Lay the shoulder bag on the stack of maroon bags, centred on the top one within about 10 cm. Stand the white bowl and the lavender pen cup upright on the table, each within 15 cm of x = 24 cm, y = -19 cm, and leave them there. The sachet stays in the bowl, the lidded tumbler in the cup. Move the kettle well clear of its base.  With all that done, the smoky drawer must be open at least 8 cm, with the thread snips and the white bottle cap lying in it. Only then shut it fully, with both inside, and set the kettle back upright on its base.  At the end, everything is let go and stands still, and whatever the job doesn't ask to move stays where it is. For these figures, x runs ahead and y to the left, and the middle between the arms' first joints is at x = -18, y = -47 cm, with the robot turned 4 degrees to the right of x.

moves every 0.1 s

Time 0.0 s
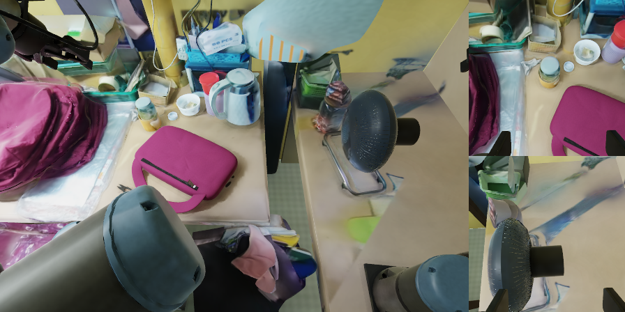C554 R625582364504587550600501492087 L398585386505588548600499492088

L504507500499503501500
L514525499497510503500
L529551495493521506500
L545576489490532509500
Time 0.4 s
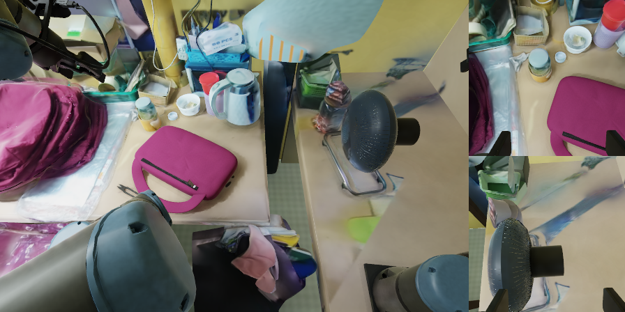C554 R625582364504587550600501492087 L405597385508590542597503475088

L557595478488541511500
L565609465488547513500
L566614449487551514500
L561613436488553514500
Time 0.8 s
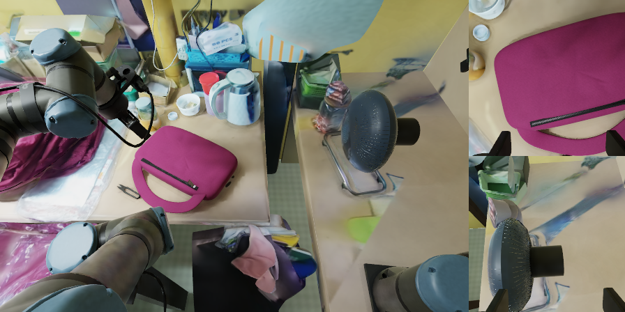C554 R625582364504587550600501492087 L428636371511597521564509424088

L552606426488553514500
L539594423489549512500
L526577427491543511500
L514558440493533508500
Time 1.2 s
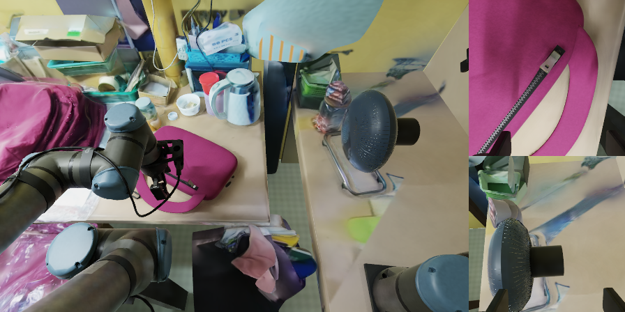C554 R625582364504587550600501492087 L441669344503600503509503400088

L506535461496521505500
L502515483498509502500
L500503496
hold
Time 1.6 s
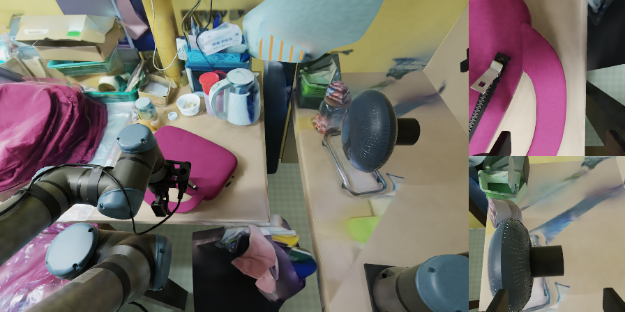C554 R625582364504587550600501492087 L442676337500600500496500400088

hold
hold
L501506501500500500468
L502512502500499500468
L503516502500499500470
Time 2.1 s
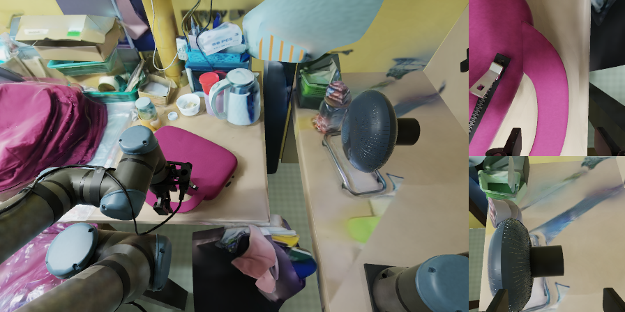C554 R625582364504587550600501492087 L443678337500600500496500400063

L503516502500499500485
L503515502
L502516501
L501516500
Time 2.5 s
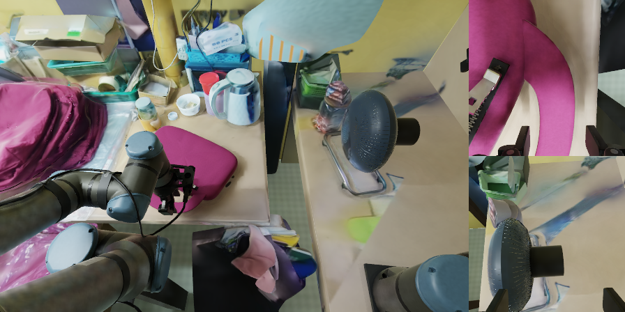C554 R625582364504587550600501492087 L444684338500600500497500400056

L500517499
L500516499
L500515500
L500509500
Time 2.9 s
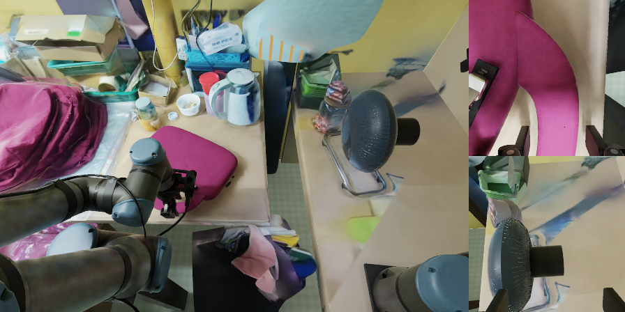C554 R625582364504587550600501492087 L444689338500600500497500400056

L500504500
L500500499500500500476
L500501499500500500476
L500501499500500500477
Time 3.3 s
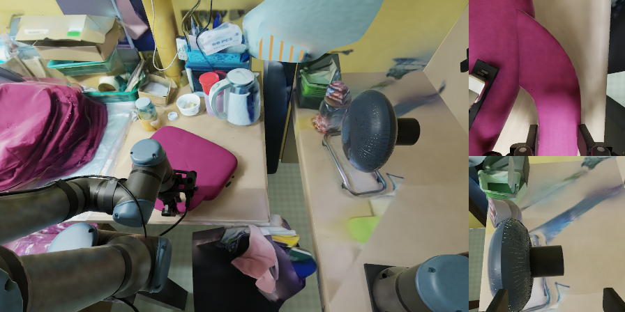C554 R625582364504587550600501492087 L444690338500600500497500400040

L500501499500500500492
L500500499499500500492
L500500499499500500492
hold
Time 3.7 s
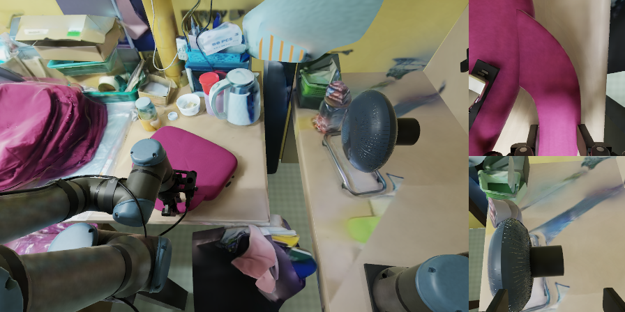C554 R625582364504587550600501492087 L444690338500600500497500400039

hold
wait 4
L500478500
L500456500
L500438502504500500490
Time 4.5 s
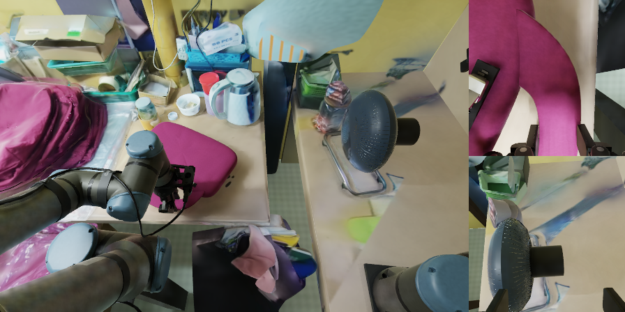C554 R625582364504587550600501492087 L444680338500600499497499400039

L500439502507500500490
L500438502509500500490
L500438502508500499490
L495439503508500499490
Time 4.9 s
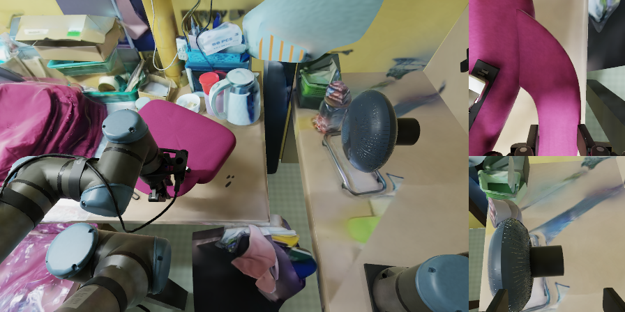C554 R625582364504587550600501492087 L443658338501600509497509400039

L491440505508500499490
L481444508505495499490
L475446510501490499490
L465452514498486498490
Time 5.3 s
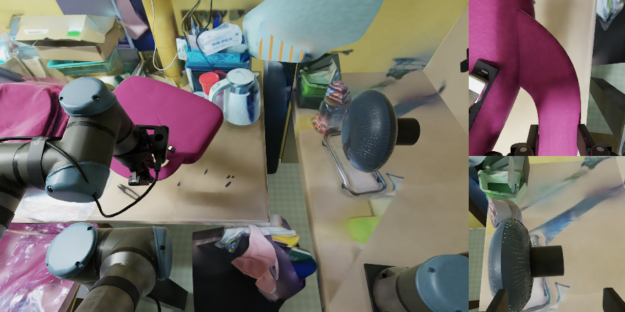C554 R625582364504587550600501492087 L436638341501599513505513401039

L461456515497486498490
L456461517497485498490
L456461517496486498490
L456462517496486498490
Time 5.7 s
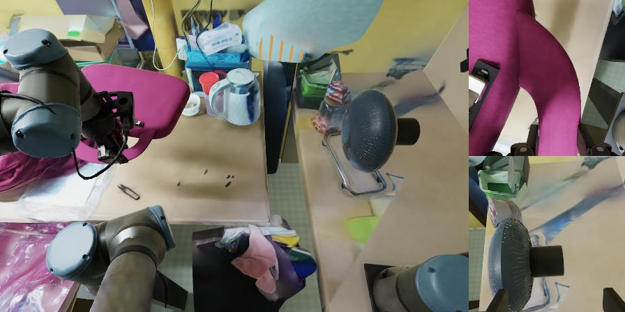C554 R625582364504587550600501492087 L421623347502600509523509403039

L456462517496486498490
L472476511498490499490
L488490505500496500490
hold
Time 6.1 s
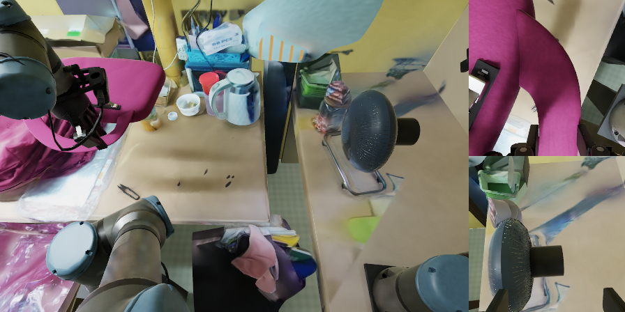C554 R625582364504587550600501492087 L411615350502600507533506406039

hold
hold
hold
L495499505500499500490
L482496518500497499490
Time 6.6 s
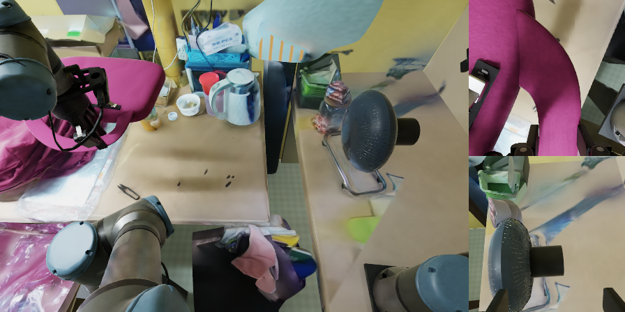C554 R625582364504587550600501492087 L411615351502600507533506406039

L461494537501493499490
L438494553502490499490
L415498562502487499490
L394504563502485498490
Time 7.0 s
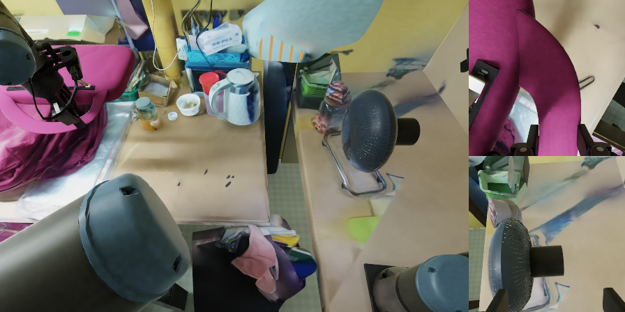C554 R625582364504587550600501492087 L386614371502600509546507411039

L377513558502484498490
L367523547503484499490
L365532534503485499490
L372537519503486499490
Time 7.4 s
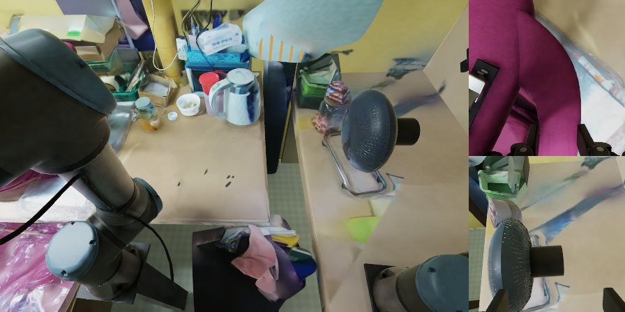C554 R625582364504587550600501492087 L345621386502599513561509421039

L387537507502488499490
L411532498502490500490
L444521496501494500490
L476510497501497500490
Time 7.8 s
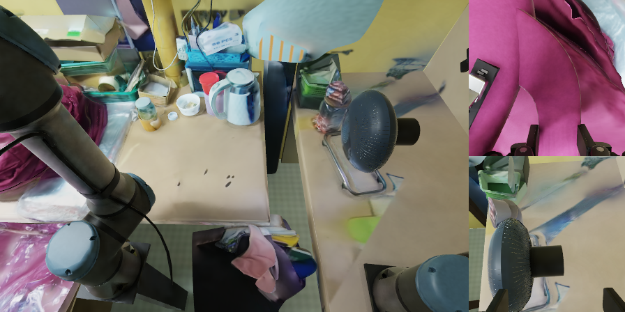C554 R625582364504587550600501492087 L310633387501599515571510430039

L494502500
hold
hold
hold
L499505500
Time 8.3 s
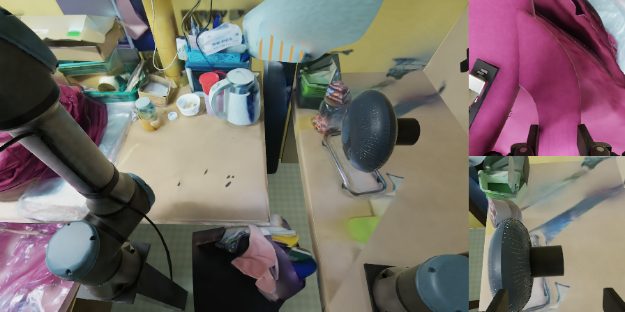C554 R625582364504587550600501492087 L309634387501599516571511430039

L499511500
L500517500
L500518500
L500517500
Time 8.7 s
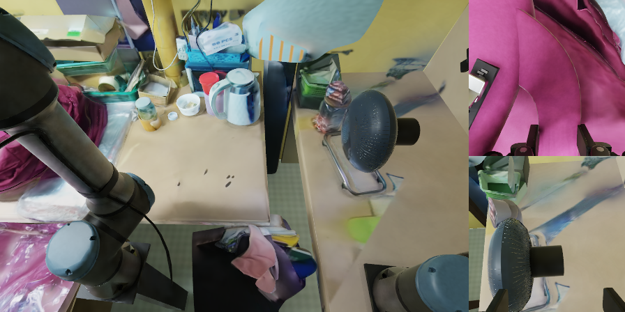C554 R625582364504587550600501492087 L309639387500599516571511430039

L500516500
L501510500
L501505500
L500501500500500500515
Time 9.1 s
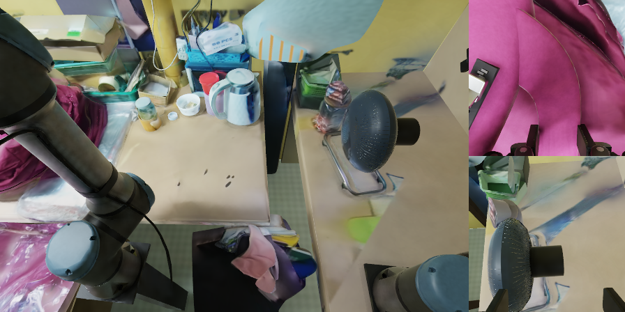C554 R625582364504587550600501492087 L309642387500599516571511431039

L500501500500500500515
L500501500500500500515
L501501499500500500506
hold
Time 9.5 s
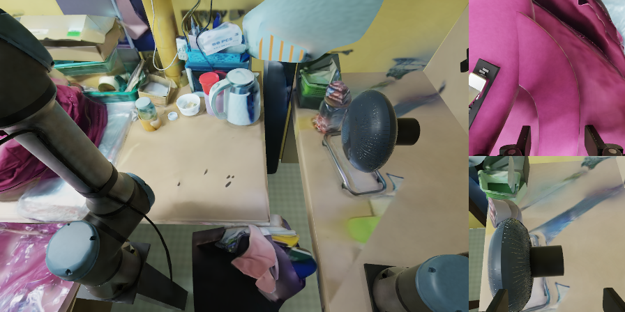C554 R625582364504587550600501492087 L309642387500599516571511431054

hold
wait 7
L506478500
L513456499
L530447498
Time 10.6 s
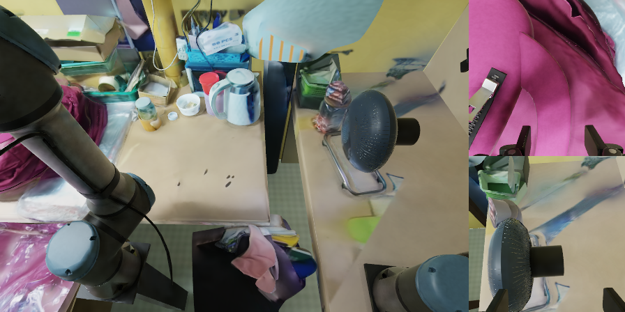C554 R625582364504587550600501492087 L312633387500599516571511431054

L543456497
L553462496500500500494
L553463495499500500494
L553463495499500500491
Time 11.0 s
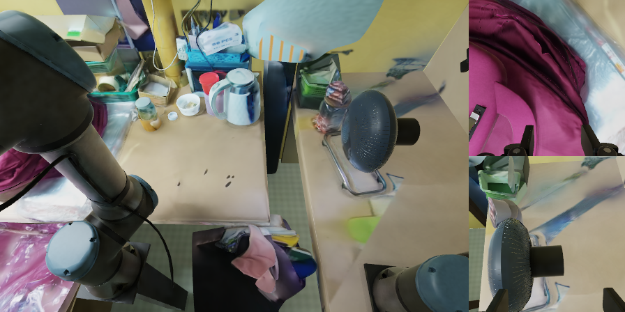C554 R625582364504587550600501492087 L330618385500599516571511430048

L553463496
L553462496500500500494
L552462496
L552462495500500500495
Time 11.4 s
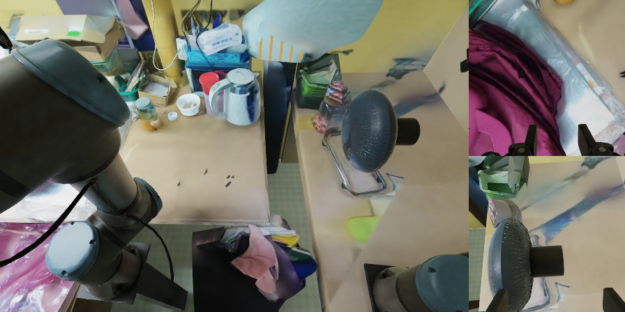C554 R625582364504587550600501492087 L350604383500599515571510430042

L552462496
L553462496500500500495
L552462496
L533476497
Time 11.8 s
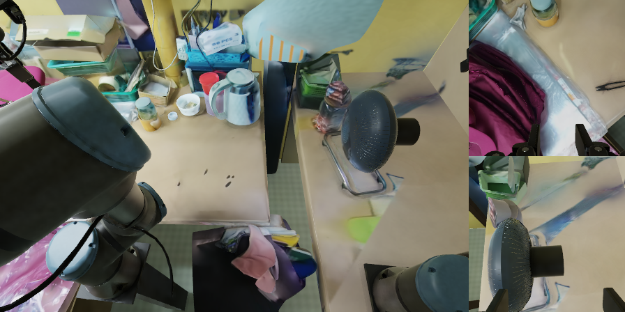C554 R625582364504587550600501492087 L368591382500599515571511430037

L514489499
hold
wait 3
L500503505501502499500
L501512520502505499500
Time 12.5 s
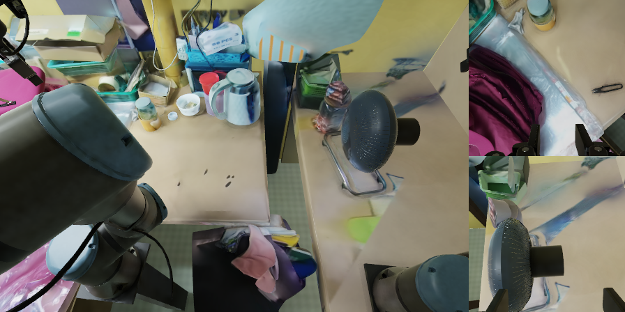C554 R625582364504587550600501492087 L370590383501599516570511430037

L505525541503510497500
L512541562504515496500
L521554576505520494500
L534567584506524494500
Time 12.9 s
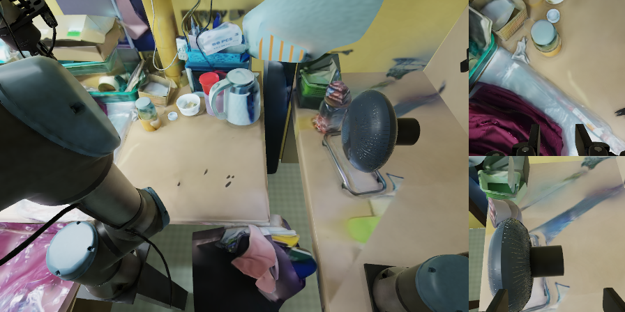C554 R625582364504587550600501492087 L375605406510597521555512418037

L549577586506526493500
L565586582506527492500
L578590573506526492500
L586591558506526492500
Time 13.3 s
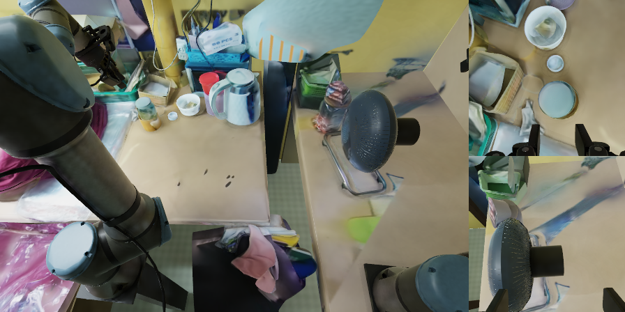C554 R625582364504587550600501492087 L399636435526594522526515405037

L589587543505524492500
L585580528504522492500
L575567516504518494500
L559552507503514495500
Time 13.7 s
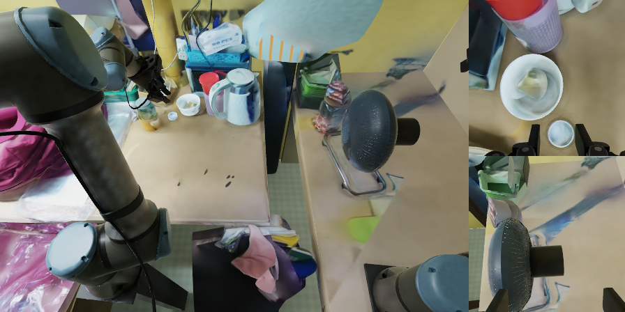C554 R625582364504587550600501492087 L429663445540590519502520402037

L537532502502509497500
L516514500501504498500
L504504499
hold
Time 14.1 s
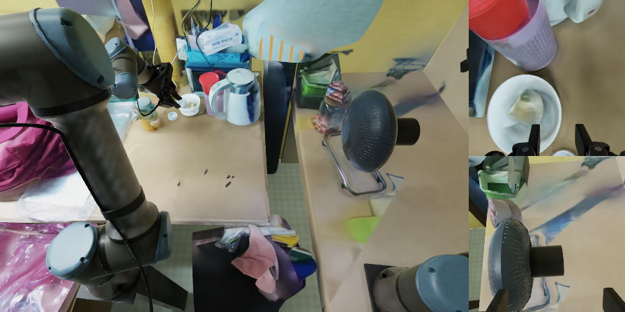C554 R625582364504587550600501492087 L435669446543588518497521402037

hold
hold
L503506500
L507510500
L510514500
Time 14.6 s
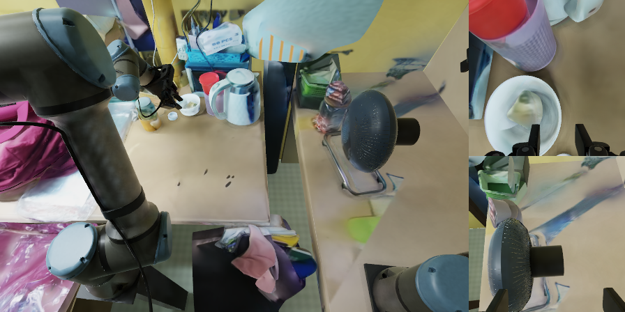C554 R625582364504587550600501492087 L437671446543588518497521402037

L510514499
L508512500
L508512500
L507513502
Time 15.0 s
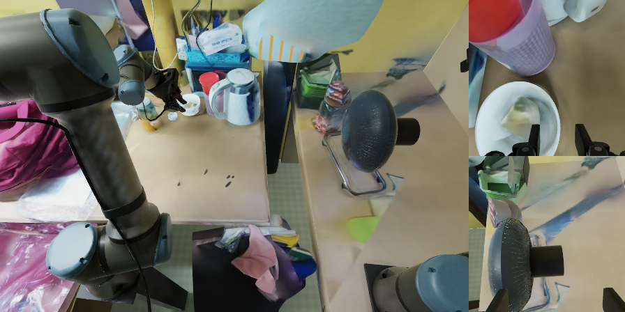C554 R625582364504587550600501492087 L440676446543588518497521402037

L508515502
L508515502
L507512502
L504508501
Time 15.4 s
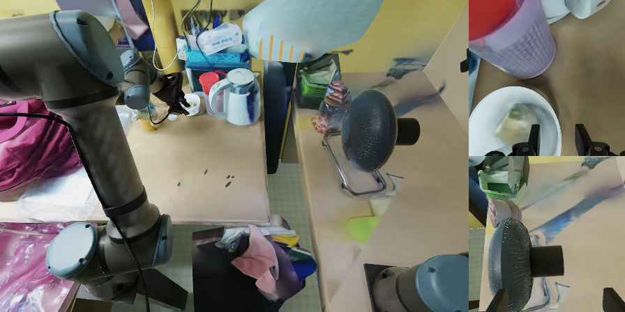C554 R625582364504587550600501492087 L442680447543588518497521402037

L501503500
L500501500499500501463
L500500500499500501463
L500500500500500500465
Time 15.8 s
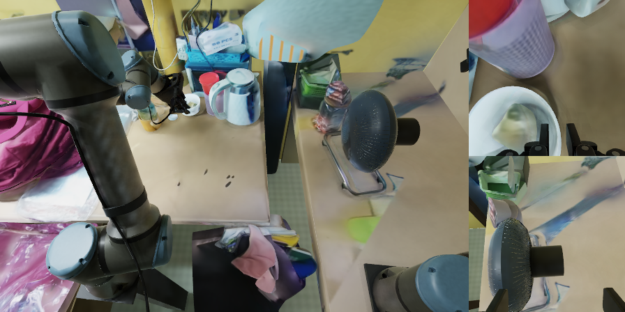C554 R625582364504587550600501492087 L442681447543589517497520402013

L500500500500500500481
L500500500500500500495
L500500500500500500495
L500500500500500500495
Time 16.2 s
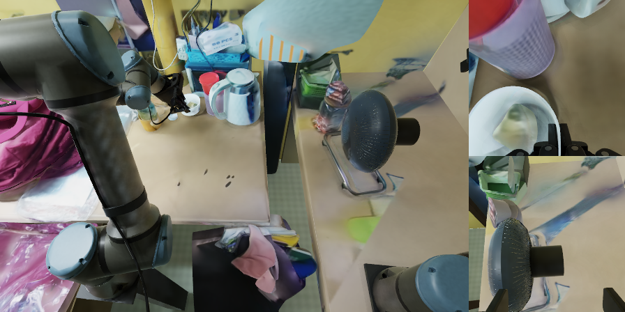C554 R625582364504587550600501492087 L442681447543589518497521402006

hold
hold
hold
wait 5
L499480489
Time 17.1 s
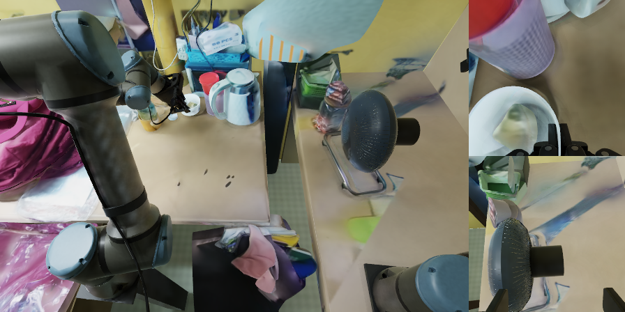C554 R625582364504587550600501492087 L442680446543589517497521402006

L498460478
L498450461
L499457453
L500462447
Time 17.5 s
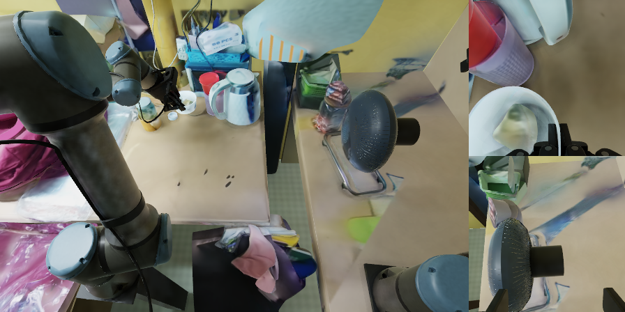C554 R625582364504587550600501492087 L442665432543589517497520402006

L500462448
L500475468
L500489487
hold
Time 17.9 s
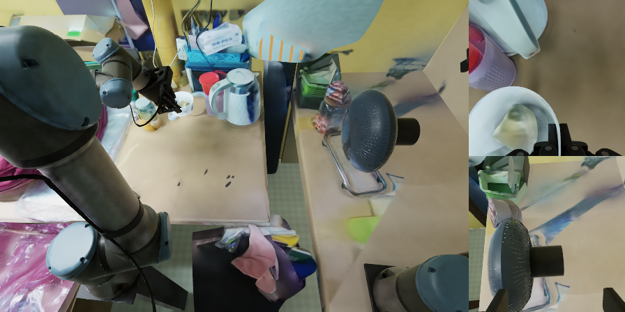C554 R625582364504587550600501492087 L442657422543589517497521402006

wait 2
L492501494
L474506478
L453512454499500501495
L442519433
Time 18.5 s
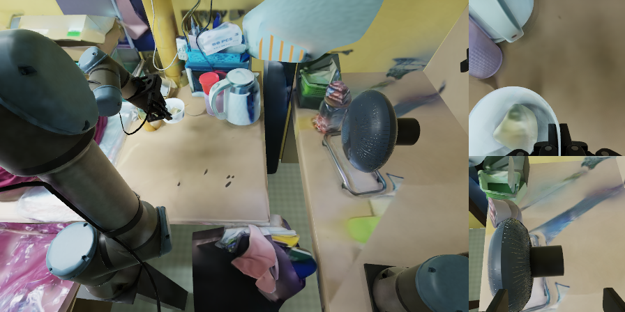C554 R625582364504587550600501492087 L431660411542589517497520402006

L443524420
L454529416
L470530422
L484527438501500499495
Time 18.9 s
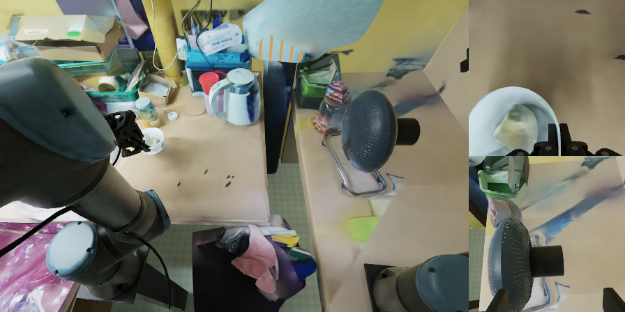C554 R625582364504587550600501492087 L415670382542589517497520402006

L494518460
L498508483
L500502495
hold
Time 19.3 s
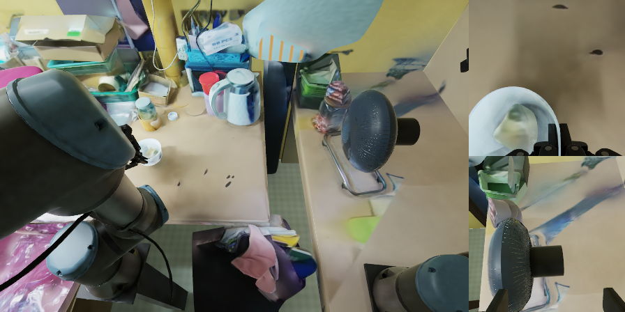C554 R625582364504587550600501492087 L414673375543589518497521402006

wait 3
L501506500
L501512500
L500517500
L500517500
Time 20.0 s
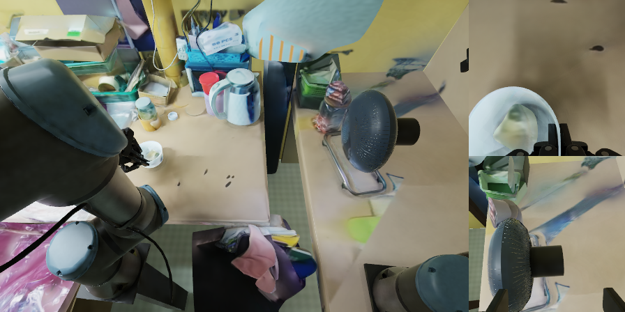C554 R625582364504587550600501492087 L414678375543589518497521402006

L500512500
L500506500
hold
L500501500500500500526
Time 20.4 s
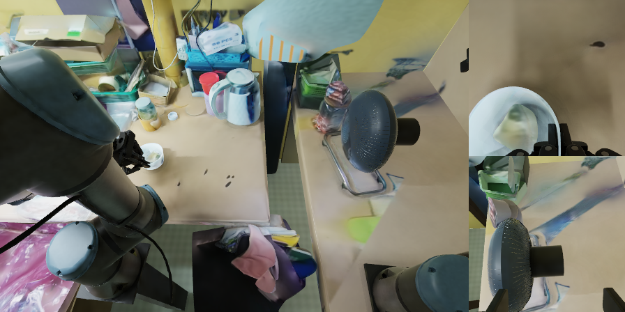C554 R625582364504587550600501492087 L414680375543589518497521402006

L500500500500500500526
L500500500500500500526
L500500500500500500514
hold
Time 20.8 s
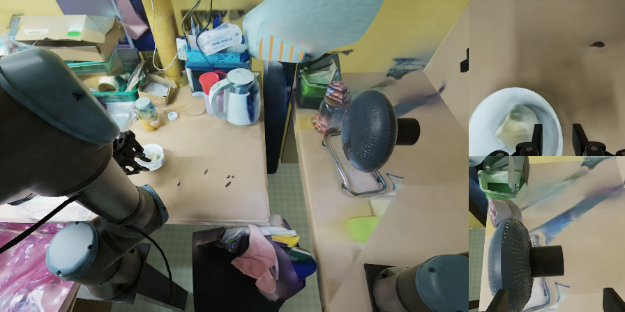C554 R625582364504587550600501492087 L414680375543589518497521402032

hold
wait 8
L498480501499499500500
L496459503498497500500
L509450516496494501511
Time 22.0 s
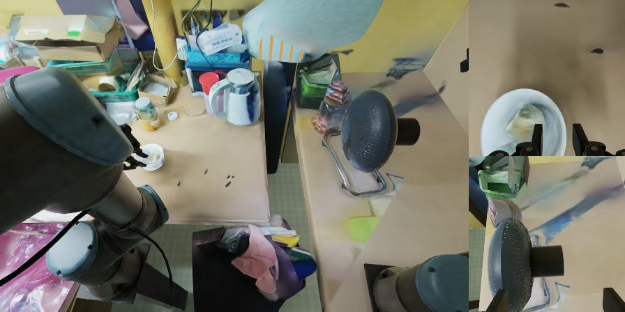C554 R625582364504587550600501492087 L413671376542589517499519402032

L526458526495491502511
L539464534494490502519
L538464534494489502509
L538464534493490502516
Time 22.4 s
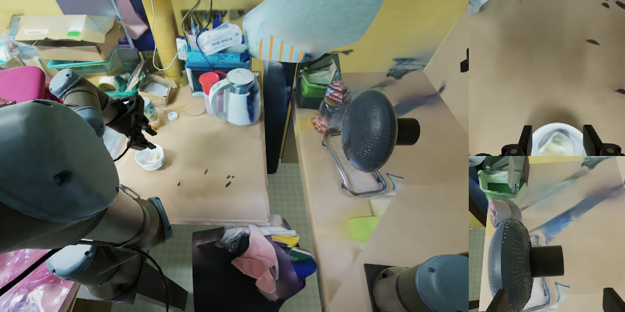C554 R625582364504587550600501492087 L426657388538591515512512401052

L537464533493490502508
L524476521496494501508
L510490509498497500500
hold
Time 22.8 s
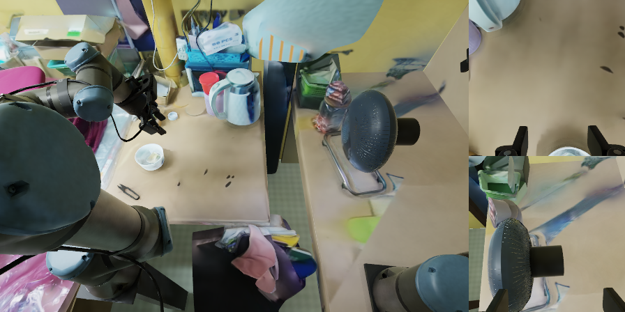C554 R625582364504587550600501492087 L434650395536592513518507402059

hold
hold
hold
L502497504
L507492514500498500500
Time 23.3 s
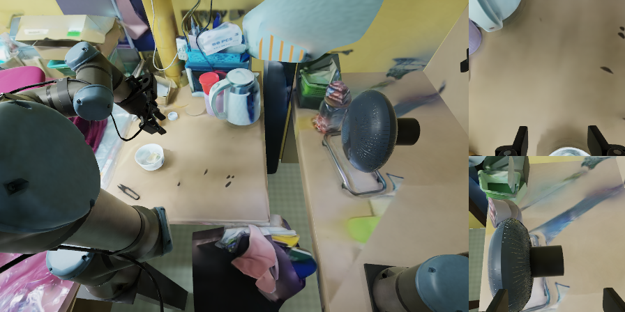C554 R625582364504587550600501492087 L434649396536592513519507402059

L516486528499495500500
L527480542498492500500
L538476551497490500500
L549476556497489500500
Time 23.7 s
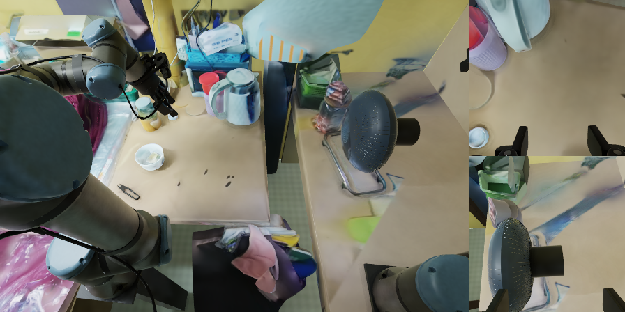C554 R625582364504587550600501492087 L445642411535593514529504404059

L559477557498488499500
L566480554498489499500
L568483547498489498500
L564487538498491498500
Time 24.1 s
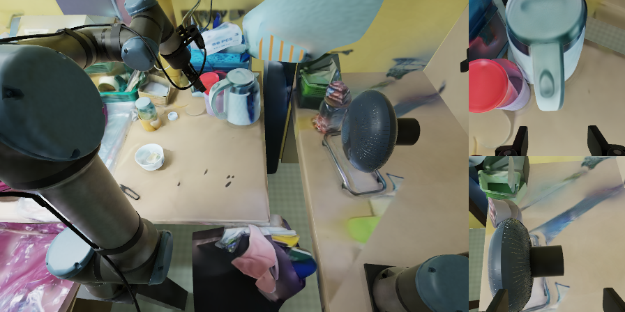C554 R625582364504587550600501492087 L465635428534593517541502409059

L553491527499492498500
L535495516500496499500
L515499507
L504500502
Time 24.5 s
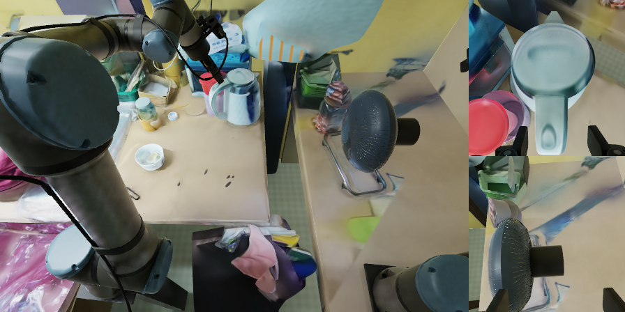C554 R625582364504587550600501492087 L480633435534592518547500412059

hold
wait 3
L502506502
L503511504500501500500
L504516505500502500500
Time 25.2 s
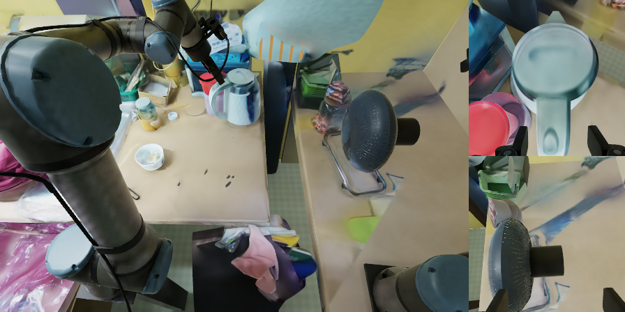C554 R625582364504587550600501492087 L480635437534592518546500411059

L505516504
L505516504499503500500
L505516504
L505516503
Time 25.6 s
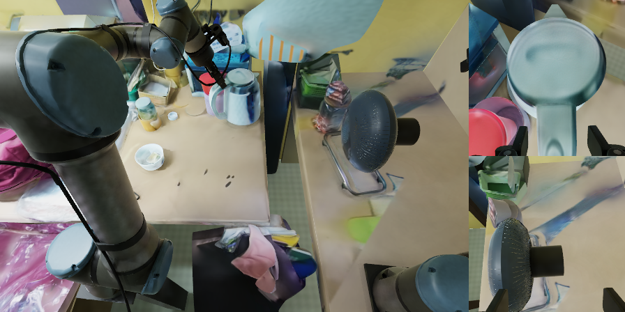C554 R625582364504587550600501492087 L482640438535592517544500410059

L506515503
L506516502
L505515502
L505515501
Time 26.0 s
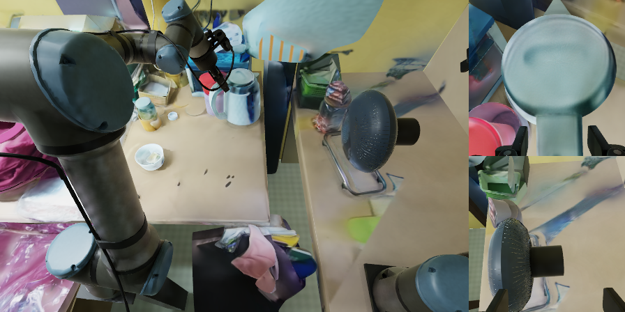C554 R625582364504587550600501492087 L484645439535592517544500410059

L504513501
L504512501
L502508500
L501505499
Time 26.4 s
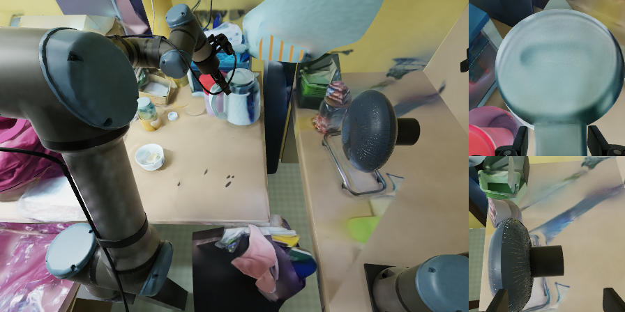C554 R625582364504587550600501492087 L485649440535592517544500410059

L500502499
L500499499500500500460
L500496499500500500460
L500494499500500500460
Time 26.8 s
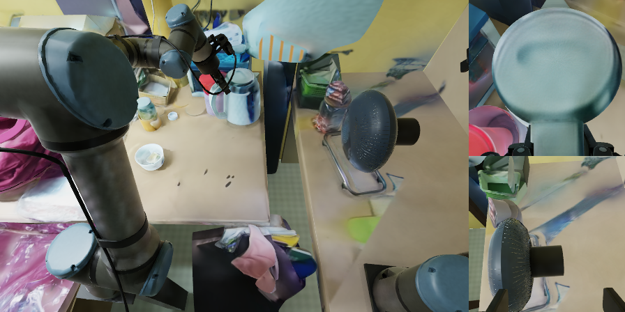C554 R625582364504587550600501492087 L485649440535592517544500410043

L500492499500500500460
L501490498501500500460
L502489497501500500460
L503484494501500498460
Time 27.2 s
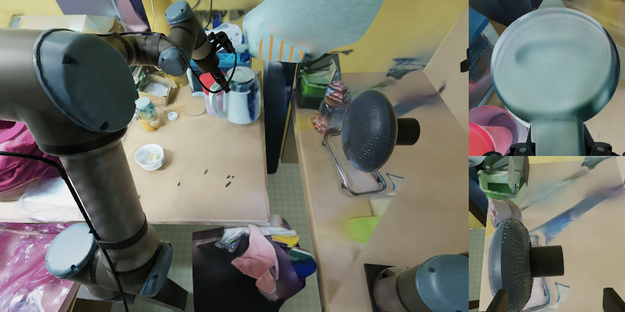C554 R625582364504587550600501492087 L486646439535592517544500410040

L503480491501500497490
L503483494
L501492497
hold
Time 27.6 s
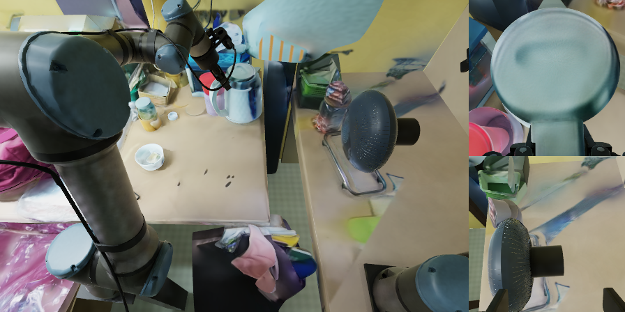C554 R625582364504587550600501492087 L487642437537591517544499410040

hold
hold
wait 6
L500499493
L501497474500499501490
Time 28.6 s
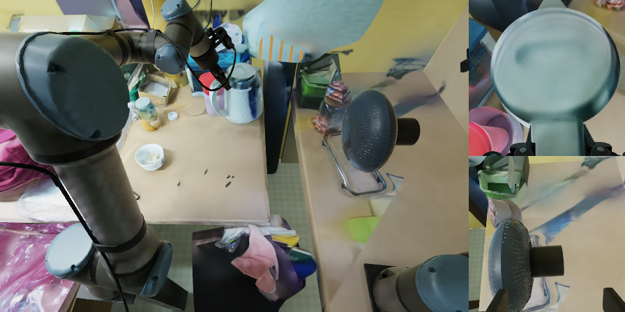C554 R625582364504587550600501492087 L487641435537591518544500410040

L502496447500497501490
L502498422500495501490
L500502408500493500490
L497507405500493500490
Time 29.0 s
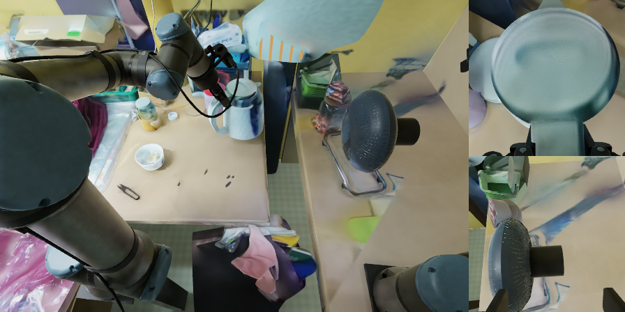C554 R625582364504587550600501492087 L487641407535592520550500413040

L494512412500494500490
L493514428500495500490
L494510453500497500490
L497504480
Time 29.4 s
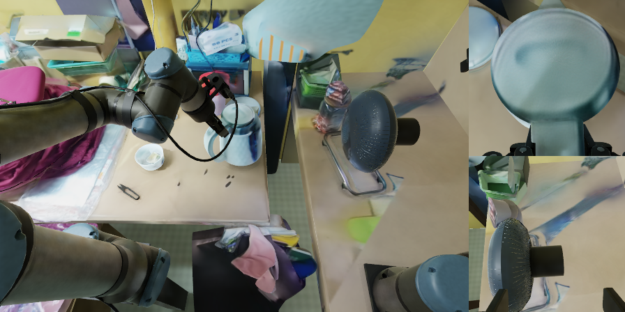C554 R625582364504587550600501492087 L484645383534591522555499416040

L499501496
hold
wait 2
L500507500
L500513500
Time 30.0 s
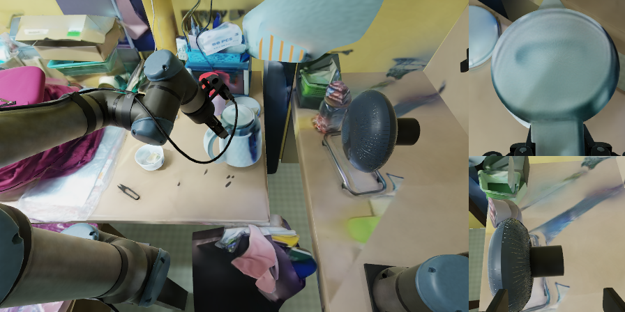C554 R625582364504587550600501492087 L484646383534591522555500416040

L500517499
L500517499
L500511500
L500505500
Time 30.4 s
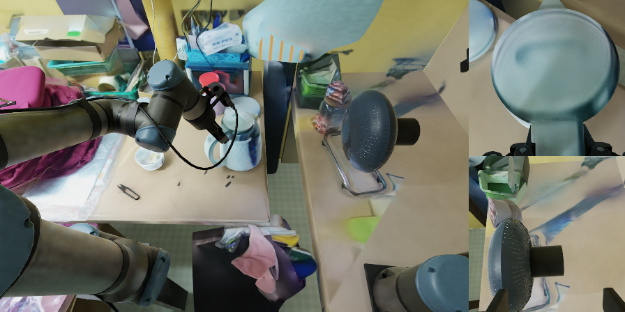C554 R625582364504587550600501492087 L484651382534592522555500416040

L500500500500500500523
L500500500500500500523
L500500500500500500523
L500500500500500500517
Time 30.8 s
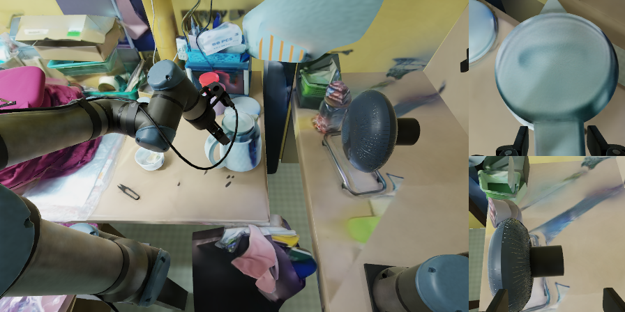C554 R625582364504587550600501492087 L484651382534591522555500416061

L500500500500500500505
hold
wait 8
L492479495
L484458490
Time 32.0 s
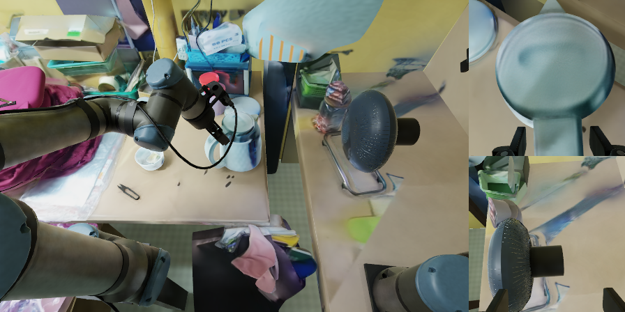C554 R625582364504587550600501492087 L483647381534592522555499416063

L481449499502498495510
L485458511503496489510
L488469524505493484523
L490473528505493482514
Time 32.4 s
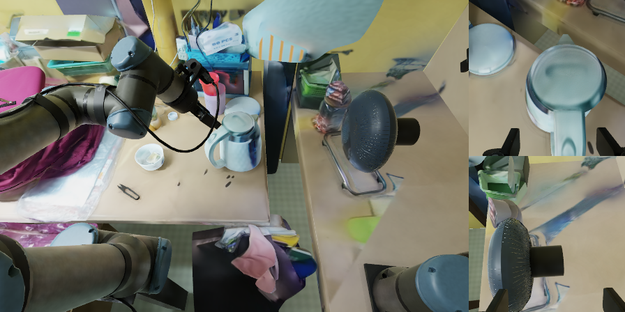C554 R625582364504587550600501492087 L478632386545585528559495419080

L493486520504495488513
L497495508501498495500
hold
hold
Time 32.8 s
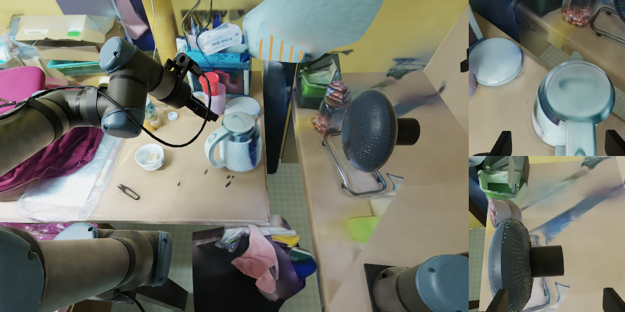C554 R625582364504587550600501492087 L476630389550581531561492421087

hold
hold
L500500505501500499500
L500501517501499497500
L499503534503498494500
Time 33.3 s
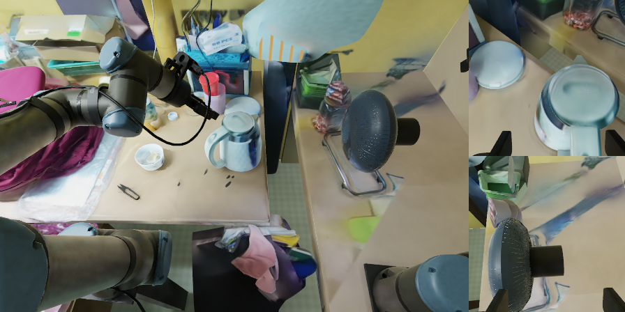C554 R625582364504587550600501492087 L476630393552579532561492421087

L498506550504497492500
L495509563505496489500
L490513571506496488500
L484518574506496487500
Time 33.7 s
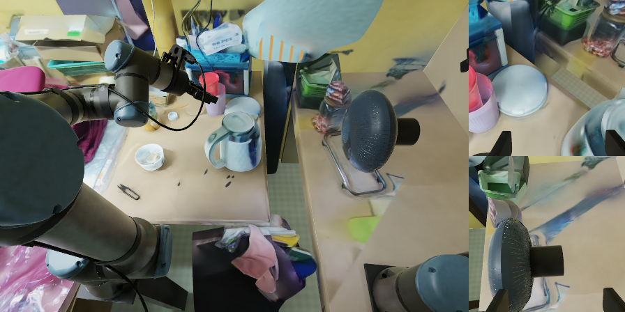C554 R625582364504587550600501492087 L474634416561569540563488423087

L480523572507496487500
L476527567507496487500
L473531559508497487500
L471531550508498488500
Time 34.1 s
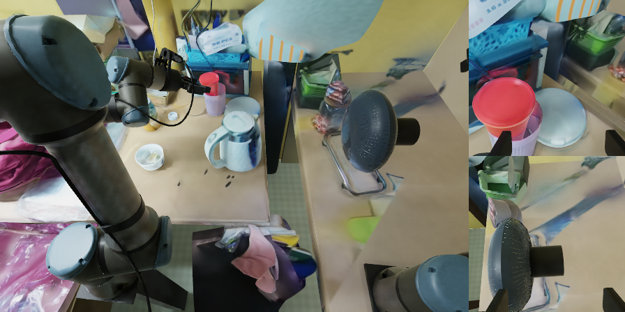C554 R625582364504587550600501492087 L466644440569554548564485425087

L472531540507498490500
L475527529506498492500
L481522519505499494500
L488514511503500496500
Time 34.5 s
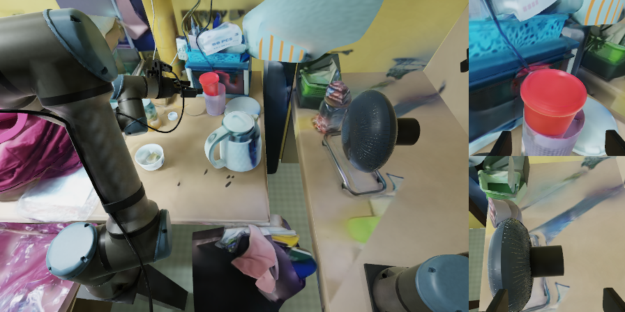C554 R625582364504587550600501492087 L457653450573543553564484425087

L495507504
L498502501
hold
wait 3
L504503503
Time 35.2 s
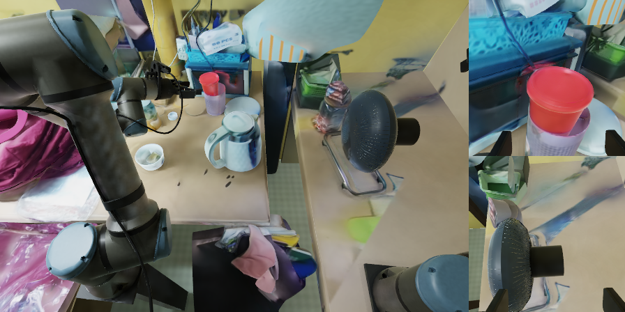C554 R625582364504587550600501492087 L457654451573542553564484425087

L508505507
L512506511
L512505511
L512505510
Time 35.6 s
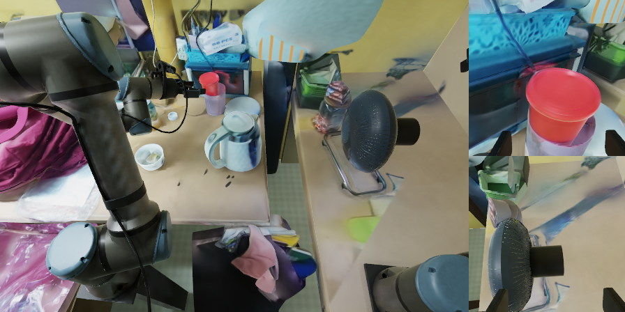C554 R625582364504587550600501492087 L460656454573542553564484425087

L512506510
L510505509
L510505508
L511505508
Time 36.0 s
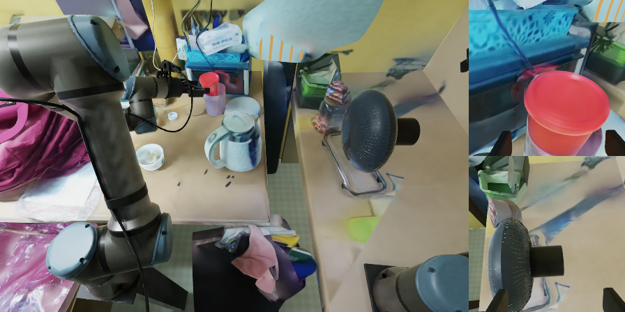C554 R625582364504587550600501492087 L464658457573542553564484425087

L513507509
L513507509
L512507509
L512506509
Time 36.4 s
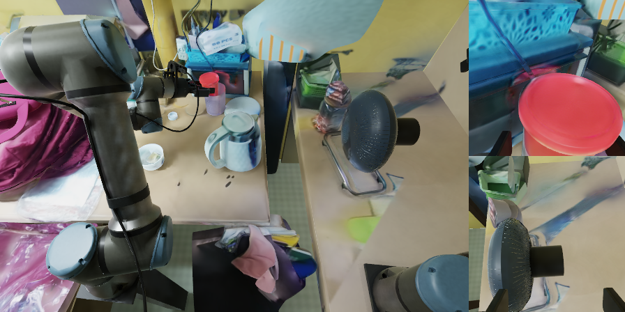C554 R625582364504587550600501492087 L469661460573542553564484425087

L510505508
L506502504
L502501502
L501500500500500500460
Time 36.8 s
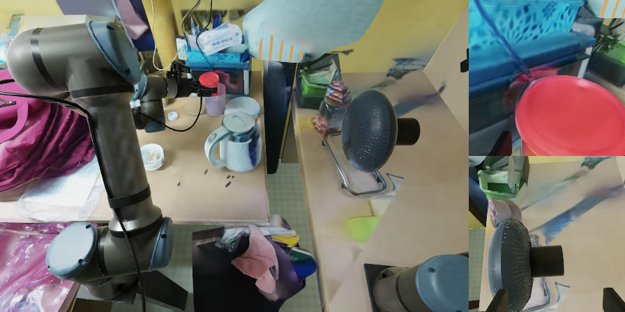C554 R625582364504587550600501492087 L470662462573542553564484425086

L501500500500500500460
L501499500500500500460
L500499500500500500460
L500499500500500500460
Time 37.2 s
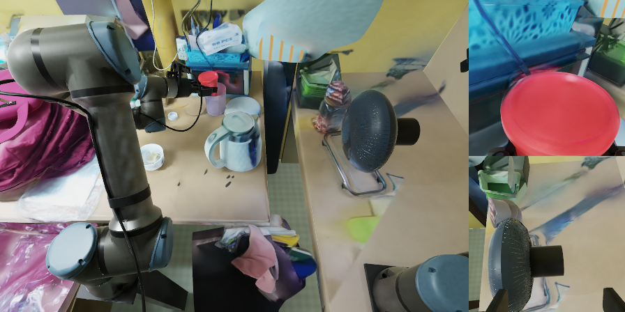C554 R625582364504587550600501492087 L471662462573542553564484425068

L500499500500500500460
L500499500500500500460
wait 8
L499483491500502500490
L498466482500505500490
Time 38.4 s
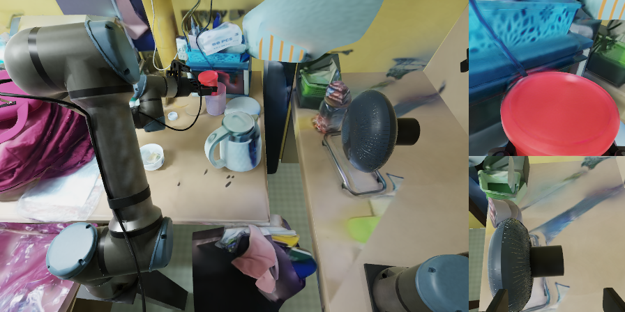C554 R625582364504587550600501492087 L470658460574542552563484424068

L496463475501513500490
L495474476501519500490
L494482476501522500490
L494481476500522500490
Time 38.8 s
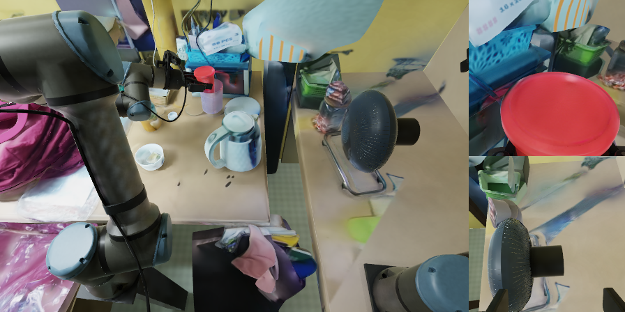C554 R625582364504587550600501492087 L469649451584542534544484411068

L494480476501522500490
L494480476501523500490
L494480476501523500490
L493481476501523500490
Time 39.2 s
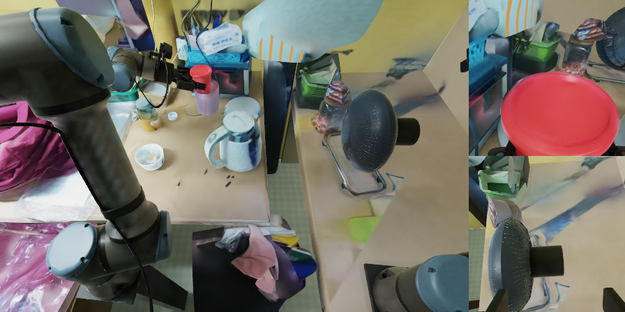C554 R625582364504587550600501492087 L467642441590542508516484403068

L495488485501514500490
L498495495501506500490
hold
hold
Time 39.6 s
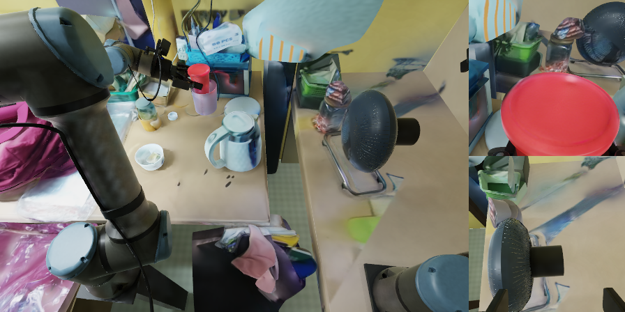C554 R625582364504587550600501492087 L466639439591542500507484401068

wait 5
L494501493
L479505474500499502490
L461510446499498503490
L452515419499498503490
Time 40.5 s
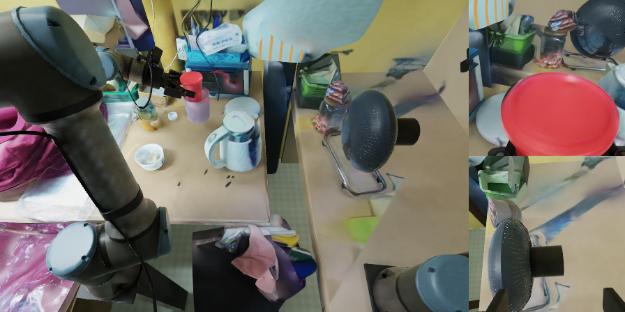C554 R625582364504587550600501492087 L457642427590544501509484402068

L454519399
L466522388
L481523387500501500490
L496523398501501498490
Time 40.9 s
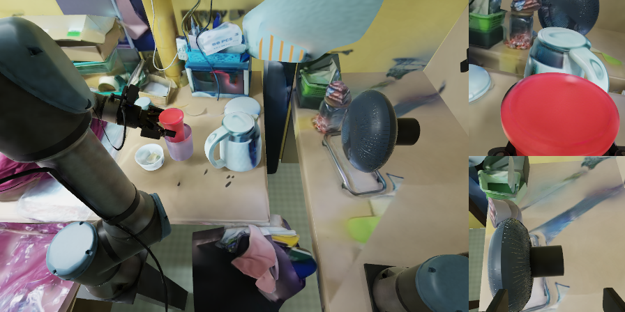C554 R625582364504587550600501492087 L446650387590544501509484402068

L505519419501501497490
L508513449
L504505478
L501501494
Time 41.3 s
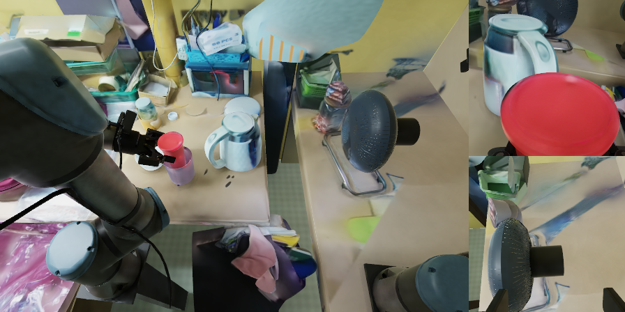C554 R625582364504587550600501492087 L448654370591542501508484402068

hold
hold
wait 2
L500506500
L500512500
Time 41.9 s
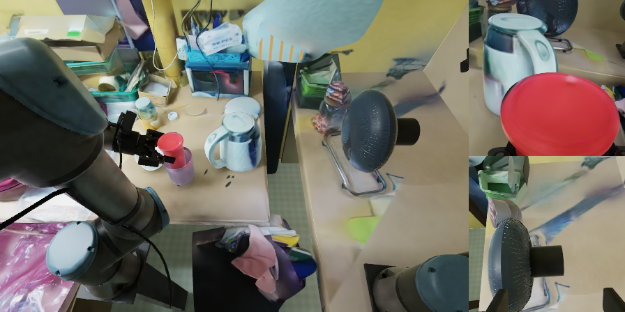C554 R625582364504587550600501492087 L448655370591542501508484402068

L500517500
L501517500
L501511500
L500504500
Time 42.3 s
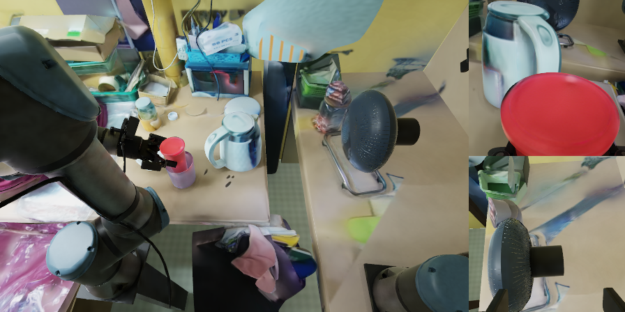C554 R625582364504587550600501492087 L448660370591542501508484402068

L500500500500500500518
L500500500500500500518
L500500500500500500518
L500500500500500500513
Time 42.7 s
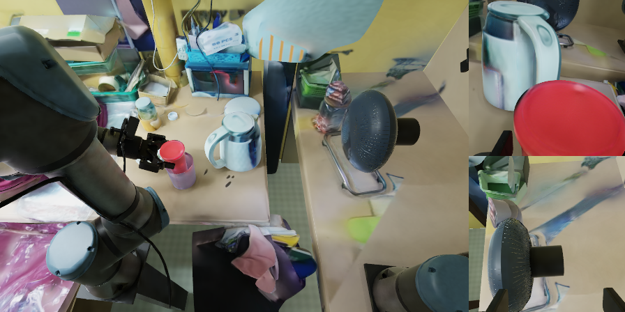C554 R625582364504587550600501492087 L448660370591542501508484402085

hold
hold
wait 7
L483488500
L466475500
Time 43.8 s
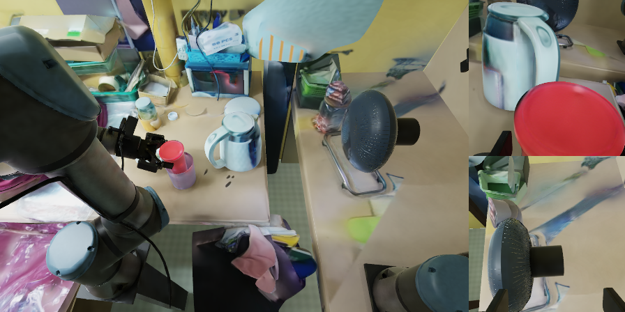C554 R625582364504587550600501492087 L445658369591542500508484402086

L458461500
L464457500
L480458511504500504491
L492462521508501507491
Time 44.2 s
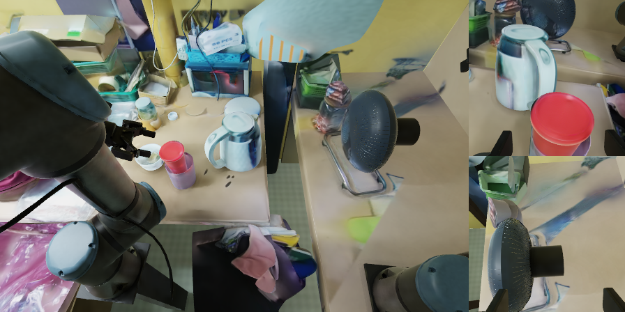C554 R625582364504587550600501492087 L433643372590545502508487401081

L505467532513501511480
L507470536514501512489
L510472539515501513478
L509472539515502513489
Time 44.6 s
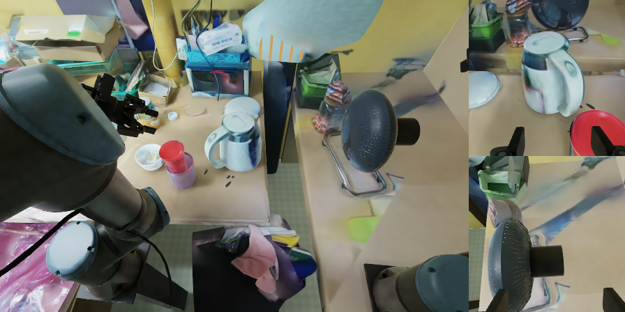C554 R625582364504587550600501492087 L436632385582557509507506400060

L510471539515502513478
L510471539515501513489
L510471539515501513478
L509472539515501513488
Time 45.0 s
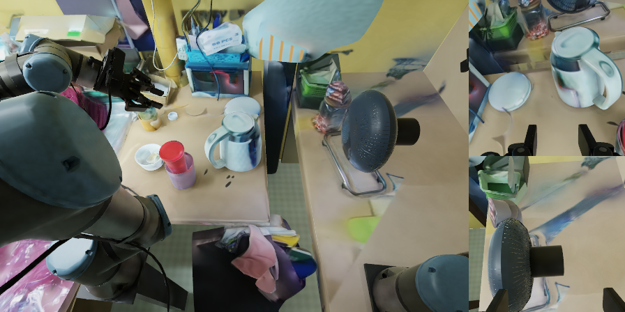C554 R625582364504587550600501492087 L440622399572567520503526404037

L509472539515502513478
L510472539515501513489
L507482525510501508489
L503493510504500503500
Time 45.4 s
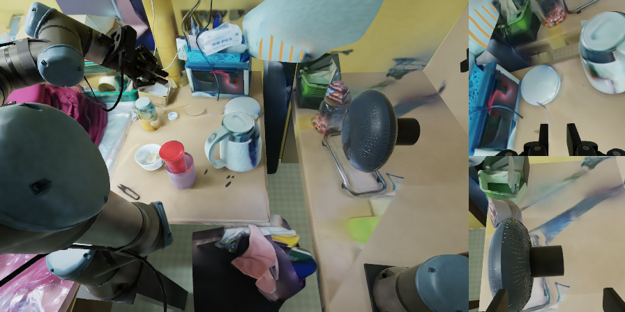C554 R625582364504587550600501492087 L443613411563572530497541409021

hold
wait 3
L499501502
L499501507501500500500
L497502514503500501500
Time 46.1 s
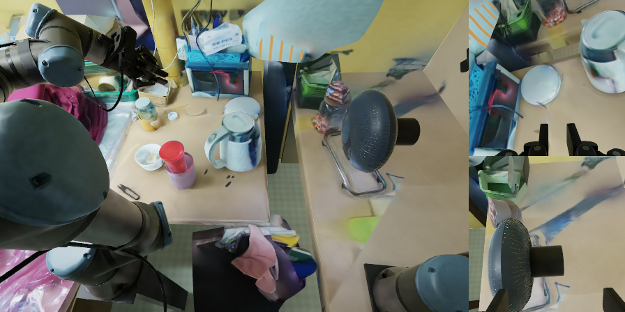C554 R625582364504587550600501492087 L442614411563572530497541409021

L497503522505501502500
L496506529507501502500
L496507534508501502500
L496509539509501502500
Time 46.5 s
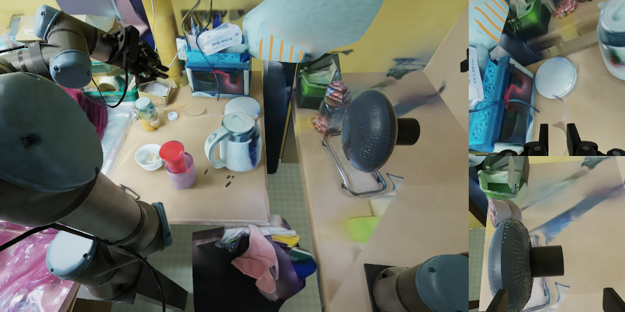C554 R625582364504587550600501492087 L441616423561570536495550413021

L497511542510502502500
L498513545512502503500
L500514546513502503500
L502516546513502503500
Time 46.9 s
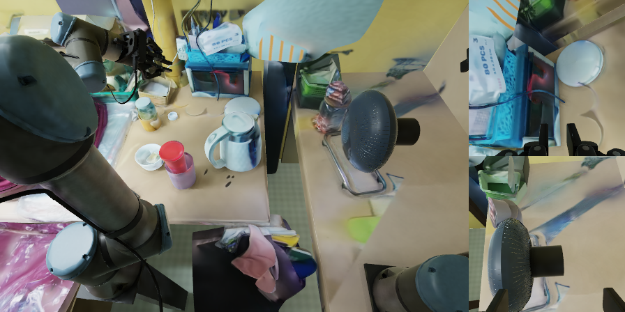C554 R625582364504587550600501492087 L440621439560566545491562422021

L503517546514503502500
L505519544514503502500
L508520542515503502500
L510521538514503502500
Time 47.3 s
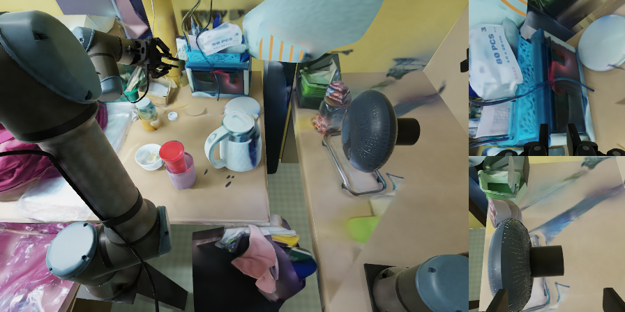C554 R625582364504587550600501492087 L442629455560558555486575435021

L512522534515503502500
L513523530514503502500
L515524525514503502500
L516524520514504502500
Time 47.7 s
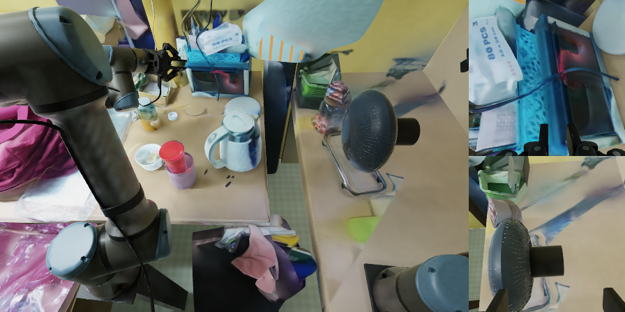C554 R625582364504587550600501492087 L447637465561549562482585450021

L517524516514504501500
L517523512513504501500
L517521508511503501500
L516520505510503501500
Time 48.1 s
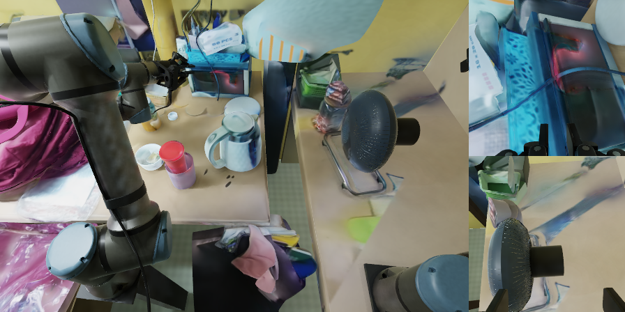C554 R625582364504587550600501492087 L453645469563540566479591465021

L515518502509502500500
L513516501508502500500
L511512499506502500500
L508509500504502501500
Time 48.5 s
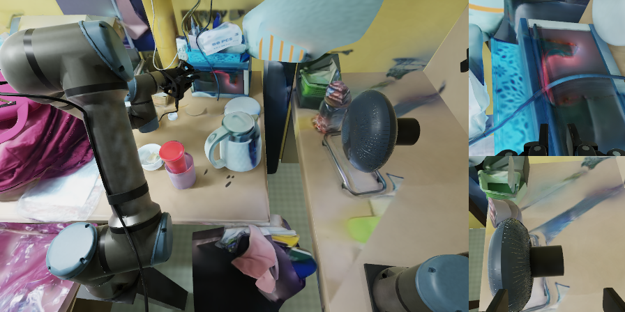C554 R625582364504587550600501492087 L457651469565534568478594474021

L505505499503501500500
L503502500
hold
hold
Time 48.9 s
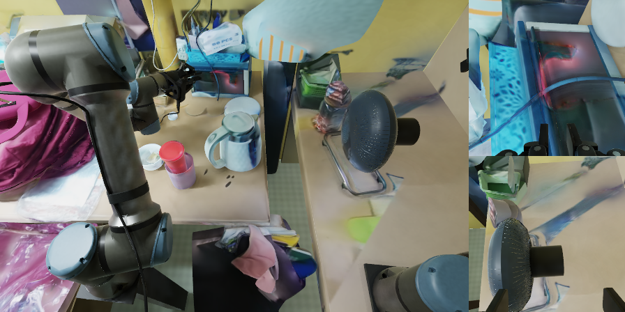C554 R625582364504587550600501492087 L458652469565532569478595476021

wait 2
L504502505
L508503509
L510504512
L510504512
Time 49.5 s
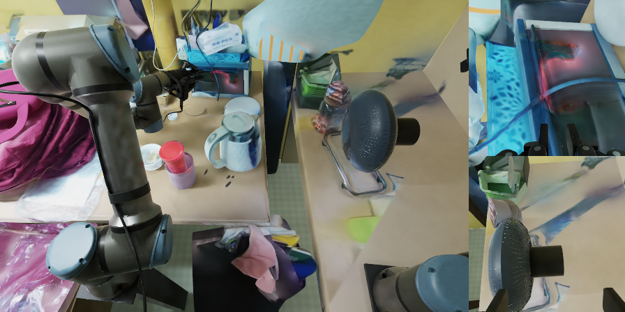C554 R625582364504587550600501492087 L460653472565532569478595477021

L510504512
L511504512
L507503507
L503502503
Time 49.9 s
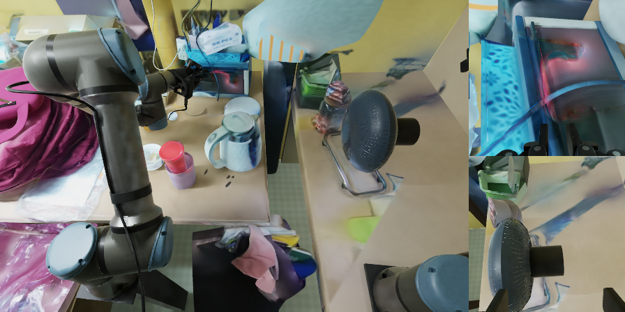C554 R625582364504587550600501492087 L464654476565532569478595477021

L500501500500500500480
L500500500500500500480
L500500500500500500481
L500499500500500500493
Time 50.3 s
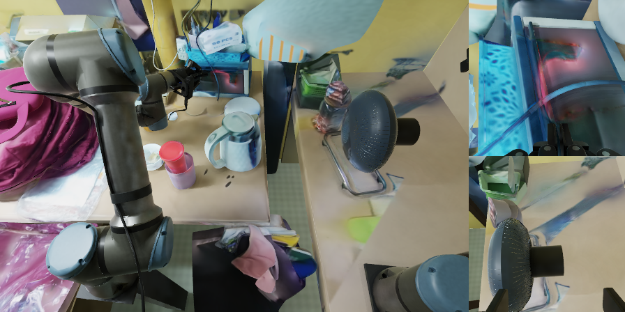C554 R625582364504587550600501492087 L464654476565532569478595476007

L500499500500500500493
L500499500500500500493
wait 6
L499499494
L498499488
L498499484
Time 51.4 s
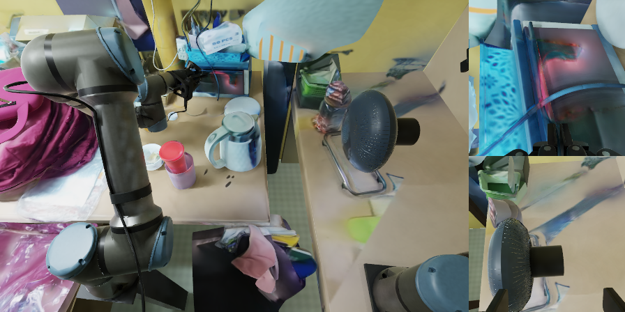C554 R625582364504587550600501492087 L463654473565533568478595476007

L497499484
L497499484
L497499484
L497499484
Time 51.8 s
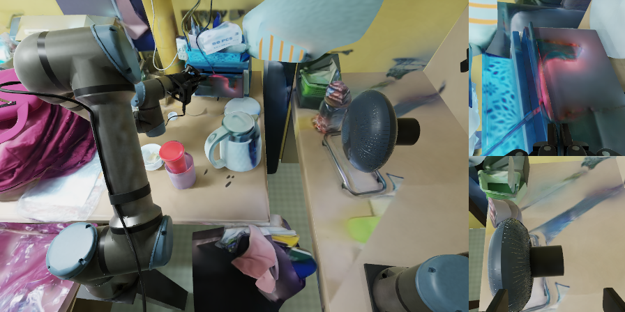C554 R625582364504587550600501492087 L463654467565533568478595476007

L498499488
L498499488
L498500488
L497500484
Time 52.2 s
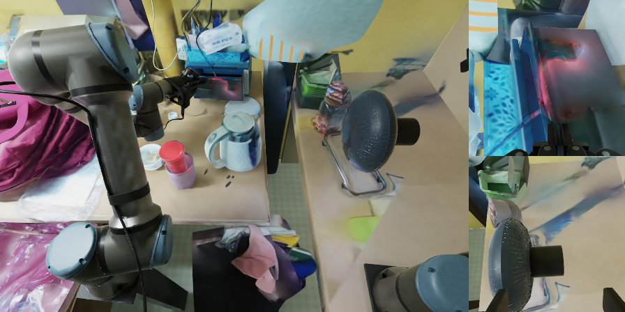C554 R625582364504587550600501492087 L462654462565533568478595476007

L497500484
L497499483
L497499484
L497499484
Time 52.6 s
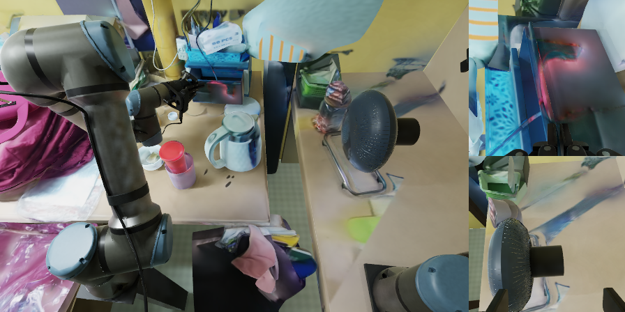C554 R625582364504587550600501492087 L461654456565533568478595476007

L498500489
L498500489
L498500487
L497500483
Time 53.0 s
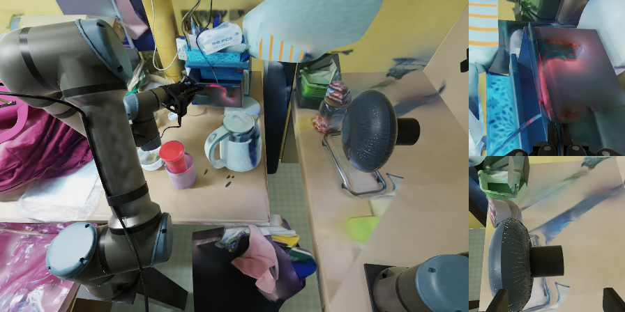C554 R625582364504587550600501492087 L461654452565532568478595476007

L497500484
L497500484
L497500484
L497500484
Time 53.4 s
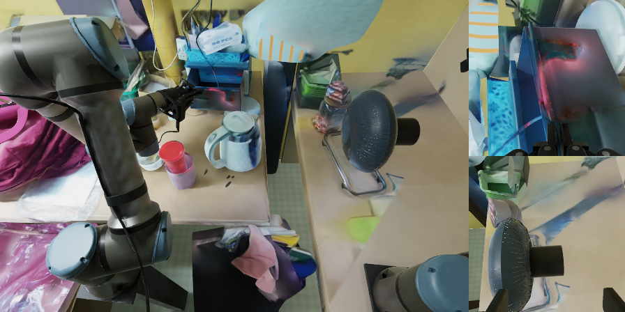C554 R625582364504587550600501492087 L460654446565532568478595476007

L498500489
L499500495
hold
L499500500500500500515
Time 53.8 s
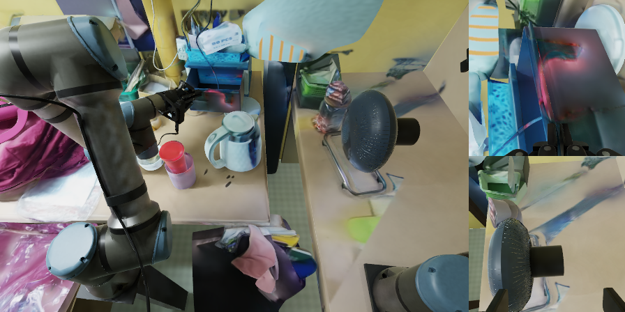C554 R625582364504587550600501492087 L460654444565532568478595476007

L499500500500500500515
L499500500500500500515
L500500500500500500505
hold
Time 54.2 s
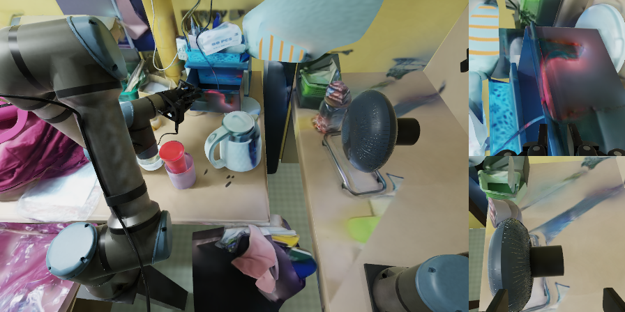C554 R625582364504587550600501492087 L459654444565532569478595477022

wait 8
L497498495499499501500
L494495491498498502500
L491492489498498502500
L491491489498498502500
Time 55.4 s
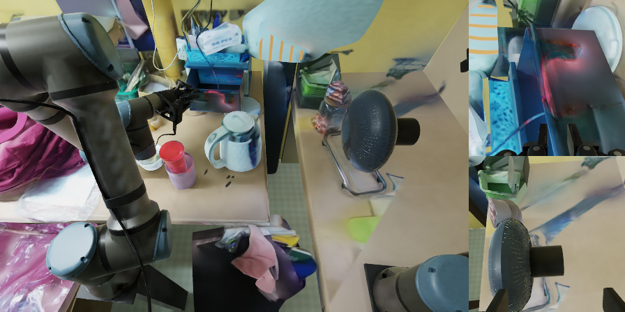C554 R625582364504587550600501492087 L457652441563535569476594474022

L491491489498499502500
L491491489498498502500
L490492489498498502500
L493494491
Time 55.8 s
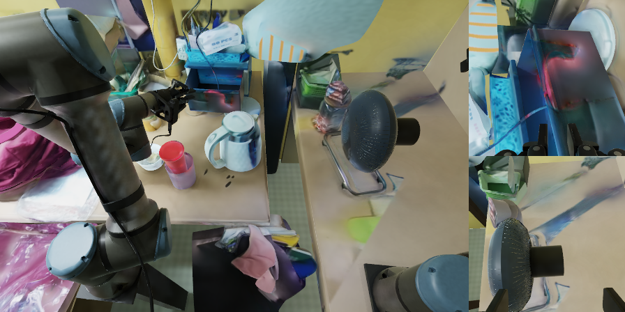C554 R625582364504587550600501492087 L454649437561538569475592471022

L486484480494496506507
L479474469490493509507
L472464459488490512510
L472466459488490512500
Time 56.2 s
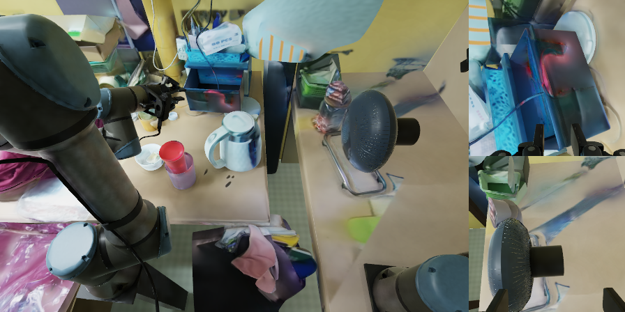C554 R625582364504587550600501492087 L446640425550553569468585457031

L471465459488490512507
L471465458488490512500
L472465459488490512508
L472464459488490512500
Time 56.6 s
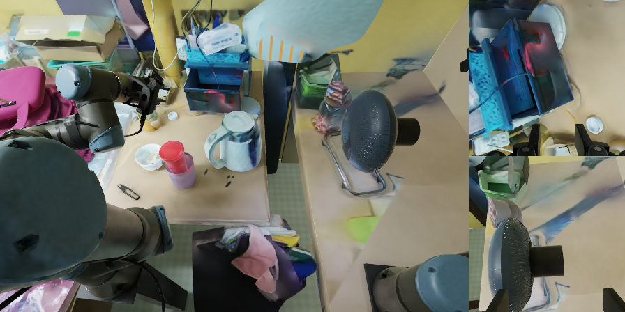C554 R625582364504587550600501492087 L436628410531570564463571440038

L482477475493494507500
L492490490497497503500
hold
hold
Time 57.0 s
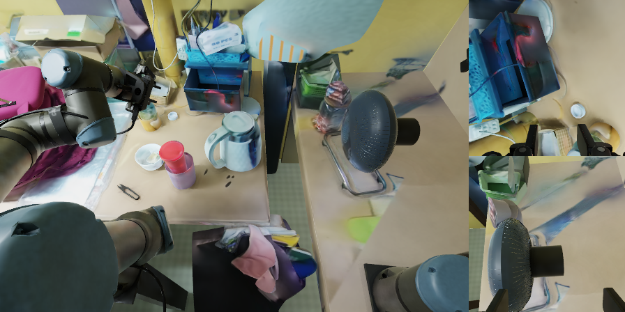C554 R625582364504587550600501492087 L433624406525575562462566435040

hold
hold
L489513494497499503500
L460548473487496510500
L429590438473495517500
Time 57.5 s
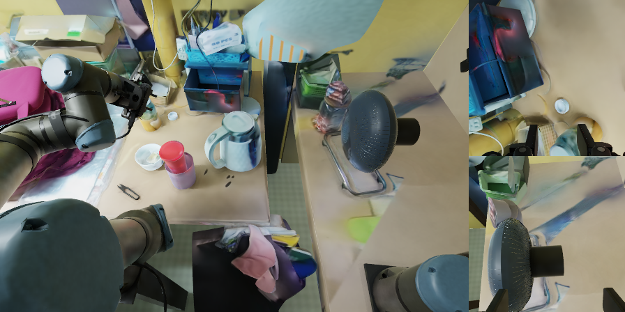C554 R625582364504587550600501492087 L424634400518582554459557428040

L446570449478496513500
L447576427472498512500
L452579406467501511500
L459567417471501509500
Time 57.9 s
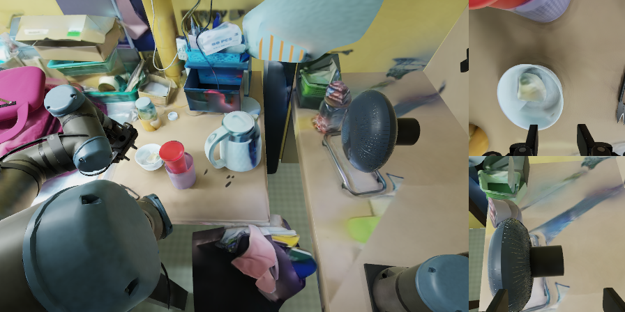C554 R625582364504587550600501492087 L404664371502598520454518413040

L477546428477504504500
L489530448483503501500
L491524458486502501500
L499506490496500500500
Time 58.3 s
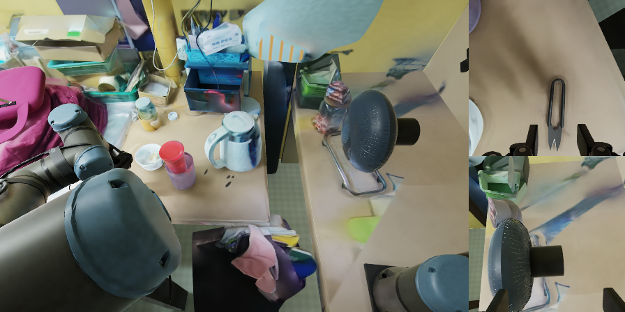C554 R625582364504587550600501492087 L399674353500600500452500412040

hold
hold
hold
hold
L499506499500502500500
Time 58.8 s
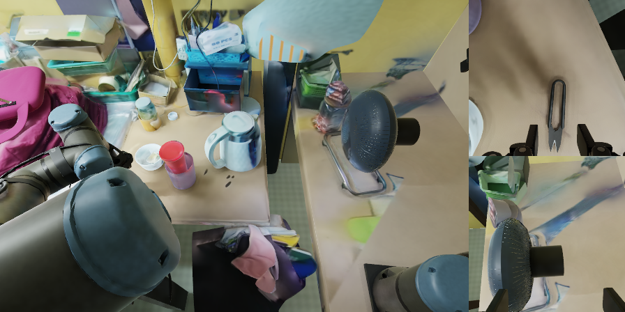C554 R625582364504587550600501492087 L399674353500600500452500413040

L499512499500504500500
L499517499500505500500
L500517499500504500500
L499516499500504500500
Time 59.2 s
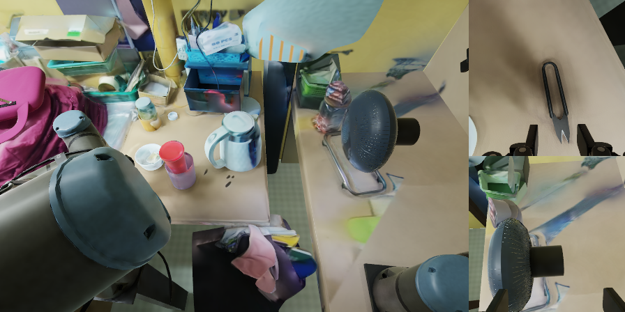C554 R625582364504587550600501492087 L399680353500600500447500415040

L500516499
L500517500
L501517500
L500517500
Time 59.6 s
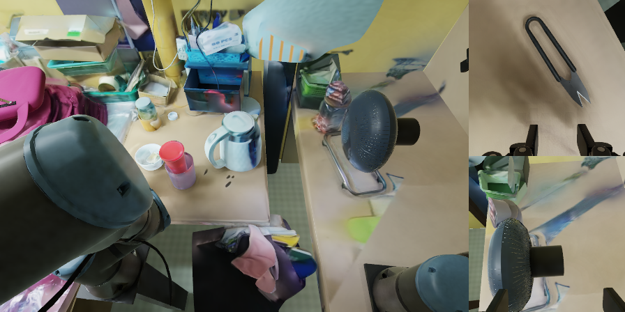C554 R625582364504587550600501492087 L398686353500600500445500416040

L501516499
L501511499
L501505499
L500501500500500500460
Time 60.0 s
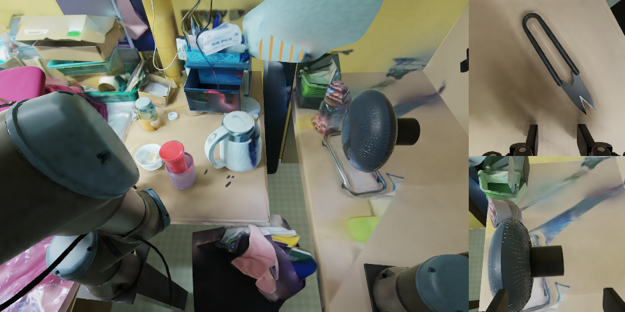C554 R625582364504587550600501492087 L399689353500600500445500416040

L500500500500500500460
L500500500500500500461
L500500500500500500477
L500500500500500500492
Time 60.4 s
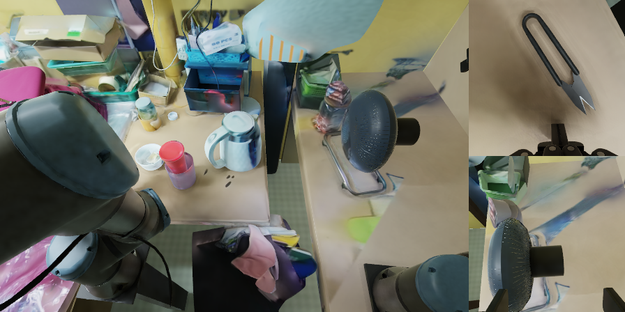C554 R625582364504587550600501492087 L399689353500600500445500416000

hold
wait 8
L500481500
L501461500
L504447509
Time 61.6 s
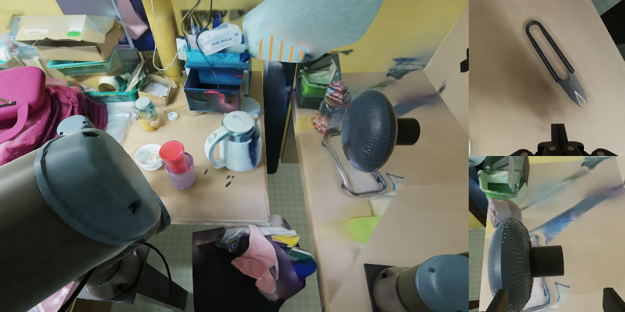C554 R625582364504587550600501492087 L399681353500600500445500416000

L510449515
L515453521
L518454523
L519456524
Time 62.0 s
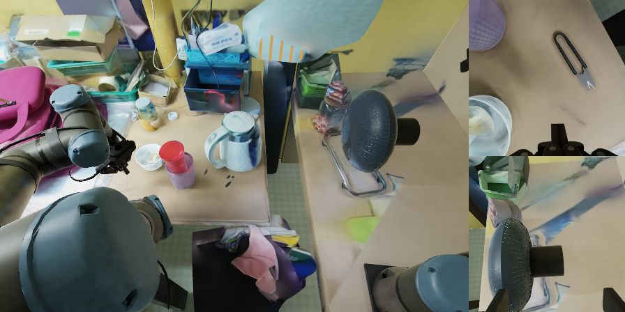C554 R625582364504587550600501492087 L405663360500600500445500416000

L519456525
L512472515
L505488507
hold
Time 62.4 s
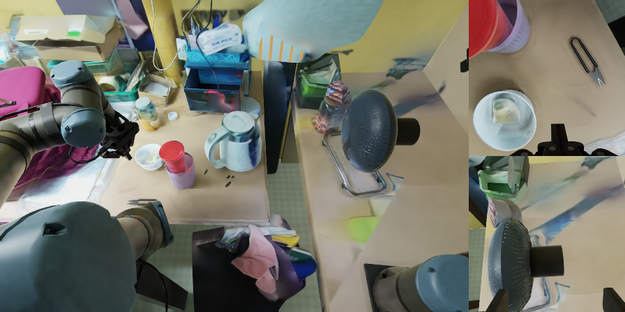C554 R625582364504587550600501492087 L409654365500600500445500416000

hold
hold
L500504496500497500514
L502508492500494500510
L503511488500491500509
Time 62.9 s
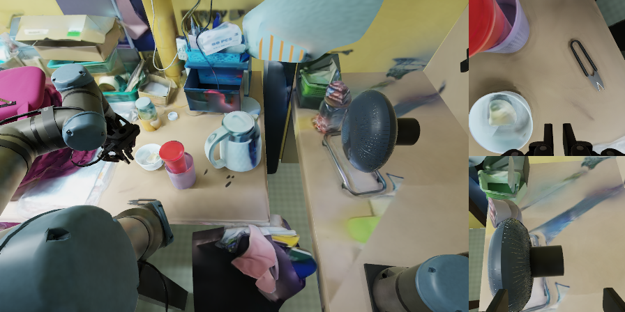C554 R625582364504587550600501492087 L409656363500600500449500414011

L503511488500491500500
L502511488500491500500
L502507493500494500500
L502507493500494500510
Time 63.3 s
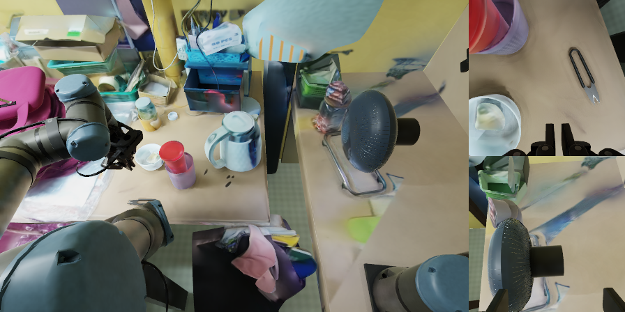C554 R625582364504587550600501492087 L410659360500600500458500409010

L502508491500493500510
L503511488500491500509
L503510488501491501500
L503511489501491501500
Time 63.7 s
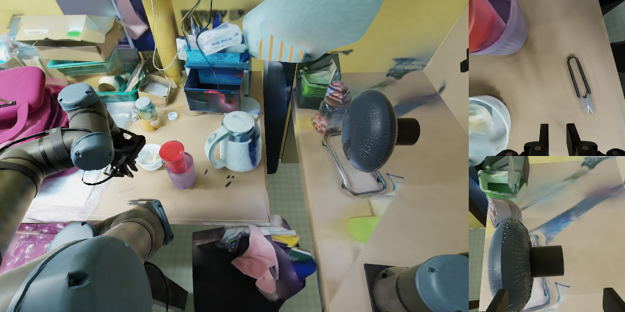C554 R625582364504587550600501492087 L411663356500600500468500405020

L502507493500494500500
L502507493500494500510
L502507491500494500510
L502509489500492500510
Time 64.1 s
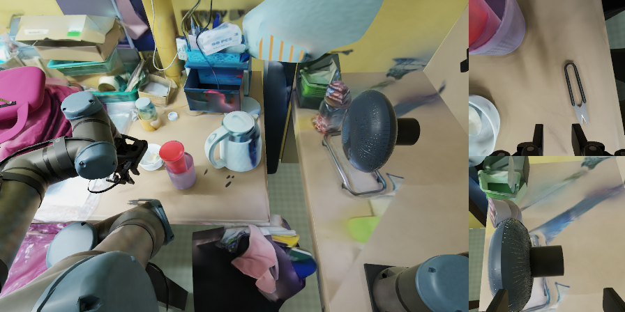C554 R625582364504587550600501492087 L412666353500600500476500403030

L502509491500493500500
L502508492500493500500
L502507492500494500500
L502505494500495500500
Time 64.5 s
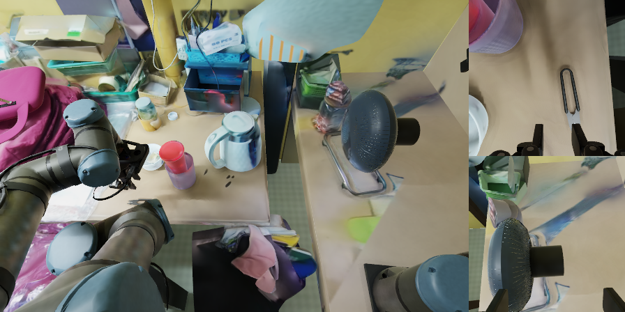C554 R625582364504587550600501492087 L412669350500600500484500401030

L502505494500496500510
L502505495500496500510
L501505495500496500509
L501505495500496500500
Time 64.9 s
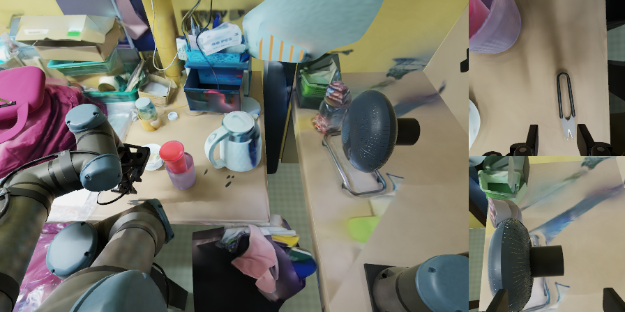C554 R625582364504587550600501492087 L413670348500600500489500401040

L501504496500497500500
L501504496500497500500
L501503496
L500503496500497500500
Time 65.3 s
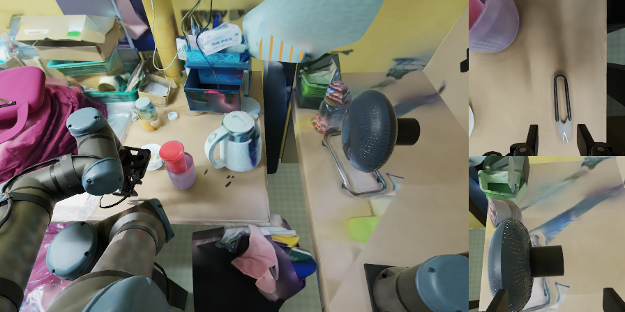C554 R625582364504587550600501492087 L413672346500600500492500400040

L501502497
L501503498
L501502498500498500500
L500502498
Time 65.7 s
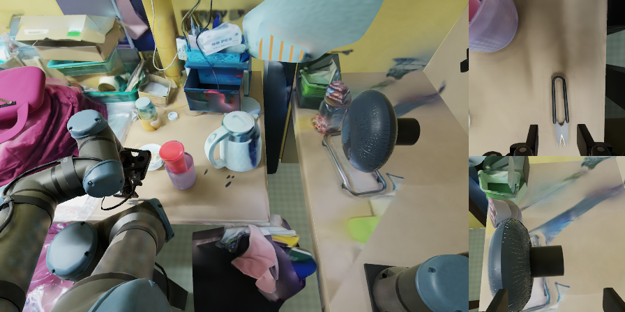C554 R625582364504587550600501492087 L413673346500600500494500400040

L500502498
L501502497500499500500
L501502498
L501502498500498500500
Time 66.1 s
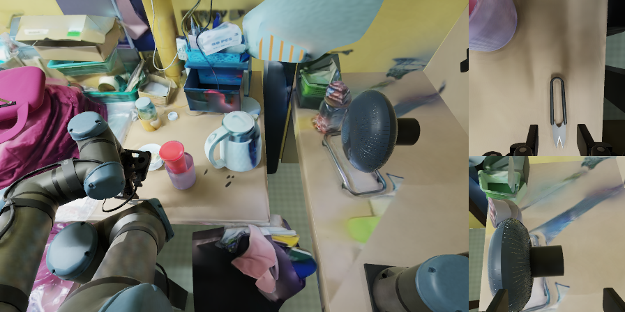C554 R625582364504587550600501492087 L414673345500600500496500400040

L500502498
L500502498500498500500
L500502498
L501502498500498500500
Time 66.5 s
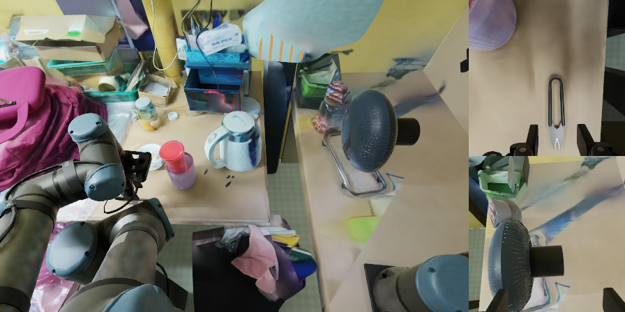C554 R625582364504587550600501492087 L414674344500600500498500400040

L501501498
hold
hold
hold
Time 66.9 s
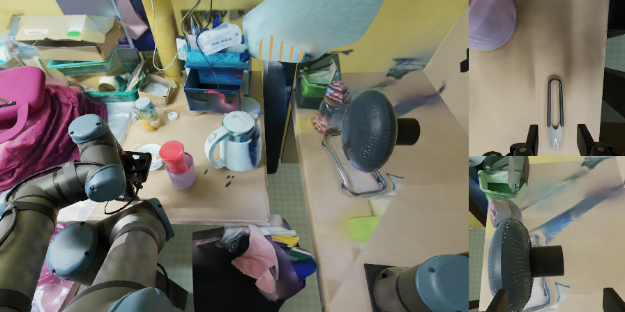C554 R625582364504587550600501492087 L414674344500600500499500400040

hold
L500507500
L500512500
L500517500500499500500
L500516500
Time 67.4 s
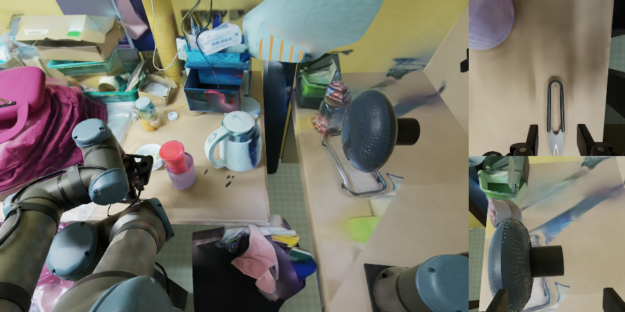C554 R625582364504587550600501492087 L414678344500600500500500400040

L500517500
L500510500
L500510500
L500512500
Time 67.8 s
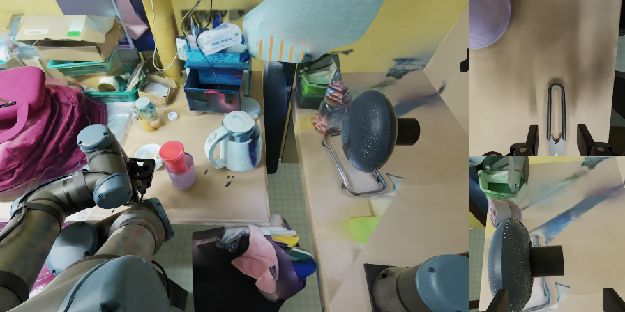C554 R625582364504587550600501492087 L414683344500600500500500400040

L500517500
L500516500
L500516500
L500510500
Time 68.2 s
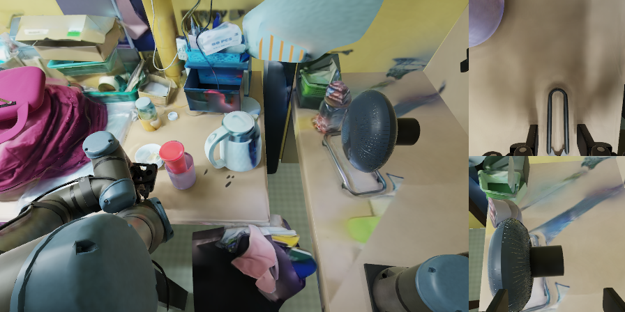C554 R625582364504587550600501492087 L414689344500600500500500400040

L500505500
hold
L500500500500500500460
L500500500500500500460
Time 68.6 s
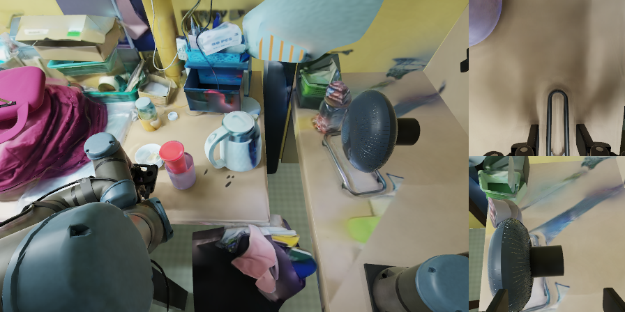C554 R625582364504587550600501492087 L414689344500600500500500400031

L500500500500500500462
L500500500500500500477
L500500500500500500483
L500500500500500500483
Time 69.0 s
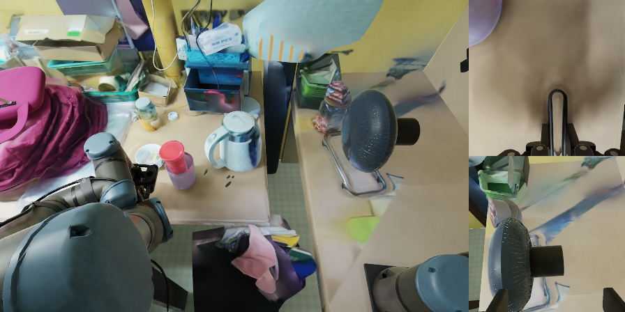C554 R625582364504587550600501492087 L414689344500600500500500400017

L500500500500500500483
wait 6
L500476502
L500453503
L496441520
L494450533
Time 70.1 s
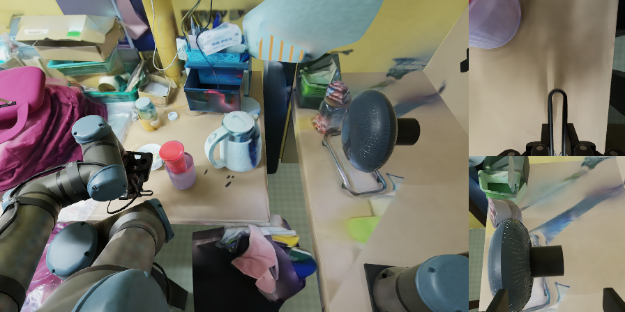C554 R625582364504587550600501492087 L413674347500600500500500400017

L492457546
L492458548
L492459549
L492459548
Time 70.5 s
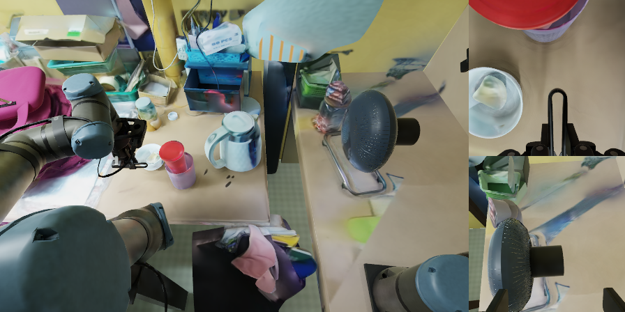C554 R625582364504587550600501492087 L410659365500600500500500400017

L495474530
L497489513
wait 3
L500497503
L502492512500505500490
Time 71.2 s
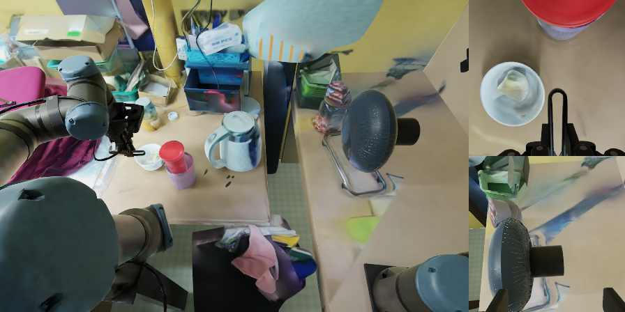C554 R625582364504587550600501492087 L410654371500600500500500400017

L505483525500510500490
L508476539500516500490
L513470552500520500490
L519468563500525500490
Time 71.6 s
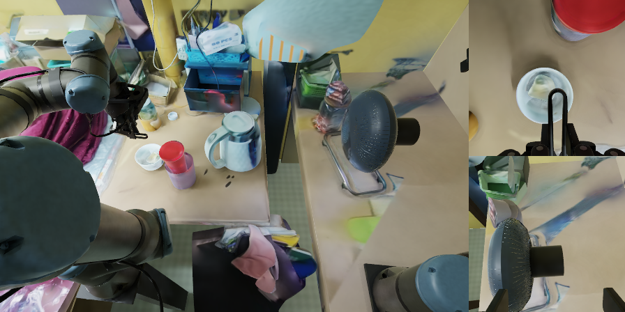C554 R625582364504587550600501492087 L413645386500600500479500402017

L527468571500528500490
L536471577500530500490
L546475581500531500490
L555480581500533500490
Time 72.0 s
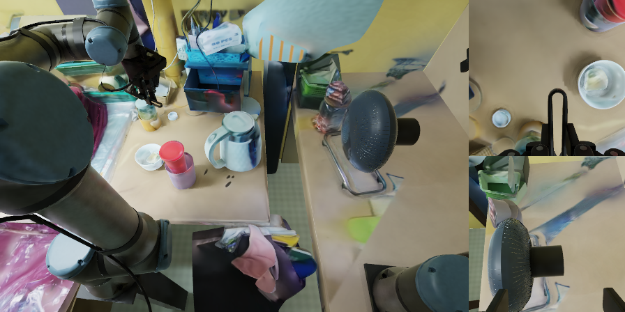C554 R625582364504587550600501492087 L427635414500600500444500417017

L563486579500533500490
L570493573499533500490
L574499566499531500490
L575504557500530500490
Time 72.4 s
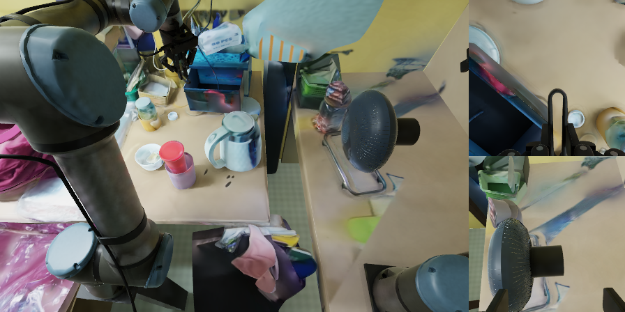C554 R625582364504587550600501492087 L452632441500600500415499447017

L573507548500527499490
L568510537500524500490
L558511528500519500490
L545510518500514500490
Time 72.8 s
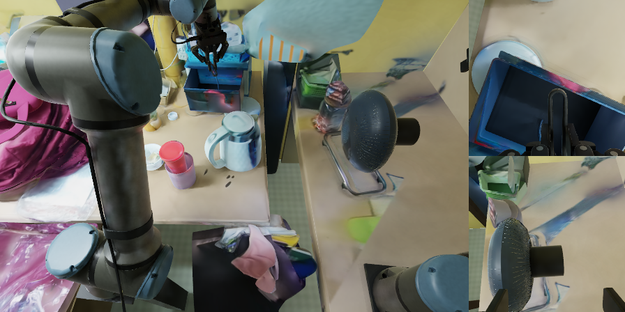C554 R625582364504587550600501492087 L475635454500600500404500473017

L527506510500509500490
L513503504500504500490
L503501501
hold
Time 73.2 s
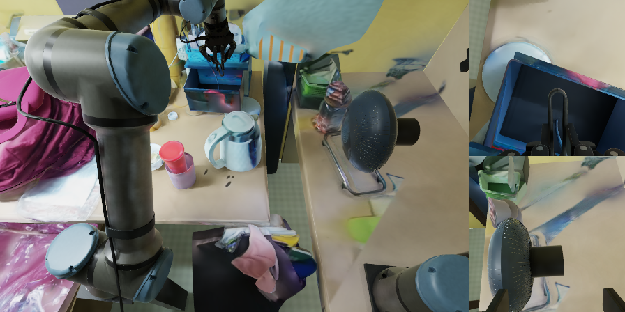C554 R625582364504587550600501492087 L480637456500600500402500478017

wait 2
L501511502
L502540508
L503575511
L502596510
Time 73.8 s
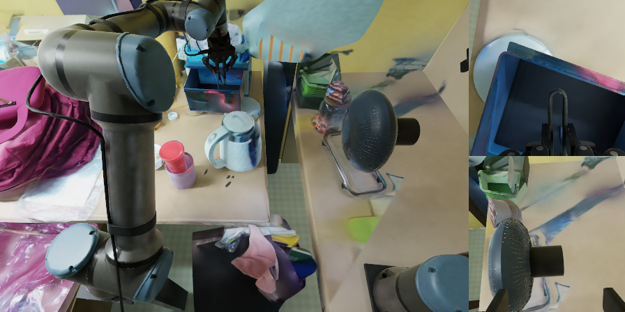C554 R625582364504587550600501492087 L481654458500600501402500478017

L501593504
L500567500
L499532499
L500508500
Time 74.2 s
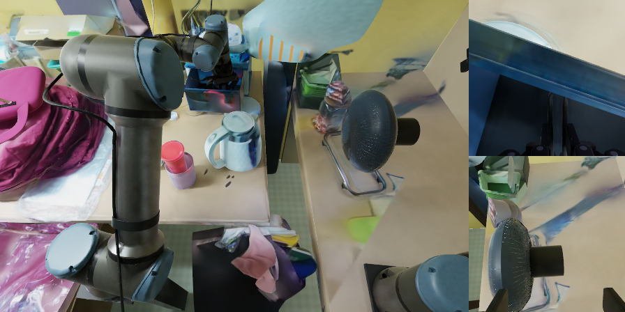C554 R625582364504587550600501492087 L481675459500600500402500478017

hold
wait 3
L500506500
L500512500
L500517500
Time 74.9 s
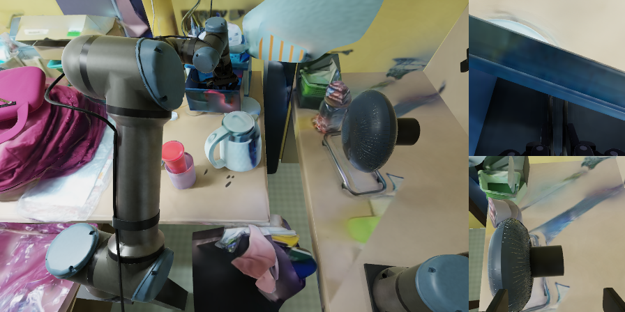C554 R625582364504587550600501492087 L481677459500600500402500478017

L500516499
L500509499
L499504499
L499501500500500500518
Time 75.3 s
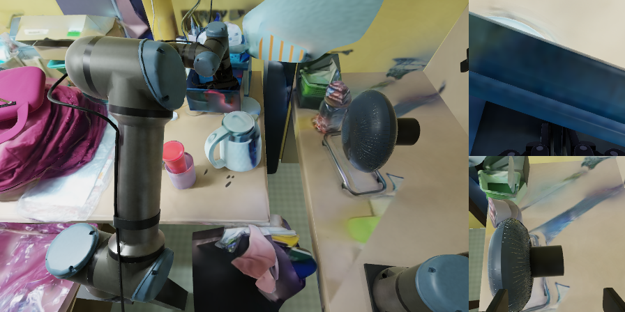C554 R625582364504587550600501492087 L481680459500600500402500478017

L500501499500500500518
L500500500500500500518
L500500500500500500510
hold
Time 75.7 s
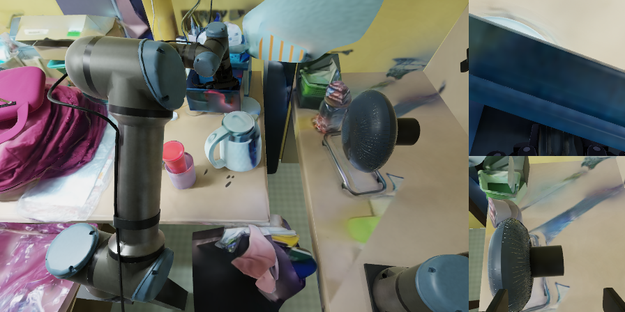C554 R625582364504587550600501492087 L481681459500600500402500478035

hold
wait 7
L500478499
L500455499
L500436497
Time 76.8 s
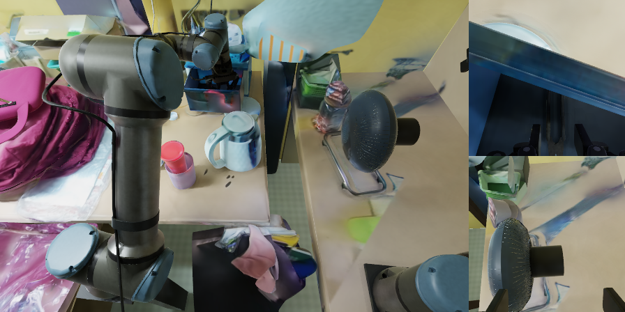C554 R625582364504587550600501492087 L481671459500600500402500478035

L499436495
L495438492500502500500
L491440491500505500500
L480445492500512501506
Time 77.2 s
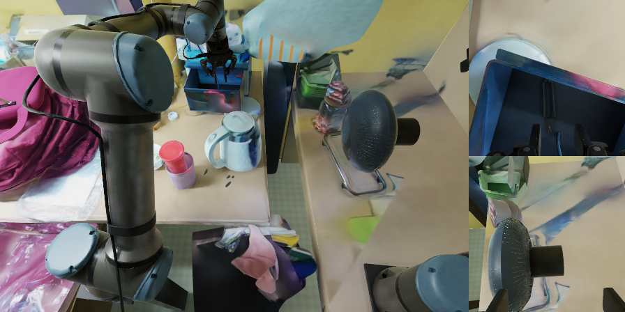C554 R625582364504587550600501492087 L479649456500600500402500482035

L472449494500517502506
L466452495499521502511
L466452495499521502506
L465452495499522502510
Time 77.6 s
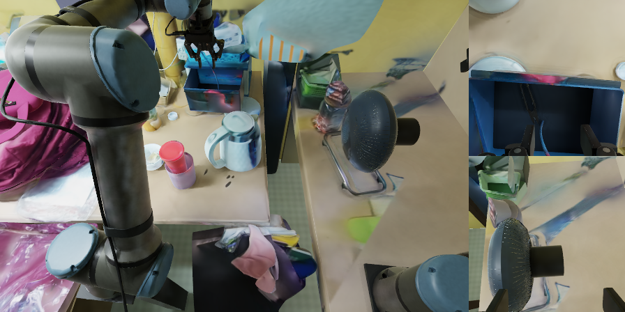C554 R625582364504587550600501492087 L467632454497600499400497508047

L465452495500521502505
L465452495499522502509
L466452495499521502505
L466452495499522502509
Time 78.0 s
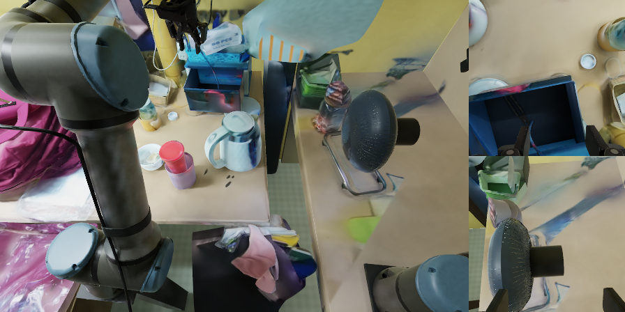C554 R625582364504587550600501492087 L455615452494600498406495535056

L465452495500521502505
L477469496500513501505
L490486498500505501500
hold
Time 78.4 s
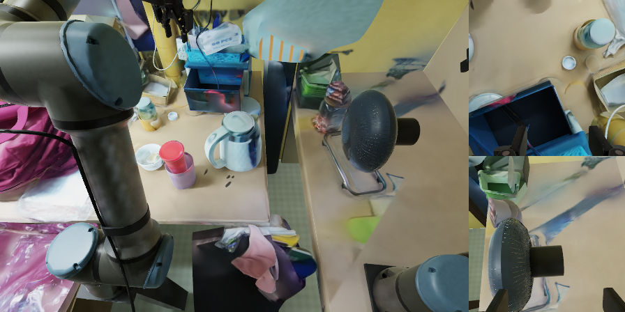C554 R625582364504587550600501492087 L447605451493600499413494548061

hold
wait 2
L499504501500501500500
L496515504499505500500
L491531508499511501500
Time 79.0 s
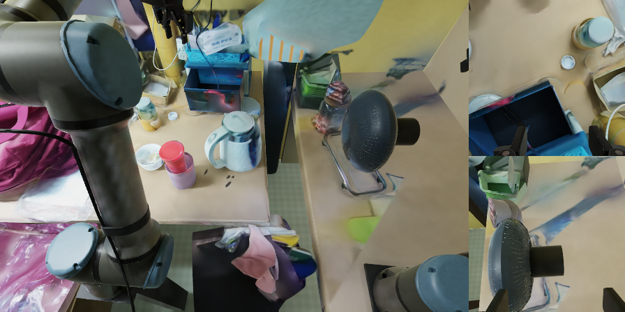C554 R625582364504587550600501492087 L447606451492600499414494550061

L486547511498516501500
L482560511498520502500
L479569509497523501500
L476576505497525502500
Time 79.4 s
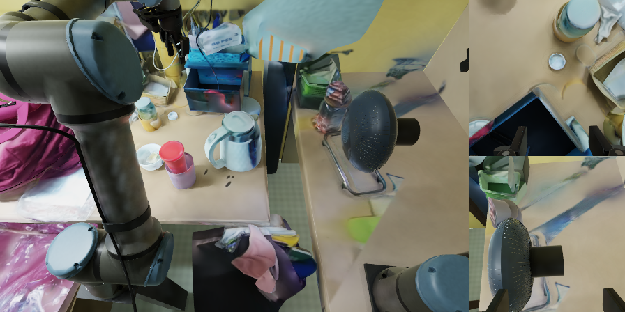C554 R625582364504587550600501492087 L440629456490600499431494572061

L474579501497526501500
L474579495497527502500
L475576490496526501500
L478570486496525502500
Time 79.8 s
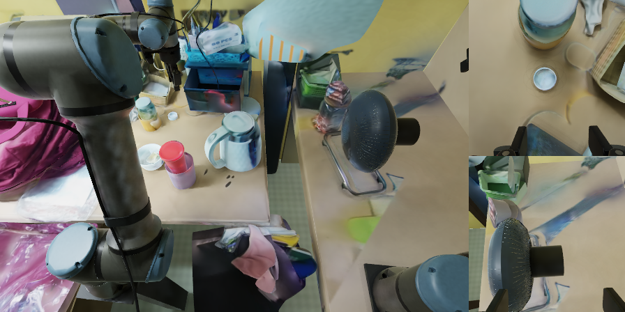C554 R625582364504587550600501492087 L431658454488599498459496591061

L480562484496522501500
L483551483497519501500
L487539486497514500500
L492524490498509500500
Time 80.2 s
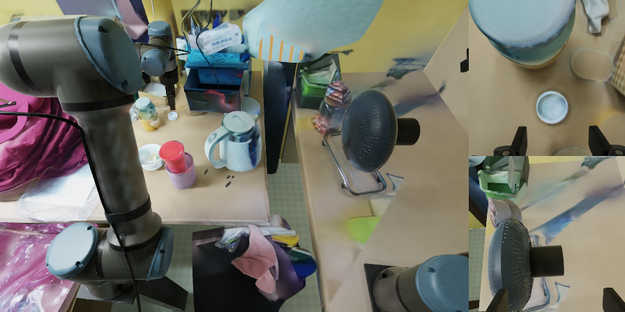C554 R625582364504587550600501492087 L426675448487599497480500598061

L496511496499504500500
L498503498
hold
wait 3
L497506500
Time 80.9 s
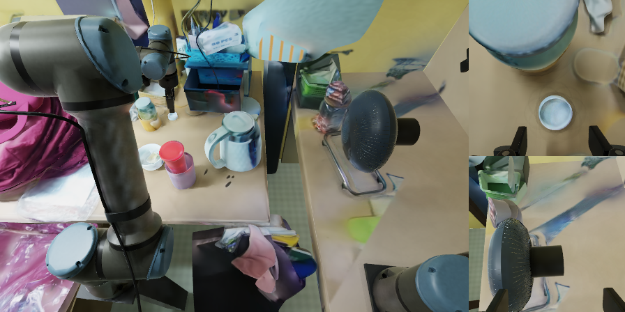C554 R625582364504587550600501492087 L425677448487599497483500598061

L496511499
L495516499
L495516498
L496512499
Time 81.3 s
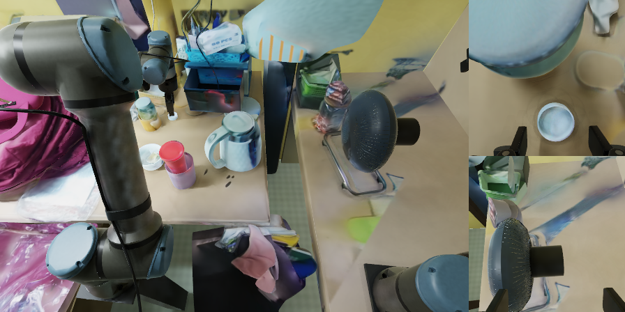C554 R625582364504587550600501492087 L424681447487599497483500598061

L497512499
L498513499
L498517499
L498517499
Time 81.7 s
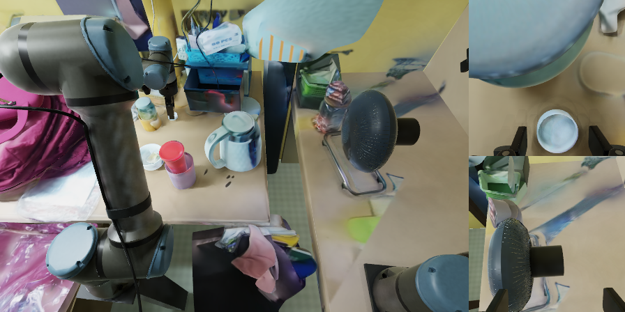C554 R625582364504587550600501492087 L423687447487599497483500598061

L498512499
L498506499
hold
L500501500500500500460
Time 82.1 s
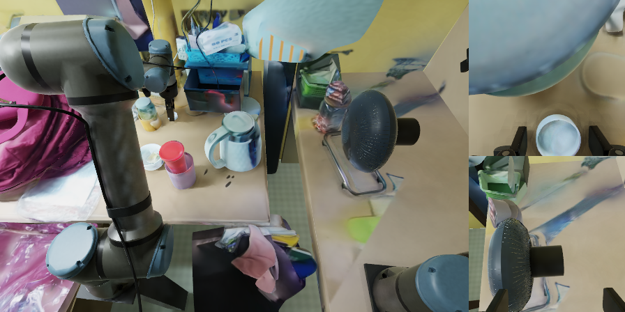C554 R625582364504587550600501492087 L422689447487599497483500598060

L500501500500500500460
L500501500500500500460
L500501500500500500460
L500500500500500500461
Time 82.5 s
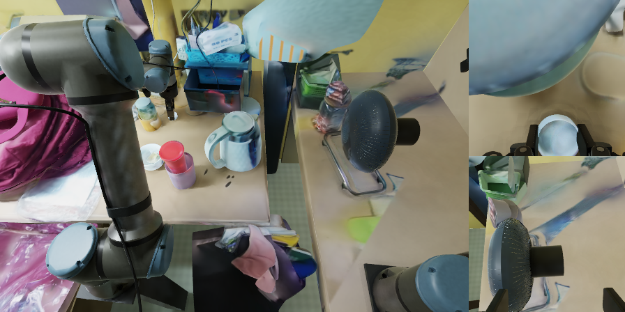C554 R625582364504587550600501492087 L422689447487599497483500598040

L500500500500500500461
L500500500500500500461
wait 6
L503477500
L506454501
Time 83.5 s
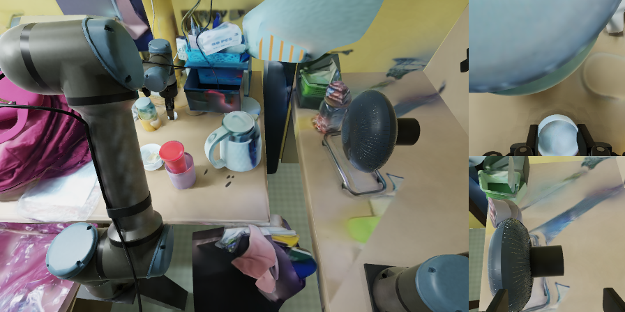C554 R625582364504587550600501492087 L423685447487599497483501598040

L506441502501493500490
L504447502502485499490
L503453501503479498490
L502453502503478498490
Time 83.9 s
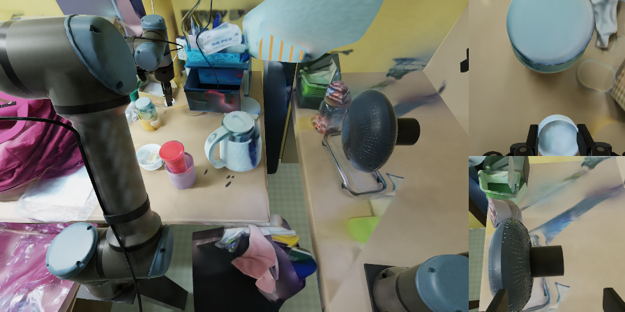C554 R625582364504587550600501492087 L424667447488599496465499594040

L507456502502478498490
L511457503502478498490
L519462503502478498490
L523465504503478499490
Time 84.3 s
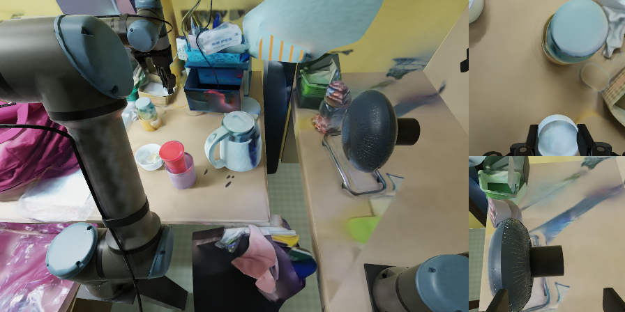C554 R625582364504587550600501492087 L429653448492600496440499580040

L530469504503478499490
L533470505503478498490
L536471505502478498490
L537471505502478498490
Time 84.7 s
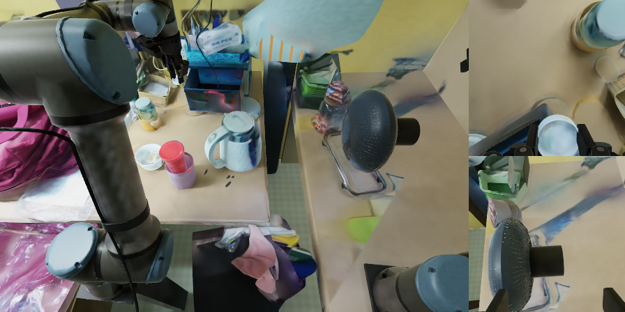C554 R625582364504587550600501492087 L440642449495600496420498560040

L537472505502479498490
L537473505502479498490
L536473505502478498490
L537473505502478498490
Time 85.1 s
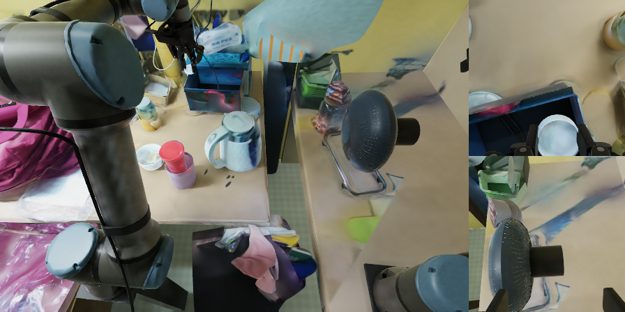C554 R625582364504587550600501492087 L454632451498600498406499535040

L537473504502478498490
L537473504502478498490
L524483503502486499490
L510492502501494500490
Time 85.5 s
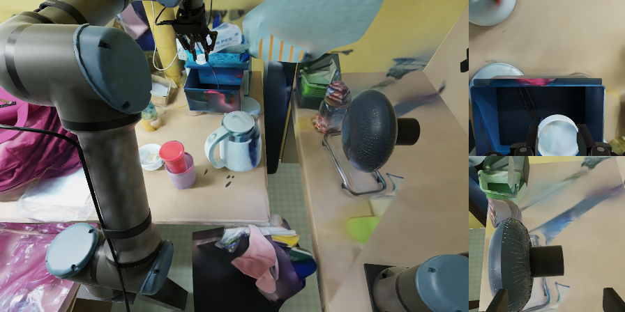C554 R625582364504587550600501492087 L465625452500600500401500513040

hold
hold
hold
hold
L501510503
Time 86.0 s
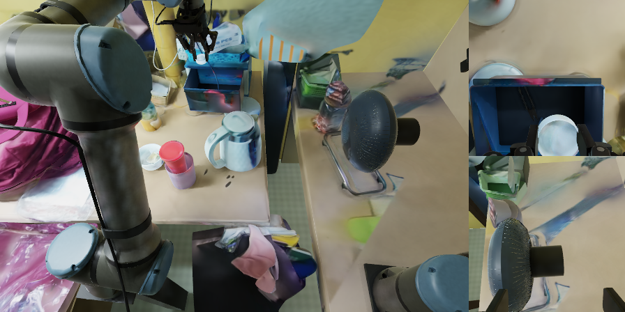C554 R625582364504587550600501492087 L465625452500600500401500513040

L502539511
L503577517
L503604517
L501611511
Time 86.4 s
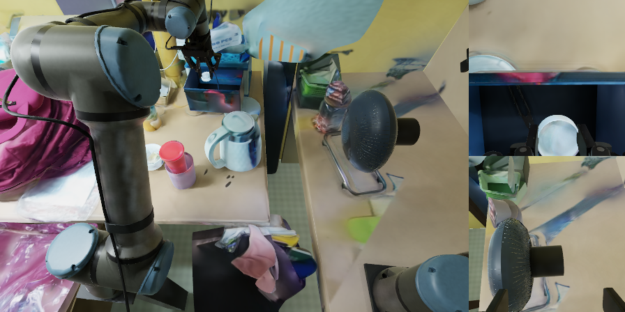C554 R625582364504587550600501492087 L466652458500600500401500513040

L500598504
L499567499
L499531498
L499508499
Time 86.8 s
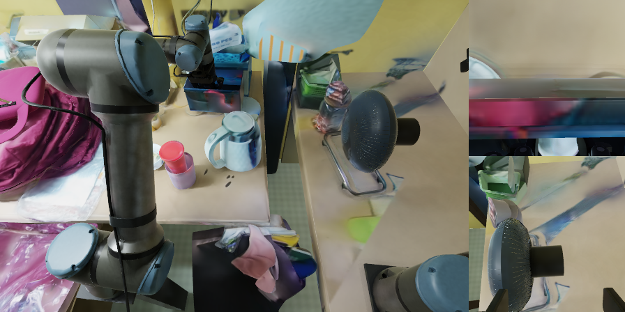C554 R625582364504587550600501492087 L466674458500600500401500513040

hold
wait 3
L500507500
L500513500
L500517500
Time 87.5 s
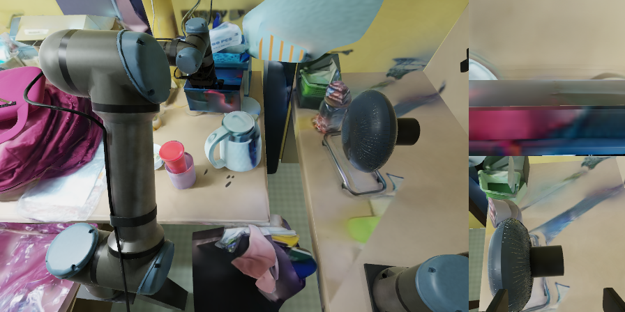C554 R625582364504587550600501492087 L465677458500600500401500513040

L500514500
L500508500
L500503500
L500500500500500500514
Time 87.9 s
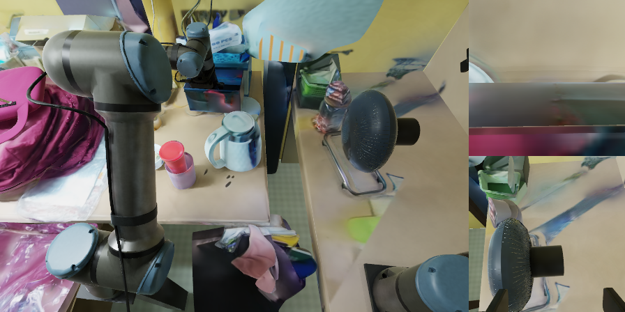C554 R625582364504587550600501492087 L465680458500600500401500513040

L500500500500500500513
L500500500500500500513
L500500500500500500508
hold
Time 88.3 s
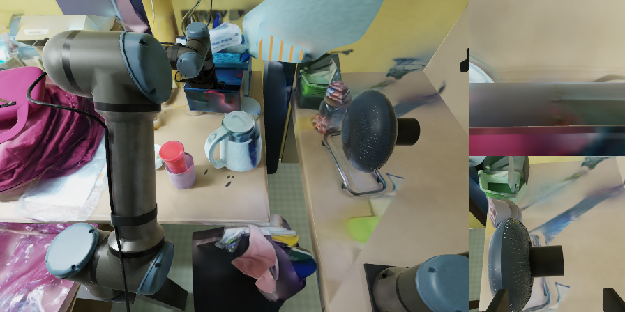C554 R625582364504587550600501492087 L465680458500600500401500513052

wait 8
L500476500
L500453500
L500434498
L500434495
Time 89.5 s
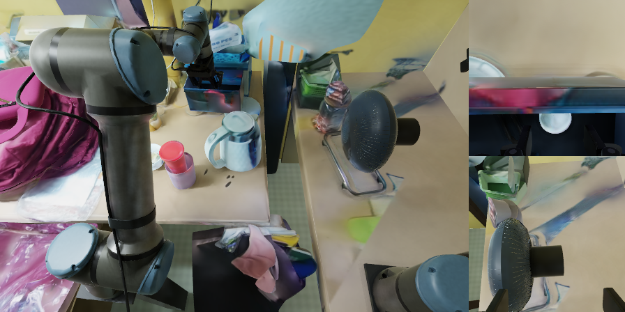C554 R625582364504587550600501492087 L465665457500600499401500513053

L498441488503497499500
L497447484505495498500
L495461478509490495486
L495469476511487493486
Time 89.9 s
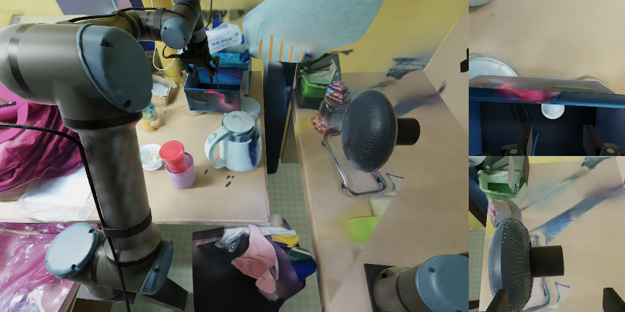C554 R625582364504587550600501492087 L464647451503600507400503505045

L494476473513484492477
L494476473513484492490
L493477473513483492482
L494476473513483492491
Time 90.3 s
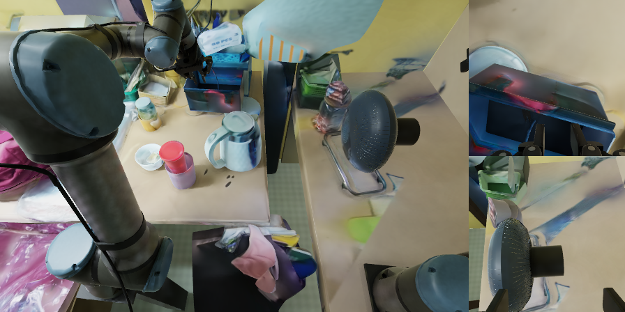C554 R625582364504587550600501492087 L462639441510597524402514486024

L494476473514484493482
L494476473514484493490
L493477473513484493481
L493477473513484492490
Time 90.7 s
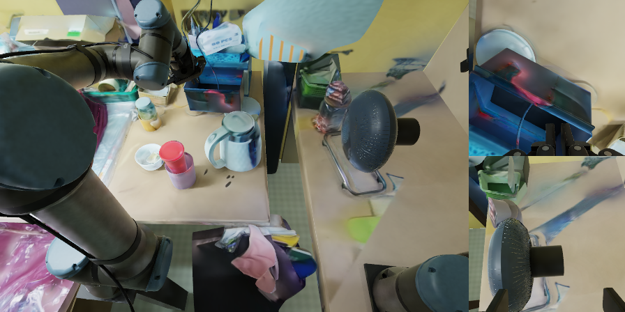C554 R625582364504587550600501492087 L459631431512590542409526469005

L495485483509490495491
L498493493504496498500
hold
hold
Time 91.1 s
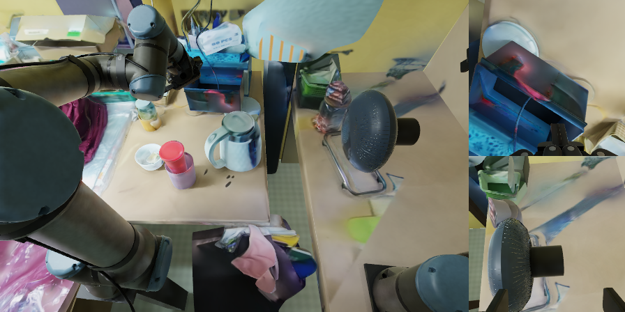C554 R625582364504587550600501492087 L458629428512587548411531465000

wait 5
L500502501
L500511506501498499500
L499523511503496498500
L499536514504494498500
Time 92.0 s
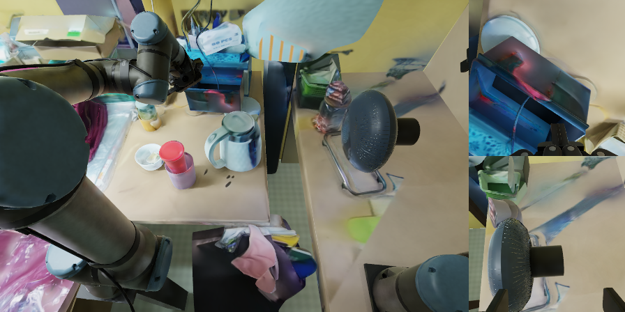C554 R625582364504587550600501492087 L458634431511586550413533464000

L499543515505494498500
L499548514505493497500
L498550510505493496500
L497548506505493496500
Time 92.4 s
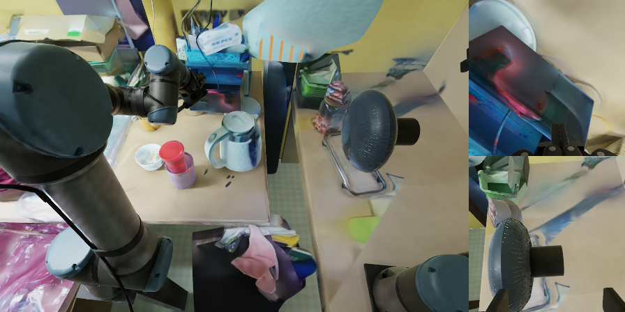C554 R625582364504587550600501492087 L458650436510582557418539459000

L497544502505493497500
L497537499504494497500
L498528497503495498500
L498518497502497498500
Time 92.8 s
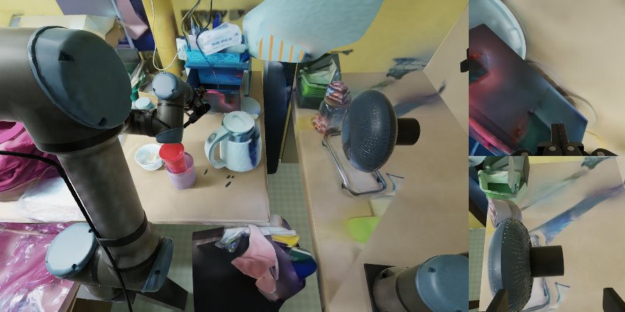C554 R625582364504587550600501492087 L457662436509578562422544455000

L498509498
L500503499
hold
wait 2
L500501506
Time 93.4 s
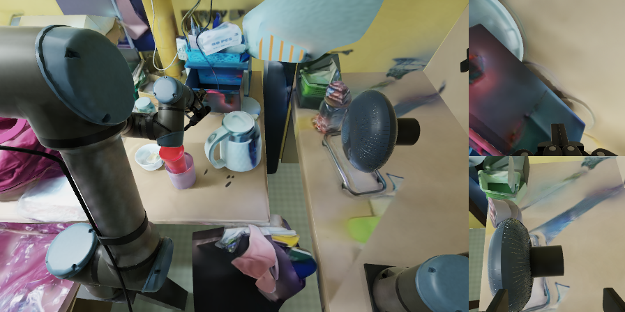C554 R625582364504587550600501492087 L457664436509578562423545455000

L501501512
L502500516
L502500516
L502500516
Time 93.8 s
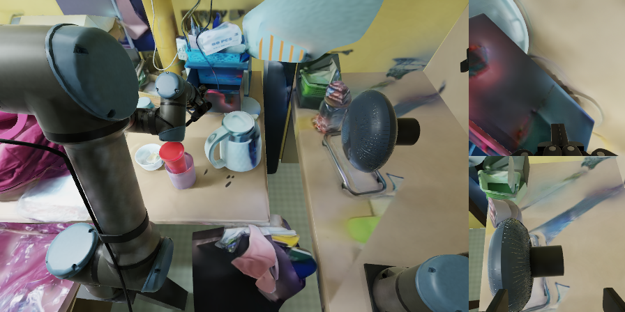C554 R625582364504587550600501492087 L458664441509578562423545455000

L502500516
L502500514
L502500514
L502501515
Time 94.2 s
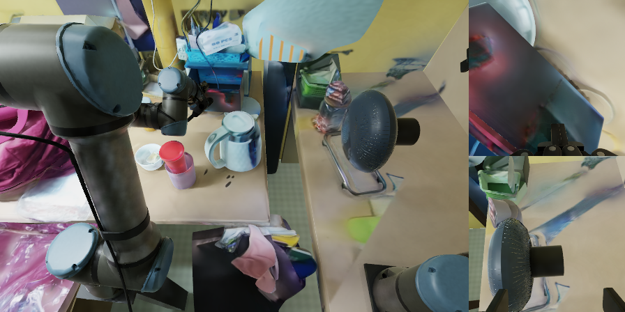C554 R625582364504587550600501492087 L458664446509578562423545455000

L503500516
L503501516
L502500516
L502501516
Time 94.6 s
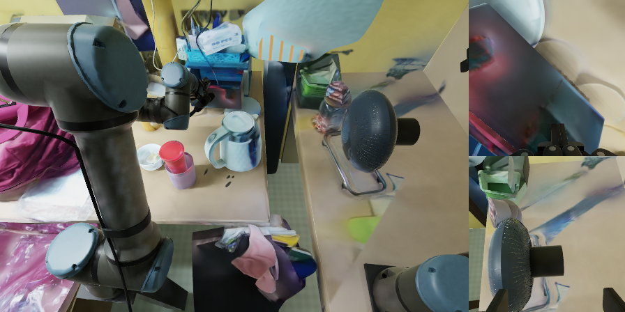C554 R625582364504587550600501492087 L459664452509578562423545455000

L502500514
L502500514
L502500515
L502501516
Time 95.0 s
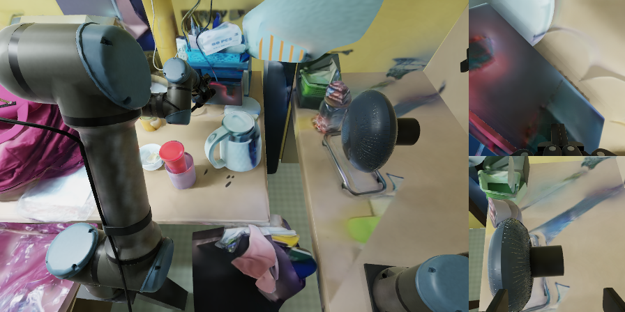C554 R625582364504587550600501492087 L460664458509578562423545455000

L502501516
L502501516
L502500516
L502500514
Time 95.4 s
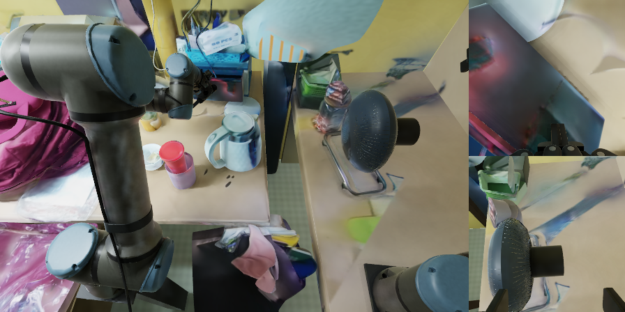C554 R625582364504587550600501492087 L461664464509578562423545455000

L502500514
L502501515
L502501516
L502501516
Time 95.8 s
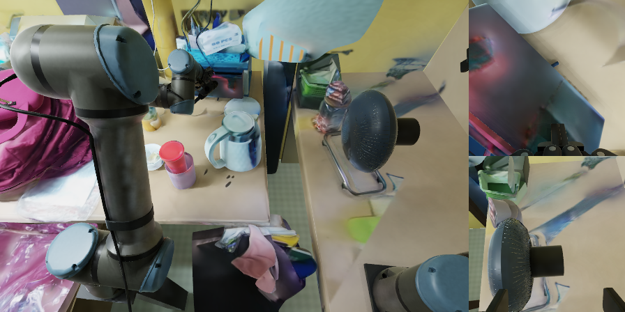C554 R625582364504587550600501492087 L461664469509578562423545455000

L502500516
L502500516
L502500513
L502501509
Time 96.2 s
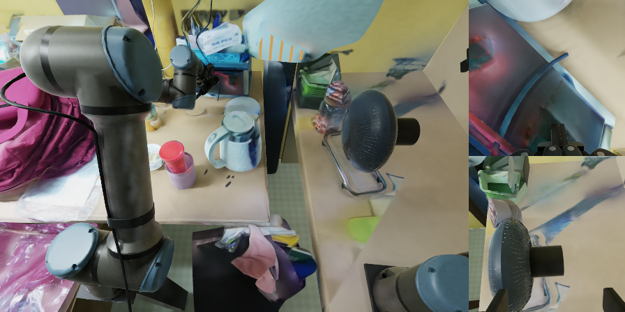C554 R625582364504587550600501492087 L462664474509578562423545455000

L501501505
L501501503
L500500502
L500500503
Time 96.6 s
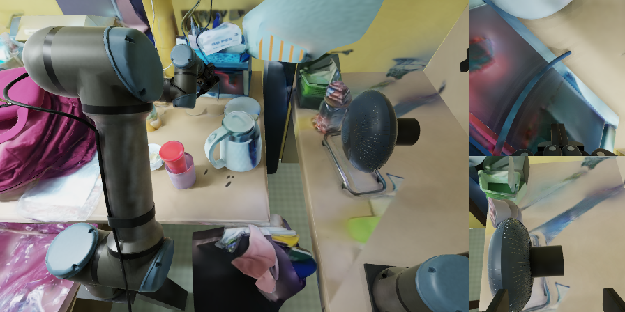C554 R625582364504587550600501492087 L462664476509578562423545455000

L500500503
L500500503
L500500503
L500500502
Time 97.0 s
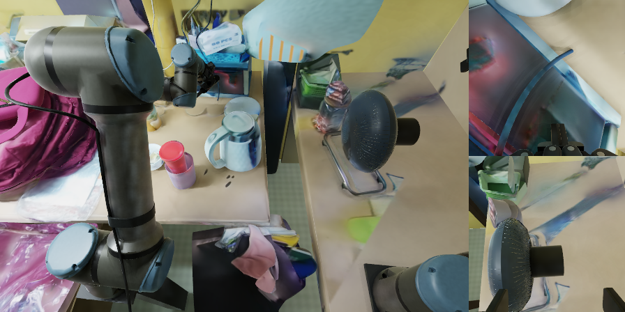C554 R625582364504587550600501492087 L462664476509578562423545455000

hold
L501486484499499499500
L503472469499497497500
L513463464496492493514
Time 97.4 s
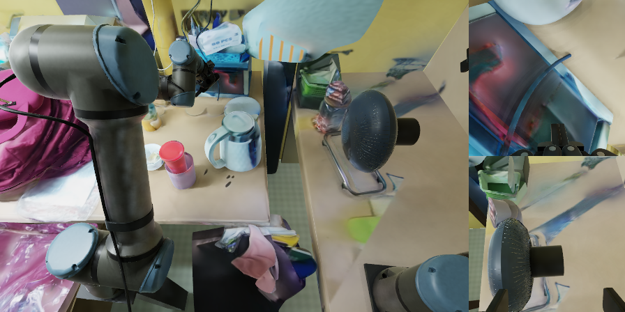C554 R625582364504587550600501492087 L463658470509578561425546452001

L522466471493488489514
L529468475491486486524
L529467476492486486512
L529467476492485486522
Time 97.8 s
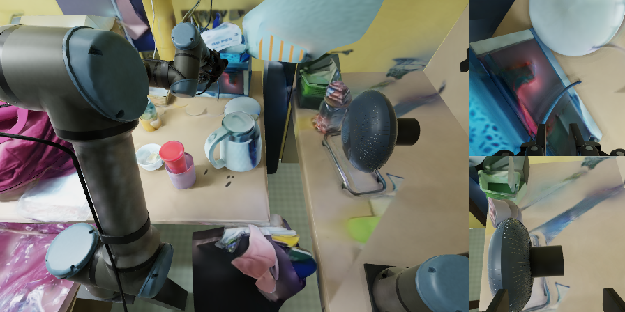C554 R625582364504587550600501492087 L473647460512583554443551436025

L529467477492485486512
L530467476492485485522
L530467476492486486511
L530467476491486486522
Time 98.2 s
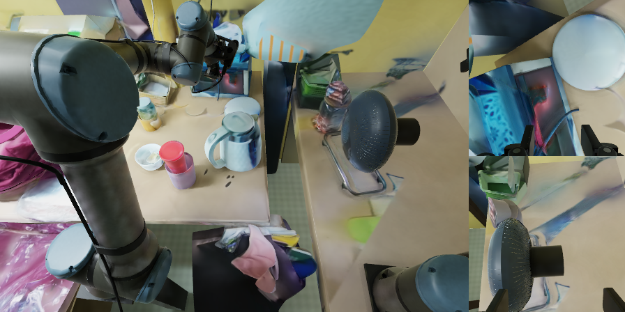C554 R625582364504587550600501492087 L482637453517586549463551423048

L529467476491485486512
L519479485495490491511
L508490494498496496500
hold
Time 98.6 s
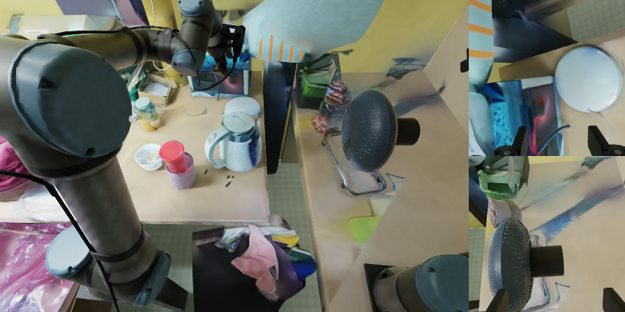C554 R625582364504587550600501492087 L490629447521587545480549415060

hold
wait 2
L499499496500499499500
L497498484497495497500
L493498465494490493500
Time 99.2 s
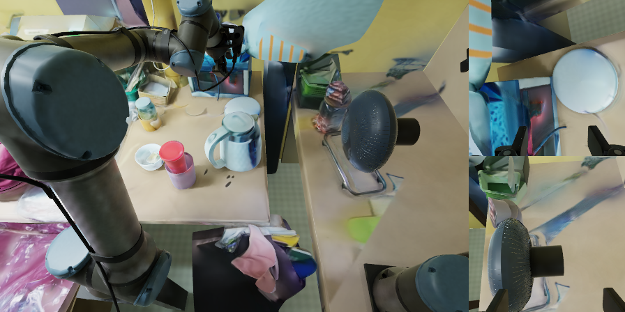C554 R625582364504587550600501492087 L489628443522587543484547413060

L490498447490485490500
L487499433488481487500
L487501424485477486500
L486505418484475486500
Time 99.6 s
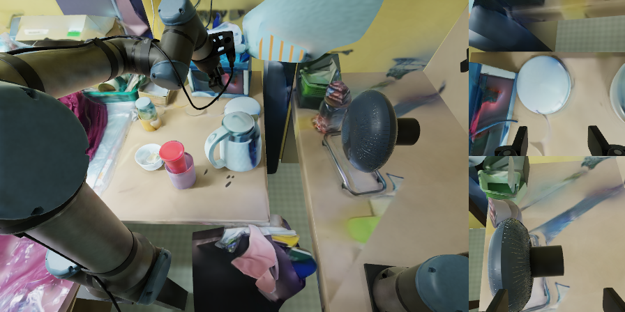C554 R625582364504587550600501492087 L484628419526590535513533406060

L487510416483475487500
L487513418484476488500
L489515425485477489500
L491515435487480491500
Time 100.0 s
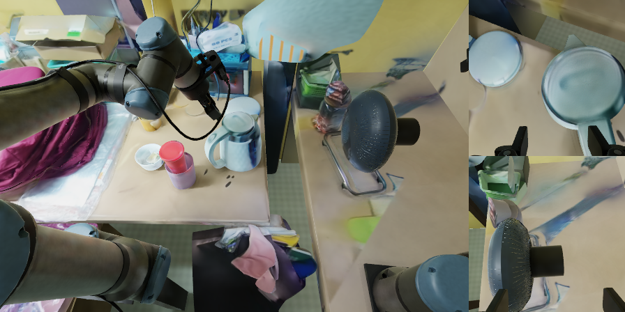C554 R625582364504587550600501492087 L480632393530592526541512410060

L494513450489484493500
L496509469493490496500
L498504486497495498500
L500502496
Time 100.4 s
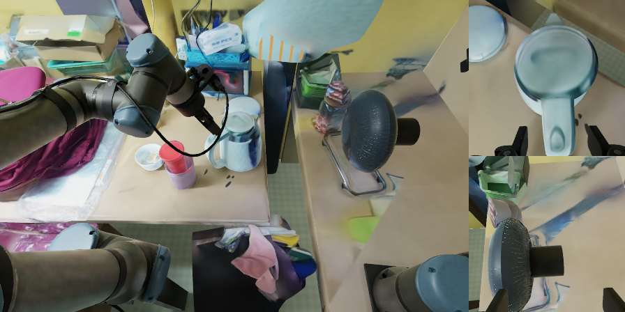C554 R625582364504587550600501492087 L479636380532592522555500416060

hold
hold
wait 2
L502506500
L504511501
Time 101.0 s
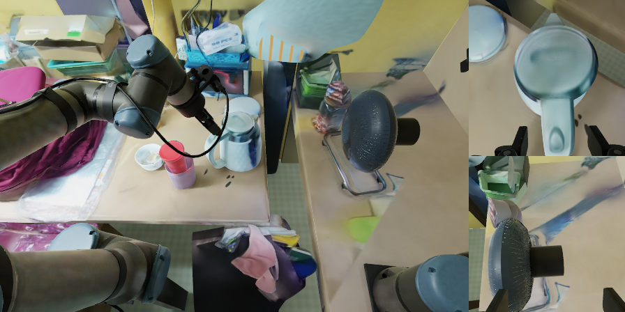C554 R625582364504587550600501492087 L479637380533592522555500417060

L505516501
L505516502500499500500
L505516502
L505516502500498500500
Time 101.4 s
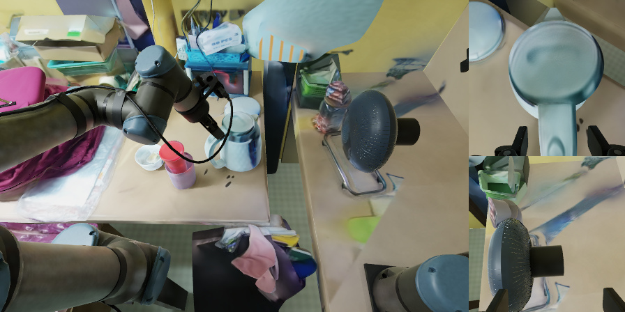C554 R625582364504587550600501492087 L481643380533592522556500417060

L503510501
L503510501
L504511502
L506516503
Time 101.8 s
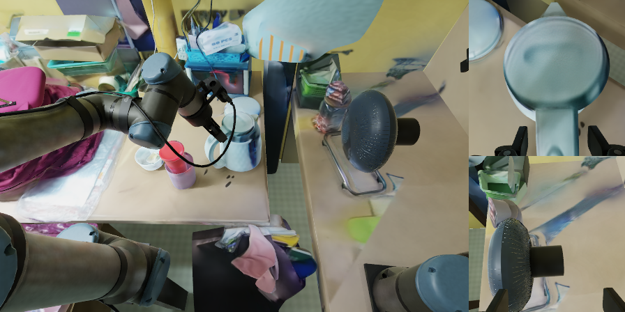C554 R625582364504587550600501492087 L482647381532592523557500418060

L505516504
L505516504
L505515503
L504510502
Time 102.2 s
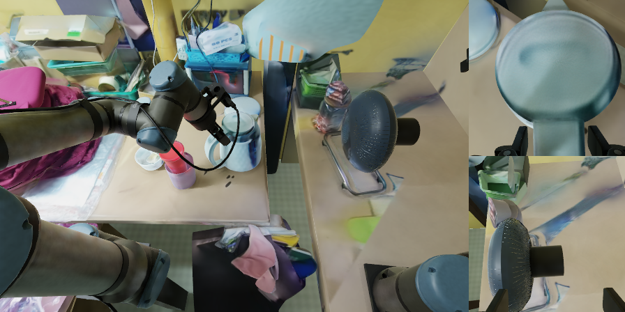C554 R625582364504587550600501492087 L484652382532592522557500418060

L501505501
hold
L500498500500500500460
L500495500500500500460
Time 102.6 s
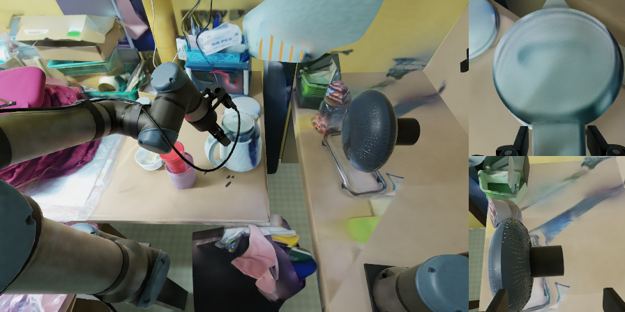C554 R625582364504587550600501492087 L485653382532592522557500418050

L500493501500500500460
L500492502500500500460
L500491504500500500460
L500491505500500500460
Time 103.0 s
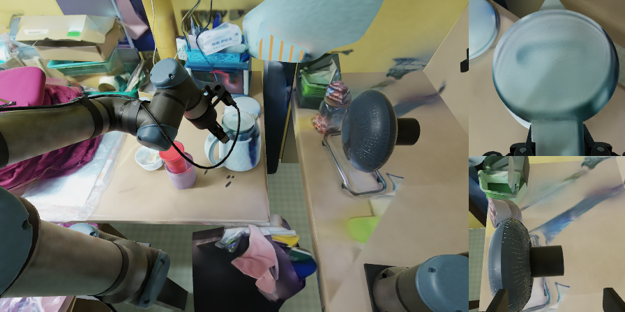C554 R625582364504587550600501492087 L484651383532592521557500418040

L501478509501500499460
L501465511502500498490
L501470509502500498490
L500487504
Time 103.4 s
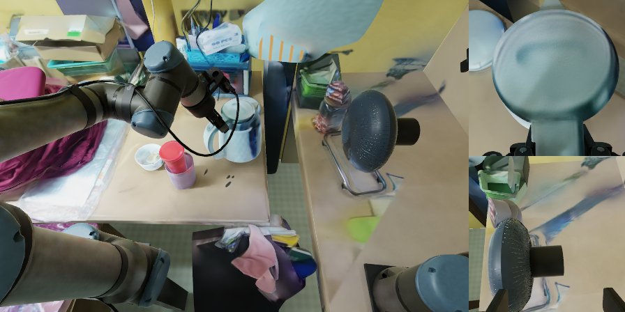C554 R625582364504587550600501492087 L485642385533591523557500418040

hold
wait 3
L502497512
L505492542
L508489581501501500490
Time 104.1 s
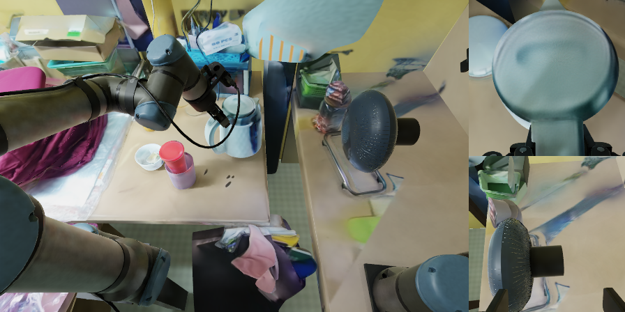C554 R625582364504587550600501492087 L486640394534591523557500418040

L507493609
L504502616500502500490
L501509603
L499510570
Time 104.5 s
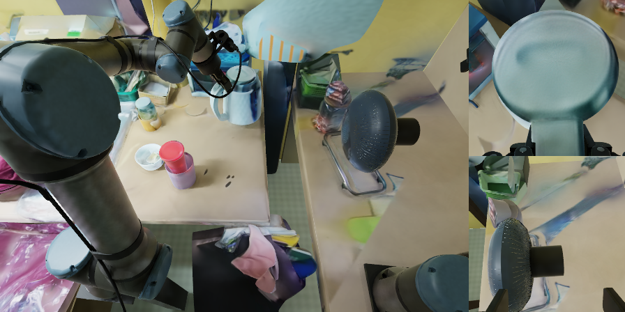C554 R625582364504587550600501492087 L487641433534591523555500417040

L499506531
L499501507
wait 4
L501504504
L501510506
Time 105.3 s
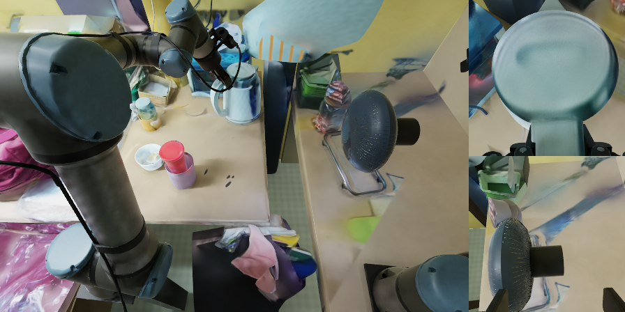C554 R625582364504587550600501492087 L487643438534591522555500417040

L501515509
L500516508
L500512505
L500505503
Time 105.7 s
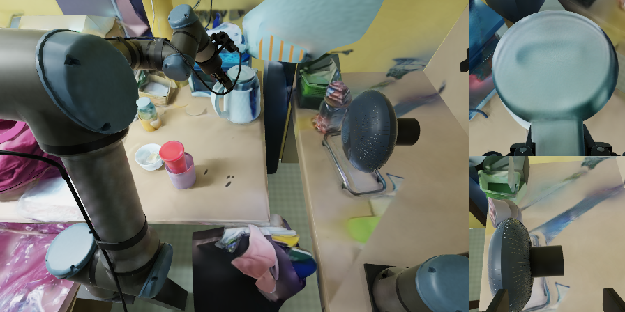C554 R625582364504587550600501492087 L487647441534591522555500417040

hold
L500501501500500500523
L500502500500500500523
L500502500500500500523
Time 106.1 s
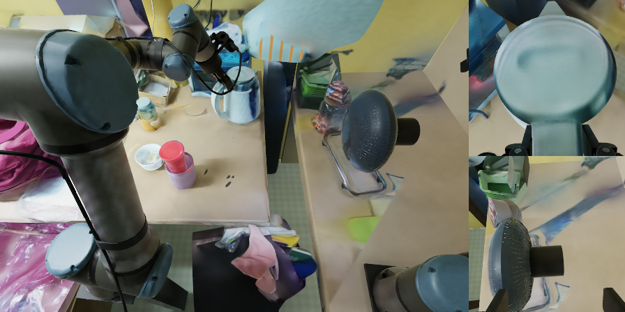C554 R625582364504587550600501492087 L487647441534591523555500417052

L500502500500500500517
L500502499500500500505
L500502499
L499502499
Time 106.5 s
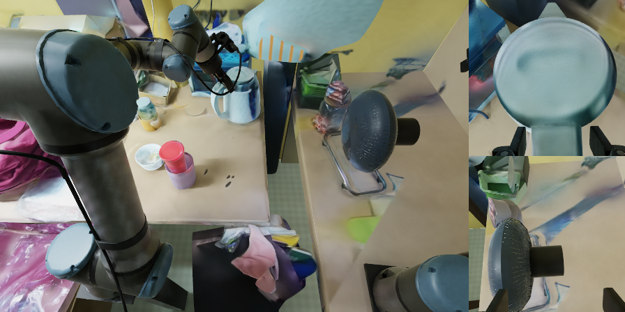C554 R625582364504587550600501492087 L487647441534591523555500417063

hold
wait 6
L494483496
L488467492
L483453488
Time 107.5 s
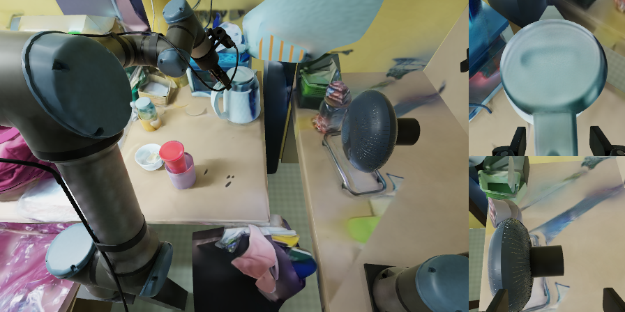C554 R625582364504587550600501492087 L484641439534591523555500417063

L483453487
L483453486500500500514
L483454485500500500514
L483454484500500500524
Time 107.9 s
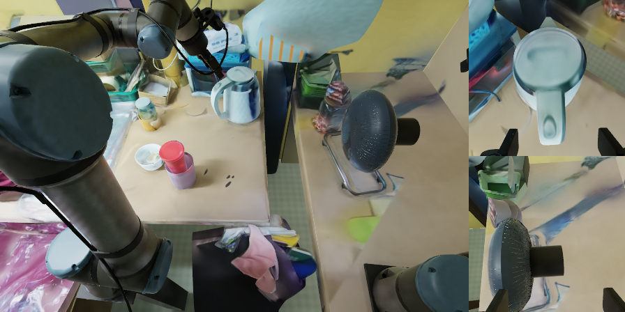C554 R625582364504587550600501492087 L478624434534591522555500417077

L482455483500500499512
L489471490500500499510
L495487496
L501498501
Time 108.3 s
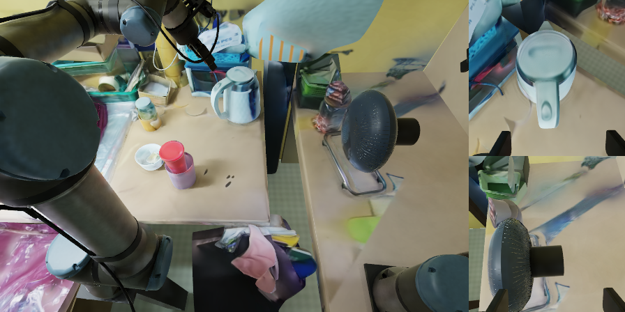C554 R625582364504587550600501492087 L474615430535591522555499417088

hold
hold
hold
hold
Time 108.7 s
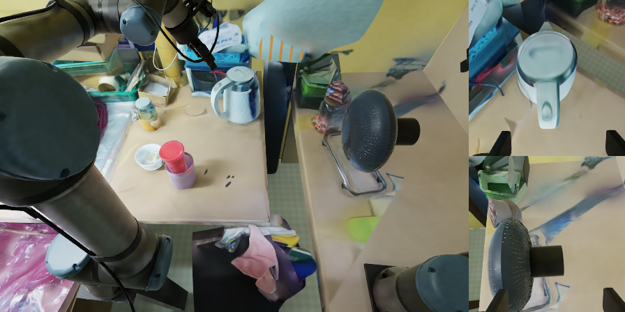C554 R625582364504587550600501492087 L474615430535591522555499417088

hold
hold
hold
hold
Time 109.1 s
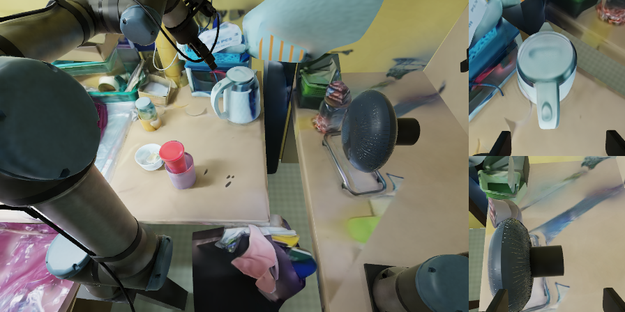C554 R625582364504587550600501492087 L474615430535591522555499417088

hold
hold
hold
hold
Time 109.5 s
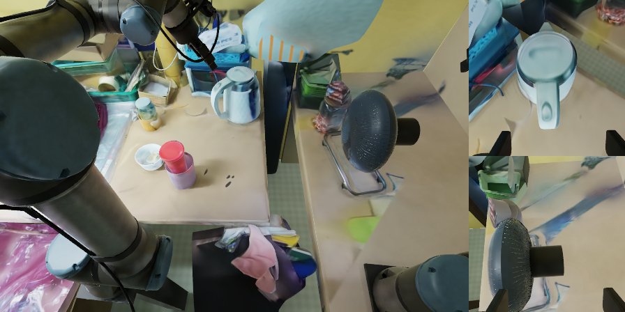C554 R625582364504587550600501492087 L474615430535591522555499417088

hold
hold
hold
hold
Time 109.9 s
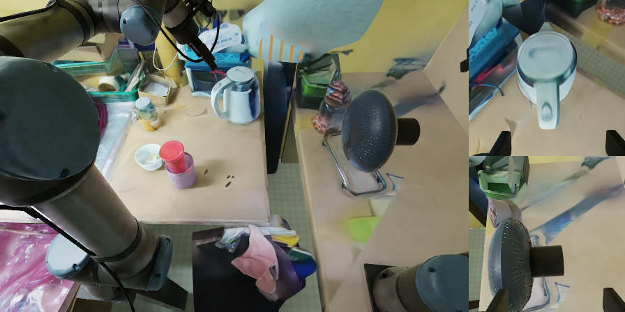C554 R625582364504587550600501492087 L474615430535591522555499417088

done
